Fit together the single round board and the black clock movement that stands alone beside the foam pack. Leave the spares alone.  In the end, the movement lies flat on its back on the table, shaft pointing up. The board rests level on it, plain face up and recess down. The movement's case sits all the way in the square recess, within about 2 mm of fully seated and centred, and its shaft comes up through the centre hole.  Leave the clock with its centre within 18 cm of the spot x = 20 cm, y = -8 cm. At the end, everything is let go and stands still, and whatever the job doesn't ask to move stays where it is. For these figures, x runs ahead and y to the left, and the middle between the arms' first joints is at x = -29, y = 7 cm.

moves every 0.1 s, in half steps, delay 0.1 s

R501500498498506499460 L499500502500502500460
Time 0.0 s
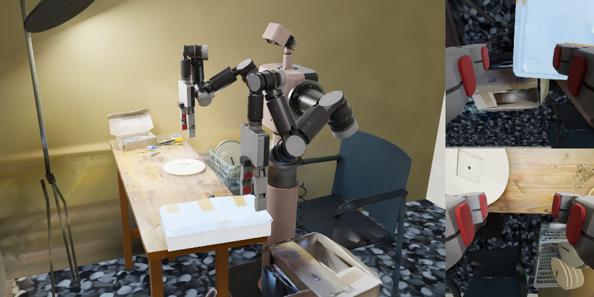C520 R456677791501600501467499594105e471624818 L526674591500600500469500595104e555621578

R502502494499510497460 L497502501500504500460
R501504490498518493493e497480527 L494500506500512500478e513480481
R503504486496526492487e497474537 L492500512500516500475e514474479
R501504492496534492500 L490502511498520499500
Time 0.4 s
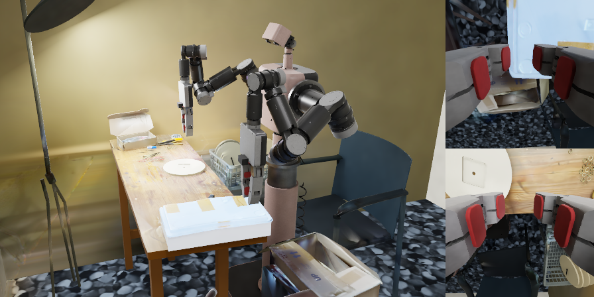C520 R455677789503600498478503597048e470622820 L524674593499600501476499597033e555619577

R501504485495534490506 L486502516498524499509
R502504484495534490500 L484500520500524500500
R502504484495534490500e501488522 L484500520500526500500e496484501
R503504484494532492500e501488526 L487502519500526500508e496484499
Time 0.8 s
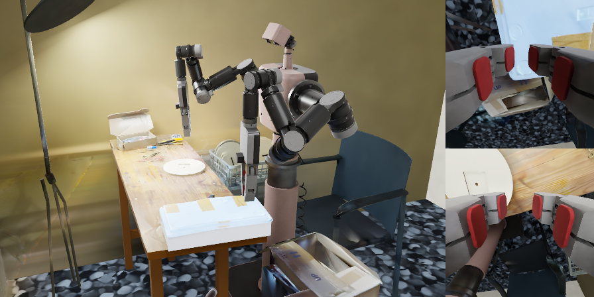C520 R456678786509599493505507600049e470621823 L521674598499600500495499600032e554617578

R502504488496534492500 L488502515498524499500
R502504484495534490500 L485500518500524500500
R502506484495534490500 L484500520501526498510
R502506484494534492505 L484502520501526498500
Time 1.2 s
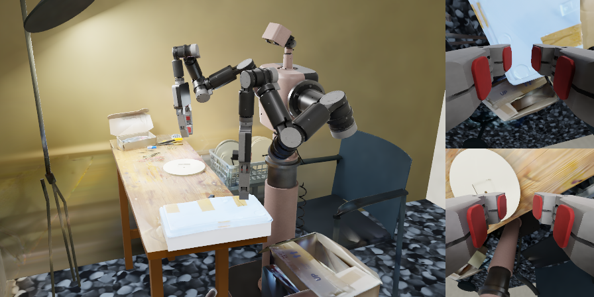C520 R455678783512598487531509595050e471620826 L519674602500600500515500599035e552615580

R504504482494534492500 L483502519500526500500
R503504484495536490500 L483502519500526500508
R502504484495534490500 L484502520500524500500
R502504484494534492500 L484500520500524500500
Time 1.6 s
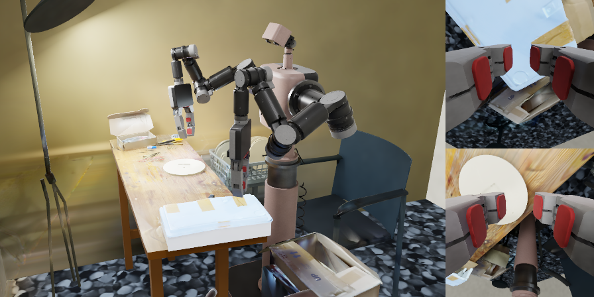C520 R455679780514597479556510582051e472622827 L515674607500600501535499594030e548614584

R502506484494534492500 L485500518500526500510
R502506484494534492500 L484502520500526500500
R504504482495534490500 L484502520500526500500e482506526
R504504482495534490500 L484502520500526500509e484506528
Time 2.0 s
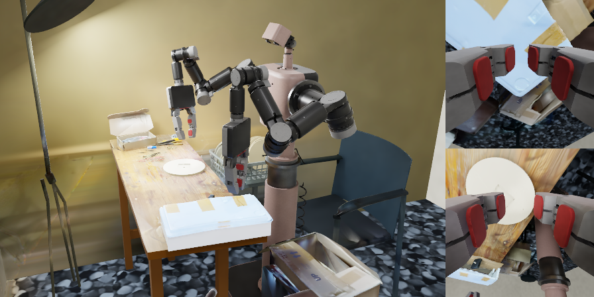C520 R456680776514595471577508563052e473626829 L512674612500600500554500584032e545613587

R502504484494534492500 L484502522500524500500
R502506484494534492500 L485502518500524500500
R503506484494534492500 L485502518500526500510
R503506484496532488500 L483502519500526500500
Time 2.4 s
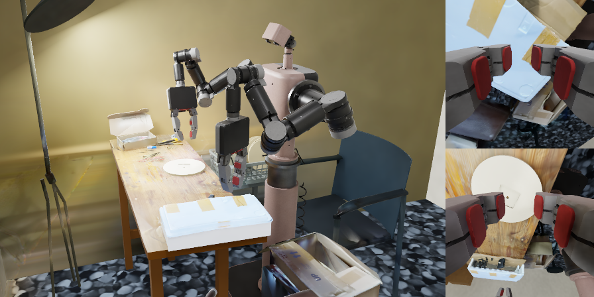C520 R456680773511593464592504539052e475629831 L508674617500600501570499572035e542613592

R502508482496530486500 L483502519500524500500e486504529
R502504488496516492500 L490502509498512499509e489510526
R503508491498516489500 L492504512500514500500
R503512484498524480500 L486504516500522500500
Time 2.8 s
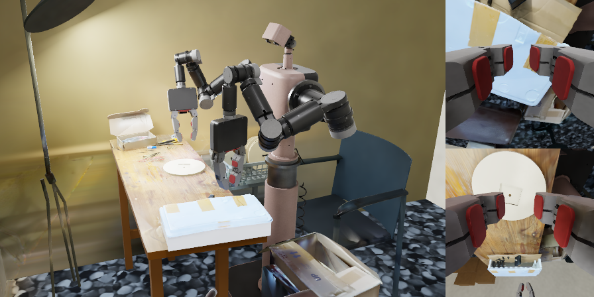C520 R456681771511591460598498521052e477632832 L505674621500600500580500560031e540613597

R504508489500514487500 L490504509500514500508
R502508488498514487500 L491504507500514500500
R502512484499524478500 L486504514500522500500e491506526
R501510490499516485500 L490504509500514500509e491510526
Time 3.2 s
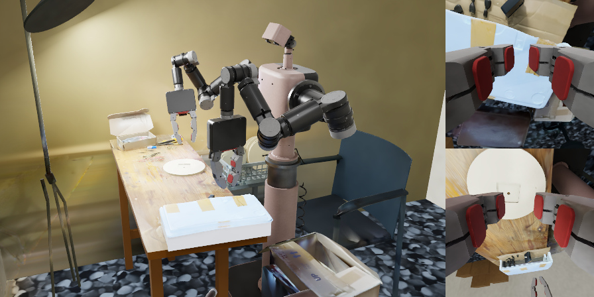C520 R456683768515589457599486506052e477633831 L503674624500600500588500547033e539612599

R502508488498514487500 L492504512501514498500
R502512484498524480500 L488504517500522500500
R504508489498514487500 L490504509500514500508
R503508491498514487500 L491504507498512499500e495504521
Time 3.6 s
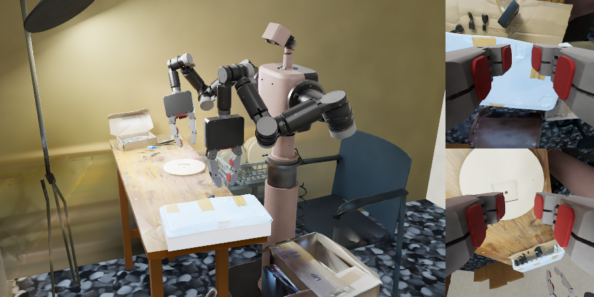C520 R456685766519587454596474492052e477634830 L501675628500600501594500535034e537613604

R502512484499524478500 L486504516500522500500e492504529
R501510490501514485500 L492504512500514500507
R501508490498514487500 L491504507500512500500
R502512484498524480500 L486506516500522500500
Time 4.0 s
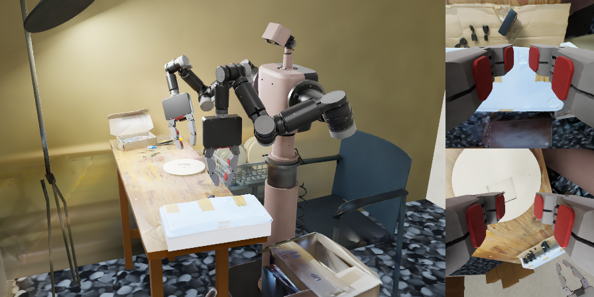C520 R456687763523584450591463480052e477635829 L498675631500600501597500523032e536613608

R502510488498516487500 L490504509498514499505
R501510490498516487500 L491504507498514499500e495502521
R501512485499524478500 L486504514500522500505e495502526
R502508488499514485500 L492504512501514498500
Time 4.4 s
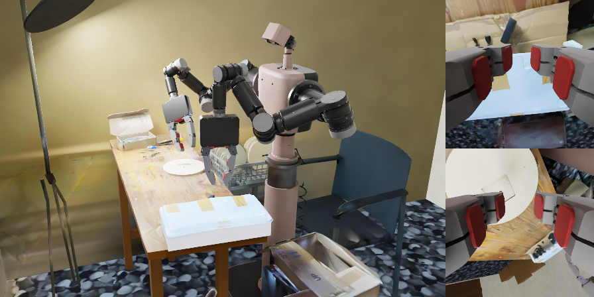C520 R456688761525580446581452467052e478637829 L496676634500600500600500508036e535611611

R502508488498514487500 L490504509501514498500
R501512485498524480500 L485504514500522500500
R501510490500516487500 L489504507500512500500
R501510490500514487500 L491504507500512500500
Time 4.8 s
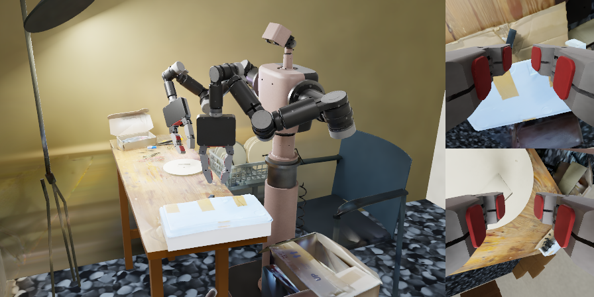C520 R457690758527577442569443456052e480640829 L494676638500600501600500495033e534610614

R501510485498522480500 L487504512500520500500e497498520
R502508488498516487505 L491504507498514499500e497502520
R501508490498514489500 L492504510500512500500
R502510488499516485500 L490504511500516500505
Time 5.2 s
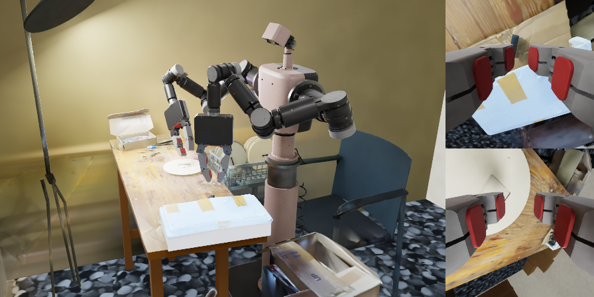C520 R457692756527573438556436448051e481642829 L492676641500600500599500483032e534609618

R502510488499516485500 L490504509500516500505
R501506492499510491500 L493504502500508500500
R502506494498508493500 L494506500500506500506
R501506492500512489500 L495510502498508499505
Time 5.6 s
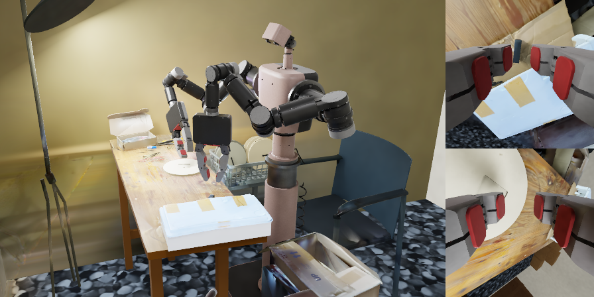C520 R457693754526571434545431444050e483644829 L490677644500600501596500474036e533608619

R501506492500512489500 L495512502498508499500
R501506492499510491500 L493510502500508500506
R502506494500508494500 L496508499
R500504494500508494500 L497508497500502500500
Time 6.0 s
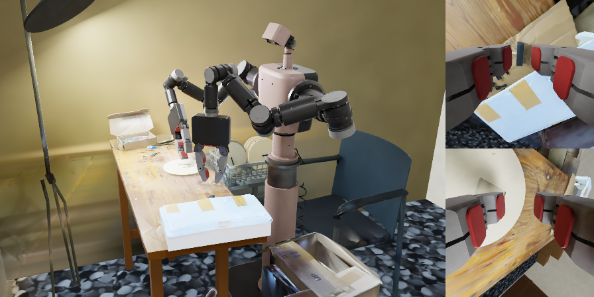C520 R457694753526568432535427440050e484646829 L489678645500600501595500467032e533607620

R500504494500508494500 L497510497500502500505
R502504494499506496500 L497510497
R502504494499504496500 L499510496498502499500
R499504496499506496500 L499510496498502499506
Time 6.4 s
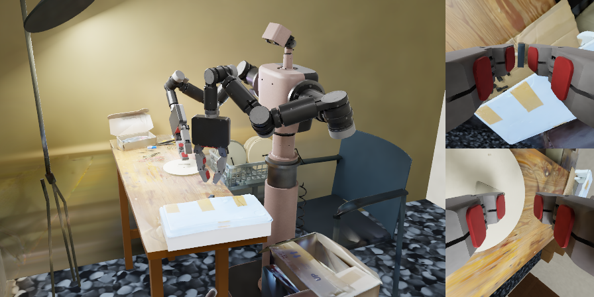C520 R457695752525567430528426439050e485648829 L489680646500600501594500466031e533608620

R499504496499506496500 L498510495
R501504496499504496500 L498508495500502500500
R501504496499502496500 L499508496500502500505
R501504496499504497500 L499508496
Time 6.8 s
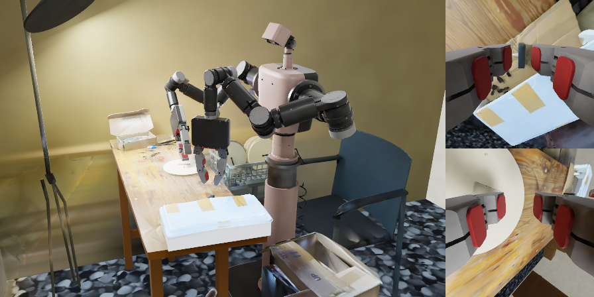C520 R457695751525566429523425438049e486649828 L488681646500600500593500464037e533609621

R501502496499504497505 L499508496
L498506495500500500506
R499502496 L498506495
R499502496501502498500 L500508494
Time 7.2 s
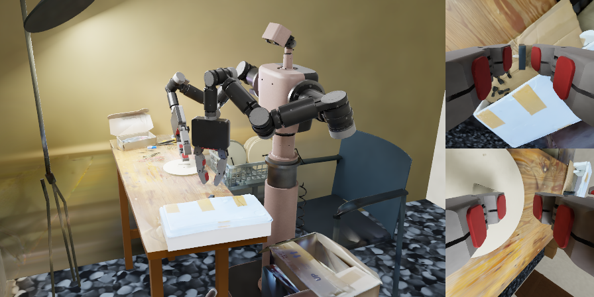C520 R457696751524566428521425438049e487650828 L488682647500600501593500463032e533610621

L500508494499498497505
R501502498499502497500 L499508496e500508506
L498506495e501512503
R501502498501502498500 L499508496
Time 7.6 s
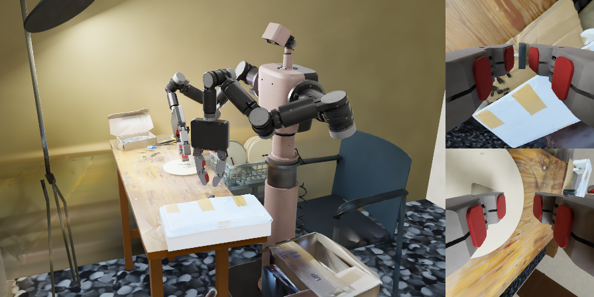C520 R457696750524565428518424437049e487650828 L488683646500600500593500463031e533610622

L500506494
L500504494
L498502495
L499502496
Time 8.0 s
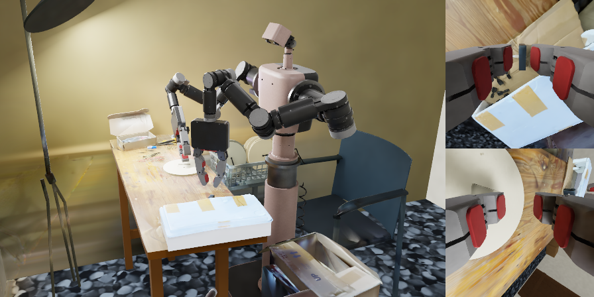C520 R457696750524565428517424437049e487650828 L488684647501600500593499463036e533611622

L500502494
L499502496
hold
hold
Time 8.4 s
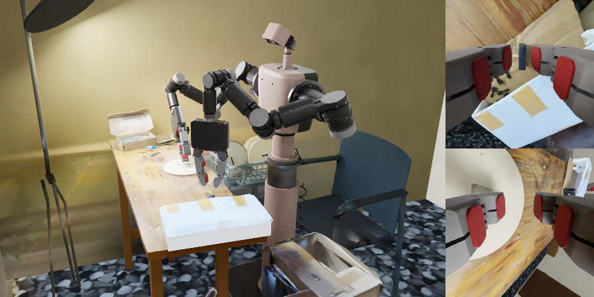C520 R457696750524565428517424437050e487650828 L488684646501600500593499463034e533611622

hold
L500500500500500500506
hold
hold
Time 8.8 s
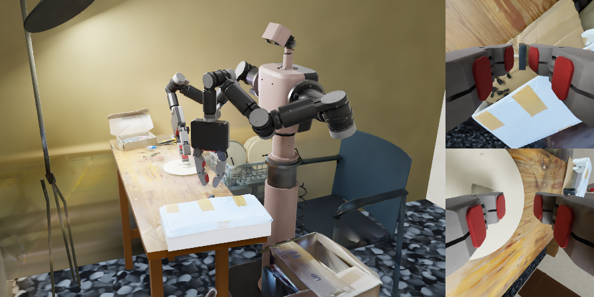C520 R457696750524565428517424437049e487650828 L488684646501600500593499463031e533611622

L500500500500500500506
hold
hold
L500500500502500501506
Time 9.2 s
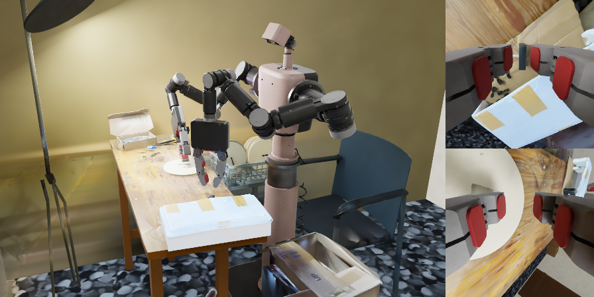C520 R457696750524565428517424437049e487650828 L488684646500600500593500463036e533611622

hold
L500500500500500500505
hold
hold
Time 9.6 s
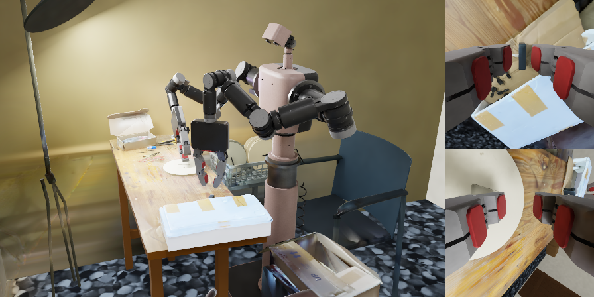C520 R457696750524565428517424437049e487650828 L488684646500600500593500464033e533611621

hold
L500500500500500500506
hold
hold
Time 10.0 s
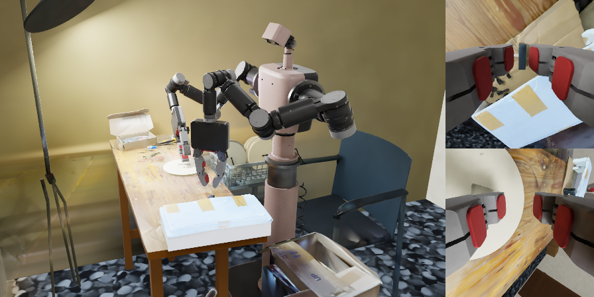C520 R457696750524565428517424437049e487650828 L488684646500600500593500464031e533611621

L500500500500500500505
hold
L500500500500500500505
hold
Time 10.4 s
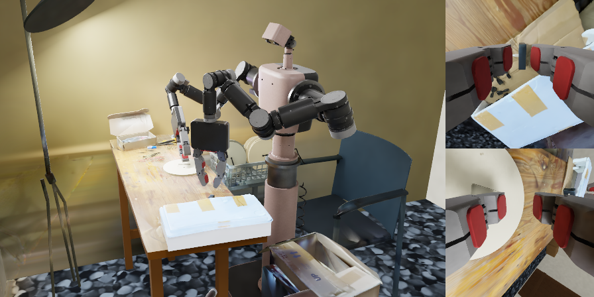C520 R457696750524565428517424437049e487650828 L488684646500600500593500464036e533611621

hold
hold
L500500500499500502506
hold
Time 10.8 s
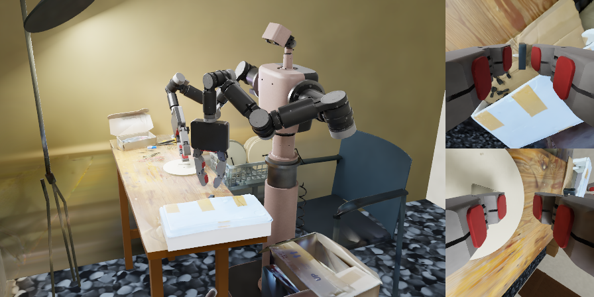C520 R457696750524565428517424437049e487650828 L488684646500600500593500463034e533611621

hold
L500500500500500500508
hold
hold
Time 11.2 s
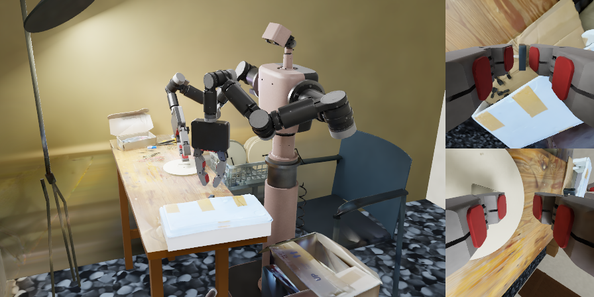C520 R457696750524565428517424437049e487650828 L488684646500600501593500463031e533612621

L500500500500500500507
hold
hold
L498500499500500500507
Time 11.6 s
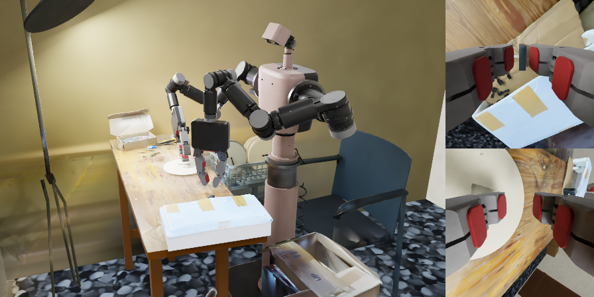C520 R457696750524565428517424437049e487650828 L488684647500600501593500463033e533612621

hold
hold
L501500498500500500506
hold
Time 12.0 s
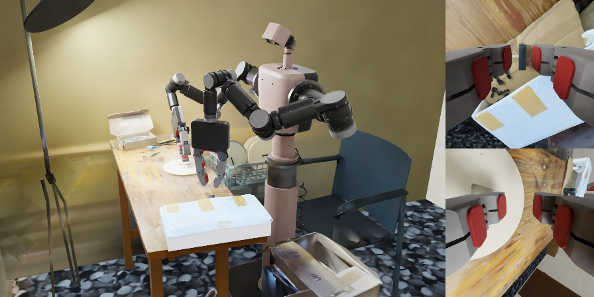C520 R457696750524565428517424437049e487650828 L488684646500600501593500463035e533612621

hold
L500500500500500500509
hold
hold
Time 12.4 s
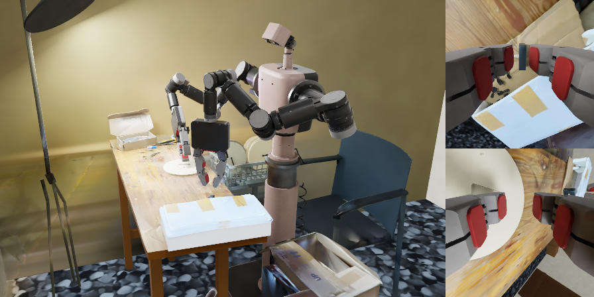C520 R457696750524565428517424437050e487650828 L488684646500600501593500463031e533612621

L500500500500500500507
hold
hold
R500500500500500500505 L500500500500500500508
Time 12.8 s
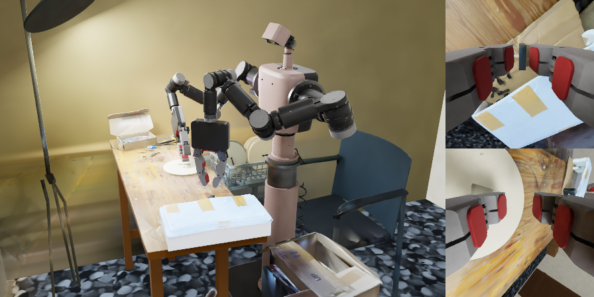C520 R457696750524565428517424437050e487650828 L488684646500600501593500463033e533612621

hold
hold
hold
hold
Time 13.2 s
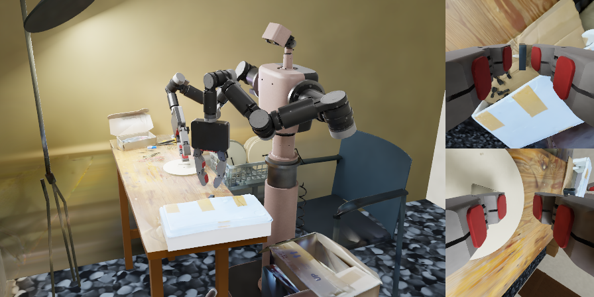C520 R457696750524565428517424437050e487650828 L488684646500600501593500463032e533612621

L500500500500500500505
hold
hold
L500500500500500500505
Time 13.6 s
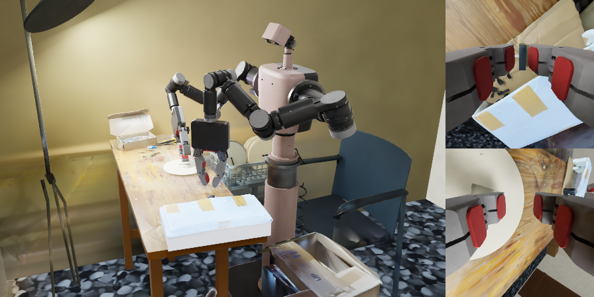C520 R457696750524565428517424437051e487650828 L488684646500600501593500463031e533612621

L500500500500500500505
hold
L499500502500500500506
hold
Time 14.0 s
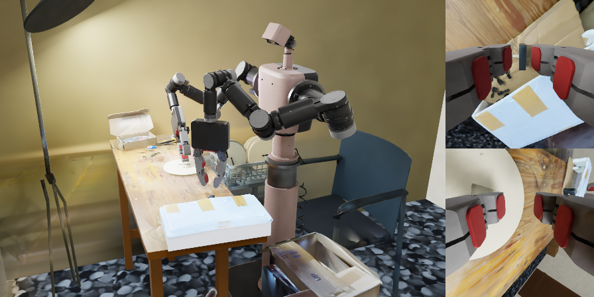C520 R457696750524565428517424437052e487650828 L488684646500600501593500463036e533612621

hold
L500500500500500500506
hold
hold
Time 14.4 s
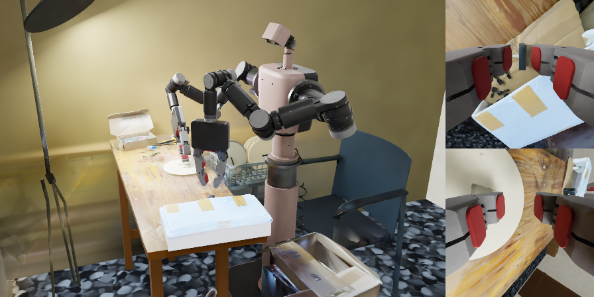C520 R457696750524565428517424437052e487650828 L488684646500600501593500463032e533612621

L500500500500500500506
hold
hold
L500500500500500500507
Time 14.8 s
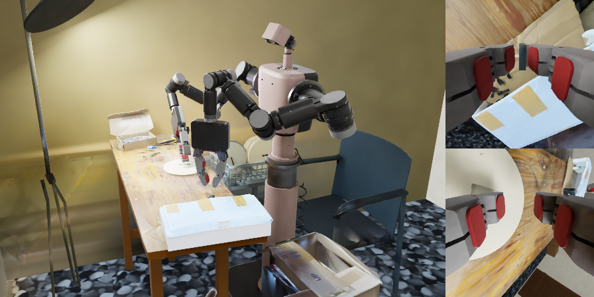C520 R457696750524565428517424437052e487650828 L488684646500600501593500463032e533612621

hold
hold
L500500500500500500508
hold
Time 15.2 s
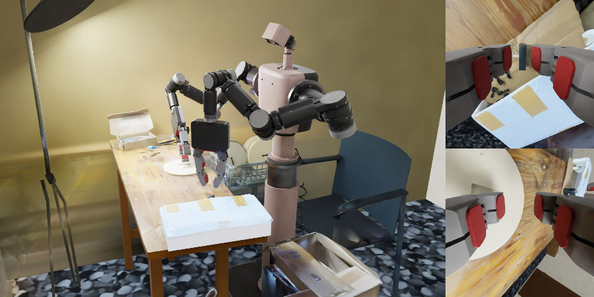C520 R457696750524565428517424437051e487650828 L488684646500600501593500463036e533612621

hold
L501500498500500500508
hold
hold
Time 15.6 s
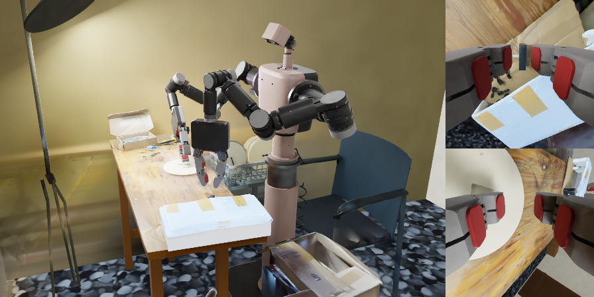C520 R457696750524565428517424437051e487650828 L488684646500600501593500463032e533612621

L500500500500500500505
hold
hold
L500500500500500500508
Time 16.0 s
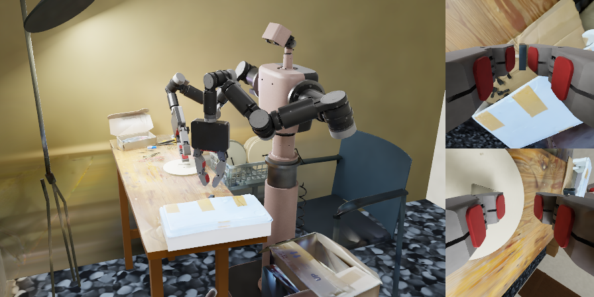C520 R457696750524565428517424437050e487650828 L488684646500600501593500463031e533612621

hold
hold
L500500500500500500508
hold
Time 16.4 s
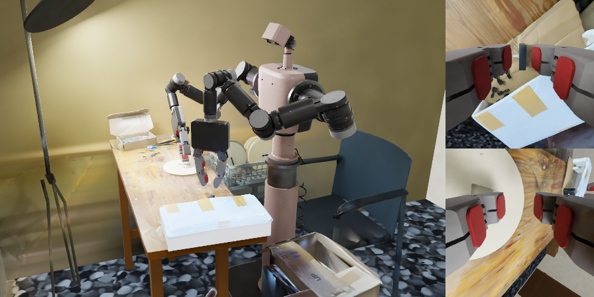C520 R457696750524565428517424437050e487650828 L488684646500600501593500463037e533612621

hold
L500500500500500500508
hold
hold
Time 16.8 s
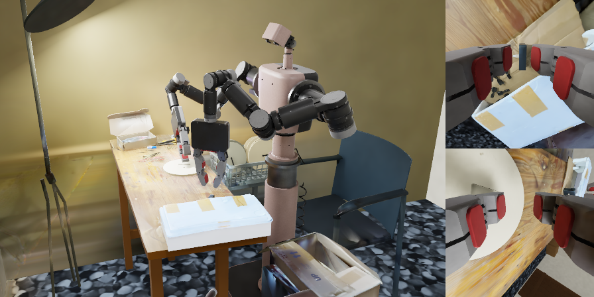C520 R457696750524565428517424437049e487650828 L488684646500600501593500463031e533612621

L500500500500500500509
hold
hold
L500500500500500500508
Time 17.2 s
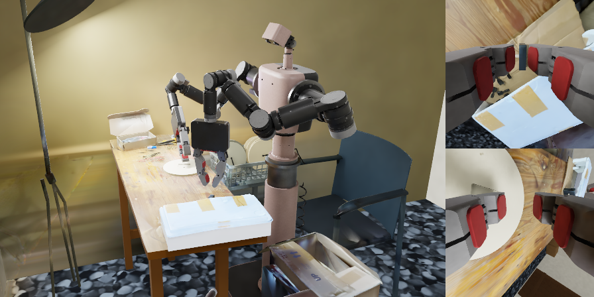C520 R457696750524565428517424437049e487650828 L488684646500600501593500463032e533612621

hold
hold
L500500500500500500510
hold
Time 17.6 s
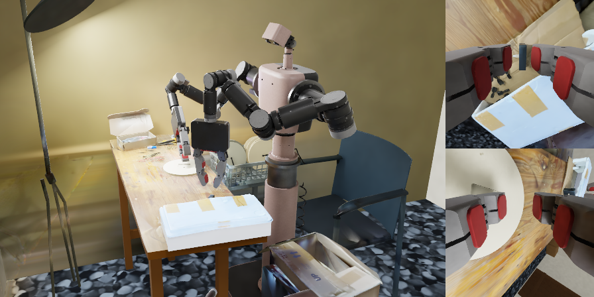C520 R457696750524565428517424437049e487650828 L488684646500600501593500463036e533612621

hold
L500500500500500500508
hold
hold
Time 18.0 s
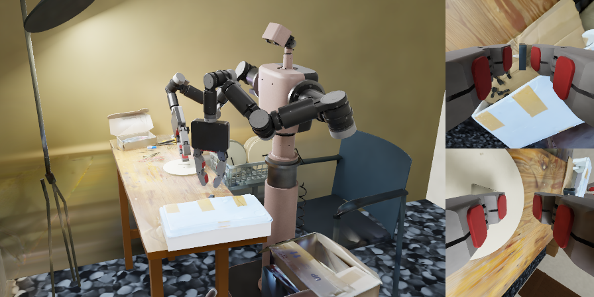C520 R457696750524565428517424437050e487650828 L488684646500600501593500463031e533612621

L500500500500500500507
hold
hold
L500500500500500500507
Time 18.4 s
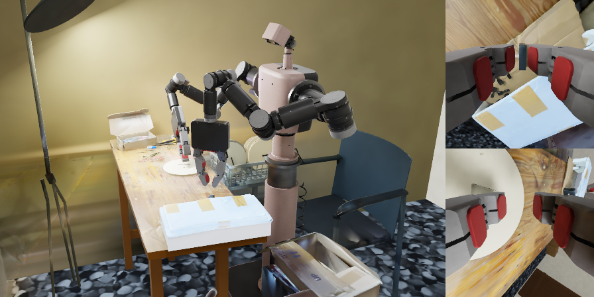C520 R457696750524565428517424437051e487650828 L488684646500600501593500463031e533612621

R499504497 L501512498500500500505
R499510496 L501522496
R501508496 L503520497500500500505
R501510496 L503520497
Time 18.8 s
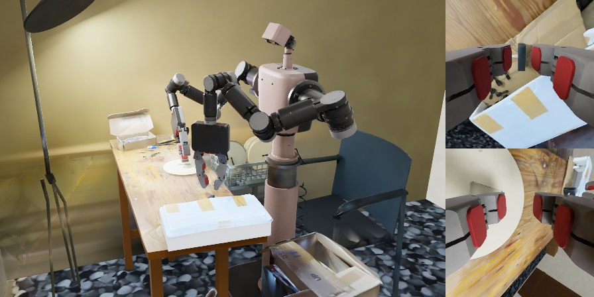C520 R456697750523565428517424437051e487650828 L488686646500600501593500463037e534614620

R499514496 L501526496
R499516496 L501528496500500500506
R499514496 L501528496
R501510496 L503522499
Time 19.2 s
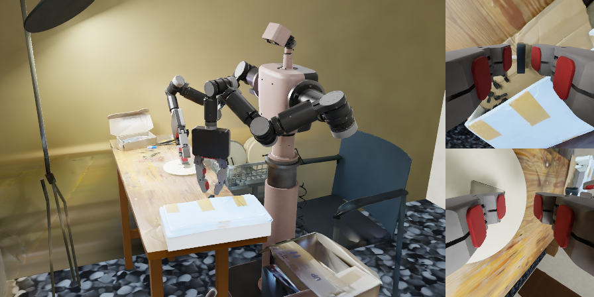C520 R456700749523565428517424437052e488651828 L489692645500600501593500463032e534618619

R501512498500502500500 L503522499501500498505
R499514497 L500526500
R501514496498500499505 L500528500
R501510498 L500520500500502500505
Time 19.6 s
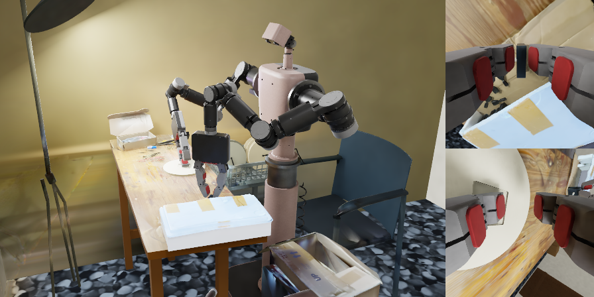C520 R456702748523565427517424437052e489652827 L489697645500600501593500463032e535621618

R504508501 L501514498
R508508503 L501516498
R519506507502498501500 L502510501500500500505
R525502509
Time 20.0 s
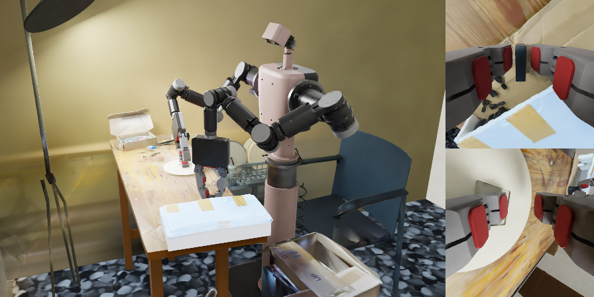C520 R457704748523564427517423438049e490654828 L489700645500600501593500463036e535624618

R528502510500498500500
R519502507
R521502507 L500500500500500500505
R525500509501498498500
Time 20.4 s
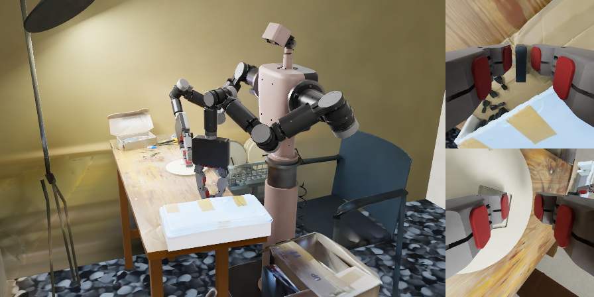C520 R462704750523564427518424438049e494656829 L489700645500600501593500462033e536624618

R528502510
R526502509
R526502509500498500500
R523500508
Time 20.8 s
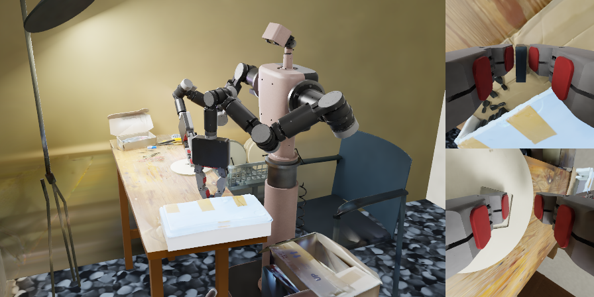C520 R467704751524564428519424438049e497659830 L489700645500600501593500462032e536624618

R511500504 L499500502500500500506
R511500504 L497500501
R515500505 L498500499500500500506
R517502506500498500500
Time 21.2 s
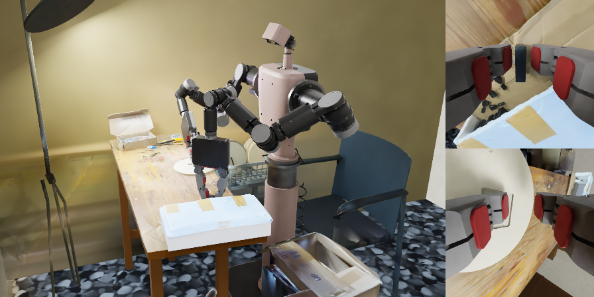C520 R471704753525564428519424438050e499660831 L489700645501600501593500463037e536624618

R515502505
R515500505 L500500500500500500506
R513500505
R511502504
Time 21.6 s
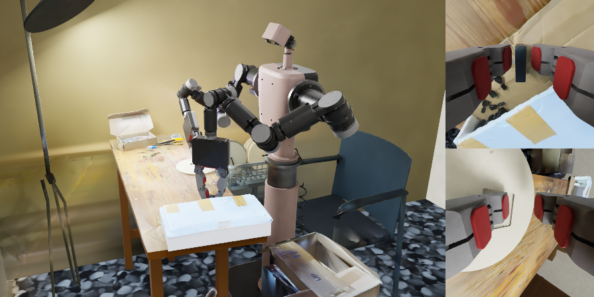C520 R474704754525565428520424439050e501661831 L489700645501600501593500463033e536624618

R509502505
R509500503500498500500 L500500500498500499505
R509500503
R508500503 L501500498500500500505
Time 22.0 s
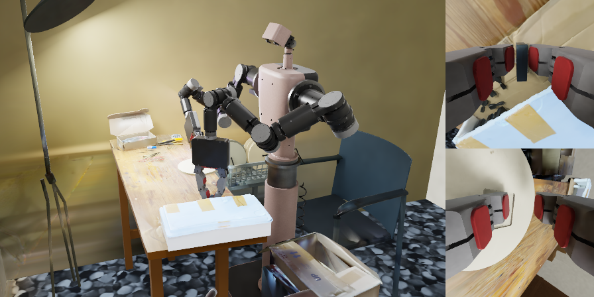C520 R476704754526565428520424439050e503662832 L489700644501600500593499463032e535624618

R508500503
R504500501
R504502501 L500500500500500500505
R506502502
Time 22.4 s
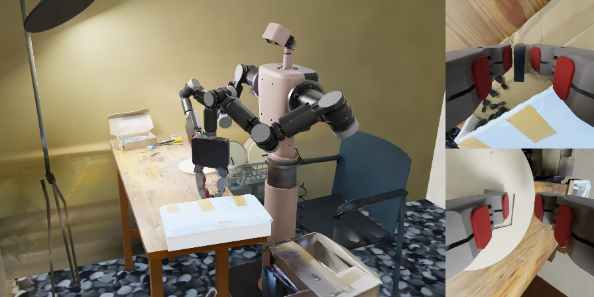C520 R477704755526565428521424439050e503662832 L489700645500600500593500463036e535623618

R506500502
R506500502 L502500501500500500505
R505502504
R503500503
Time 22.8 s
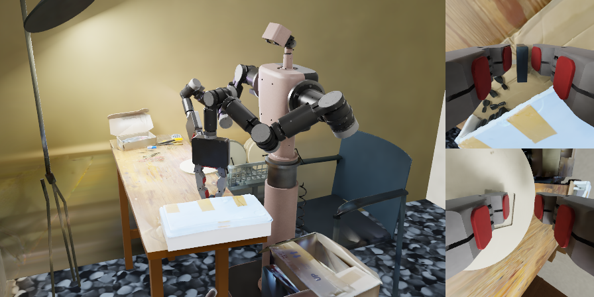C520 R478704755526565428521424439049e504663832 L489700645500600501593500462033e535624618

R504500501
R506500502
R506500502
R506502502
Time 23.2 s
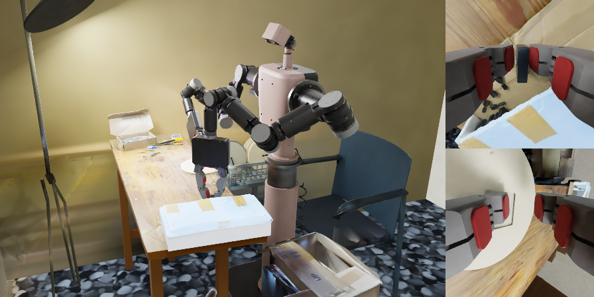C520 R479704756526565428521424439050e505663832 L489700645500600501593500462032e535624618

R506502502
R504500501501498498500
hold
hold
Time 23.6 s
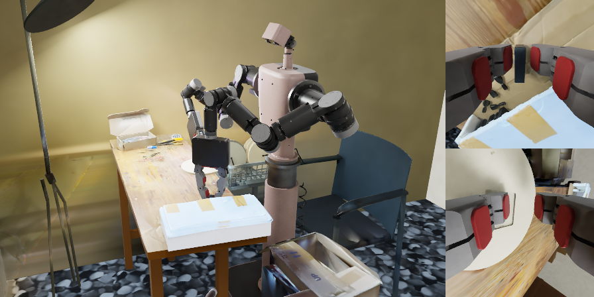C520 R480704756527565428520424439049e505663832 L489700645500600501593500462036e535624618

hold
hold
L498500499500500500506
hold
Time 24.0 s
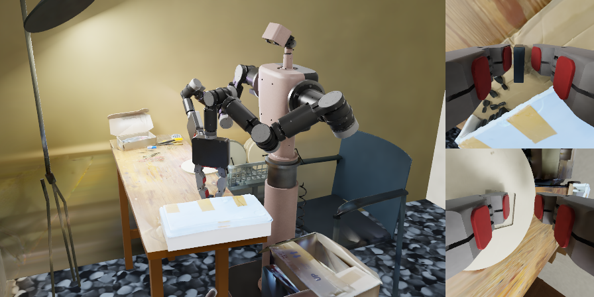C520 R480704756527565428520424439049e505663832 L489700645500600501593500462034e535624618

hold
L500502500500500500507
hold
hold
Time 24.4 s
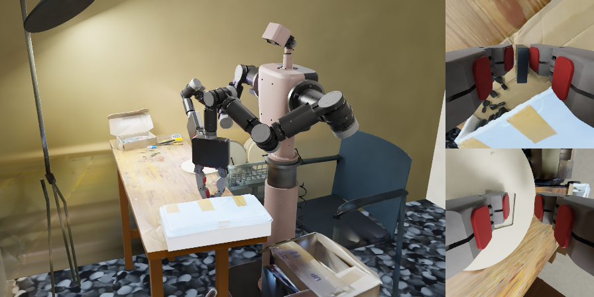C520 R480704756527565428520424439049e505663832 L489700645500600501593500462031e535624618

L500500500500500500506
hold
hold
hold
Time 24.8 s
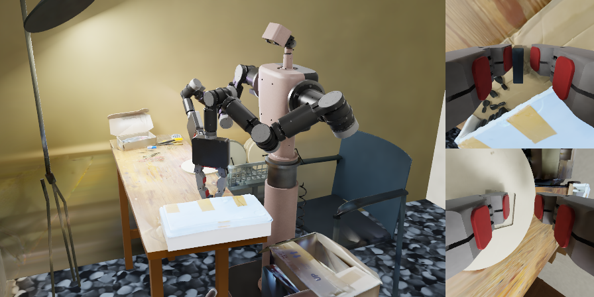C520 R480704756527564428520424439049e505663832 L489700645500600501593500462035e535624618

hold
hold
L500500500500500500505
hold
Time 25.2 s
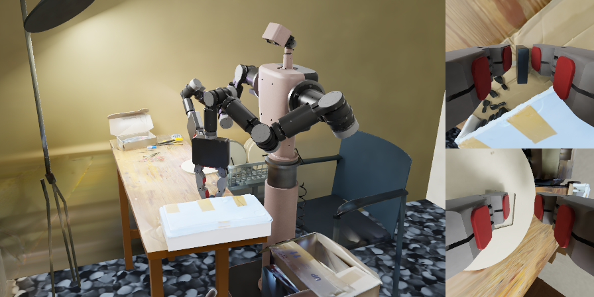C520 R480704756527564428520424439049e505663832 L489700645500600501593500462033e535624618

hold
L500500500500500500507
hold
L500500500500500500505
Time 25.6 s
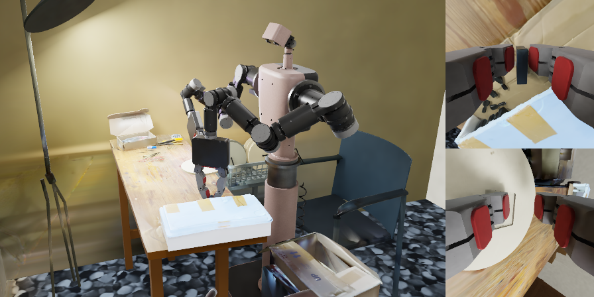C520 R480704756527564428520424439049e505663832 L489700645500600501593500462032e535624618

hold
hold
L500500500500500500505
L500500500500500500505
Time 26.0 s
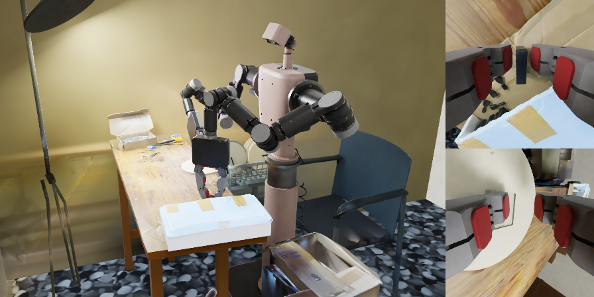C520 R480704756527564428520424439049e505663832 L489700645500600501593500462036e535624618

hold
L500500500500500500506
hold
hold
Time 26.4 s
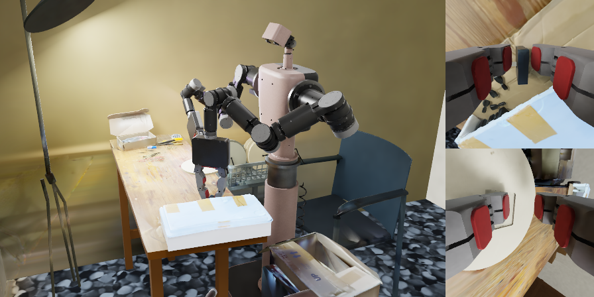C520 R480704756527564428520424439049e505663832 L489700645500600501593500462032e535624618

L500500500500500500505
hold
hold
L502500501500500500506
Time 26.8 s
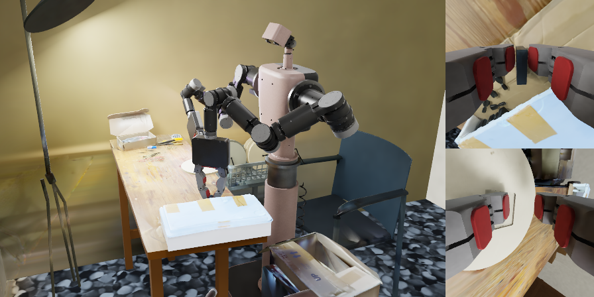C520 R480704756527564428520424439049e505663832 L489700645500600501593500462032e535624618

hold
hold
L500500500500500500506
hold
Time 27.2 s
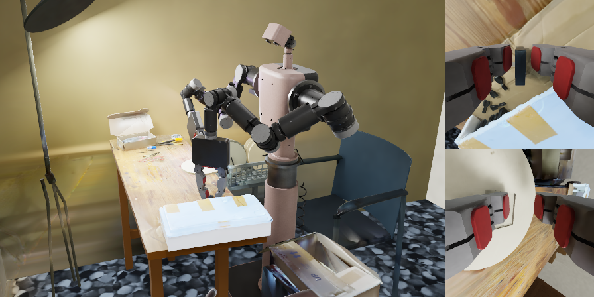C520 R480704756527564428520424439049e505663832 L489700645500600501593500462037e536624618

hold
L500500500500500500506
hold
hold
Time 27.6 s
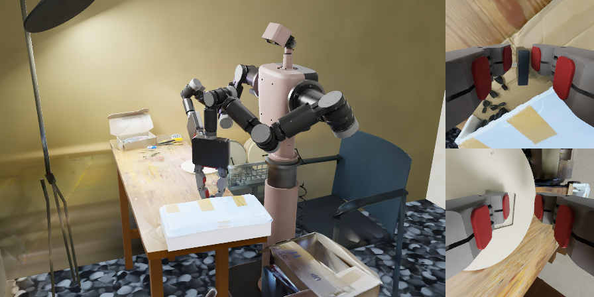C520 R480704756527564428520424439049e505663832 L489700645500600501593500462032e536624618

L500500500500500500506
hold
hold
L500500500500500500507
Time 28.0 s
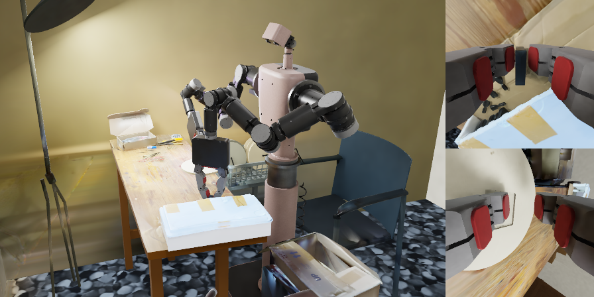C520 R480704756527564428520424439049e505663832 L489700645500600501593500462032e536624618

hold
hold
L500500500500500500509
hold
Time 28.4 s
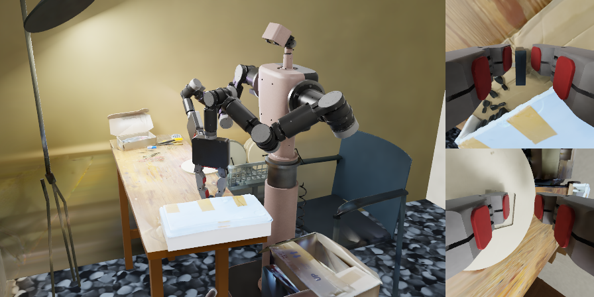C520 R480704756527564428520424439049e505663832 L489700645500600501593500462036e536624618

hold
L500500500500500500507
hold
hold
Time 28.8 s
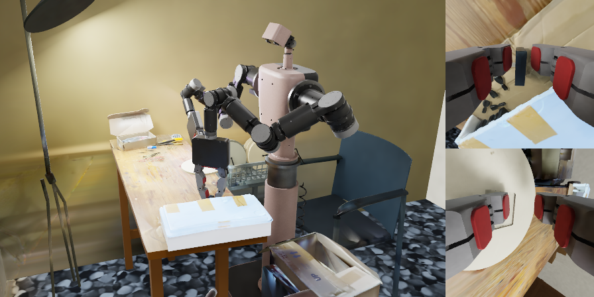C520 R480704756527564428520424439049e505663832 L489700645500600501593500462031e536624618

L500500500500500500508
hold
hold
L500500500500500500490
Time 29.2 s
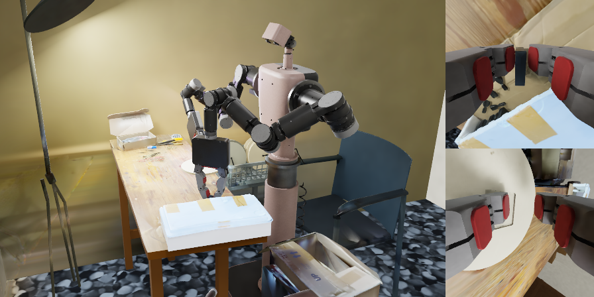C520 R480704756527564428520424439049e505663832 L489700645500600501593500462032e536624618

L500500500500500500481
hold
hold
hold
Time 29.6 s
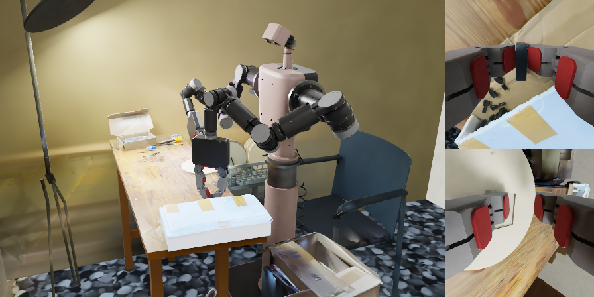C520 R480704756527564428520424439049e505663832 L489700645500600501593500462017e536624618

hold
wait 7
L499498502
L499496504
L500494506
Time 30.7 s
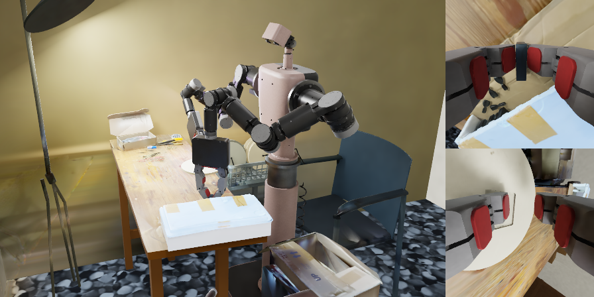C520 R480704756527564428520424439049e505663832 L489700645500600501593500462017e535624618

L501494509
L500496511500502500500
L501496509
L500496506
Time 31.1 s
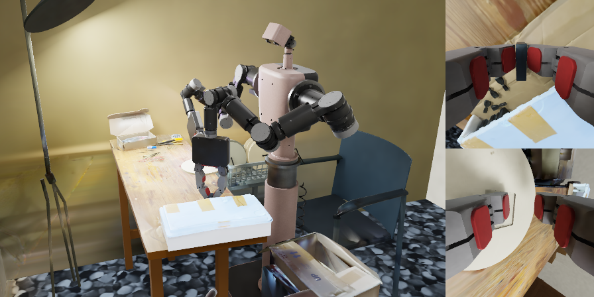C520 R480704756527564428520424439049e505663832 L489699646500600501593500462017e535623619

L500498506500502500500
L500500506500504500500
L500500506
L502500505500504500500
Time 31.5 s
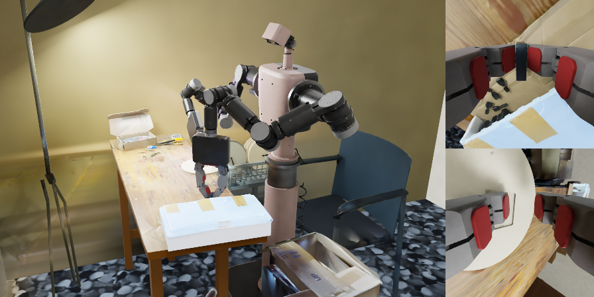C520 R480704756527564428520424439049e505663832 L489699647500600500592500461017e535623620

L502500505
L501500504
L501500504500502500500
L501500504500504500500
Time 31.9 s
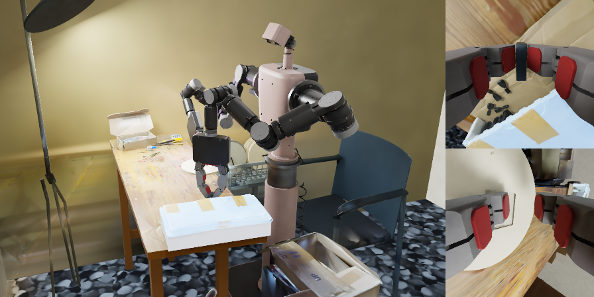C520 R480704756527564428520424439049e505663832 L489699648500600500591500459017e535623620

hold
L501502503
L499504504500502500500
L499504504500504500500
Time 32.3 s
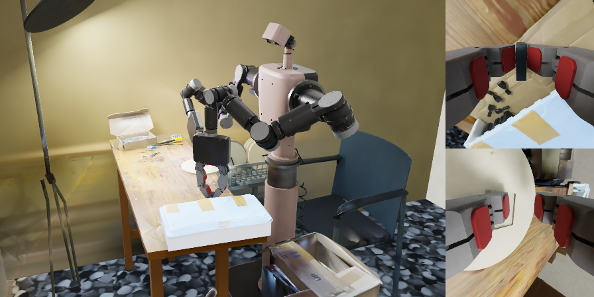C520 R480704756527564428520424439049e505663832 L489699649500600500591500458017e535623621

L501502503
L501502503500502500500
L499504502
L500504500
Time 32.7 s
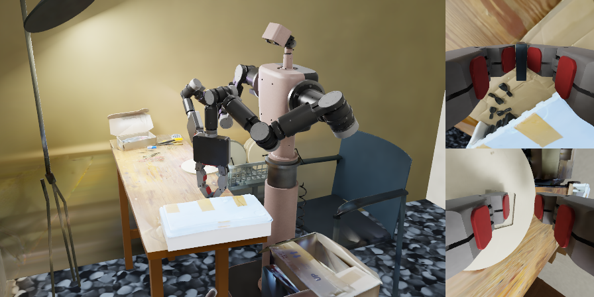C520 R480704756527564428520424439049e505663832 L489700650500600500590500456017e535623621

hold
hold
hold
hold
R500496500500500500490 L500500500500500500540
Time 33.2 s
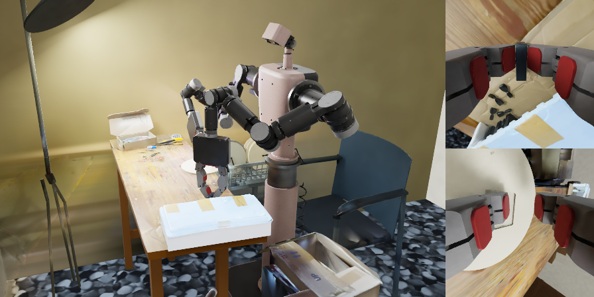C520 R480704756527564428520424439049e505663832 L489700650501600500590500456017e535623621

R498490499500500500490 L500500500500500500540
R500480500496502501513 L500490500500500500530
R502474501494502500500 L500480500500500500516
R506482500491504497506 L494474498499500502505
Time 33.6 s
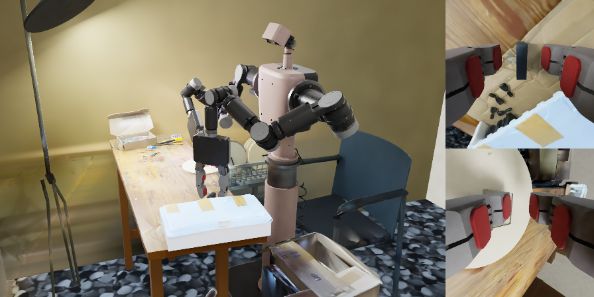C520 R481702756528563428519423440039e505663833 L489699650500600500590500455070e535622621

R513490500487504495500 L491474495
R515492501487504495500 L489474494
R512494502489504496505 L491478497500500500506
R516496503483506494500 L487484495
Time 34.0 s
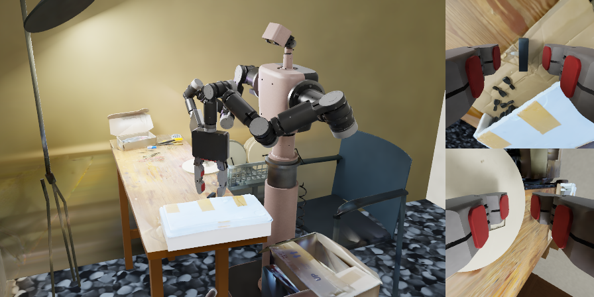C520 R483699756527556422516417446042e509664834 L488694649500600500590500455072e534618622

R525496502477508492500 L484488492
R523498502481506493500 L486490493500500500505
R523500502485506495506 L494494498500482500500
R525500502485508495500 L498498499500464500500
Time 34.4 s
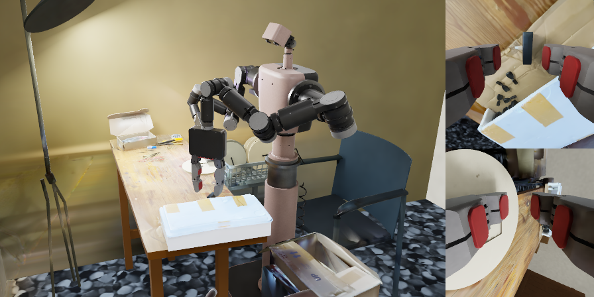C520 R487699757526544414511410457042e517667834 L485692648500600500591500458069e533614622

R528502504483510494500 L500500500500460500506
R520502503487508495500 L500500500500470500500
R521504501491506497500 L500500500500472500500
R525506502490508499500 L500500500500466500506
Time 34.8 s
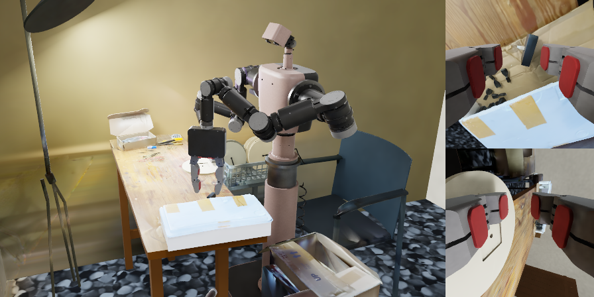C520 R493699757522534408505406467042e526669834 L485691648500600500598500482071e533614623

R529506502490510499500 L502500501500466500500
R529506502491508497500 L501500503500466500500e500496494
R527506501491508497500 L499500502500464500506e499494491
R516504502494506498500 L499498497500480500500
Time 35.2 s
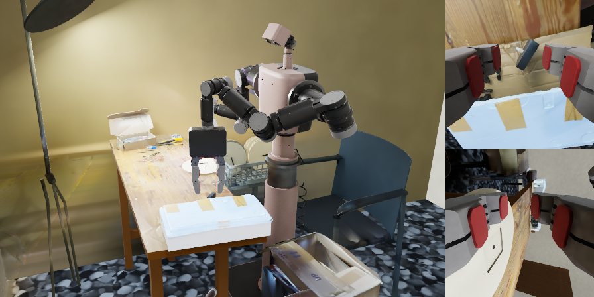C520 R498700757517527405503404473041e534671832 L485692649500600501600500509071e533615624

R516506502494506498500 L501500498500480500500
R523508502492508499500 L500500500500470500505
R527510501491510497500 L500500500500468500500
R527510501491508497500 L500500500500468500500
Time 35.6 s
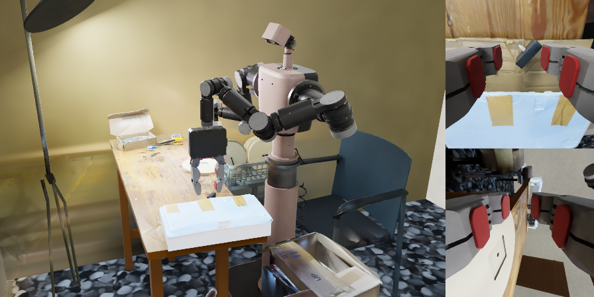C520 R503701758512521403501402479039e541671831 L485691647500600500596500528070e533614624

R527508503492508499500 L499500502500468500500
R520506503494508498500 L499500502500476500500
R515512501492506497500 L500500500500474500500e499498491
R515520501488504498500 L500500500500462500500e499498491
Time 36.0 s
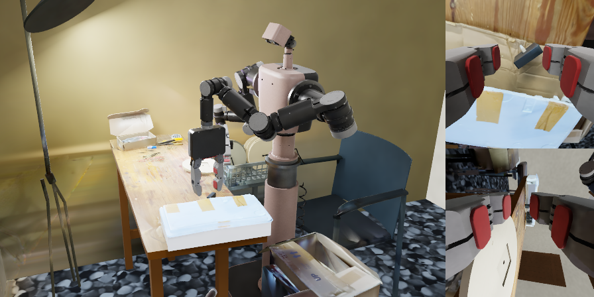C520 R508703758507515401499401485039e547671830 L485691648500600500587500549073e534615625

R515524501488504498500 L499500497500460500500
R515524501488506498500 L500500500500460500506
R513516500492504497500 L500500500500470500500
R500518500494502498500 L500500500502468501500
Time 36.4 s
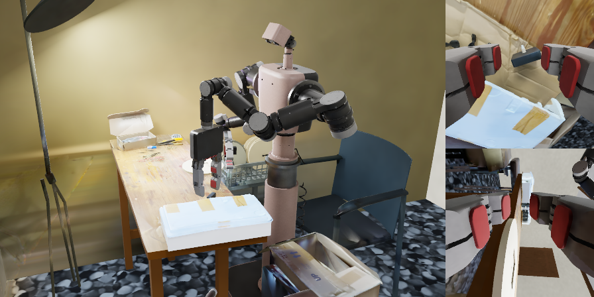C520 R511707758503506400497400494039e546671831 L485691647500600500570500572069e534615624

R489524500492502499500 L500500500500456500506
R487524500492500499500 L499500502500454500500
R483514500 L499504502500474500500e498496493
R477504500498500499505 L502510501499494497506e500494489
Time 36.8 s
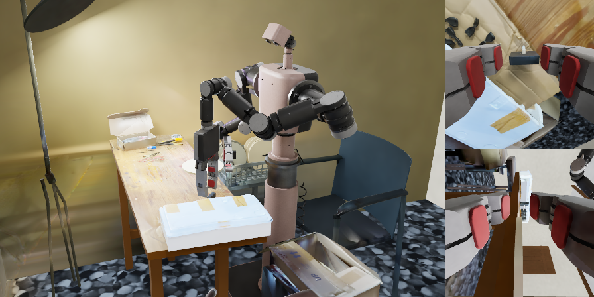C520 R509712758502501400496400499040e539671833 L485692648500600501546499589070e534616625

R477500500 L501510496
R479500499 L501508498
R484500498 L500508500
R485500501500500500505 L500510500499500497500
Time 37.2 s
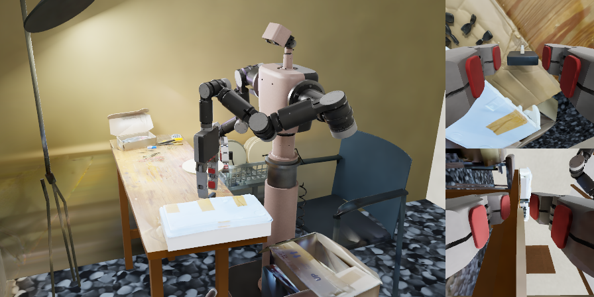C520 R505712758502500400496400500039e533670834 L485694648501600500545499590069e534615625

R485500501 L500514500499500497505
R487500500 L500512500
R487500500 L500512500499500497500e499490497
R487500500500500500505 L500510500499500497506e498484499
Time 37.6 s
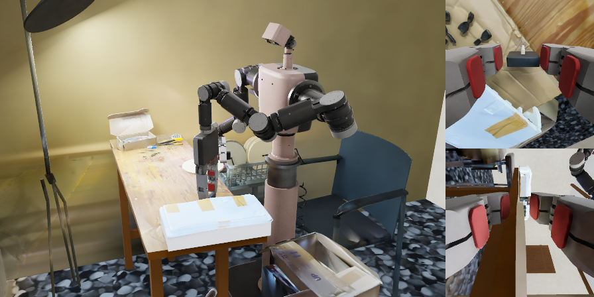C520 R502712758502500400496400500039e530670835 L485696648502600500544499590070e534615625

R490500499 L499508496
R492502499 L501508498
R492502499 L500508500499500497507
R491500501 L500508500e499490508
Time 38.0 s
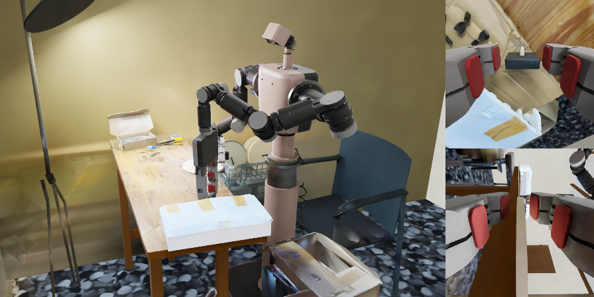C520 R500712758502500400496400500040e528669835 L485698648504600499544499590072e533614625

R494500500 L503506497
R496500501 L501504498500500500507
R496500501 L500504500
R496500501500500500505 L500504500
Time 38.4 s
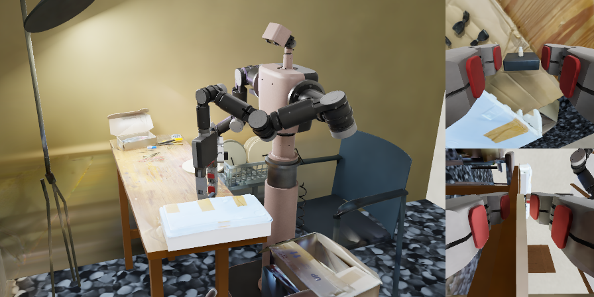C520 R499712758503500400496400500040e527669836 L485699648504600499545499589069e533613626

R496500501 L500504500499500497505e499492510
R496500501 L500506500e499490510
R496500501
R496500499 L500504500500500500506
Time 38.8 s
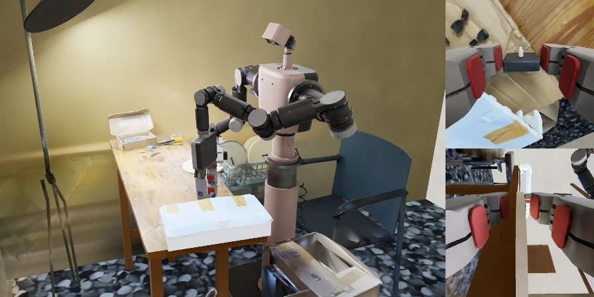C520 R498712758503500400496400500041e525669836 L485701648505600498544499590070e533612627

R496500499 L500504500
R496500501 L500504500
R496502501 L500506500501500498505
R496502501 L500506500
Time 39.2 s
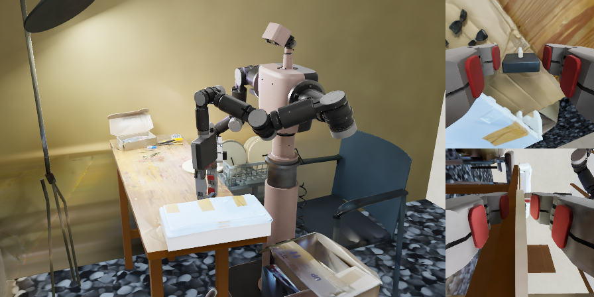C520 R497712758503499400496400500041e525668836 L485701648506600498545499590072e533613627

hold
Re508502496 L500500500498500499507
hold
Re510504497
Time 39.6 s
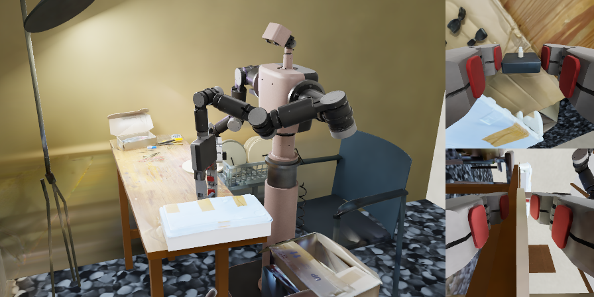C520 R497712758503500400496400500041e524668836 L485702648506600498544499590068e533612628

Re510502497 L498500499500500500506
Re508504496
Re508504496
Re510504497
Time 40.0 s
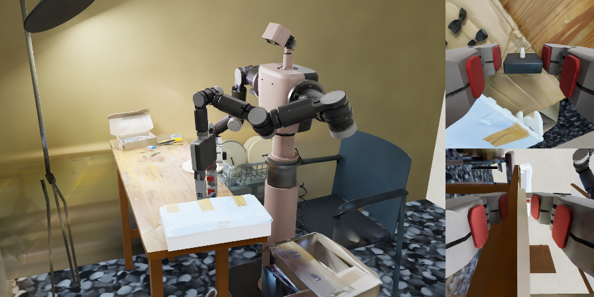C520 R497712758503500400496400500042e524668836 L485702647506600497545499590072e533611628

Re510504497
Re508504496
Re508504496 L501500498500500500505
Re510504497
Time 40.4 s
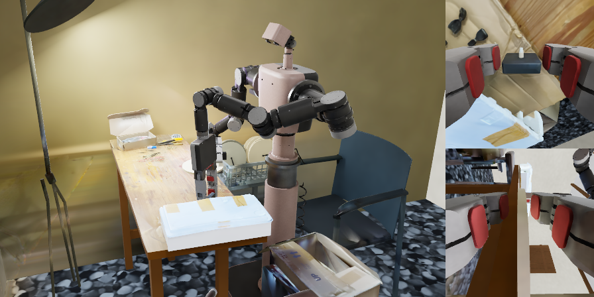C520 R497712758503500400496400500042e524668836 L485702647506600497545499590071e533611629

Re510504497
Re508504496 L500500500500500500505
R500498500500500500505e508504496
Re510504497
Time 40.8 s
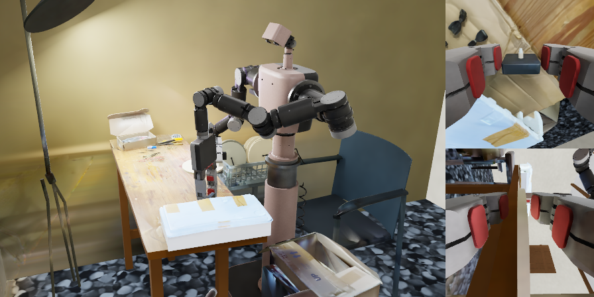C520 R497712758503500400496400500042e524668836 L485702648506600498545499589068e533611629

L500500500500500500507
hold
R500500500499500502505
hold
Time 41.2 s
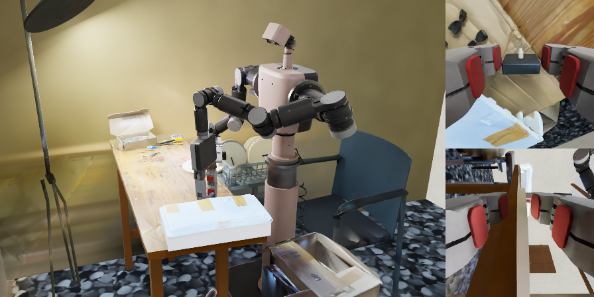C520 R497712758503500400496400500042e524668836 L485702648506600498545499589072e533611629

Re510504497
Re510504497
Re510504497
Re508504496
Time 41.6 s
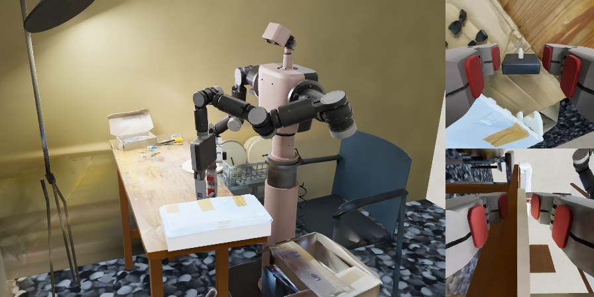C520 R497712758503499400496400500042e524668836 L485702648506600498545499589071e533611629

Re510504495
Re510504497
Re510504495
Re510504495
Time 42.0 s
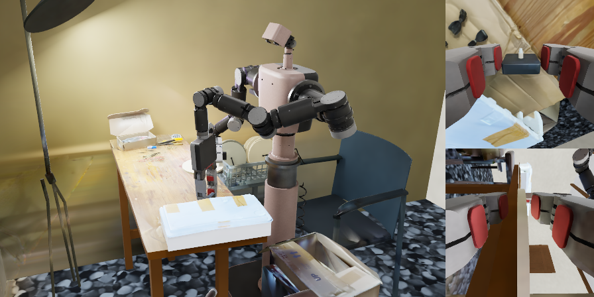C520 R497712758503499400497400500042e523668836 L485702648506600498545499589070e533611629

Re510504495
Re510504495
Re510504495
Re510504497
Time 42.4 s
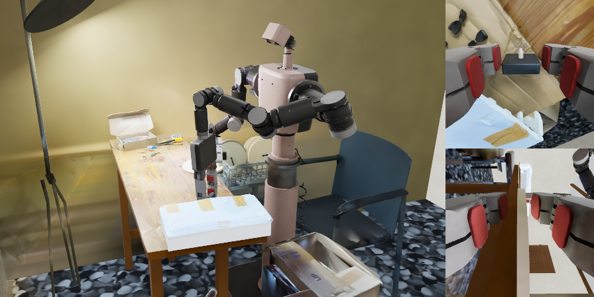C520 R497712758503500400497400500042e523668836 L485702648506600498545499589072e533611629

Re510504497
Re510504495
Re510504495
Re510504495
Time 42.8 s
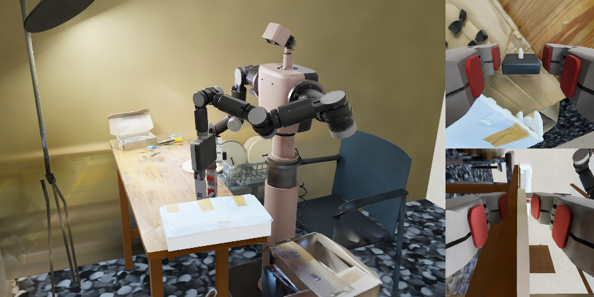C520 R497712758503500400497400500042e523668836 L485702648506600498545499589070e533611629

Re510504497
Re510504497
Re510504495
Re510504495 L500500500500500500505
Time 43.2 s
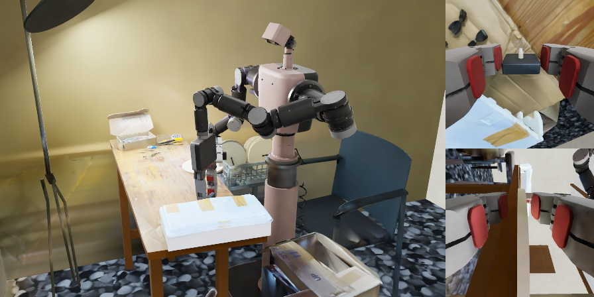C520 R497712758503500400497400500042e523668836 L485702648506600498545499589071e533611629

Re510504497
Re510504497
Re510504495 L500500500500500500505
Re510504495
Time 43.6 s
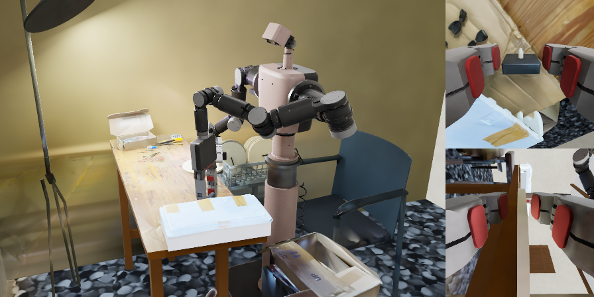C520 R497712758503500400497400500041e523668836 L485702648506600498545499589072e533611629

Re510504497
Re510504497 L500500500500500500507
Re510504495
Re510504495
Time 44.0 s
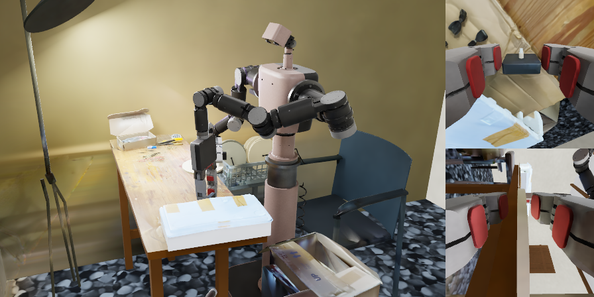C520 R497712758503500400497400500041e523668836 L485702648506600498545499589068e533611629

Re510504497 L500500500500500500506
Re510504497
Re510504495
Re510504495 L500500500500500500506
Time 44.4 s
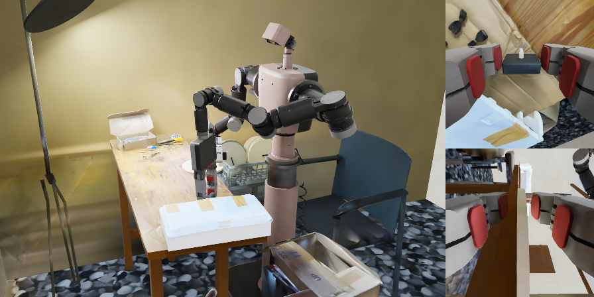C520 R497712758503500400497400500041e523668836 L485702648506600498545499589071e533611629

Re510504495
Re510504497
Re510504497 L500500500500500500506
Re510504495
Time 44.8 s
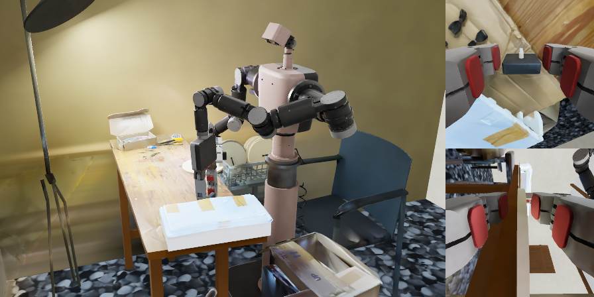C520 R497712758503500400497400500041e523668836 L485702648506600498545499589071e533611629

Re510504495
R500500500501500498505e510504495
Re510504497
hold
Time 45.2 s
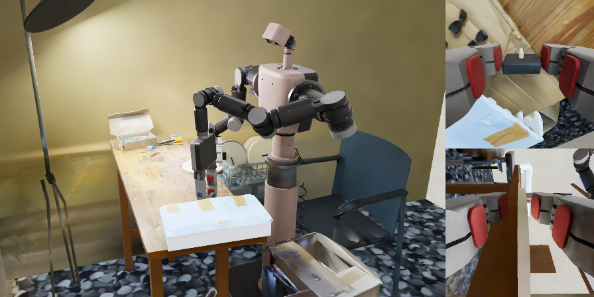C520 R497712758503500400496400500041e523668836 L485702648506600498545499589070e533611629

hold
R500500500500500500505
hold
hold
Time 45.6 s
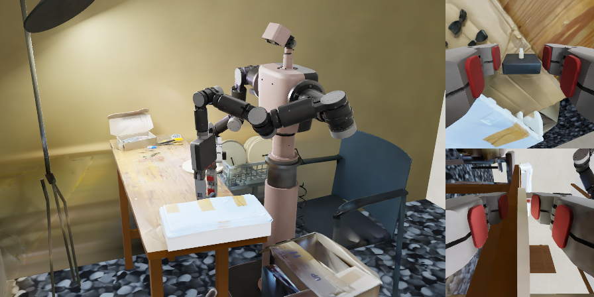C520 R497712758503500400496400500040e523668836 L485702648506600498545499589073e533611629

hold
L500500500500500500505
hold
hold
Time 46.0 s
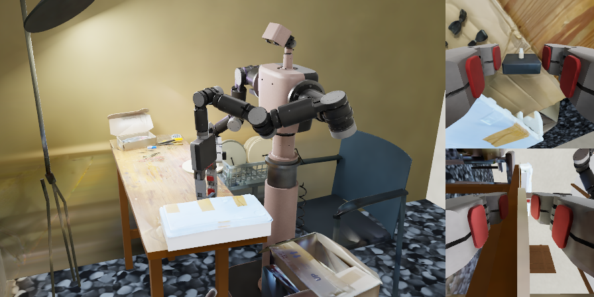C520 R497712758503500400496400500040e523668836 L485702648506600498545499589070e533611629

L500500500500500500505
hold
hold
L500500500500500500505
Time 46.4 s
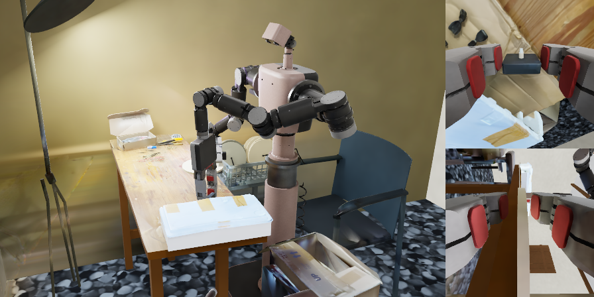C520 R497712758503500400496400500040e523668836 L485702648506600498545499589071e533611629

hold
hold
L500500500500500500506
hold
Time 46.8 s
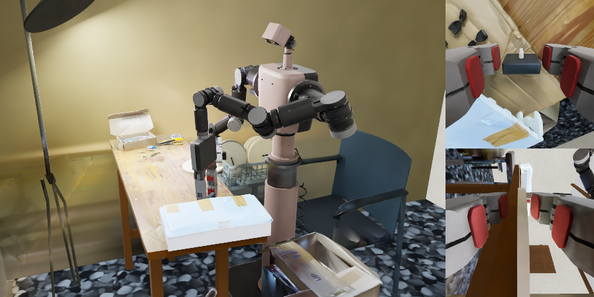C520 R497712758503500400496400500040e523668836 L485702648506600498545499589072e533611629

hold
L500500500500500500507
hold
hold
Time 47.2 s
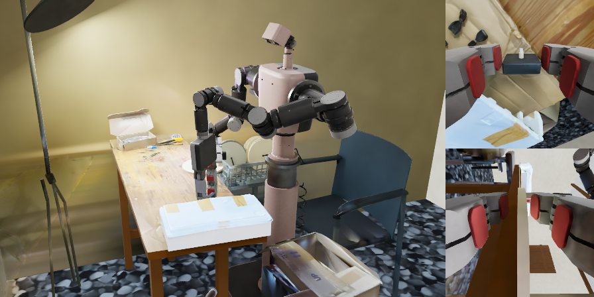C520 R497712758503500400496400500039e523668836 L485702648506600498545499589068e533611629

R498500499500500500505 L500500500500500500507
hold
hold
L500500500500500500505
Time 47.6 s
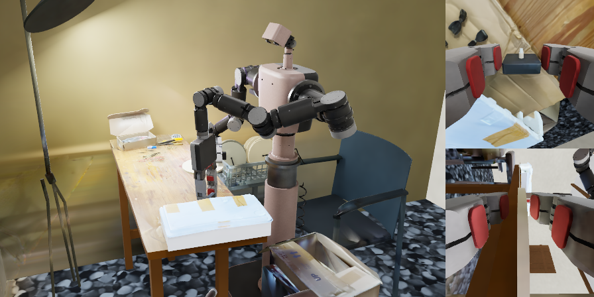C520 R497712758503500400496400500039e523668836 L485702648506600498545499589072e533611629

hold
hold
L500500500500500500505
hold
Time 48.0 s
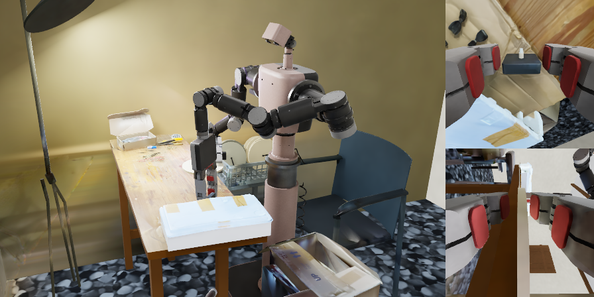C520 R497712758503500400496400500039e523668836 L485702648506600498545499589071e533611629

hold
hold
hold
hold
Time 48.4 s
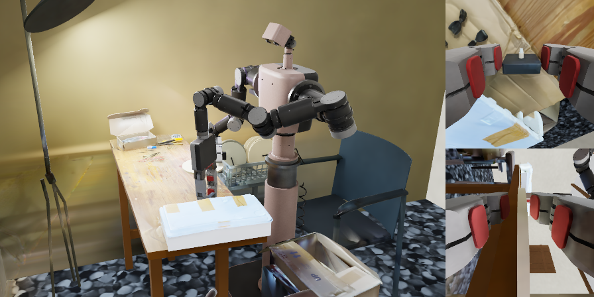C520 R497712758503500400496400500039e523668836 L485702648506600498545499589070e533611629

hold
hold
hold
hold
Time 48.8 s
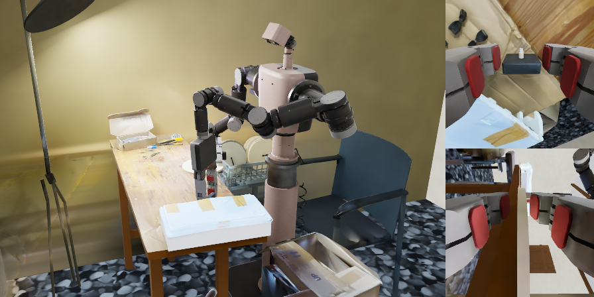C520 R497712758503500400496400500038e523668836 L485702648506600498545499589073e533611629

hold
L500500500500500500505
hold
hold
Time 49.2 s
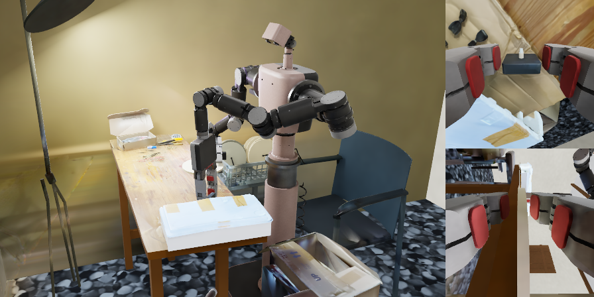C520 R497712758503500400496400500039e523668836 L485702648506600498545499589070e533611629

L500500500500500500505
hold
hold
L500500500500500500506
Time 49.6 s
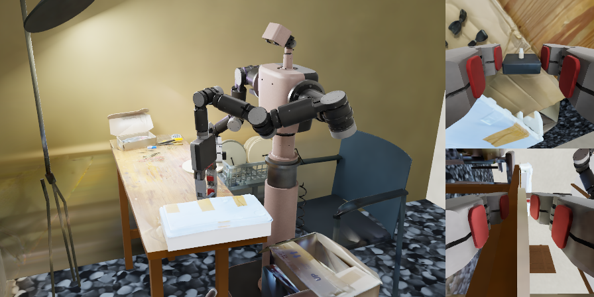C520 R497712758503500400496400500038e523668836 L485702648506600498545499589071e533611629

R500500500500500500505
hold
Re510502497 L500500500500500500508
Re510502497
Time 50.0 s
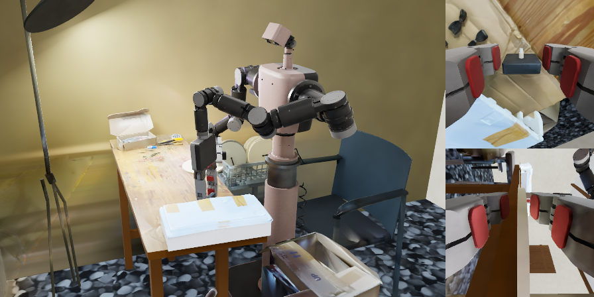C520 R497712758503500400496400500038e523668836 L485702648506600498545499589071e533611629

R500500500500500500505e510504497
Re510504497
hold
hold
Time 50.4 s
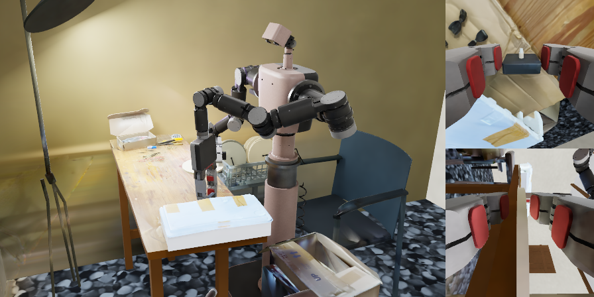C520 R497712758503500400496400500038e523668836 L485702648506600498545499589070e533611629

R500500500500500500505
hold
hold
hold
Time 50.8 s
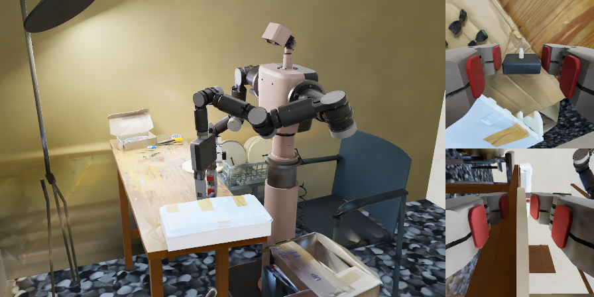C520 R497712758503500400496400500039e523668836 L485702648506600498545499589072e533611629

R500500500500500500505
hold
hold
hold
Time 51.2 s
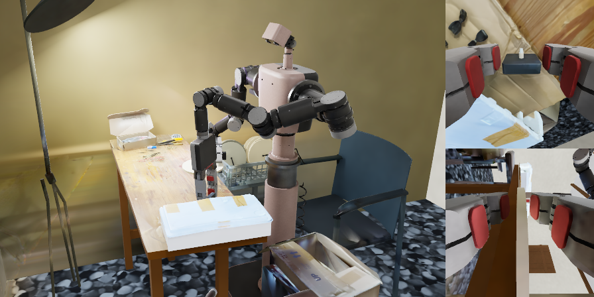C520 R497712758503500400496400500039e523668836 L485702648506600498545499589071e533611629

hold
hold
hold
hold
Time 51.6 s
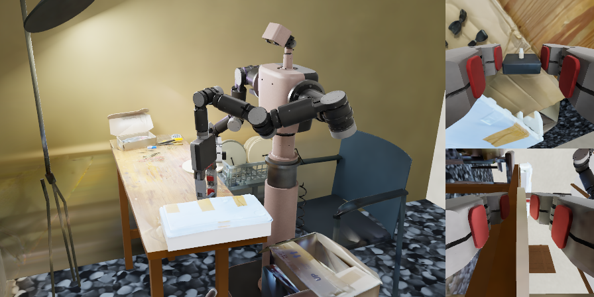C520 R497712758503500400496400500038e523668836 L485702648506600498545499589070e533611629

hold
R500500500500500500472 L500500500500500500485
R500500500500500500472 L500500500500500500490
L500500500500500500508
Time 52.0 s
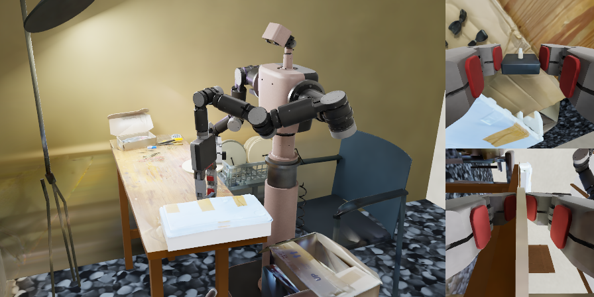C520 R496712758503500400497400500014e523668836 L485702648506600497545500589057e533611629

hold
R502500501500500500505 L500500500500500500508
hold
L500500500500500500507
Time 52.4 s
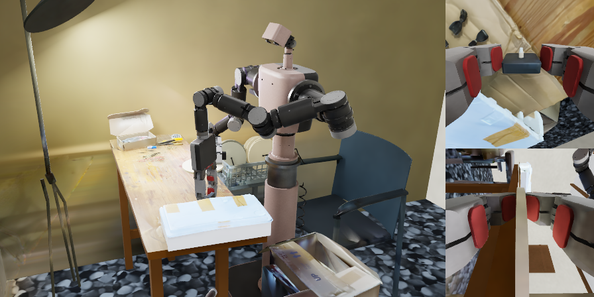C520 R497712758503499400497400500013e523668836 L485702648506600497545500589056e533611629

hold
hold
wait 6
R500494500 L500492500501500503500
R500490500 L499484502502500507500
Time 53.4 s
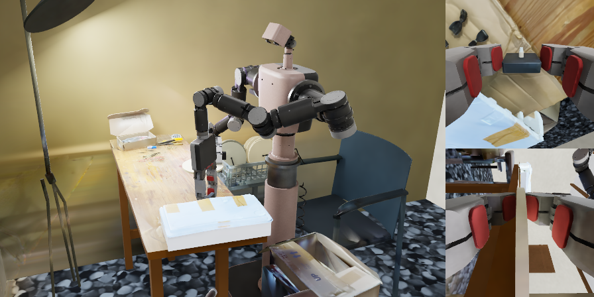C520 R497712758503500400496400500013e524668836 L485701648506600498545500589056e533612628

R498482499 L499480502504500508500
R498474499 L499478504506500508500
R498472499 L497476503505500510500
R498472499 L499476504505500510500
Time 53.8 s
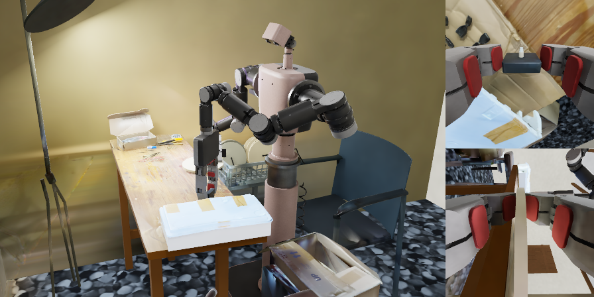C520 R497708758503500400495400499013e529669835 L485697649499600500545500589056e534616622

R498482499 L499486502
R497484501 L501494504503502503500
R496476501 L499494508504502506500
R496472501 L499492508504502506500
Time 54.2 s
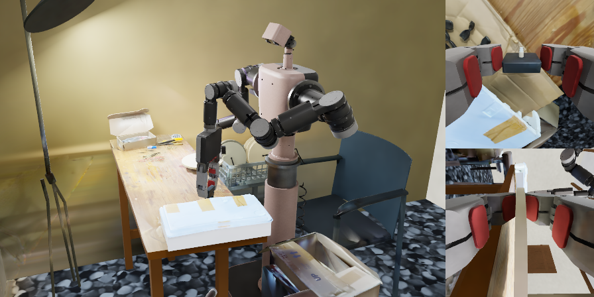C520 R496703758503500400495400499013e532670834 L485694650495600503546499589056e535620619

R496472501 L499494508504502506500
R496472501 L499492508504502508500
R496472499 L499494508504502508500
R498476499 L497494508504502506500
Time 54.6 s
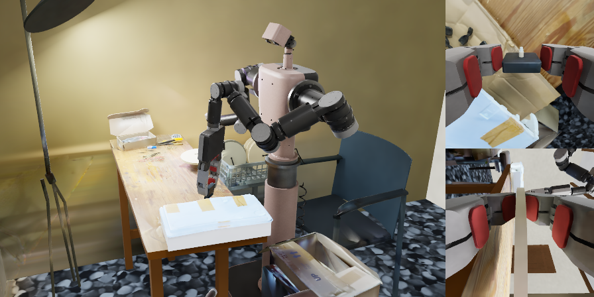C520 R495698758503500400495400499013e535671833 L485692652490599507548499588056e536623616

R498476499 L499498510506504506500
R496474501 L500500513506504506500
R494472500 L499502515506504506500
R494472498 L498500516507506509500
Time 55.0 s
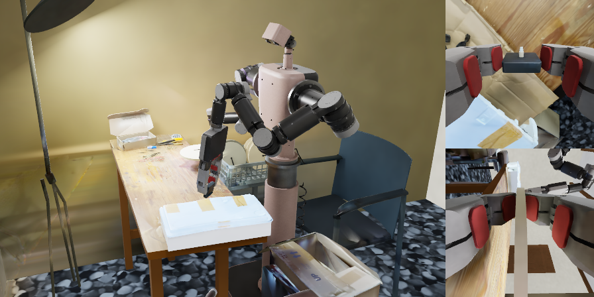C520 R494692758503500400495400499013e537671832 L484692654485598511550497587056e537627614

R496472499 L499500515507506509500
R496472499 L500502513506504506500
R496478499 L499502510504502506500
R493482491 L499500515506504508500
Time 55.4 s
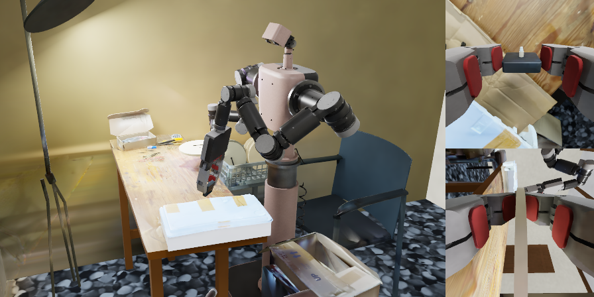C520 R493686758503500400495400499013e538671831 L484692657480597517553496585056e539632612

R491484484499498504500 L500500519507506509500
R490482480 L498502518509506510500
R488480479 L498502518509506510500e518536498
R490482480497498501500 L500502517507506509500e519534500
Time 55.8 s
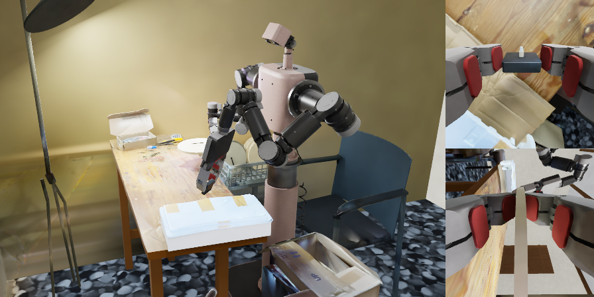C520 R492683755503500400495400499013e537671830 L483692661474594523556495582056e542637610

R492488487 L500504513506504506500
R491492484 L500502513504504506500
R489496477499498502500 L500502513506504506500
R490496473499496504500 L499500515506506508500
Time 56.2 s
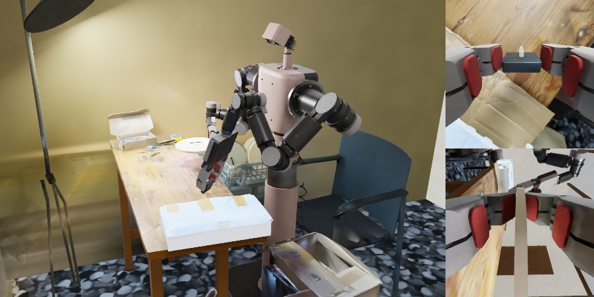C520 R490681751504499400495400500013e536672828 L483692664470591529560494580056e545642609

R490494473 L498502512506504508500
R490496475497498501500 L499502515506504506500
R488496473497496501500 L500502513506504506500
R488494474 L500502513506504506500e520528505
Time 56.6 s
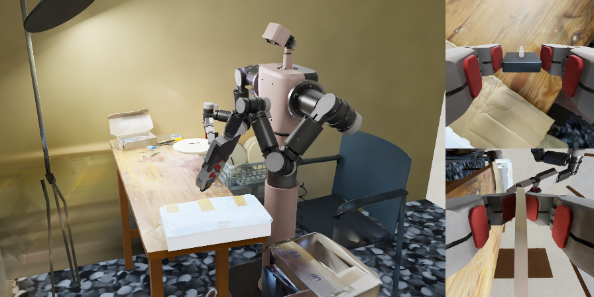C520 R487680746507499400496400501013e533672825 L483692667466588534562494578056e548647608

R490494475497498503500 L500502517507506509500e523532506
R490496473 L498500523511508512500
R490496473497496501500 L498502523511508512500
R490496473 L499504521509506510500
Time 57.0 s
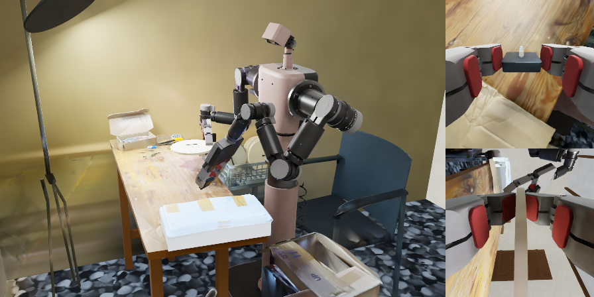C520 R485680740509497400496400503013e530673822 L482692671461582541567495574056e554653607

R490496480 L500504517508504507500
R491496482497498503500 L500504519509506510500
R492496480 L498502525510508514500
R491496478499498502500 L500504525510508514500
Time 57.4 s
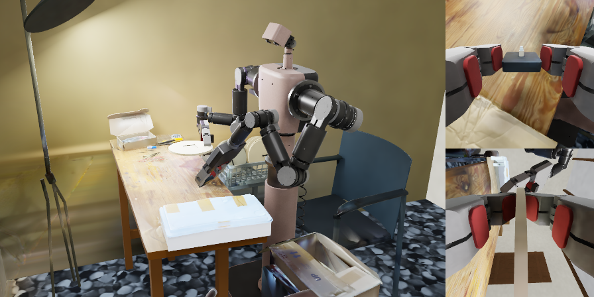C520 R483679736510496401496400504013e527673820 L482692676457576549571495570056e560659606

R493498483 L501504522509508512500
R495498485497498501500 L500504523511508510500e542530508
R493498485 L498504525512508513500e546530508
R493496483499498502500 L497504527512508513500
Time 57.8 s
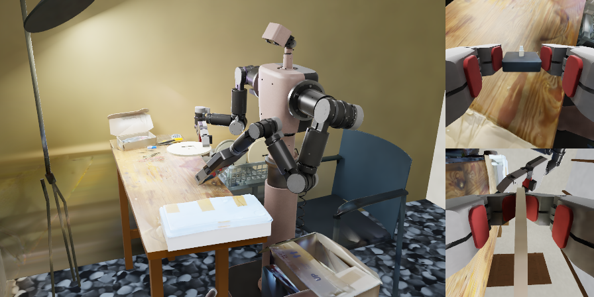C520 R482679732512495401496400504013e525673818 L481692681453567557576497565056e569665606

R495496485 L499504521509506510500
R494498487 L499504521509506512500
R494498487497498501500 L500504525512506513500
R494498487 L501506526512506513500
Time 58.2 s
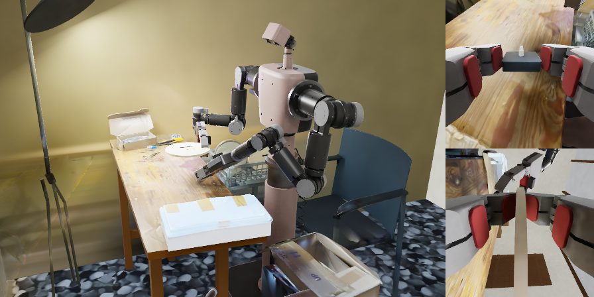C520 R480678729513495401496400505013e523672817 L480691687450557565579500561056e578669607

R494496487 L501506522511506512500
R498498489 L503506522507502509500
R498498489499498502500 L504508525508498507500
R495498490 L509508529510498508500
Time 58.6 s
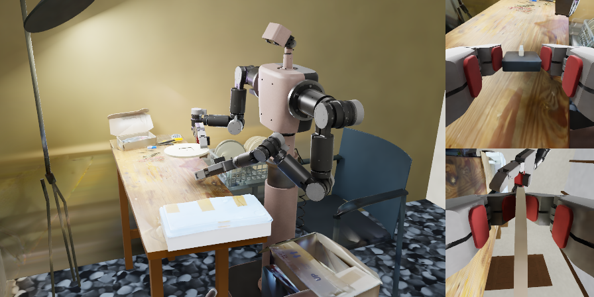C520 R479678727513494401496400505013e521672816 L480692691447547570580503559056e587673608

R495496490 L507508528509496510500
R495498490499498504500 L508508526507496509500
R496498492 L510508527508496507500e545508518
R496498492 L510508527509494505500e546508520
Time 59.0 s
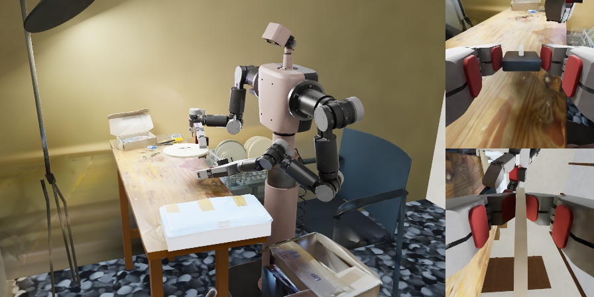C520 R478678724515494401497400506013e519672815 L481693697442538572579504562056e597676614

R496498492 L512510527508494507500
R496498492 L512512527506494506500
R496498492 L512510527507492505500
R497498490497498501500 L510508527508492507500
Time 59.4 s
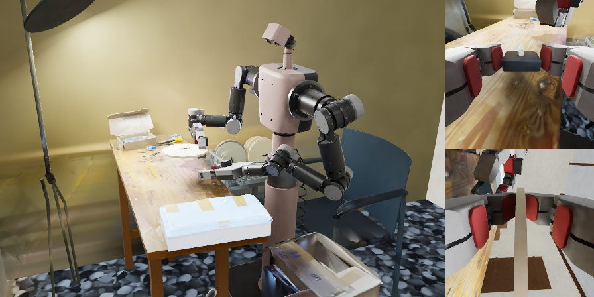C520 R478678723515494401497400506013e518671814 L483695702436532570575505566056e606677620

R496498492 L510510527508492507500
R496498492 L512510527509494505500
R498498493 L511508529509494505500e533496516
R498500493 L510510527506492506500
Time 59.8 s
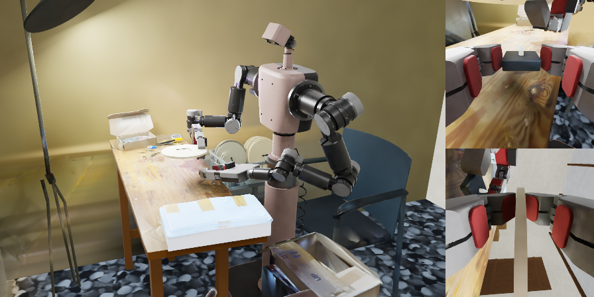C520 R477677722516493402496400507013e517671814 L484696708431524568571505570056e615676626

R496498492 L512510527506492506500
R496498492 L512508527509494505500
R496498492 L509512529507494505500
R496498492499498502500 L505514527506494506500
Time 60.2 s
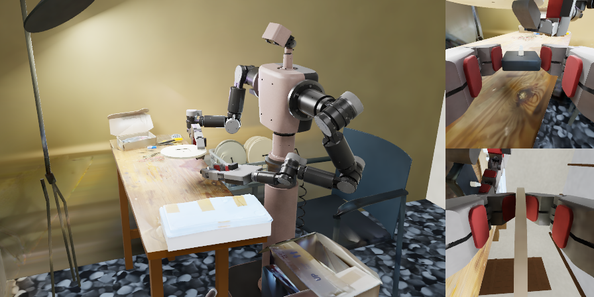C520 R476677720516493401497400507013e516671813 L486698713426516565566504575056e620675630

R496498492 L504512525507494505500
R496498492 L503510522505496504500
R498498493 L505512521505496504500
R498498495 L502508518503496503500
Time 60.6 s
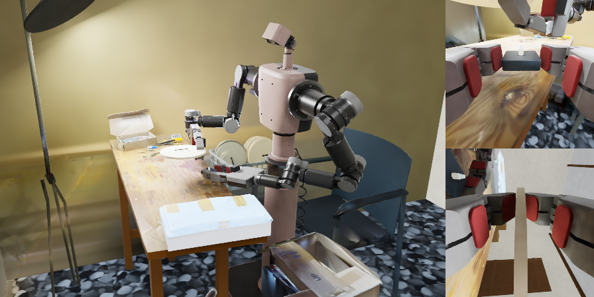C520 R476677718517493402497400507013e515670812 L486700718423511562563503578056e621675631

R498498495497498501500 L500510513
R498498493 L495510509
R496498492 L493510508501500503500
R496498494 L493510508
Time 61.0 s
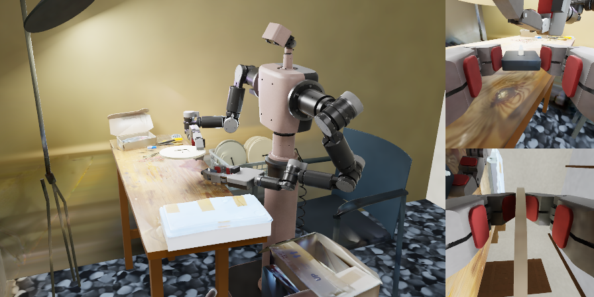C520 R475677717518492402496400508013e513670812 L486702720422509561562503579056e619675632

R498500495 L495510507
R499500496 L496508505
R499498496 L496506505
L496504505
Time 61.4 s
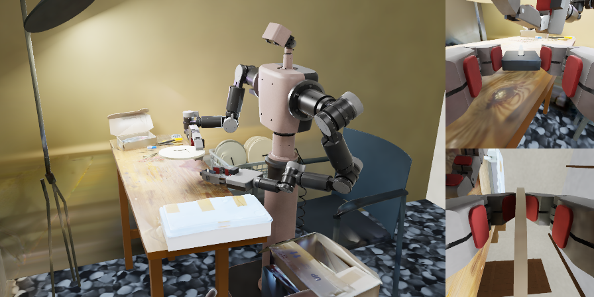C520 R475677716517492402496400508013e513670811 L485704722422508562562503578056e616676631

R498500495 L499504504
R498500495 L499506502
R498498495 L497506501
R498498495499498502500 L497506501
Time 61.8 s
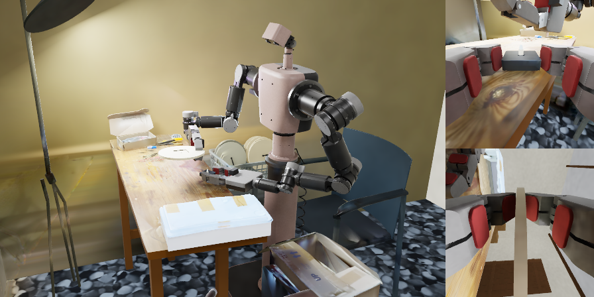C520 R474677715517492402497400508013e512669811 L484705722422508562562503578056e615676631

R498498495 L499506502
R498498495 L499506502
R498498495 L499504502
hold
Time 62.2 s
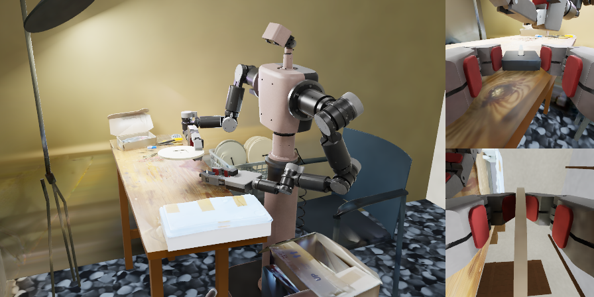C520 R474676714518492402496400508013e511669810 L484706723422508562562504578056e614677630

R499500497 L500502500
R499500496
R499498496
R498498495497500503500
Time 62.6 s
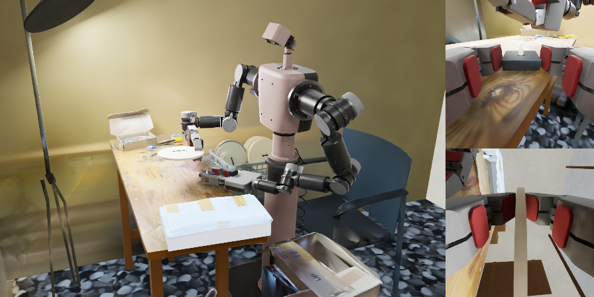C520 R474676714518492402496400508013e511669810 L484706723422508562562504578056e614677630

R498498495 L500502500
R499500497
R499500497 L500502500
R498498495
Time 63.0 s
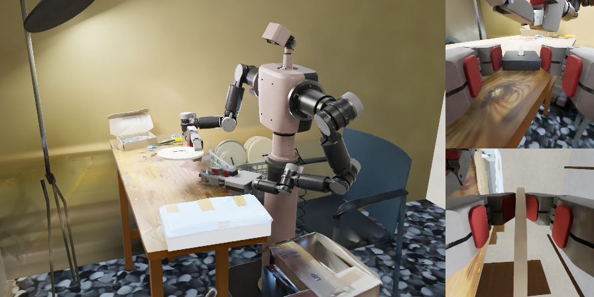C520 R473676713519491402497400509013e510668810 L484706723422508562562504578056e613677630

hold
hold
hold
hold
L500502500502498501521
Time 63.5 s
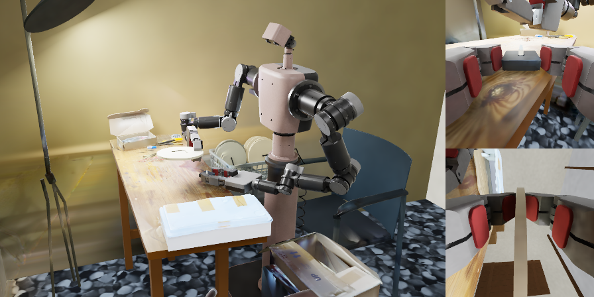C520 R473676712519491402497400509013e510668810 L484707723422508562562504578056e613677630

L500500500502498501521
L502502501500500500506
hold
hold
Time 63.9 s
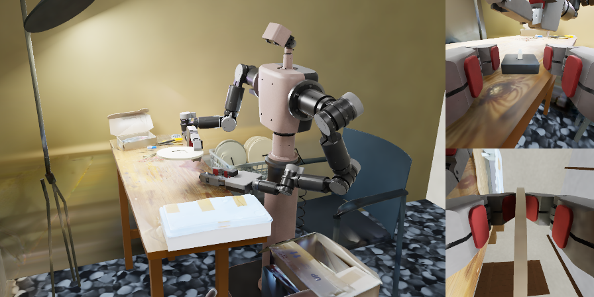C520 R473676712519491402498400509013e510668810 L484707723421508561562503579072e613677630

L500500500500500500506
hold
hold
L500500500500500500507
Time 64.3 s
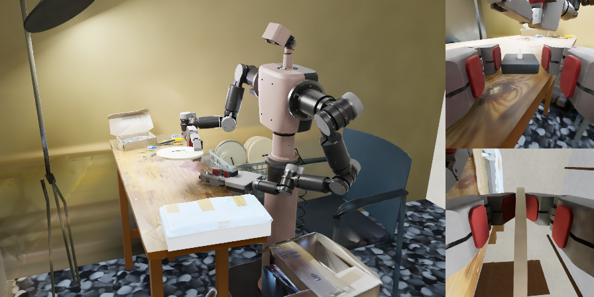C520 R473676712519491402498400509013e510668810 L484707723421508561562503579073e613677630

hold
hold
L500500500500500500505
hold
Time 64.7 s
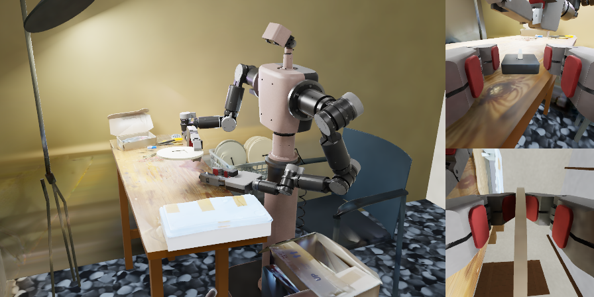C520 R473676712519491402498400509013e510668810 L484707723421508561562503579074e613677630

hold
hold
hold
hold
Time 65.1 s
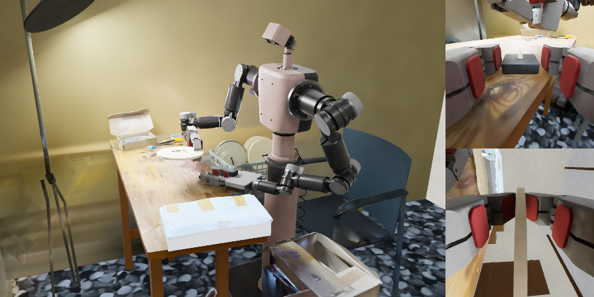C520 R473676712519491402498400509013e510668810 L484707723421508561562503579073e613677630

hold
hold
L500500500500500500505
hold
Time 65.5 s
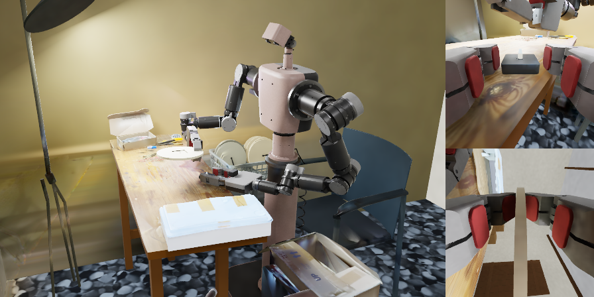C520 R473676712519491402498400509013e510668810 L484707723421508561562503579075e613677630

hold
L500500500500500500506
hold
hold
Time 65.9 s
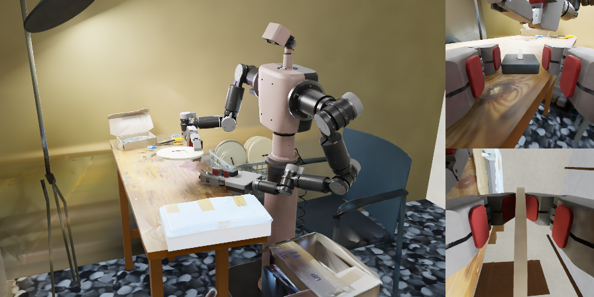C520 R473676712519491402498400509013e510668810 L484707723421508561562503579071e613677630

L500500500500500500506
hold
hold
hold
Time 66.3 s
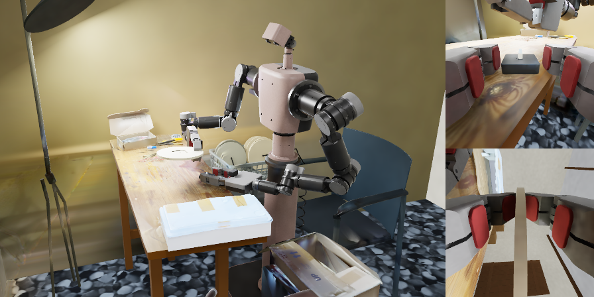C520 R473676712519491402498400509013e510668810 L484707723421508561562503579075e613677630

hold
hold
hold
hold
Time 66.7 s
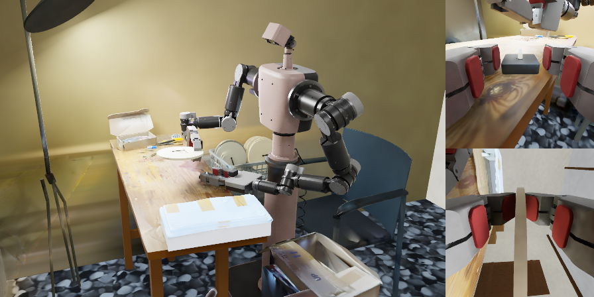C520 R473676712519491402498400509013e510668810 L484707723421508561562503579072e613677630

L500500500500500500506
hold
hold
L500500500500500500506
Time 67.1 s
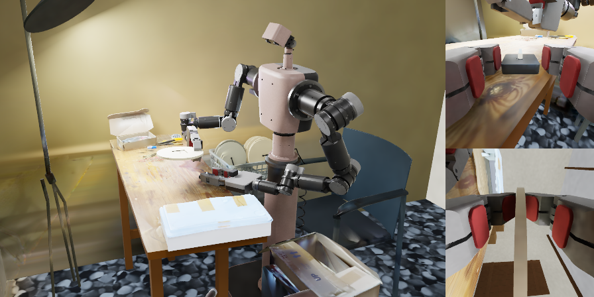C520 R473676712519491402498400509013e510668810 L484707723421508561562503579074e613677630

hold
hold
L500500500500500500505
hold
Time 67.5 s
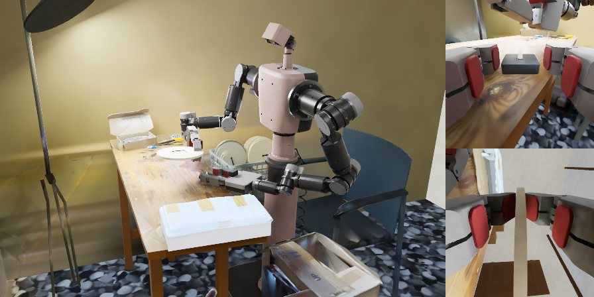C520 R473676712519491402498400509013e510668810 L484707723421508561562503579074e613677630

hold
hold
hold
L500496500
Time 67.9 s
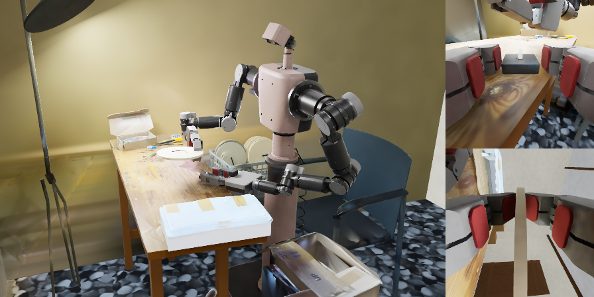C520 R473676712519491402498400509013e510668810 L484707723421508561562503579072e613677630

L500494500
L508490494497500497500
L517486489496500494505
L512486485
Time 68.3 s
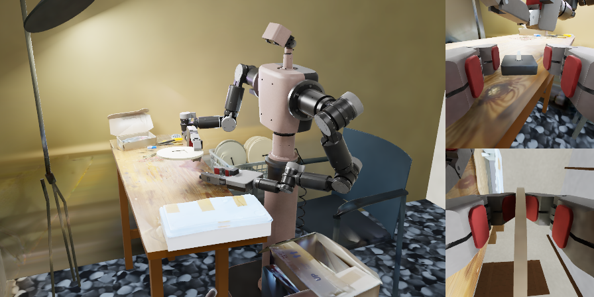C520 R473676712519491402498400509013e510668810 L486705723422510562562503578075e617676632

L514490486498498495500
L517488483496500492507
L517486481498500493500
L517488481498500493500
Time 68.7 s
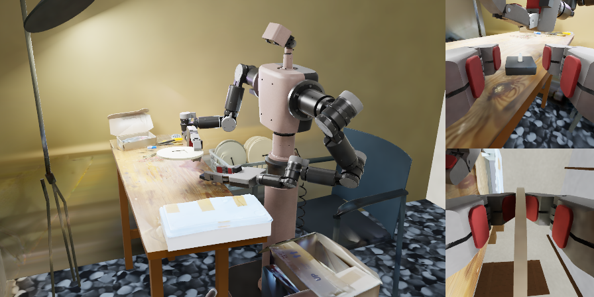C520 R473676712519491402498400509013e510668810 L489703720422514561562503578072e625673637

L515492486498500493506
L509488482501500492500
L505486479505500491500
L502484475507500492500
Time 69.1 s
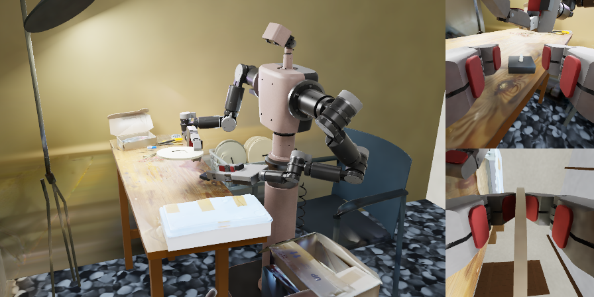C520 R473676712519491402498400509013e510668810 L491700716424518562563499578074e629671640

L504482476506502489500
L503488484505502493500
L497486484506500494500
L496486482510502491500
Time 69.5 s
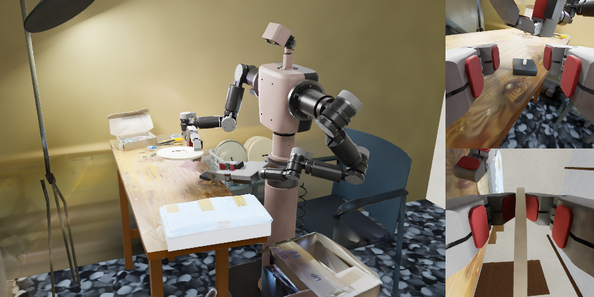C520 R473676712519491402498400509013e510668810 L492697712426520564563491577074e629671639

L493482476510502491500
L492482474510502491500
L495484479510502491500
L494486481510502491500
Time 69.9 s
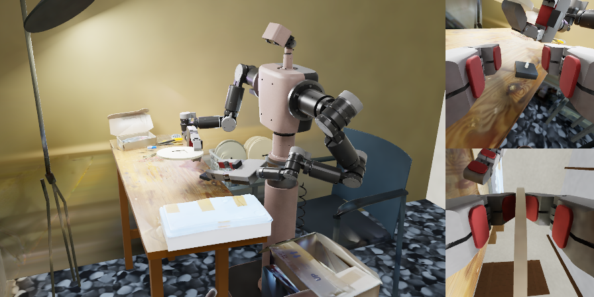C520 R473676712519491402498400509013e510668810 L491694708428521566563480575073e626673635

L495484479510502491500e480510459
L493482476510502491500e481508453
L495482477510502491505
L496486482509502493500
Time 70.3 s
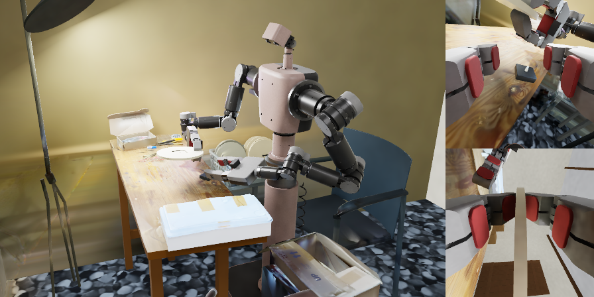C520 R473676712519491402498400509013e510668810 L490690703431521569563469572075e622675628

L496486482509502493500
L493484476510502489506
L493482476510502489500
L493484476510502491500e476498447
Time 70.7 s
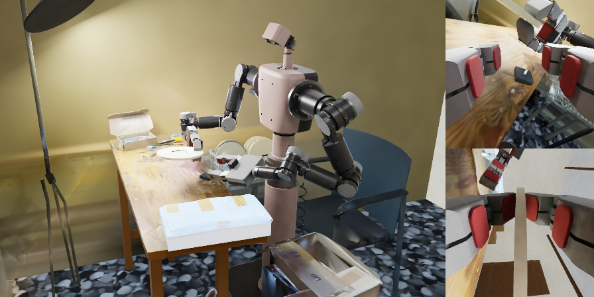C520 R473676712519491402498400509013e510668810 L490687699434520572561459568071e618675621

L495488479509502493506e480496448
L492488480510502491500
L488486479510500489500
L485486478510500489500
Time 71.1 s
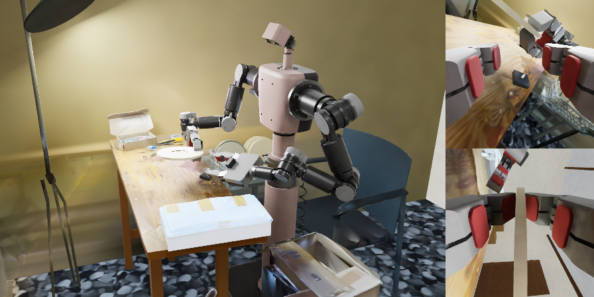C520 R473676712519491402498400509013e510668810 L488683695436519575559449563075e613675613

L486488478513500488500
L490492486506500494500
L488494487506498494500e487494476
L482492485512498489500e481494474
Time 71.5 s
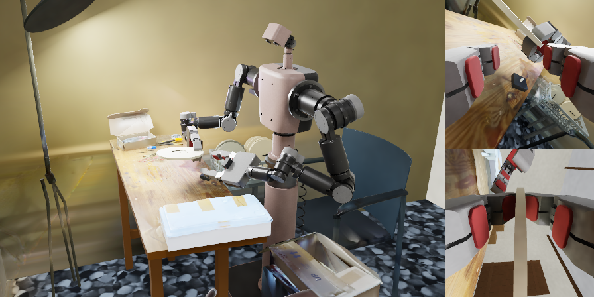C520 R473676712519491402498400509013e510668810 L486681692438518576555440559073e609674608

L481494483513498488500
L477492481512498489500
L478492484512498489500
L477492481513496488505
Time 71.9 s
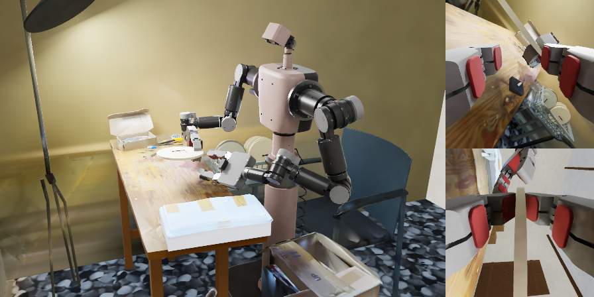C520 R473676712519491402498400509013e510668810 L482680689438516577548430553073e605673603

L479492482513496488500
L478492484513498488500
L476492483513498488506
L476492483512496489500
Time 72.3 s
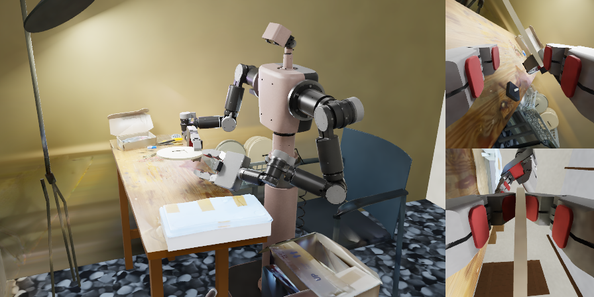C520 R473676712519491402498400509013e510668810 L477678685438514577540421547075e600672601

L478492484512496489500
L478492484513498488505
L476492483513498488500
L477492481513498488500
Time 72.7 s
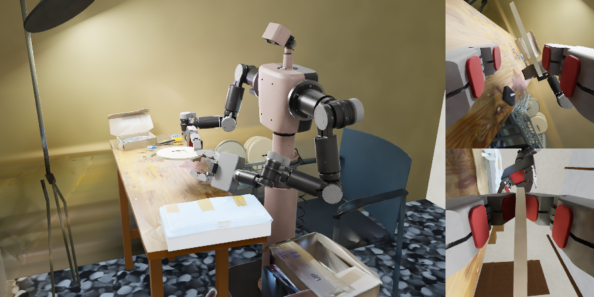C520 R473676712519491402498400509013e510668810 L473677682438513578532414540071e596671599

L479492482515498488507
L478492484512496489500
L476490483512496489500
L478490484513498488505
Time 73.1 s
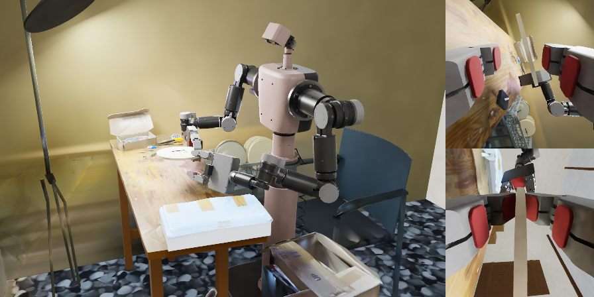C520 R473676712519491402498400509013e510668810 L469675678438511578523408531074e592669598

L478492484513498488500
L478492484513498488500
L476492485513496488506
L474492489512496489500
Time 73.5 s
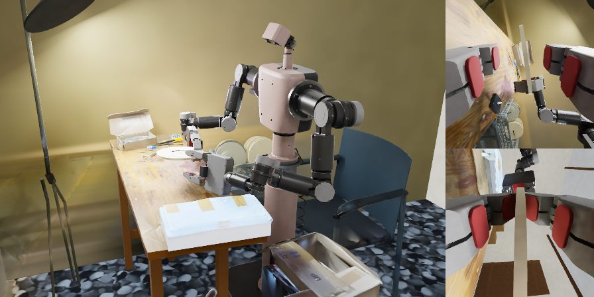C520 R473676712519491402498400509013e510668810 L464674675437509577513403522074e588668597

L474492489514498490500
L480494491512498491500
L480496502506498494500
L478498514
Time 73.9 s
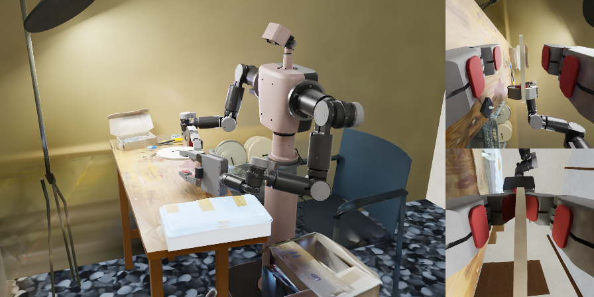C520 R473676712519491402498400509013e510668810 L459673673436507577506401514074e584667598

L477498517503500497500
L479498516
L481500517503500499505
L482502521
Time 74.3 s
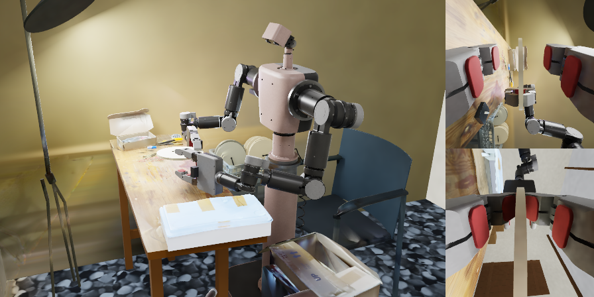C520 R473676712519491402498400509013e510668810 L455672676436507577504401512075e580666599

L481502523
L481502523500500500506
L482502521
L488500517
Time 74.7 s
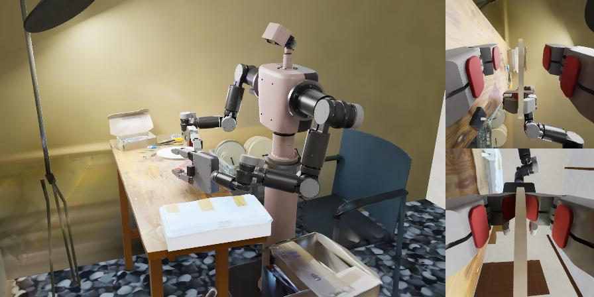C520 R473676712519491402498400509013e510668810 L451673681436507577503401511072e576666602

L488500517500500500506
L484502520
L482502521
L481502523500500500506
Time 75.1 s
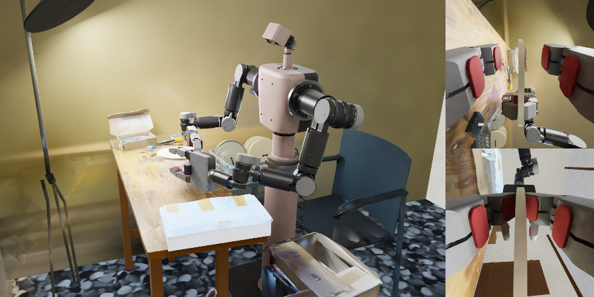C520 R473676712519491402498400509013e510668810 L447673685436507577503401511074e573666605

L484500522
L484500520
L490500511499500502506
L493500508
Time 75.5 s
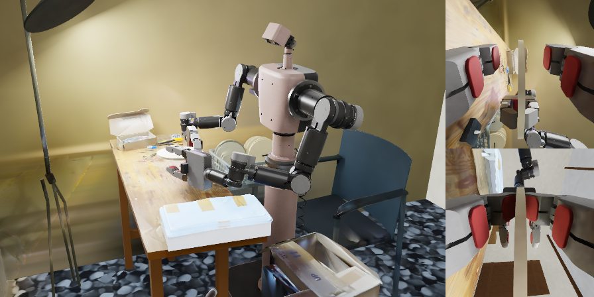C520 R473676712519491402498400509013e510668810 L444674689436507577503401511074e570665607

L492502512
L489500513500500500505
L489500513
L492500512
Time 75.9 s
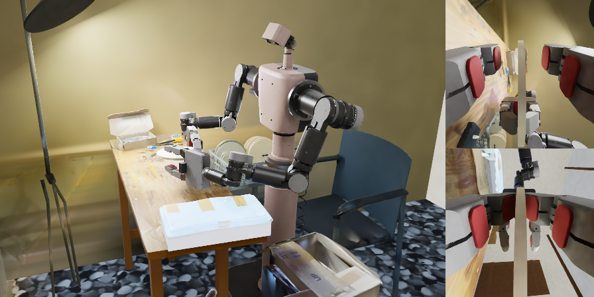C520 R473676712519491402498400509013e510668810 L442674691436506577503401511073e568664609

L492502510
L493502508
L493500508
L493500508
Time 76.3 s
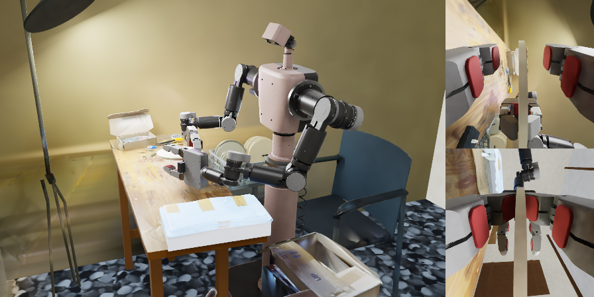C520 R473676712519491402498400509013e510668810 L440674693436507577503401511075e566663611

L495500507
L496500505500500500506
L496500505
L497500503
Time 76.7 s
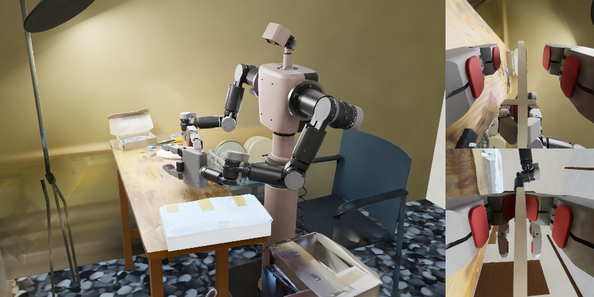C520 R473676712519491402498400509013e510668810 L439674694436506577503401511072e565663612

L497500503500500500505
L496500505
L496500505
L497502503500500500507
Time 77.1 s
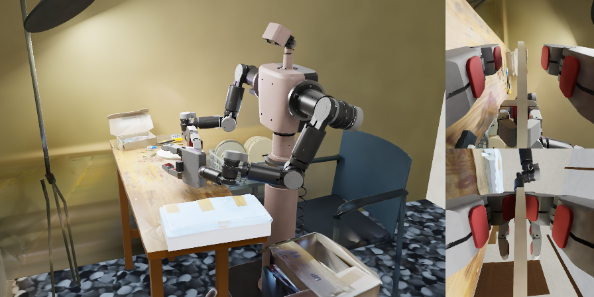C520 R473676712519491402498400509013e510668810 L439674695436506577503401511073e564663612

L499500504
L499500504
L497500503500500500506
L497500503
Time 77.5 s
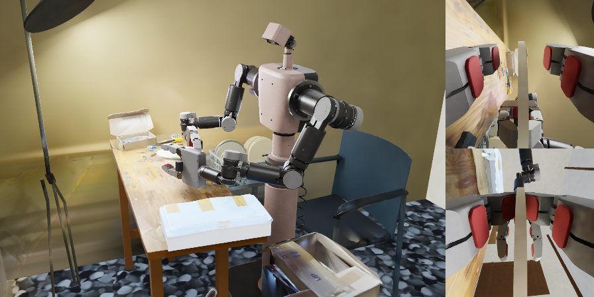C520 R473676712519491402498400509013e510668810 L438674696436507577503401511073e564662613

L497500503
L496500505
L497500503
hold
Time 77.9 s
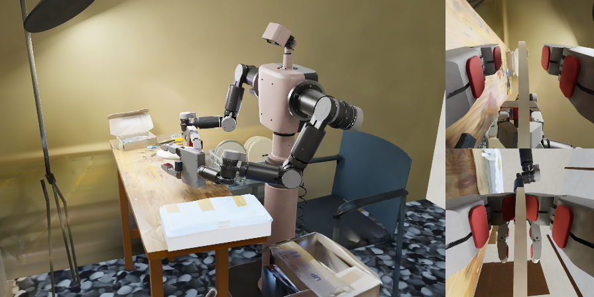C520 R473676712519491402498400509013e510668810 L437675697436507577503401511072e563662613

hold
hold
hold
hold
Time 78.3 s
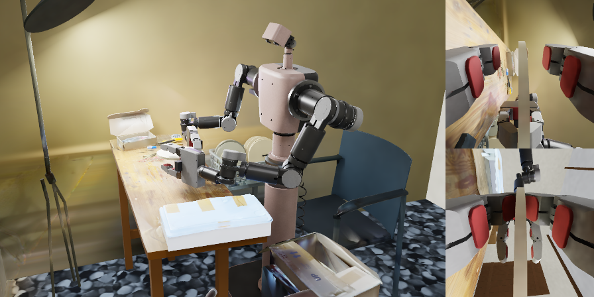C520 R473676712519491402498400509013e510668810 L437675697436507577503401511075e563662613

hold
hold
hold
L499500502500500500460
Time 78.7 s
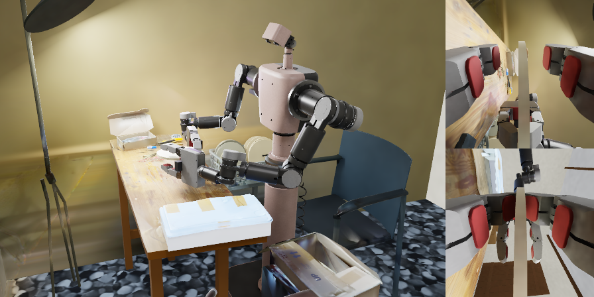C520 R473676712519491402498400509013e510668810 L437675697436507577503401511072e563662613

L499500502500500500460
L500500500500500500490
L500500500500500500489
hold
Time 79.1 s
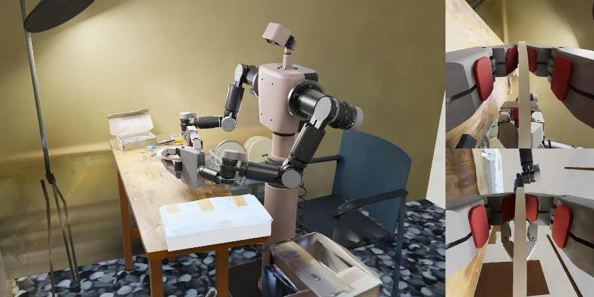C520 R473676712519491402498400509013e510668810 L437675697436507577504401512011e563662613

L500500500500500500508
hold
hold
L500500500500500500505
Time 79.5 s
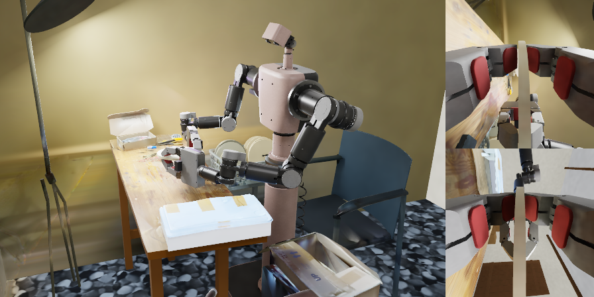C520 R473676712519491402498400509013e510668810 L437675697436507576504401512013e563662613

hold
hold
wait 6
R500500500500498500534
R500500500500498500534
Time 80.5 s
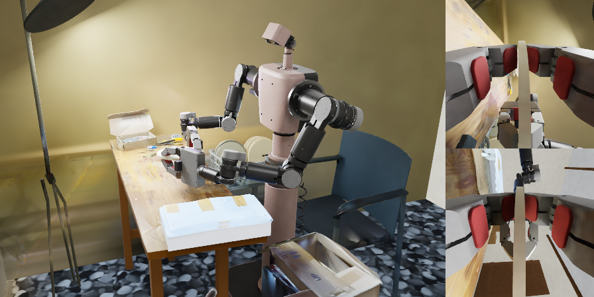C520 R473676712519490402498400509025e510668810 L437675697436507576504401512013e563662613

R500500500501500498511
hold
hold
hold
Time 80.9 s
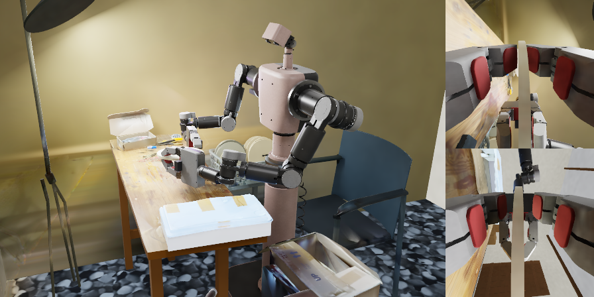C520 R473676712519490402497400509046e509668809 L437675697436507576504401512013e563662613

hold
hold
hold
hold
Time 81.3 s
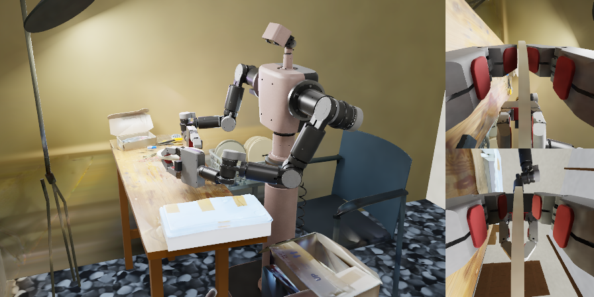C520 R473676712519490402497400509046e509668809 L437675697436507576504401512013e563662613

hold
hold
hold
hold
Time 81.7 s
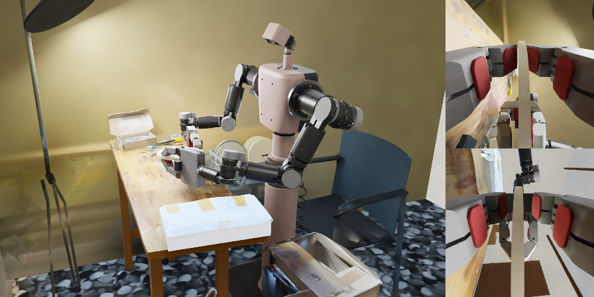C520 R473676712519490402497400509046e509668809 L437675697436507576504401512013e563662613

hold
hold
hold
hold
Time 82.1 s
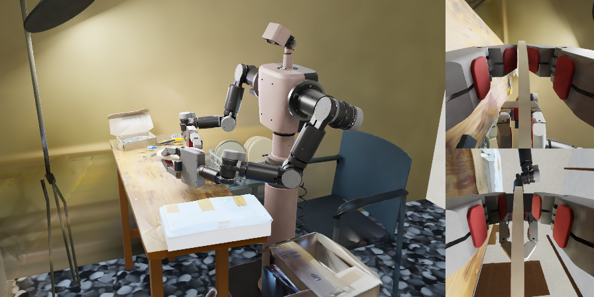C520 R473676712519490402497400509046e509668809 L437675697436507576504401512013e563662613

hold
hold
R500500500500500500505
hold
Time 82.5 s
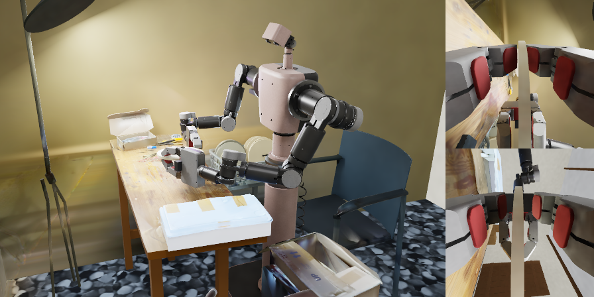C520 R473676712519490402497400509047e509668809 L437675697436507576504401512013e563662613

hold
hold
hold
hold
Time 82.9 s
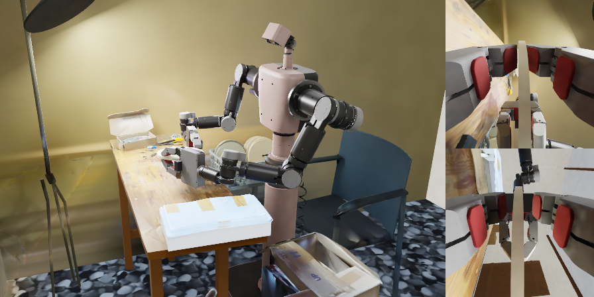C520 R473676712519490402497400509047e509668809 L437675697436507576504401512013e563662613

hold
hold
hold
hold
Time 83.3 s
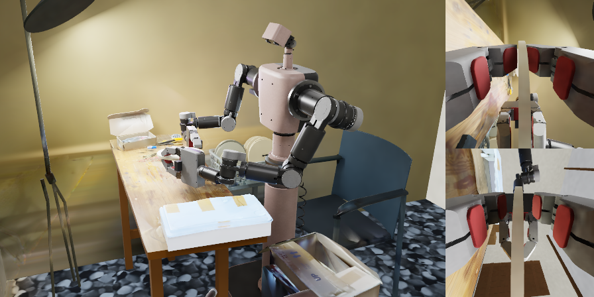C520 R473676712519490402497400509047e509668809 L437675697436507576504401512013e563662613

hold
hold
hold
hold
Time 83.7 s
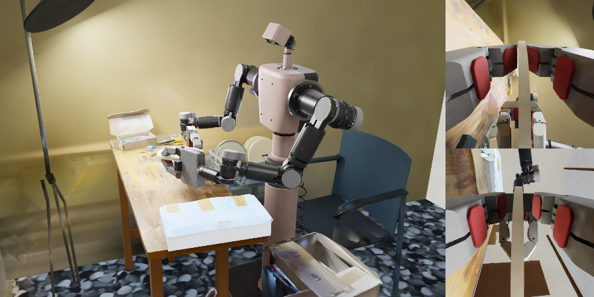C520 R473676712519490402497400509047e509668809 L437675697436507576504401512013e563662613

hold
hold
hold
hold
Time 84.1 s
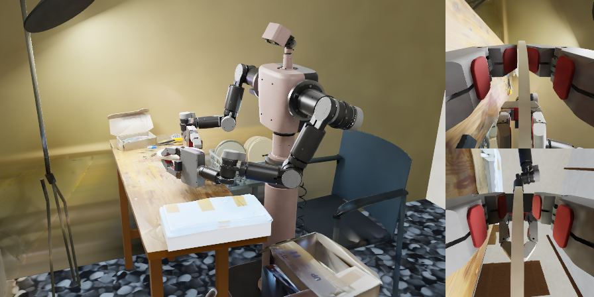C520 R473676712519490402497400509047e509668809 L437675697436507576504401512013e563662613

hold
hold
hold
hold
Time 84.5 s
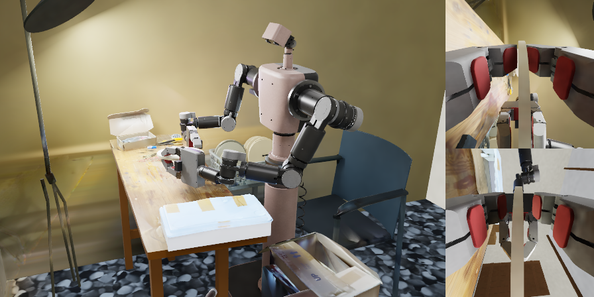C520 R473676712519490402497400509047e509668809 L437675697436507576504401512013e563662613

hold
hold
R507500509
R513502517500502500500
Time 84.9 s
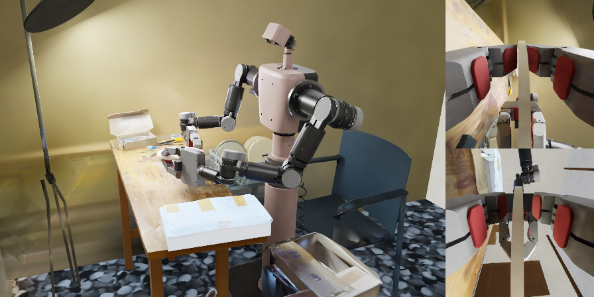C520 R473676712519490402497400509046e510668810 L437675697436507576504401512013e563662613

R515504522500504500500
R517504523500504500505
R517504523
R515504522500504500500
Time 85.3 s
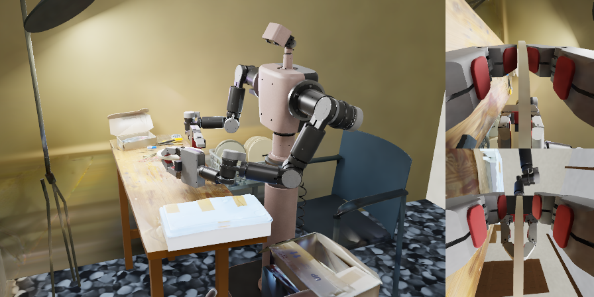C520 R477676717517491402498400509046e515670811 L437675697436507576504401512013e563662613

R514504522
R510504525500504500500
R506502525500506500500
R505504527500506500500
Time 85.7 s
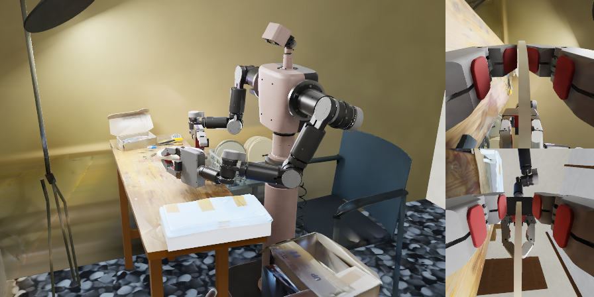C520 R479677721514490402498400510047e520672813 L437675697436507576504401512013e563662613

R505504527500506500500
R505502527
R504502518501502498500
R496502518503504499500
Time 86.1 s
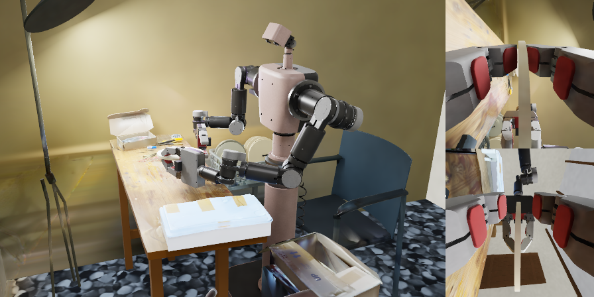C520 R480677727511490401498401510047e524673815 L437675697436507576504401512013e563662613

R490502522502506501500
R487502525500506500500
R489502526500506500500
R489502526500506500500
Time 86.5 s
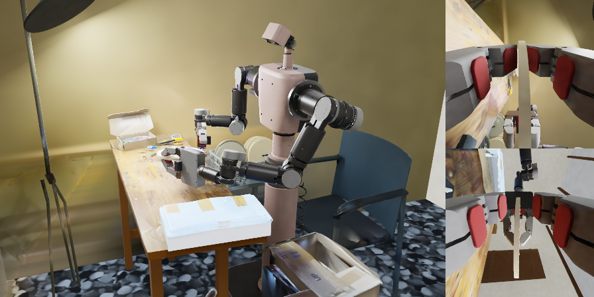C520 R478677731507491401499400509046e525673817 L437675697436507576504401512013e563662613

R487502525501506498500
R487500525503506499500
R492500516
R492502516500504500500
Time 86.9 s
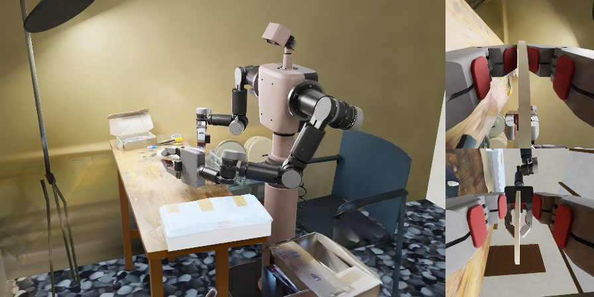C520 R476677736503491400498400508046e526673820 L437675697436507576504401512013e563662613

R488502521 L502502501497500501500
R485500524500506500500 L504502501
R487502525501506498500 L503502503497500503500
R487500525500506500500 L501502503
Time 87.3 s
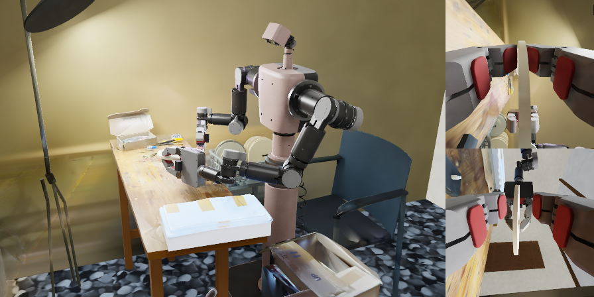C520 R473677741500491400499400509045e526672822 L438675697436507576505401513013e563662613

R485500524502506501500 L504500501499502504500
R486502523503506499500 L504500501499502504500
R488502521
R488502521500504500500 L505502504494500506500
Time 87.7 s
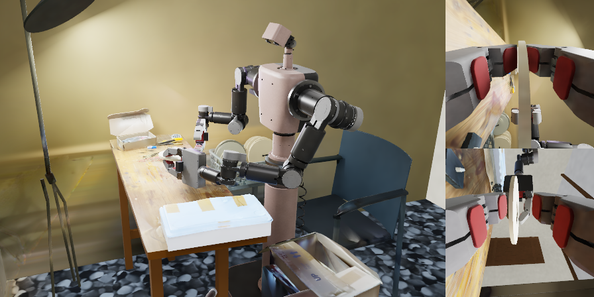C520 R470678746495492400498400508044e527672824 L439676698437507577507401514013e563662614

R485500524500506500500 L510504508490500511500
R485500524500506500500 L514504509489502513500
R485500524500506500500 L514504509490502511500
R489502519 L508502507493500508500
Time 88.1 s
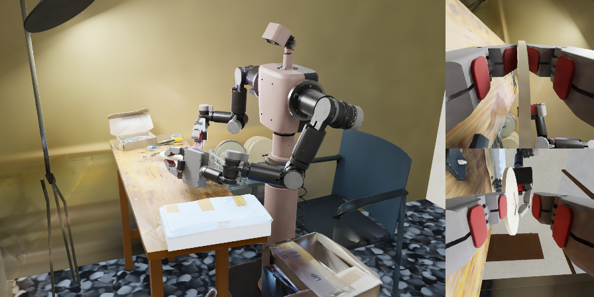C520 R467678750492492401499400508044e526671827 L440676699436507577514403520013e565664614

R490500518501504498505 L516502510488500515500
R488500521503506499500 L523502514484502522500
R490500518 L519500513487502519500
R490502516500504500500 L517496512485502518500
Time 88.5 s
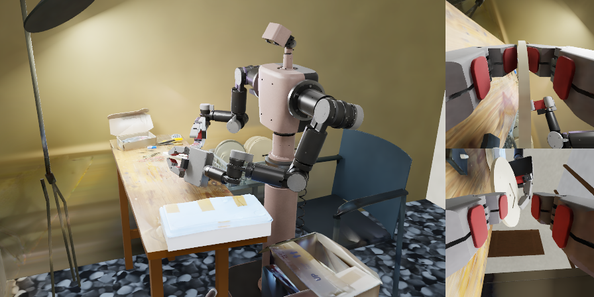C520 R465678755488493401498400507044e527671829 L443676701436506577526408529013e569666615

R490502518 L521490514482502521500
R493500514500504500500 L521490514485502518500
R493500513 L519488513488502517500
R494500511500502500500 L517484512488502517500
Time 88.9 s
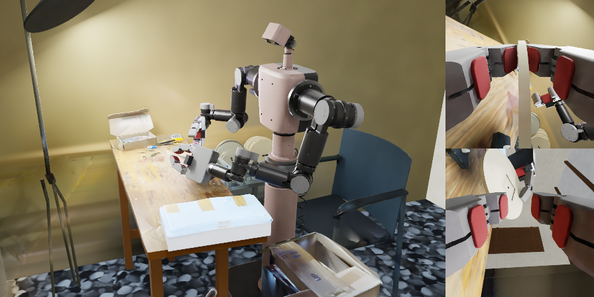C520 R463678758486493401498400507044e526670830 L447674704436506577539416538013e572668615

R492500512500504500500 L517480512488502517500
R495500509 L514482509489500513500
R495500507 L514482509489500513500
R495500507 L515478512488502515500
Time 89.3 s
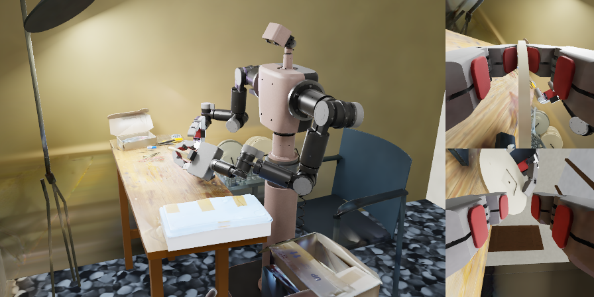C520 R462678760484493402499400507044e527670831 L450670706436505577548425545013e575670615

R495500507500502500500 L515476512488502515500
R495500507 L514474509489502513500
R498500506 L511482506493500508500
R497500508502502501500 L510482508492500510500
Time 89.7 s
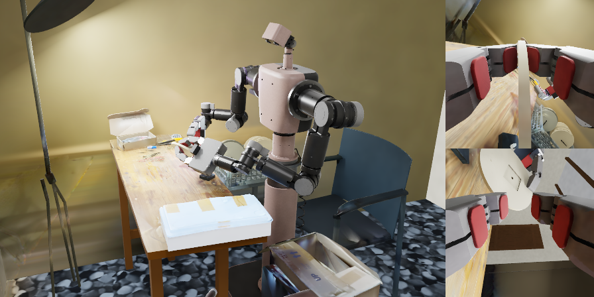C520 R461678761483493402498400507045e526670832 L453666707436506577555433550013e577671616

R495500507 L513480511490502516500
R495500507501502498500 L517476512488502517500
R495500507 L516478510488500515500
R495502509 L516476510488500515500
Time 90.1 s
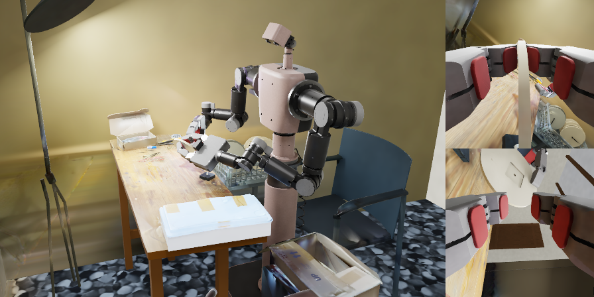C520 R461678762482494402498400507045e526669832 L455663709436505577561444555013e578672617

R495500509500502500500 L517476512488502517500
R495500509 L517476512488502517500
R495500507 L514482509491502514500
R495500507500502500505 L516484510488500515500
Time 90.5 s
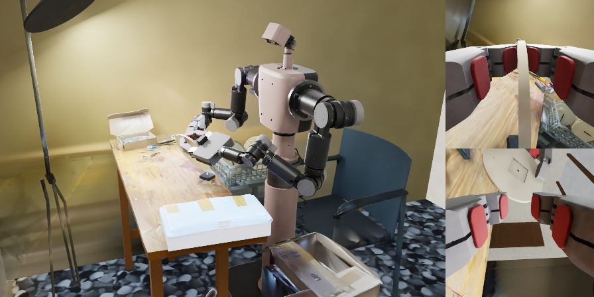C520 R460678764481494402498400506045e526669833 L459658711436505577568456559013e580673618

R495500507 L519484513485500518500e512506513
R495500509500504500500 L520480516486502521500
R498500506 L512486508492502512500
R498502506 L514488509489500513500
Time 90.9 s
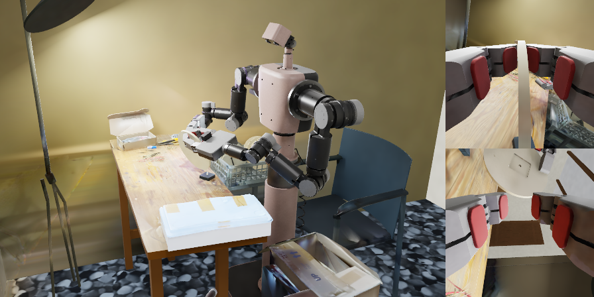C520 R459678766479494402498400507045e526669834 L462655714436504577573470562013e582674620

R495500509 L519486511484500520500
R495500509500502500500 L521484514487502519500
R495500509 L521488514484502520500
R494500511502502501500 L522490516481502523500
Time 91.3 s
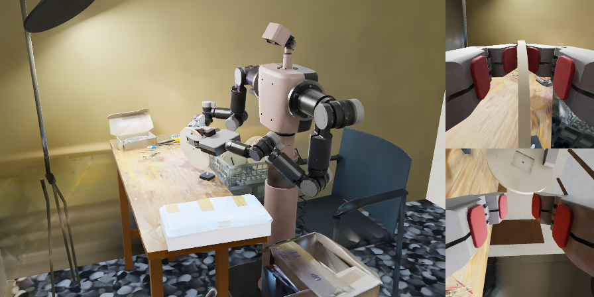C520 R458678767478494403498400507046e526669835 L465653716436504577576486564013e584674621

R495500509 L521490514487502519500
R495500509500502500500 L521494514486500521500e520506516
R495500509 L523498514481500523500e523508519
R495500507500502500500 L521498514485502518500
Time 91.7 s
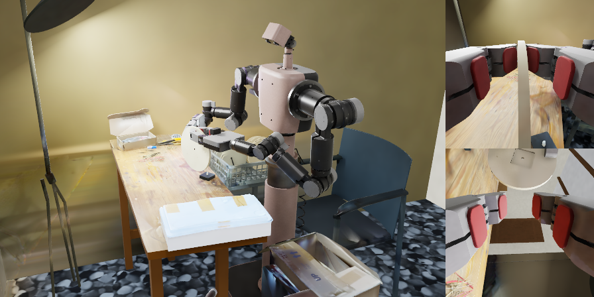C520 R457678769477495403498400506047e526668836 L470653719436504577577506564013e587675622

R495500507 L519500513487502519500
R495500509500504500500 L521504514484500522500
R495500509500504500505 L521504514485500518500e523506514
R497500508 L521506514485502518500
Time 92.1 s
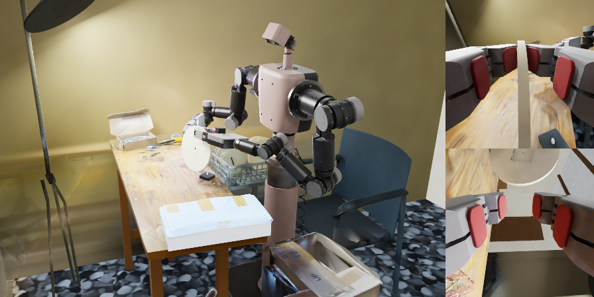C520 R456678771475494403498400506047e526668836 L474653722436504577575524561013e590676623

R495500507 L521508514484502520500
R495500507 L519510511485500518500
R495500507500502500500 L519512511485500518500e526504511
R495500507 L521516514484502520500
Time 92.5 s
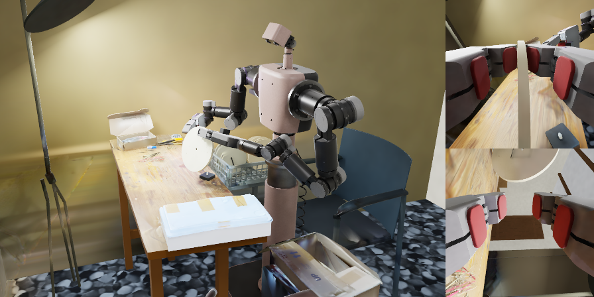C520 R455678772474495404498400506047e526668837 L477655724436503577571541557013e594677623

R495500507501502498500 L519514513486502521500
R498500506 L512508508492500512500
R498500506 L513512507492500510500e521502514
R496500505500502500500 L516514510488500517500e524502511
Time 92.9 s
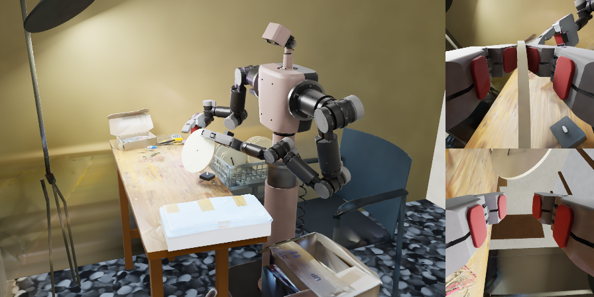C520 R454678774473495404498400506047e526667837 L481658726436503577566554552013e598677623

R496500505 L518516510488500517500
R498500506 L514514509489500513500
R498500506 L514516509489500513500
R496500505500502500500 L516518510488500515500
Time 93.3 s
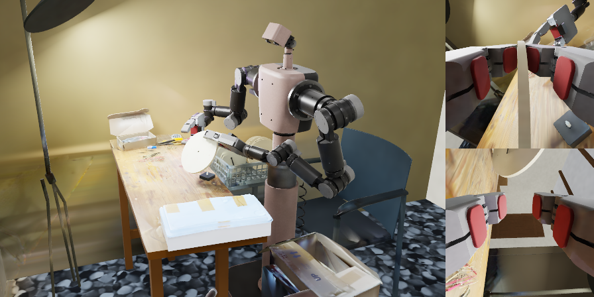C520 R453678775472495404498400506047e526667838 L483661728436502577559565548013e602678624

R496500505 L516518510488500515500
R496500505 L516518510488502515500
R498500506 L516520510488502515500
R499500504502502501500 L514520509488500515500e521500507
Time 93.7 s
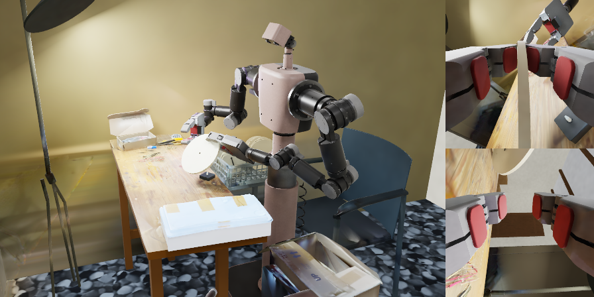C520 R453678776471495404498400506046e525667838 L486666730436502577552575541013e605678623

R497500503 L514520509488500515500e521500512
R497500503 L514518507491500514500
R499500504 L511512506494500511500
R499500504 L509514505492500510500
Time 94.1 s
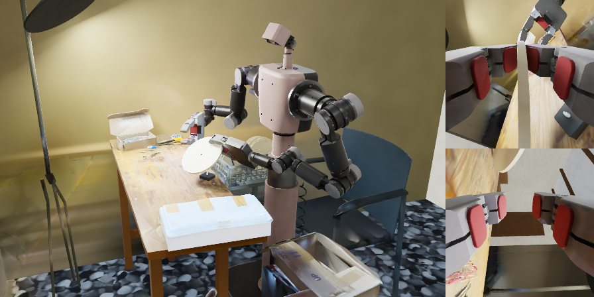C520 R452678776470496405498400505046e526667839 L489670733436501577544583535013e608677624

R499500504 L512518508489500513500
R498500506500502500505 L514520509489500513500
R496500505 L514522509489500513500
L511518506492500512500
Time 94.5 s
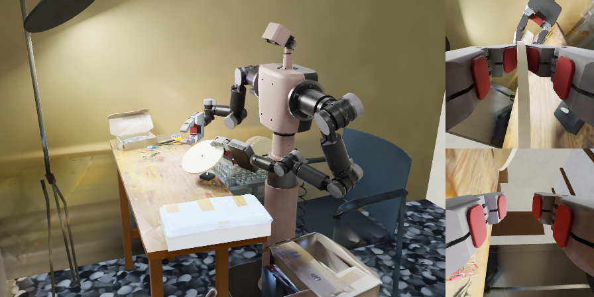C520 R452678777470496405498400505047e525667839 L492674734436501576536589529013e610677624

R499500504 L511518506492500510500
R499500504 L512520508492500512500
R497500503500502500500 L514520509491500514500
R497500503 L512522508489500513500
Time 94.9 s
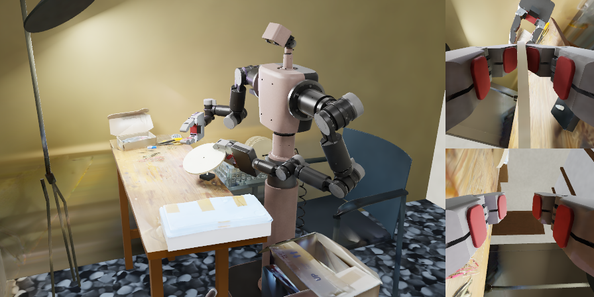C520 R451678778469496405498400505047e525666840 L494679736435501576529593523013e612677624

R499502504 L512520508490502511500
L511520506491502514500
L507522505491500514500
L507522505490500511500
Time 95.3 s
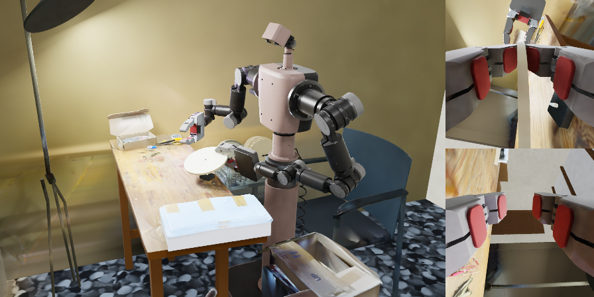C520 R451679779469496405498400505047e525666840 L496685737436501577520597516013e612677624

L507518505492500512500
L505514504492500512500
L503512503493500508500
L504512501495500507500
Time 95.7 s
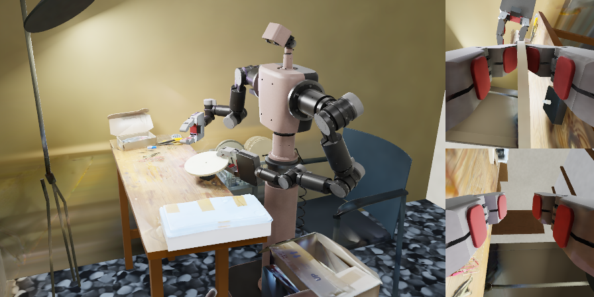C520 R451679779469496405498400505047e525666840 L498690738436501577514599510013e613677625

L502510501495500509500
L502508501495500509500
L502508501495500507500
L502508501495500507500
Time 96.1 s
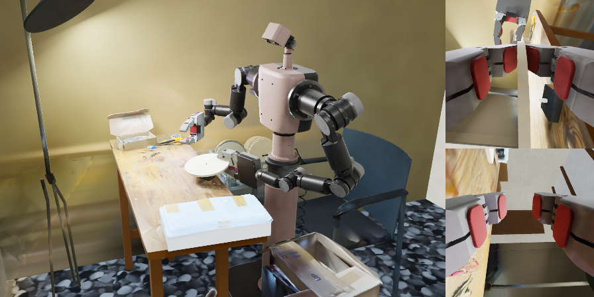C520 R451679779469496405498400505046e525666840 L498693738436501576509599506013e613677625

L501506503495500507500
L501504503496500505500
L500504500496500505500
L502504501496500505500
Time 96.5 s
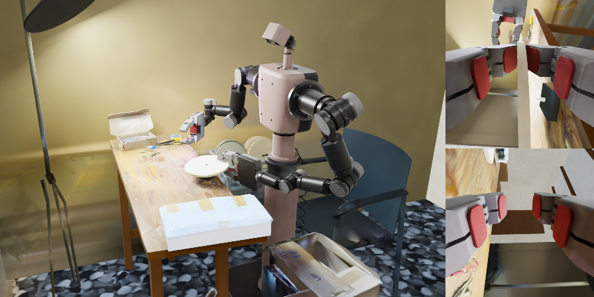C520 R451679779469496405498400505046e525666840 L498694738435501576506600503013e612677626

L502502501
L501502503499500504500
L501500503498500506500
L502498501
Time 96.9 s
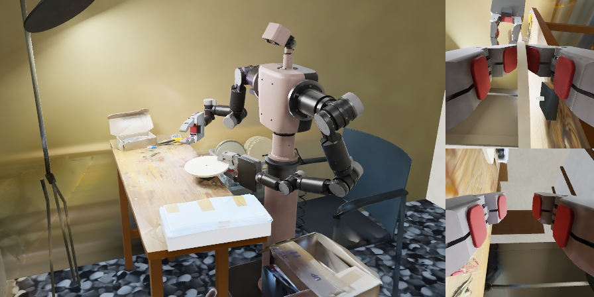C520 R451679779469496405498400505046e525666840 L498696738435501576503600502013e612677626

L502500501
L500500500497502503500e505498515
L500502500e507498515
L501502503496500505500
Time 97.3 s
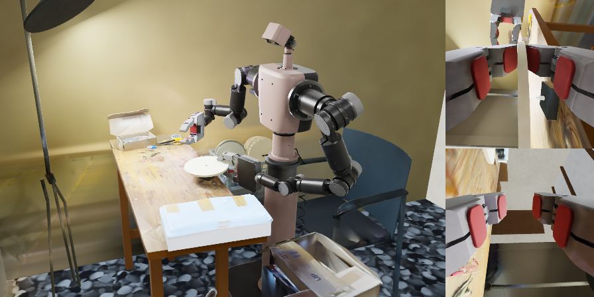C520 R451679779469496405498400505046e525666840 L498696738436501577502600501013e613677627

L501500503
L502502501499500504500
L502502501498500506500
hold
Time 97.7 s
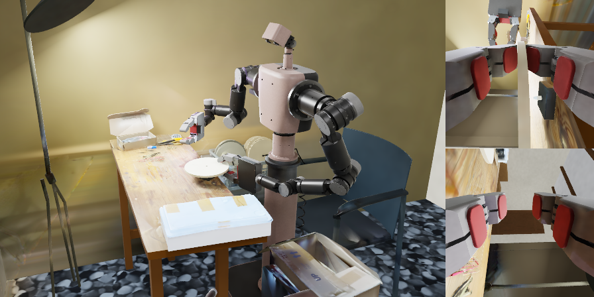C520 R451679779469496405498400505046e525666840 L498698738436501576500600499013e613677629

L501500503497500503500
hold
hold
L500496500
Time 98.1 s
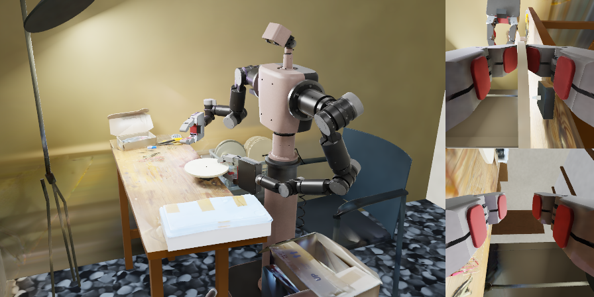C520 R451679779469496405498400505046e525666840 L498698738435501576499600498013e613677629

L500496500
R500500500500500500505
hold
hold
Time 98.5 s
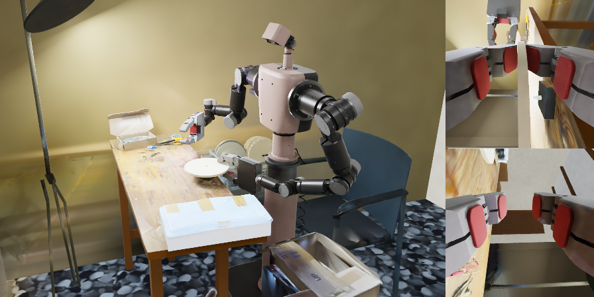C520 R451679779469496405498400505045e525666840 L498698738435501576499600498013e613677629

hold
hold
hold
hold
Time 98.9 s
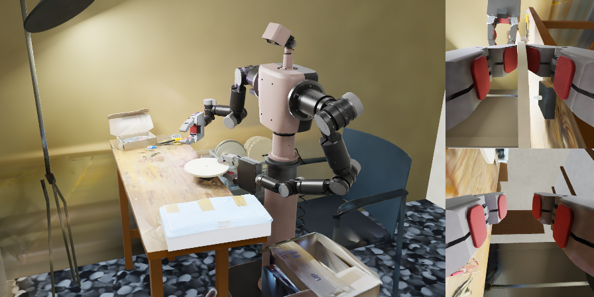C520 R451679779469496405498400505045e525666840 L498698738435501576499600498013e613677629

hold
hold
hold
hold
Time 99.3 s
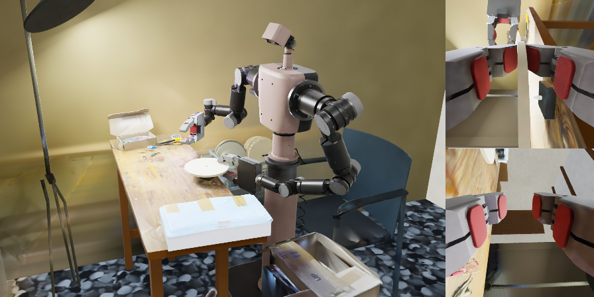C520 R451679779469496405498400505045e525666840 L498698738435501576499600498013e613677629

hold
hold
hold
hold
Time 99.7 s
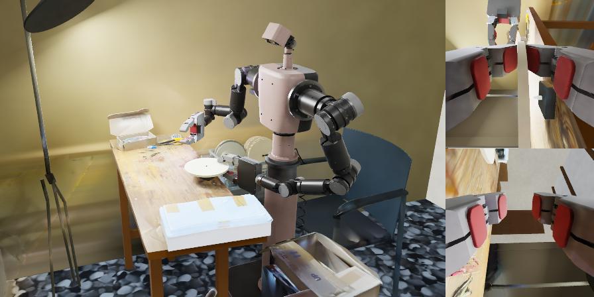C520 R451679779469496405498400505045e525666840 L498698738435501576499600498013e613677629

hold
hold
hold
hold
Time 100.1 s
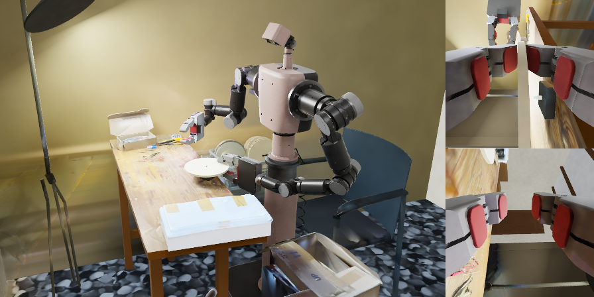C520 R451679779469496405498400505044e525666840 L498698738435501576499600498013e613677629

hold
hold
hold
hold
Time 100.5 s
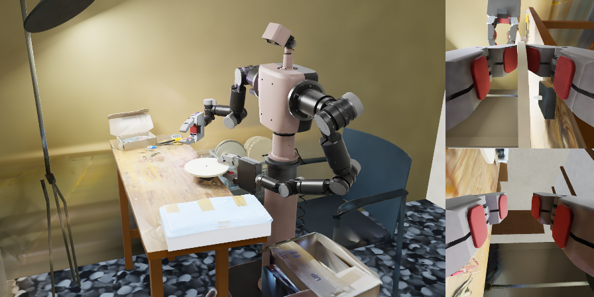C520 R451679779469496405498400505043e525666840 L498698738435501576499600498013e613677629

R500500500500500500505
hold
hold
hold
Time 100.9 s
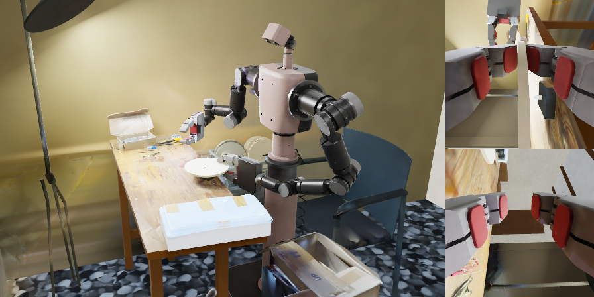C520 R451679779469496405498400505044e525666840 L498698738435501576499600498013e613677629

hold
hold
hold
hold
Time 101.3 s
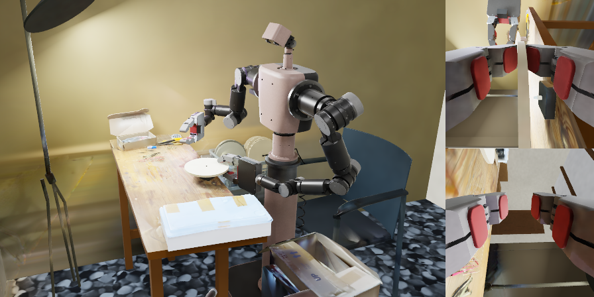C520 R451678779469496405498400505044e525666840 L498698738435501576499600498013e613677629

hold
hold
hold
hold
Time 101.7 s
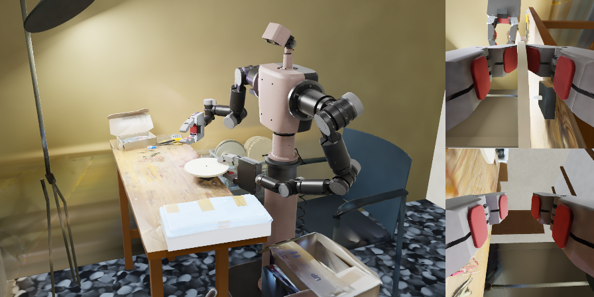C520 R451678779469496405498400505044e525666840 L498698738435501576499600498013e613677629

hold
hold
hold
hold
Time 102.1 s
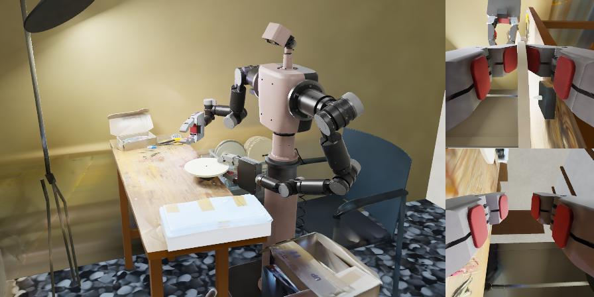C520 R451678779469496405498400505044e525666840 L498698738435501576499600498013e613677629

hold
hold
hold
hold
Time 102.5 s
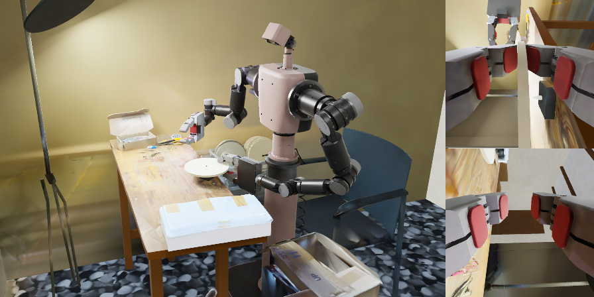C520 R451678779469496405498400505045e525666840 L498698738435501576499600498013e613677629

hold
hold
hold
hold
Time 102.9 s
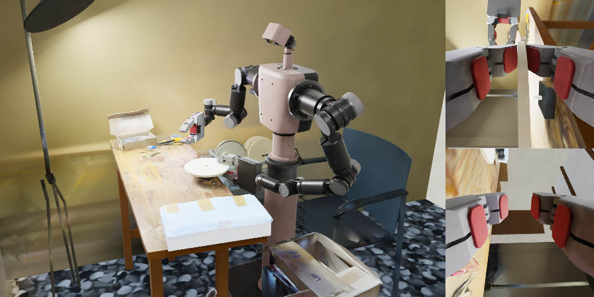C520 R451678779469496405498400505045e525666840 L498698738435501576499600498013e613677629

hold
hold
hold
hold
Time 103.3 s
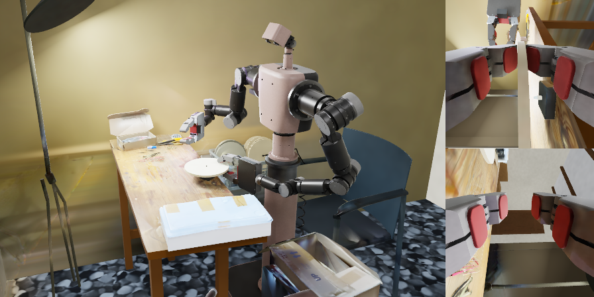C520 R451678779469496405498400505046e525666840 L498698738435501576499600498013e613677629

hold
hold
hold
hold
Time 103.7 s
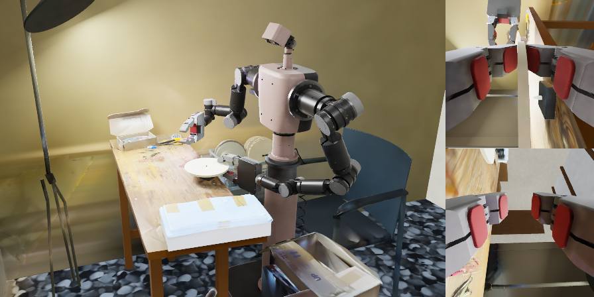C520 R451678779469496405498400505046e525666840 L498698738435501576499600498013e613677629

hold
hold
hold
hold
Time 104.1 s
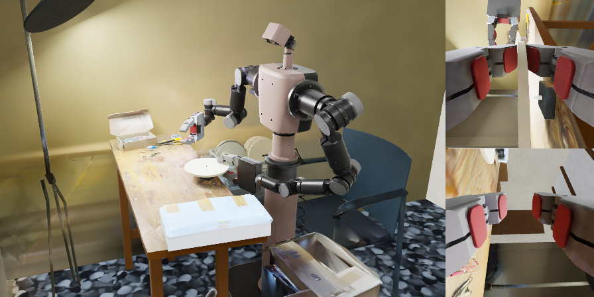C520 R451678779469496405498400505047e525666840 L498698738435501576499600498013e613677629

hold
hold
hold
hold
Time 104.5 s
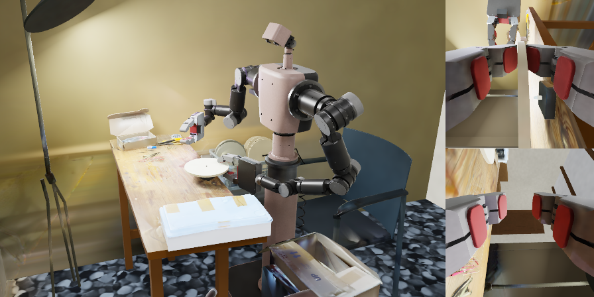C520 R451678779469496405498400505047e525666840 L498698738435501576499600498013e613677629

hold
hold
R500500500500500500505
hold
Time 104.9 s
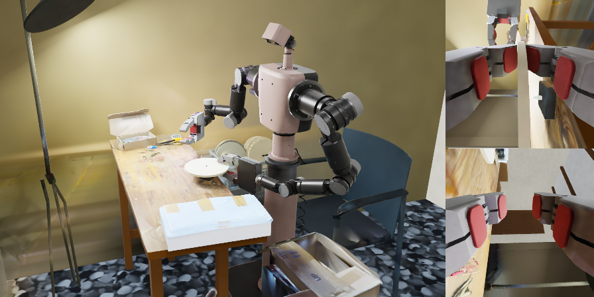C520 R451678779469496405498400505047e525666840 L498698738435501576499600498013e613677629

hold
hold
L501504503
L501508503499498502500
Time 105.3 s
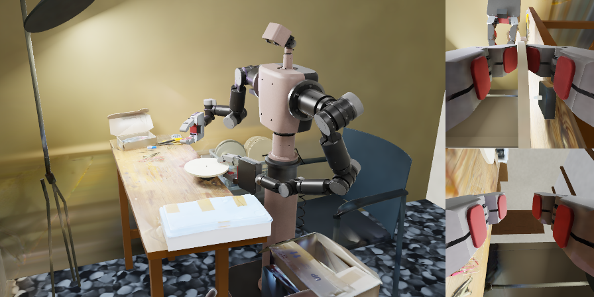C520 R451678779469496405498400505047e525666840 L498698738435501576498600498013e613677630

L501508503
L501508503498498499500
L499504502
L500504500
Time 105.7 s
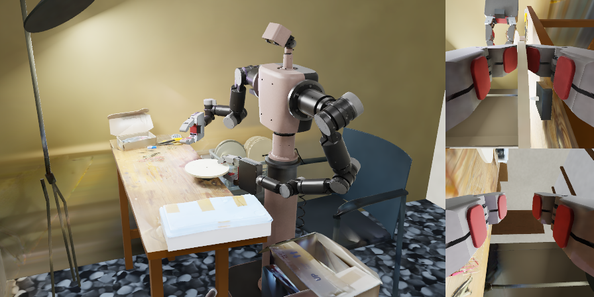C520 R451678779469496405498400505047e525666840 L498700739435501576498600497013e614676631

L502506501
L500506500e507498515
L499504502499498502500e509496518
L500508500
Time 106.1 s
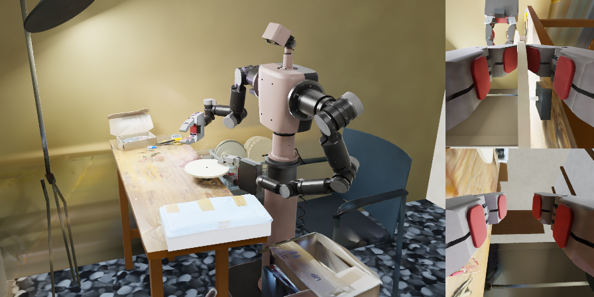C520 R451678779469496405498400505047e525666840 L498700738434501575497600496013e614676633

L500506500
L500506500
hold
L500504500
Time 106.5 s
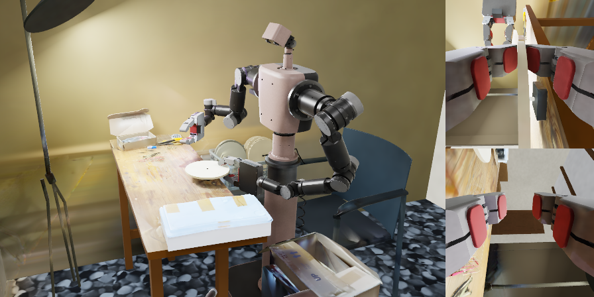C520 R451678779469496405498400505047e525666840 L499702739434501575497600496013e615676634

L500504500
L500504500
L500504500
L500504500e504498512
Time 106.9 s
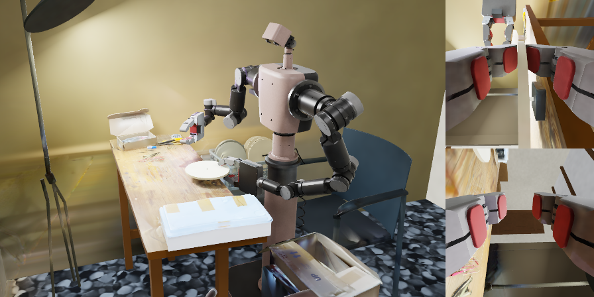C520 R451678779469496405498400505047e525666840 L499703739434501575497600496013e614676634

L500504500e504498512
hold
hold
hold
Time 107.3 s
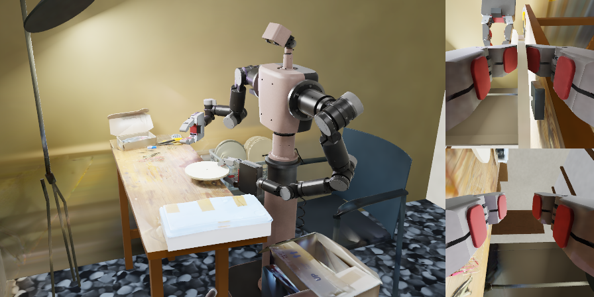C520 R451678779469496405498400505047e525666840 L498703739434501575497600496013e615676636

hold
hold
hold
hold
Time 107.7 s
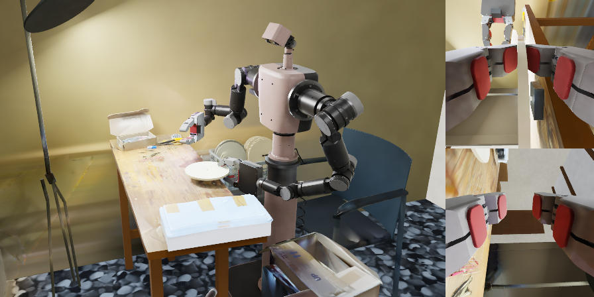C520 R451678779469496405498400505046e525666840 L498703739434501575497600496013e615676636

hold
R500500500500500500505
hold
hold
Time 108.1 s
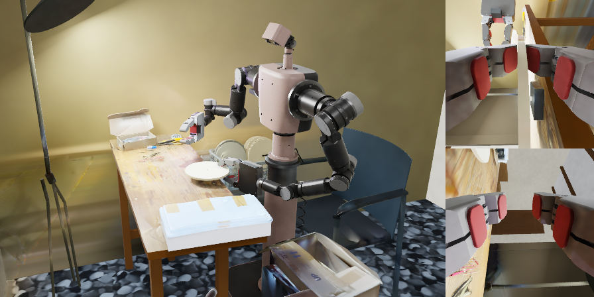C520 R451678779469496405498400505045e525666840 L498703739434501575497600496013e615676636

hold
hold
hold
hold
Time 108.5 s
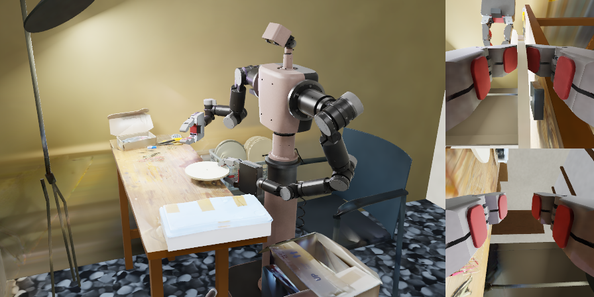C520 R451678779469496405498400505044e525666840 L498703739434501575497600496013e615676636

hold
hold
hold
hold
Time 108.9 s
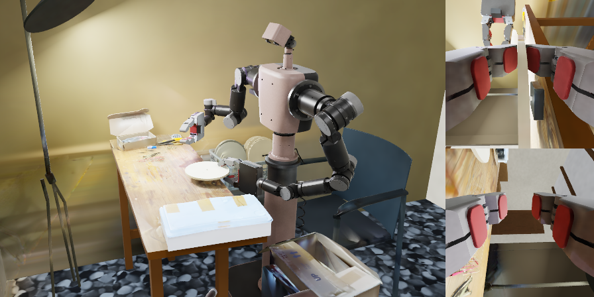C520 R451678779469496405498400505044e525666840 L498703739434501575497600496013e615676636

hold
hold
hold
hold
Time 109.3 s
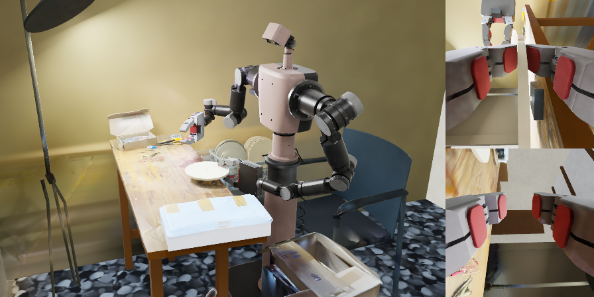C520 R451678779469496405498400505045e525666840 L498703739434501575497600496013e615676636

hold
hold
hold
hold
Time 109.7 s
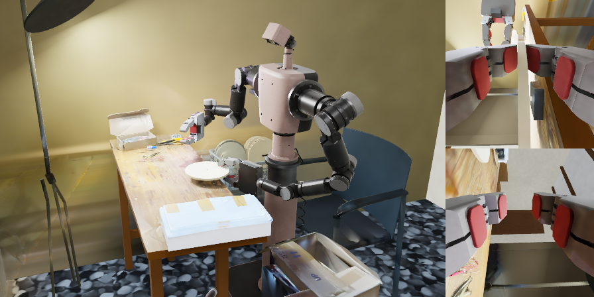C520 R451678779469496405498400505044e525666840 L498703739434501575497600496013e615676636

hold
hold
hold
hold
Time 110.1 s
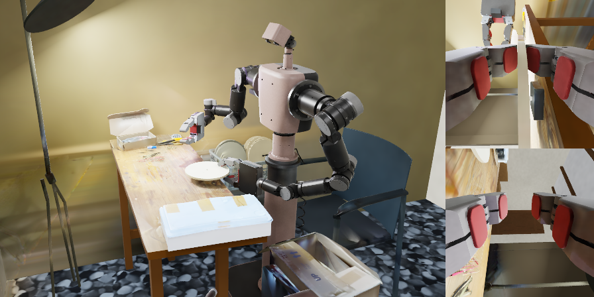C520 R451678779469496405498400505044e525666840 L498703739434501575497600496013e615676636

hold
hold
L498502499
L497504501
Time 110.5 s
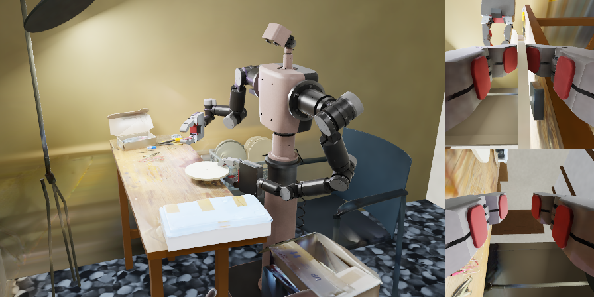C520 R451678779469496405498400505044e525666840 L498703739434501575497600496013e615676636

L499508502
L500508500
L498506499
L498506499
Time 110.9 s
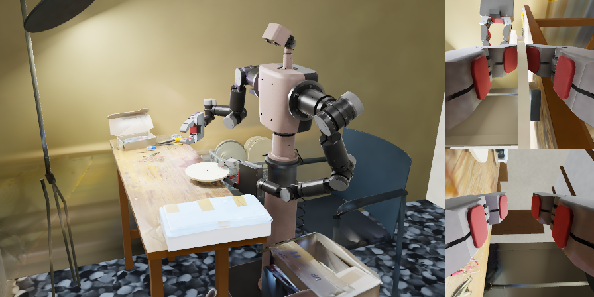C520 R451678779469496405498400505044e525666840 L498705739434501575497600496013e614676636

L498506499
L500508500
hold
L500502500
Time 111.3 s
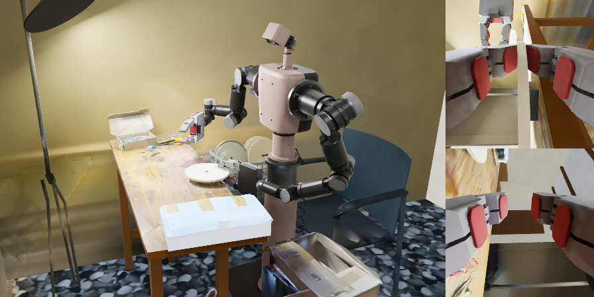C520 R451678779469496405498400505044e525666840 L498706739434501575497600496013e613676637

L498504499
L498506499
L500506500
hold
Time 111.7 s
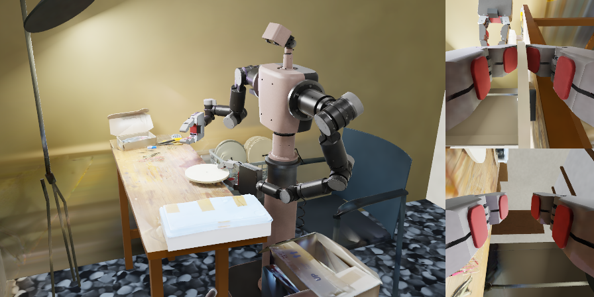C520 R451678779469496405498400505044e525666840 L498707739434501575497600496013e613676637

L498504499
L498504499
L498504499
L500504500
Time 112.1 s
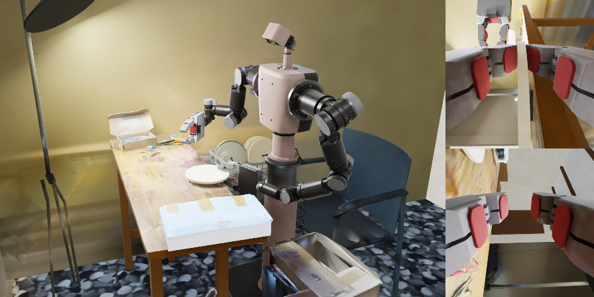C520 R451678779469496405498400505044e525666840 L498708739434501575497600496013e612676637

L500504500
L500506500
L498506499
R500500500500500500505
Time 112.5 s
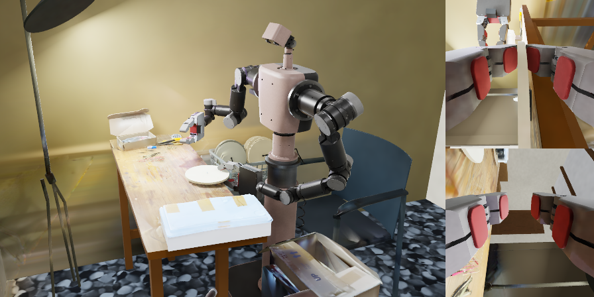C520 R451678779469496405498400505045e525666840 L498708739434501575497600496013e612676637

hold
hold
hold
hold
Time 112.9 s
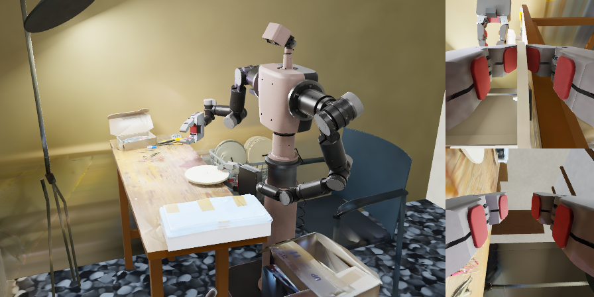C520 R451678779469496405498400505045e525666840 L498708739434501575497600496013e612676637

hold
hold
hold
hold
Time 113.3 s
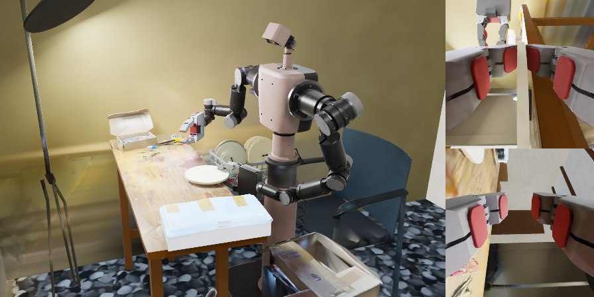C520 R451678779469496405498400505045e525666840 L498708739434501575497600496013e611676637

hold
hold
hold
hold
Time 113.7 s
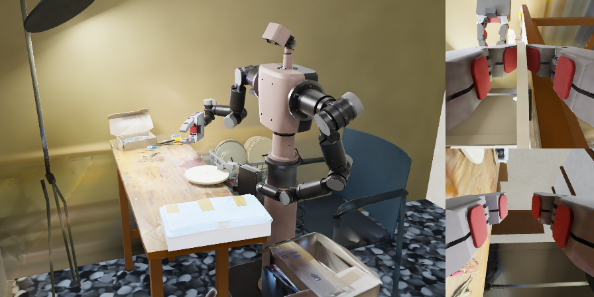C520 R451678779469496405498400505046e525666840 L498708739434501575497600496013e611676637

hold
hold
hold
hold
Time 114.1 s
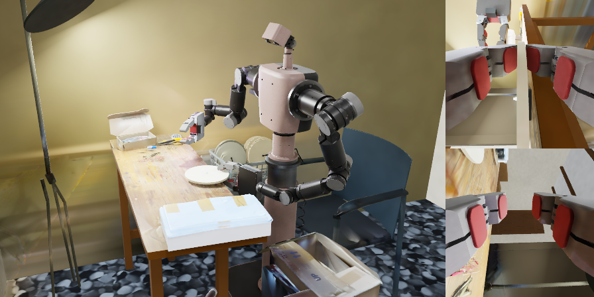C520 R451678779469496405498400505047e525666840 L498708739434501575497600496013e611676637

hold
hold
R500500500500500500505
hold
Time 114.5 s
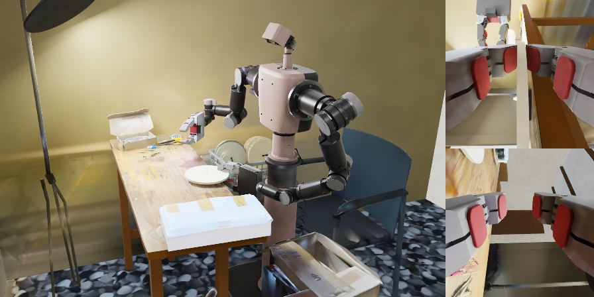C520 R451678779469496405498400505047e525666840 L498708739434501575497600496013e611676637

hold
hold
hold
hold
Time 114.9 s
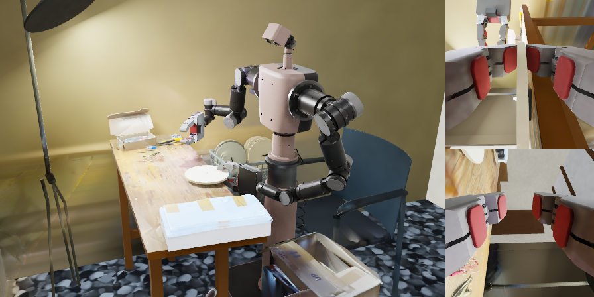C520 R451678779469496405498400505047e525666840 L498708739434501575497600496013e611676637

hold
hold
hold
hold
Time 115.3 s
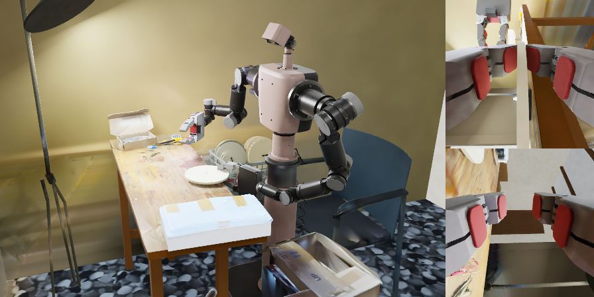C520 R451678779469496405498400505047e525666840 L498708739434501575497600496013e611676637

hold
hold
hold
hold
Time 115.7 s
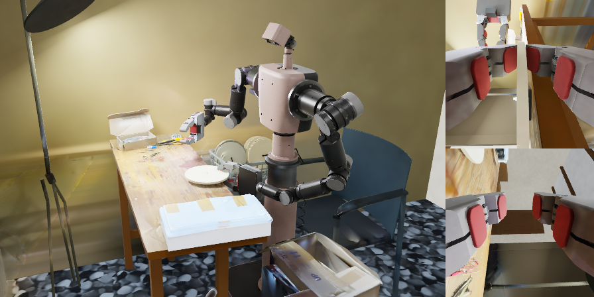C520 R451678779469496405498400505047e525666840 L498708739434501575497600496013e611676637

hold
hold
hold
hold
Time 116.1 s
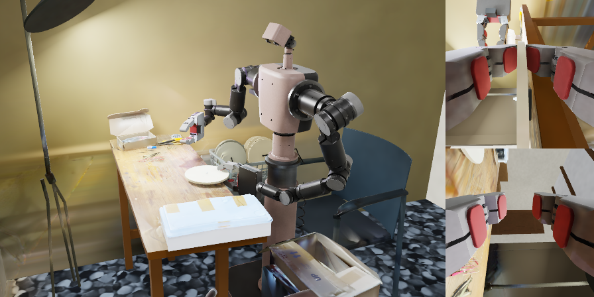C520 R451678779469496405498400505047e525666840 L498708739434501575497600496013e611676637

L502500501498500499522
L502500501498500499522
L500500500500500500507
hold
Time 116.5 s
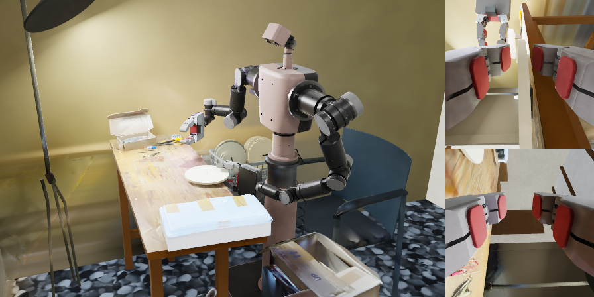C520 R451678779469496405498400505046e525666840 L497708739433501575496600496035e612676637

hold
R500498500500500500505 L501500498500500500507
hold
hold
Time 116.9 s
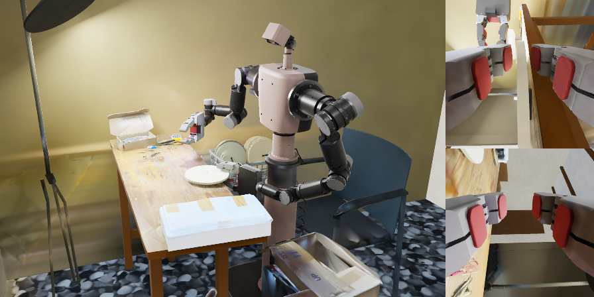C520 R451678779469496405498400505045e525666840 L498708739433501575497600496029e612676637

L500500500500500500507
hold
hold
L500500500500500500505
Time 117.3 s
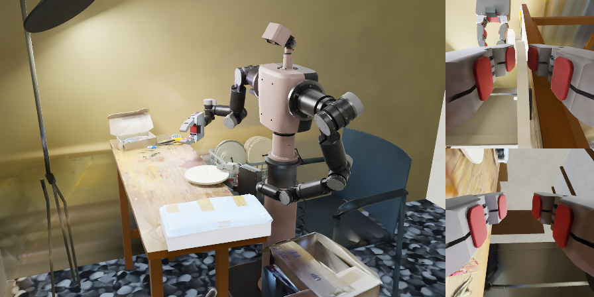C520 R451678779469496405498400505045e525666840 L498708739433501575497600496030e612676637

hold
hold
L500500500500500500505
hold
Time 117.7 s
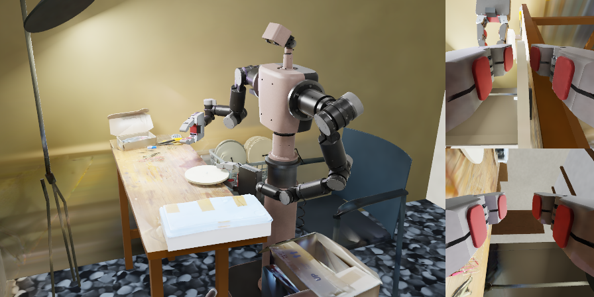C520 R451678779469496405498400505045e525666840 L498708739433501575497600496034e612676637

hold
L500500500500500500506
hold
hold
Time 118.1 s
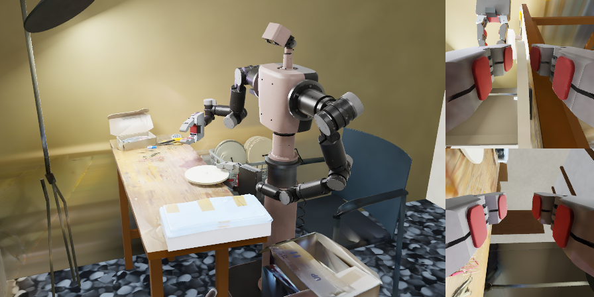C520 R451678779469496405498400505045e525666840 L498708739433501575497600496029e612676637

L500500500500500500506
hold
hold
L500500500500500500506
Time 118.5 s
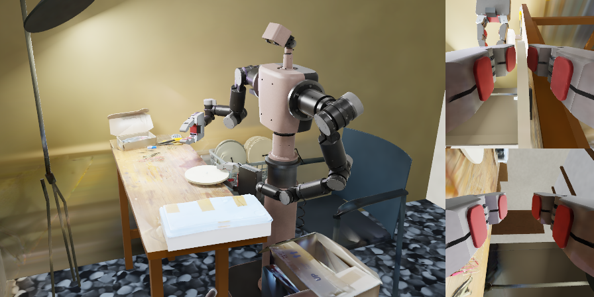C520 R451678779469496405498400505044e525666840 L498708739433501575496600496030e612676637

hold
hold
L500500500500500500506
hold
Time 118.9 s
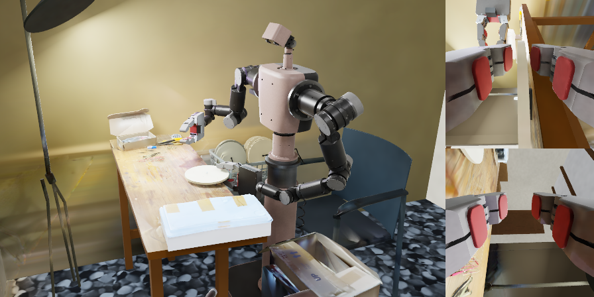C520 R451678779469496405498400505044e525666840 L498708739433501575496600496035e612676637

R501502498500500500505
L500500500500500500505
hold
hold
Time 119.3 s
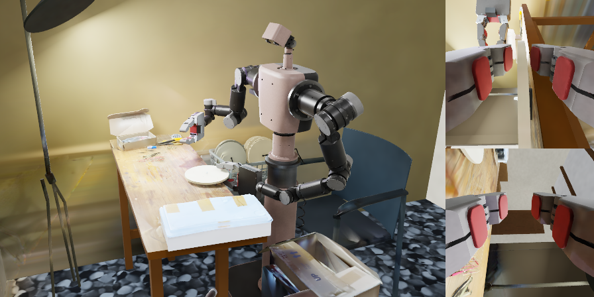C520 R451678779469496405498400505044e525666840 L498708739433501575496600496030e612676637

L500500500500500500505
L500500500500500500505
hold
hold
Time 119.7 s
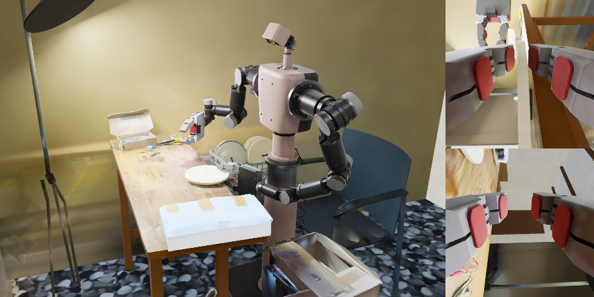C520 R451678779469496405498400505043e525666840 L498708739433501575496600496029e612676637

L500500500500500500505
hold
hold
L500500500500500500507
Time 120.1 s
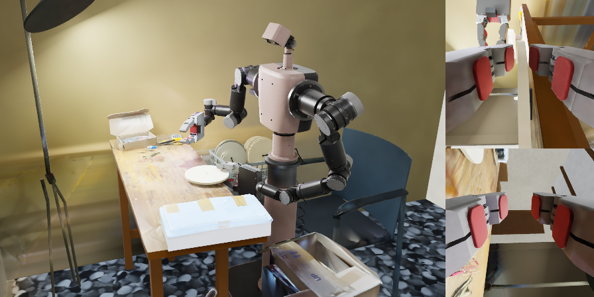C520 R451678779469496405498400505043e525666840 L498708739433501575496600496032e612676637

hold
hold
L502500501500500500508
hold
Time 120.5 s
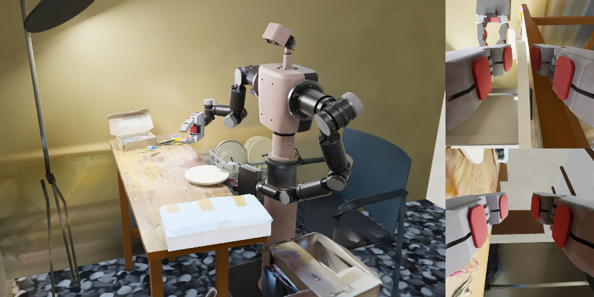C520 R451678779469496405498400505044e525666840 L498708739433501575496600496033e612676637

hold
L500500500500500500509
L508500494
L517500489
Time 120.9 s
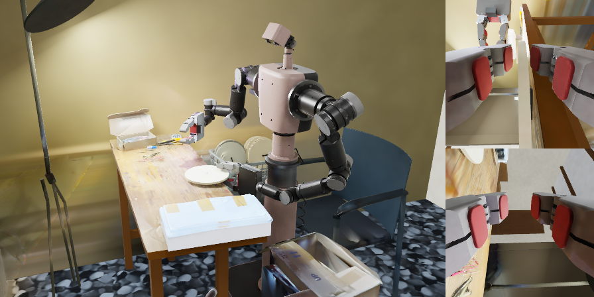C520 R451678779469496405498400505044e525666840 L498708739433501575496600496029e612676637

L522502485500500500508
L523500483
L523500483
L523502483501500498508
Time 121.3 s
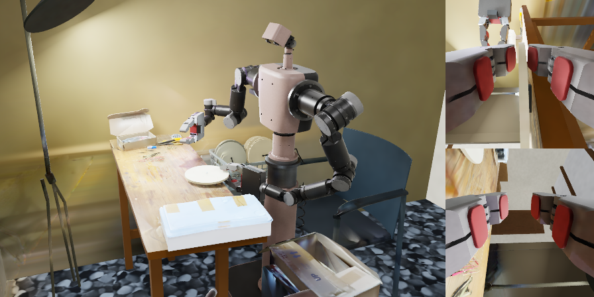C520 R451678779469496405498400505044e525666840 L502708736433501575496600496030e616676634

L522502485
L522500485
L522500485500500500508
L523502483
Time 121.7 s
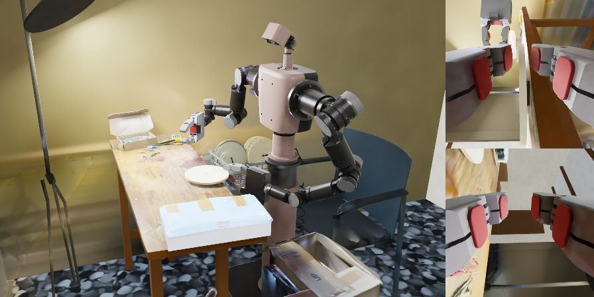C520 R451678779469496405498400505045e525666840 L507708732433501575497600496035e621675632

L522502485
L520502486500500500508
L520500486
L512500491
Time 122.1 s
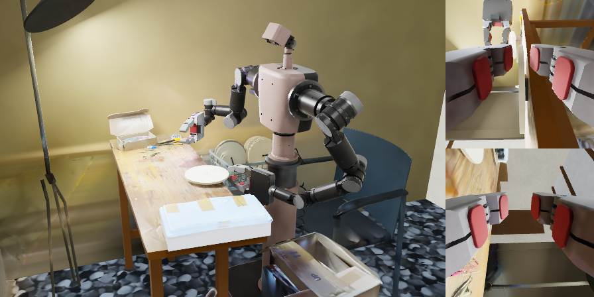C520 R451678779469495405498400505044e525666840 L511708729433501574497600496029e624674629

L509502493500500500508
L512500491
L513500492
L512500491500500500508
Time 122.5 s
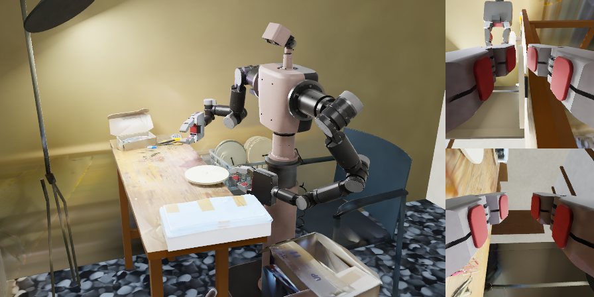C520 R451678779469495405498400505044e525666840 L513708727433501574497600496030e627673628

L512502491
L511502493
L511502493498500499508
L508500494
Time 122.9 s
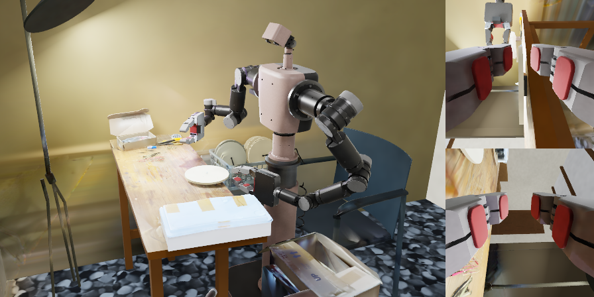C520 R451678779469495405498400505044e525666840 L516708725433501574497600496034e629673626

L506500496
L506500496500500500506
L506500496
R500498500500500500505 L506500496
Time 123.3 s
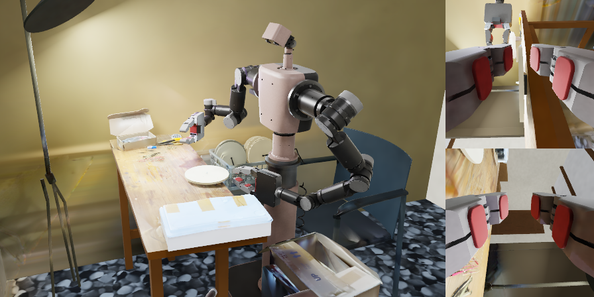C520 R451678779469495405498400505044e525666840 L517708724433501574497600495029e630672626

L505500498500500500508
L503500497
L503500497
L505502498500500500508
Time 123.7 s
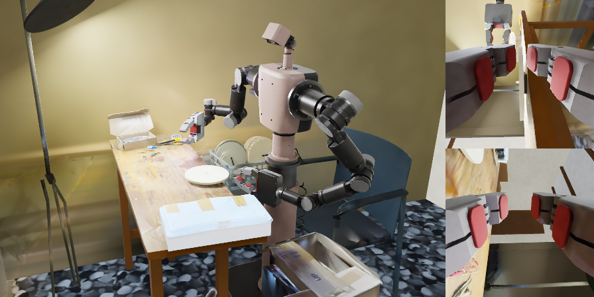C520 R451678779469496405498400505045e525666840 L518708724433501574497600495029e631672625

L505502498
L505500498
L503500497500500500507
L503500497
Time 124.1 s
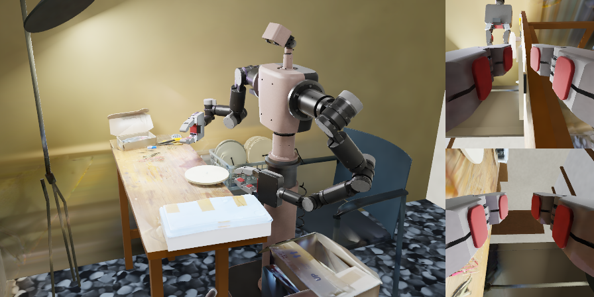C520 R451678779469496405498400505046e525666840 L519708723433501574497600496035e631671625

L503500497
L505500498500500500507
L505500498
L503500497
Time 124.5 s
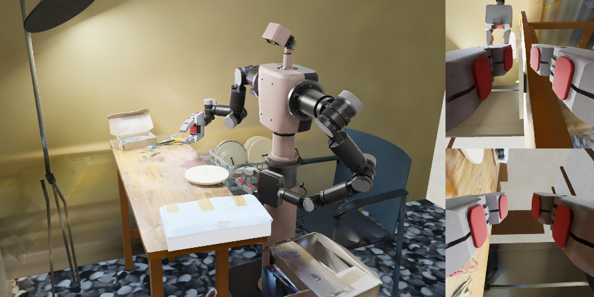C520 R451678779469496405498400505046e525666840 L520708723433501574497600496029e632671624

L503500499500500500507
hold
hold
L500500500500500500506
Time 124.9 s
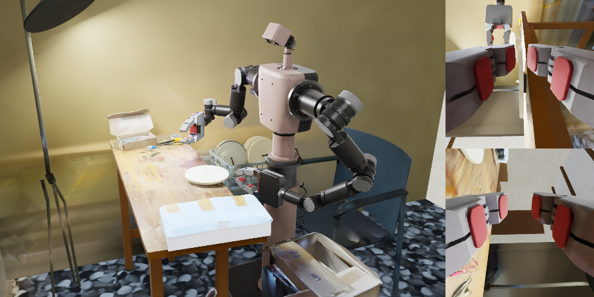C520 R451678779469496405498400505046e525666840 L520708722433501574497600496029e632671624

hold
hold
L500502500500500500506
hold
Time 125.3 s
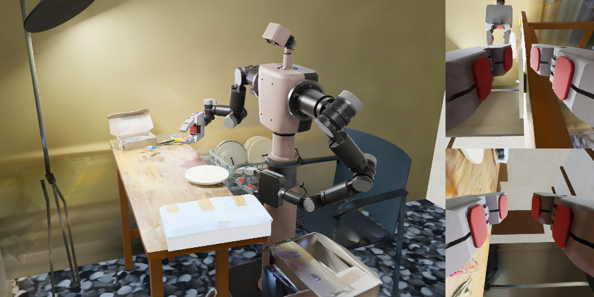C520 R451678779469496405498400505046e525666840 L520708722433501574497600496035e632671624

hold
L500500500500500500505
hold
hold
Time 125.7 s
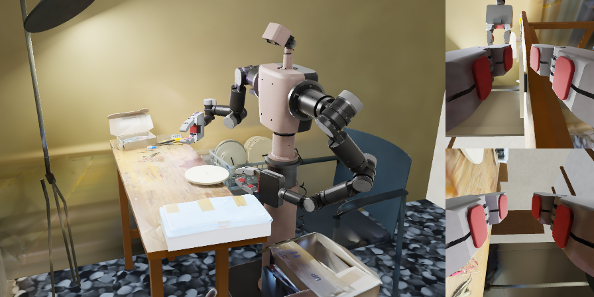C520 R451678779469496405498400505046e525666840 L520708722433501574497600496029e632671624

L500500500500500500507
hold
hold
L500500500500500500508
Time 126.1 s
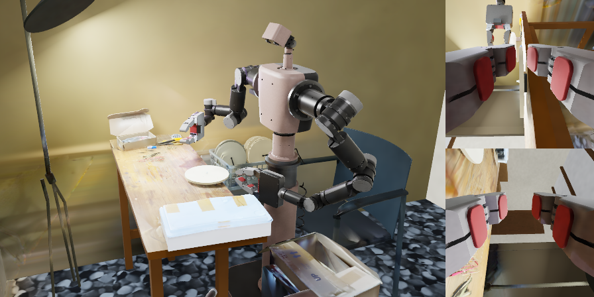C520 R451678779469496405498400505046e525666840 L520708722433501574497600496030e632671624

hold
hold
L500500500500500500508
hold
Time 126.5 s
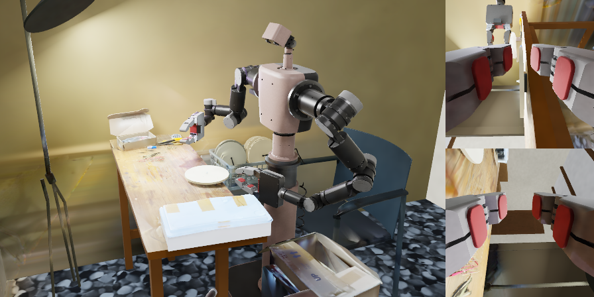C520 R451678779469496405498400505047e525666840 L520708722433501574497600496035e632671624

hold
L500500500500500500508
hold
hold
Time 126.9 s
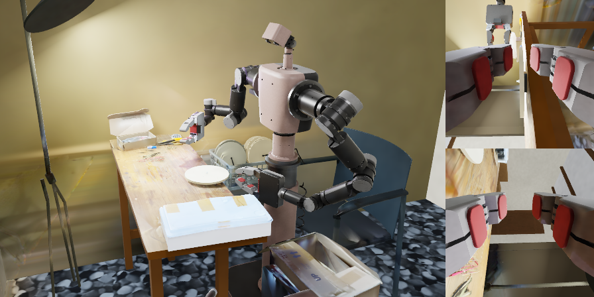C520 R451678779469496405498400505047e525666840 L520708722433501574497600496029e632671624

L500500500500500500508
hold
hold
L500500500500500500508
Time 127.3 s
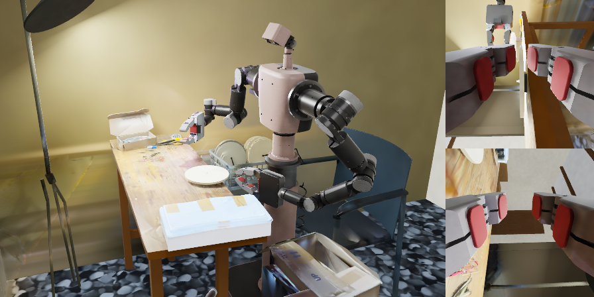C520 R451678779469496405498400505047e525666840 L520708722433501574497600496030e632671624

hold
hold
L500500500500500500509
hold
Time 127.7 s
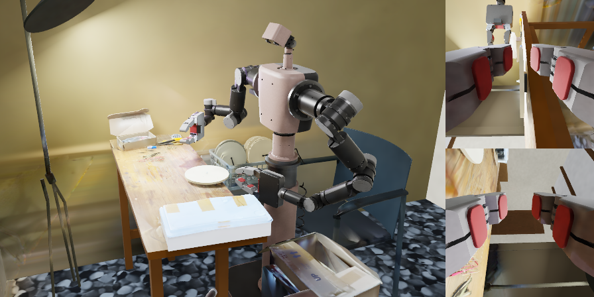C520 R451678779469496405498400505047e525666840 L520708722433501574497600496034e632671624

hold
L500500500500500500508
hold
hold
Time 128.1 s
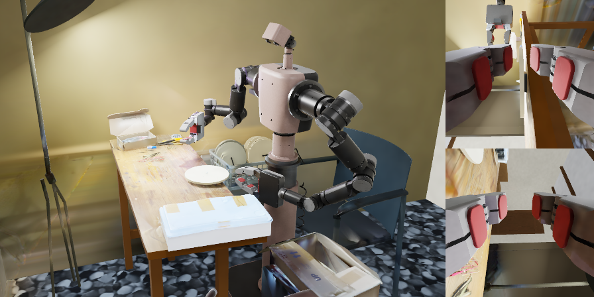C520 R451678779469496405498400505047e525666840 L520708722433501574497600496029e632671624

L500500500500500500508
hold
hold
L500500500500500500508
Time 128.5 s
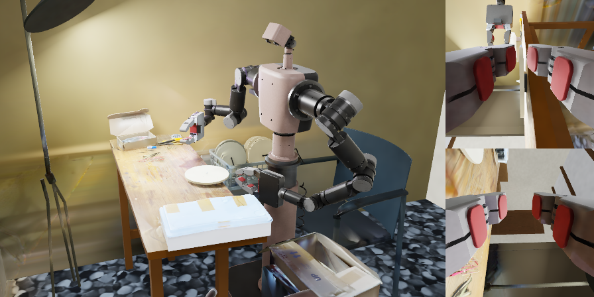C520 R451678779469496405498400505047e525666840 L520708722433501574497600496030e632671624

hold
hold
L500500500500500500507
hold
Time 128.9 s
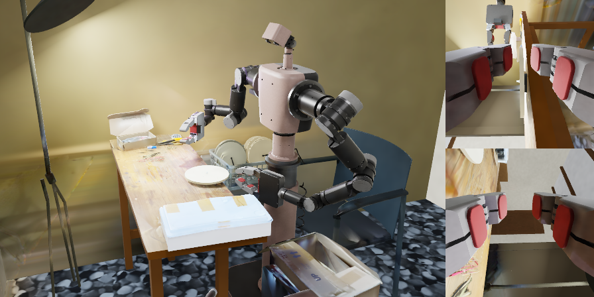C520 R451678779469496405498400505047e525666840 L520708722433501574497600496035e632671624

hold
L500500500500500500506
L500500500500500500505
hold
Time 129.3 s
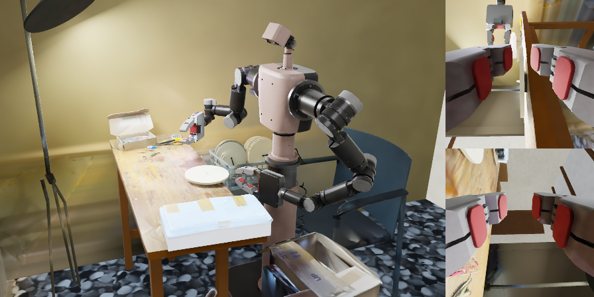C520 R451678779469496405498400505047e525666840 L520708722433501574497600496030e632671624

L500500500500500500507
hold
hold
hold
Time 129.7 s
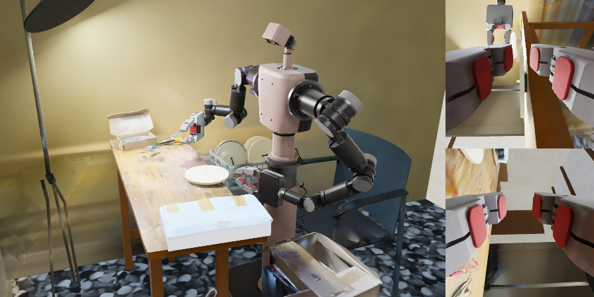C520 R451678779469496405498400505048e525666840 L520708722433501574497600496033e632671624

done
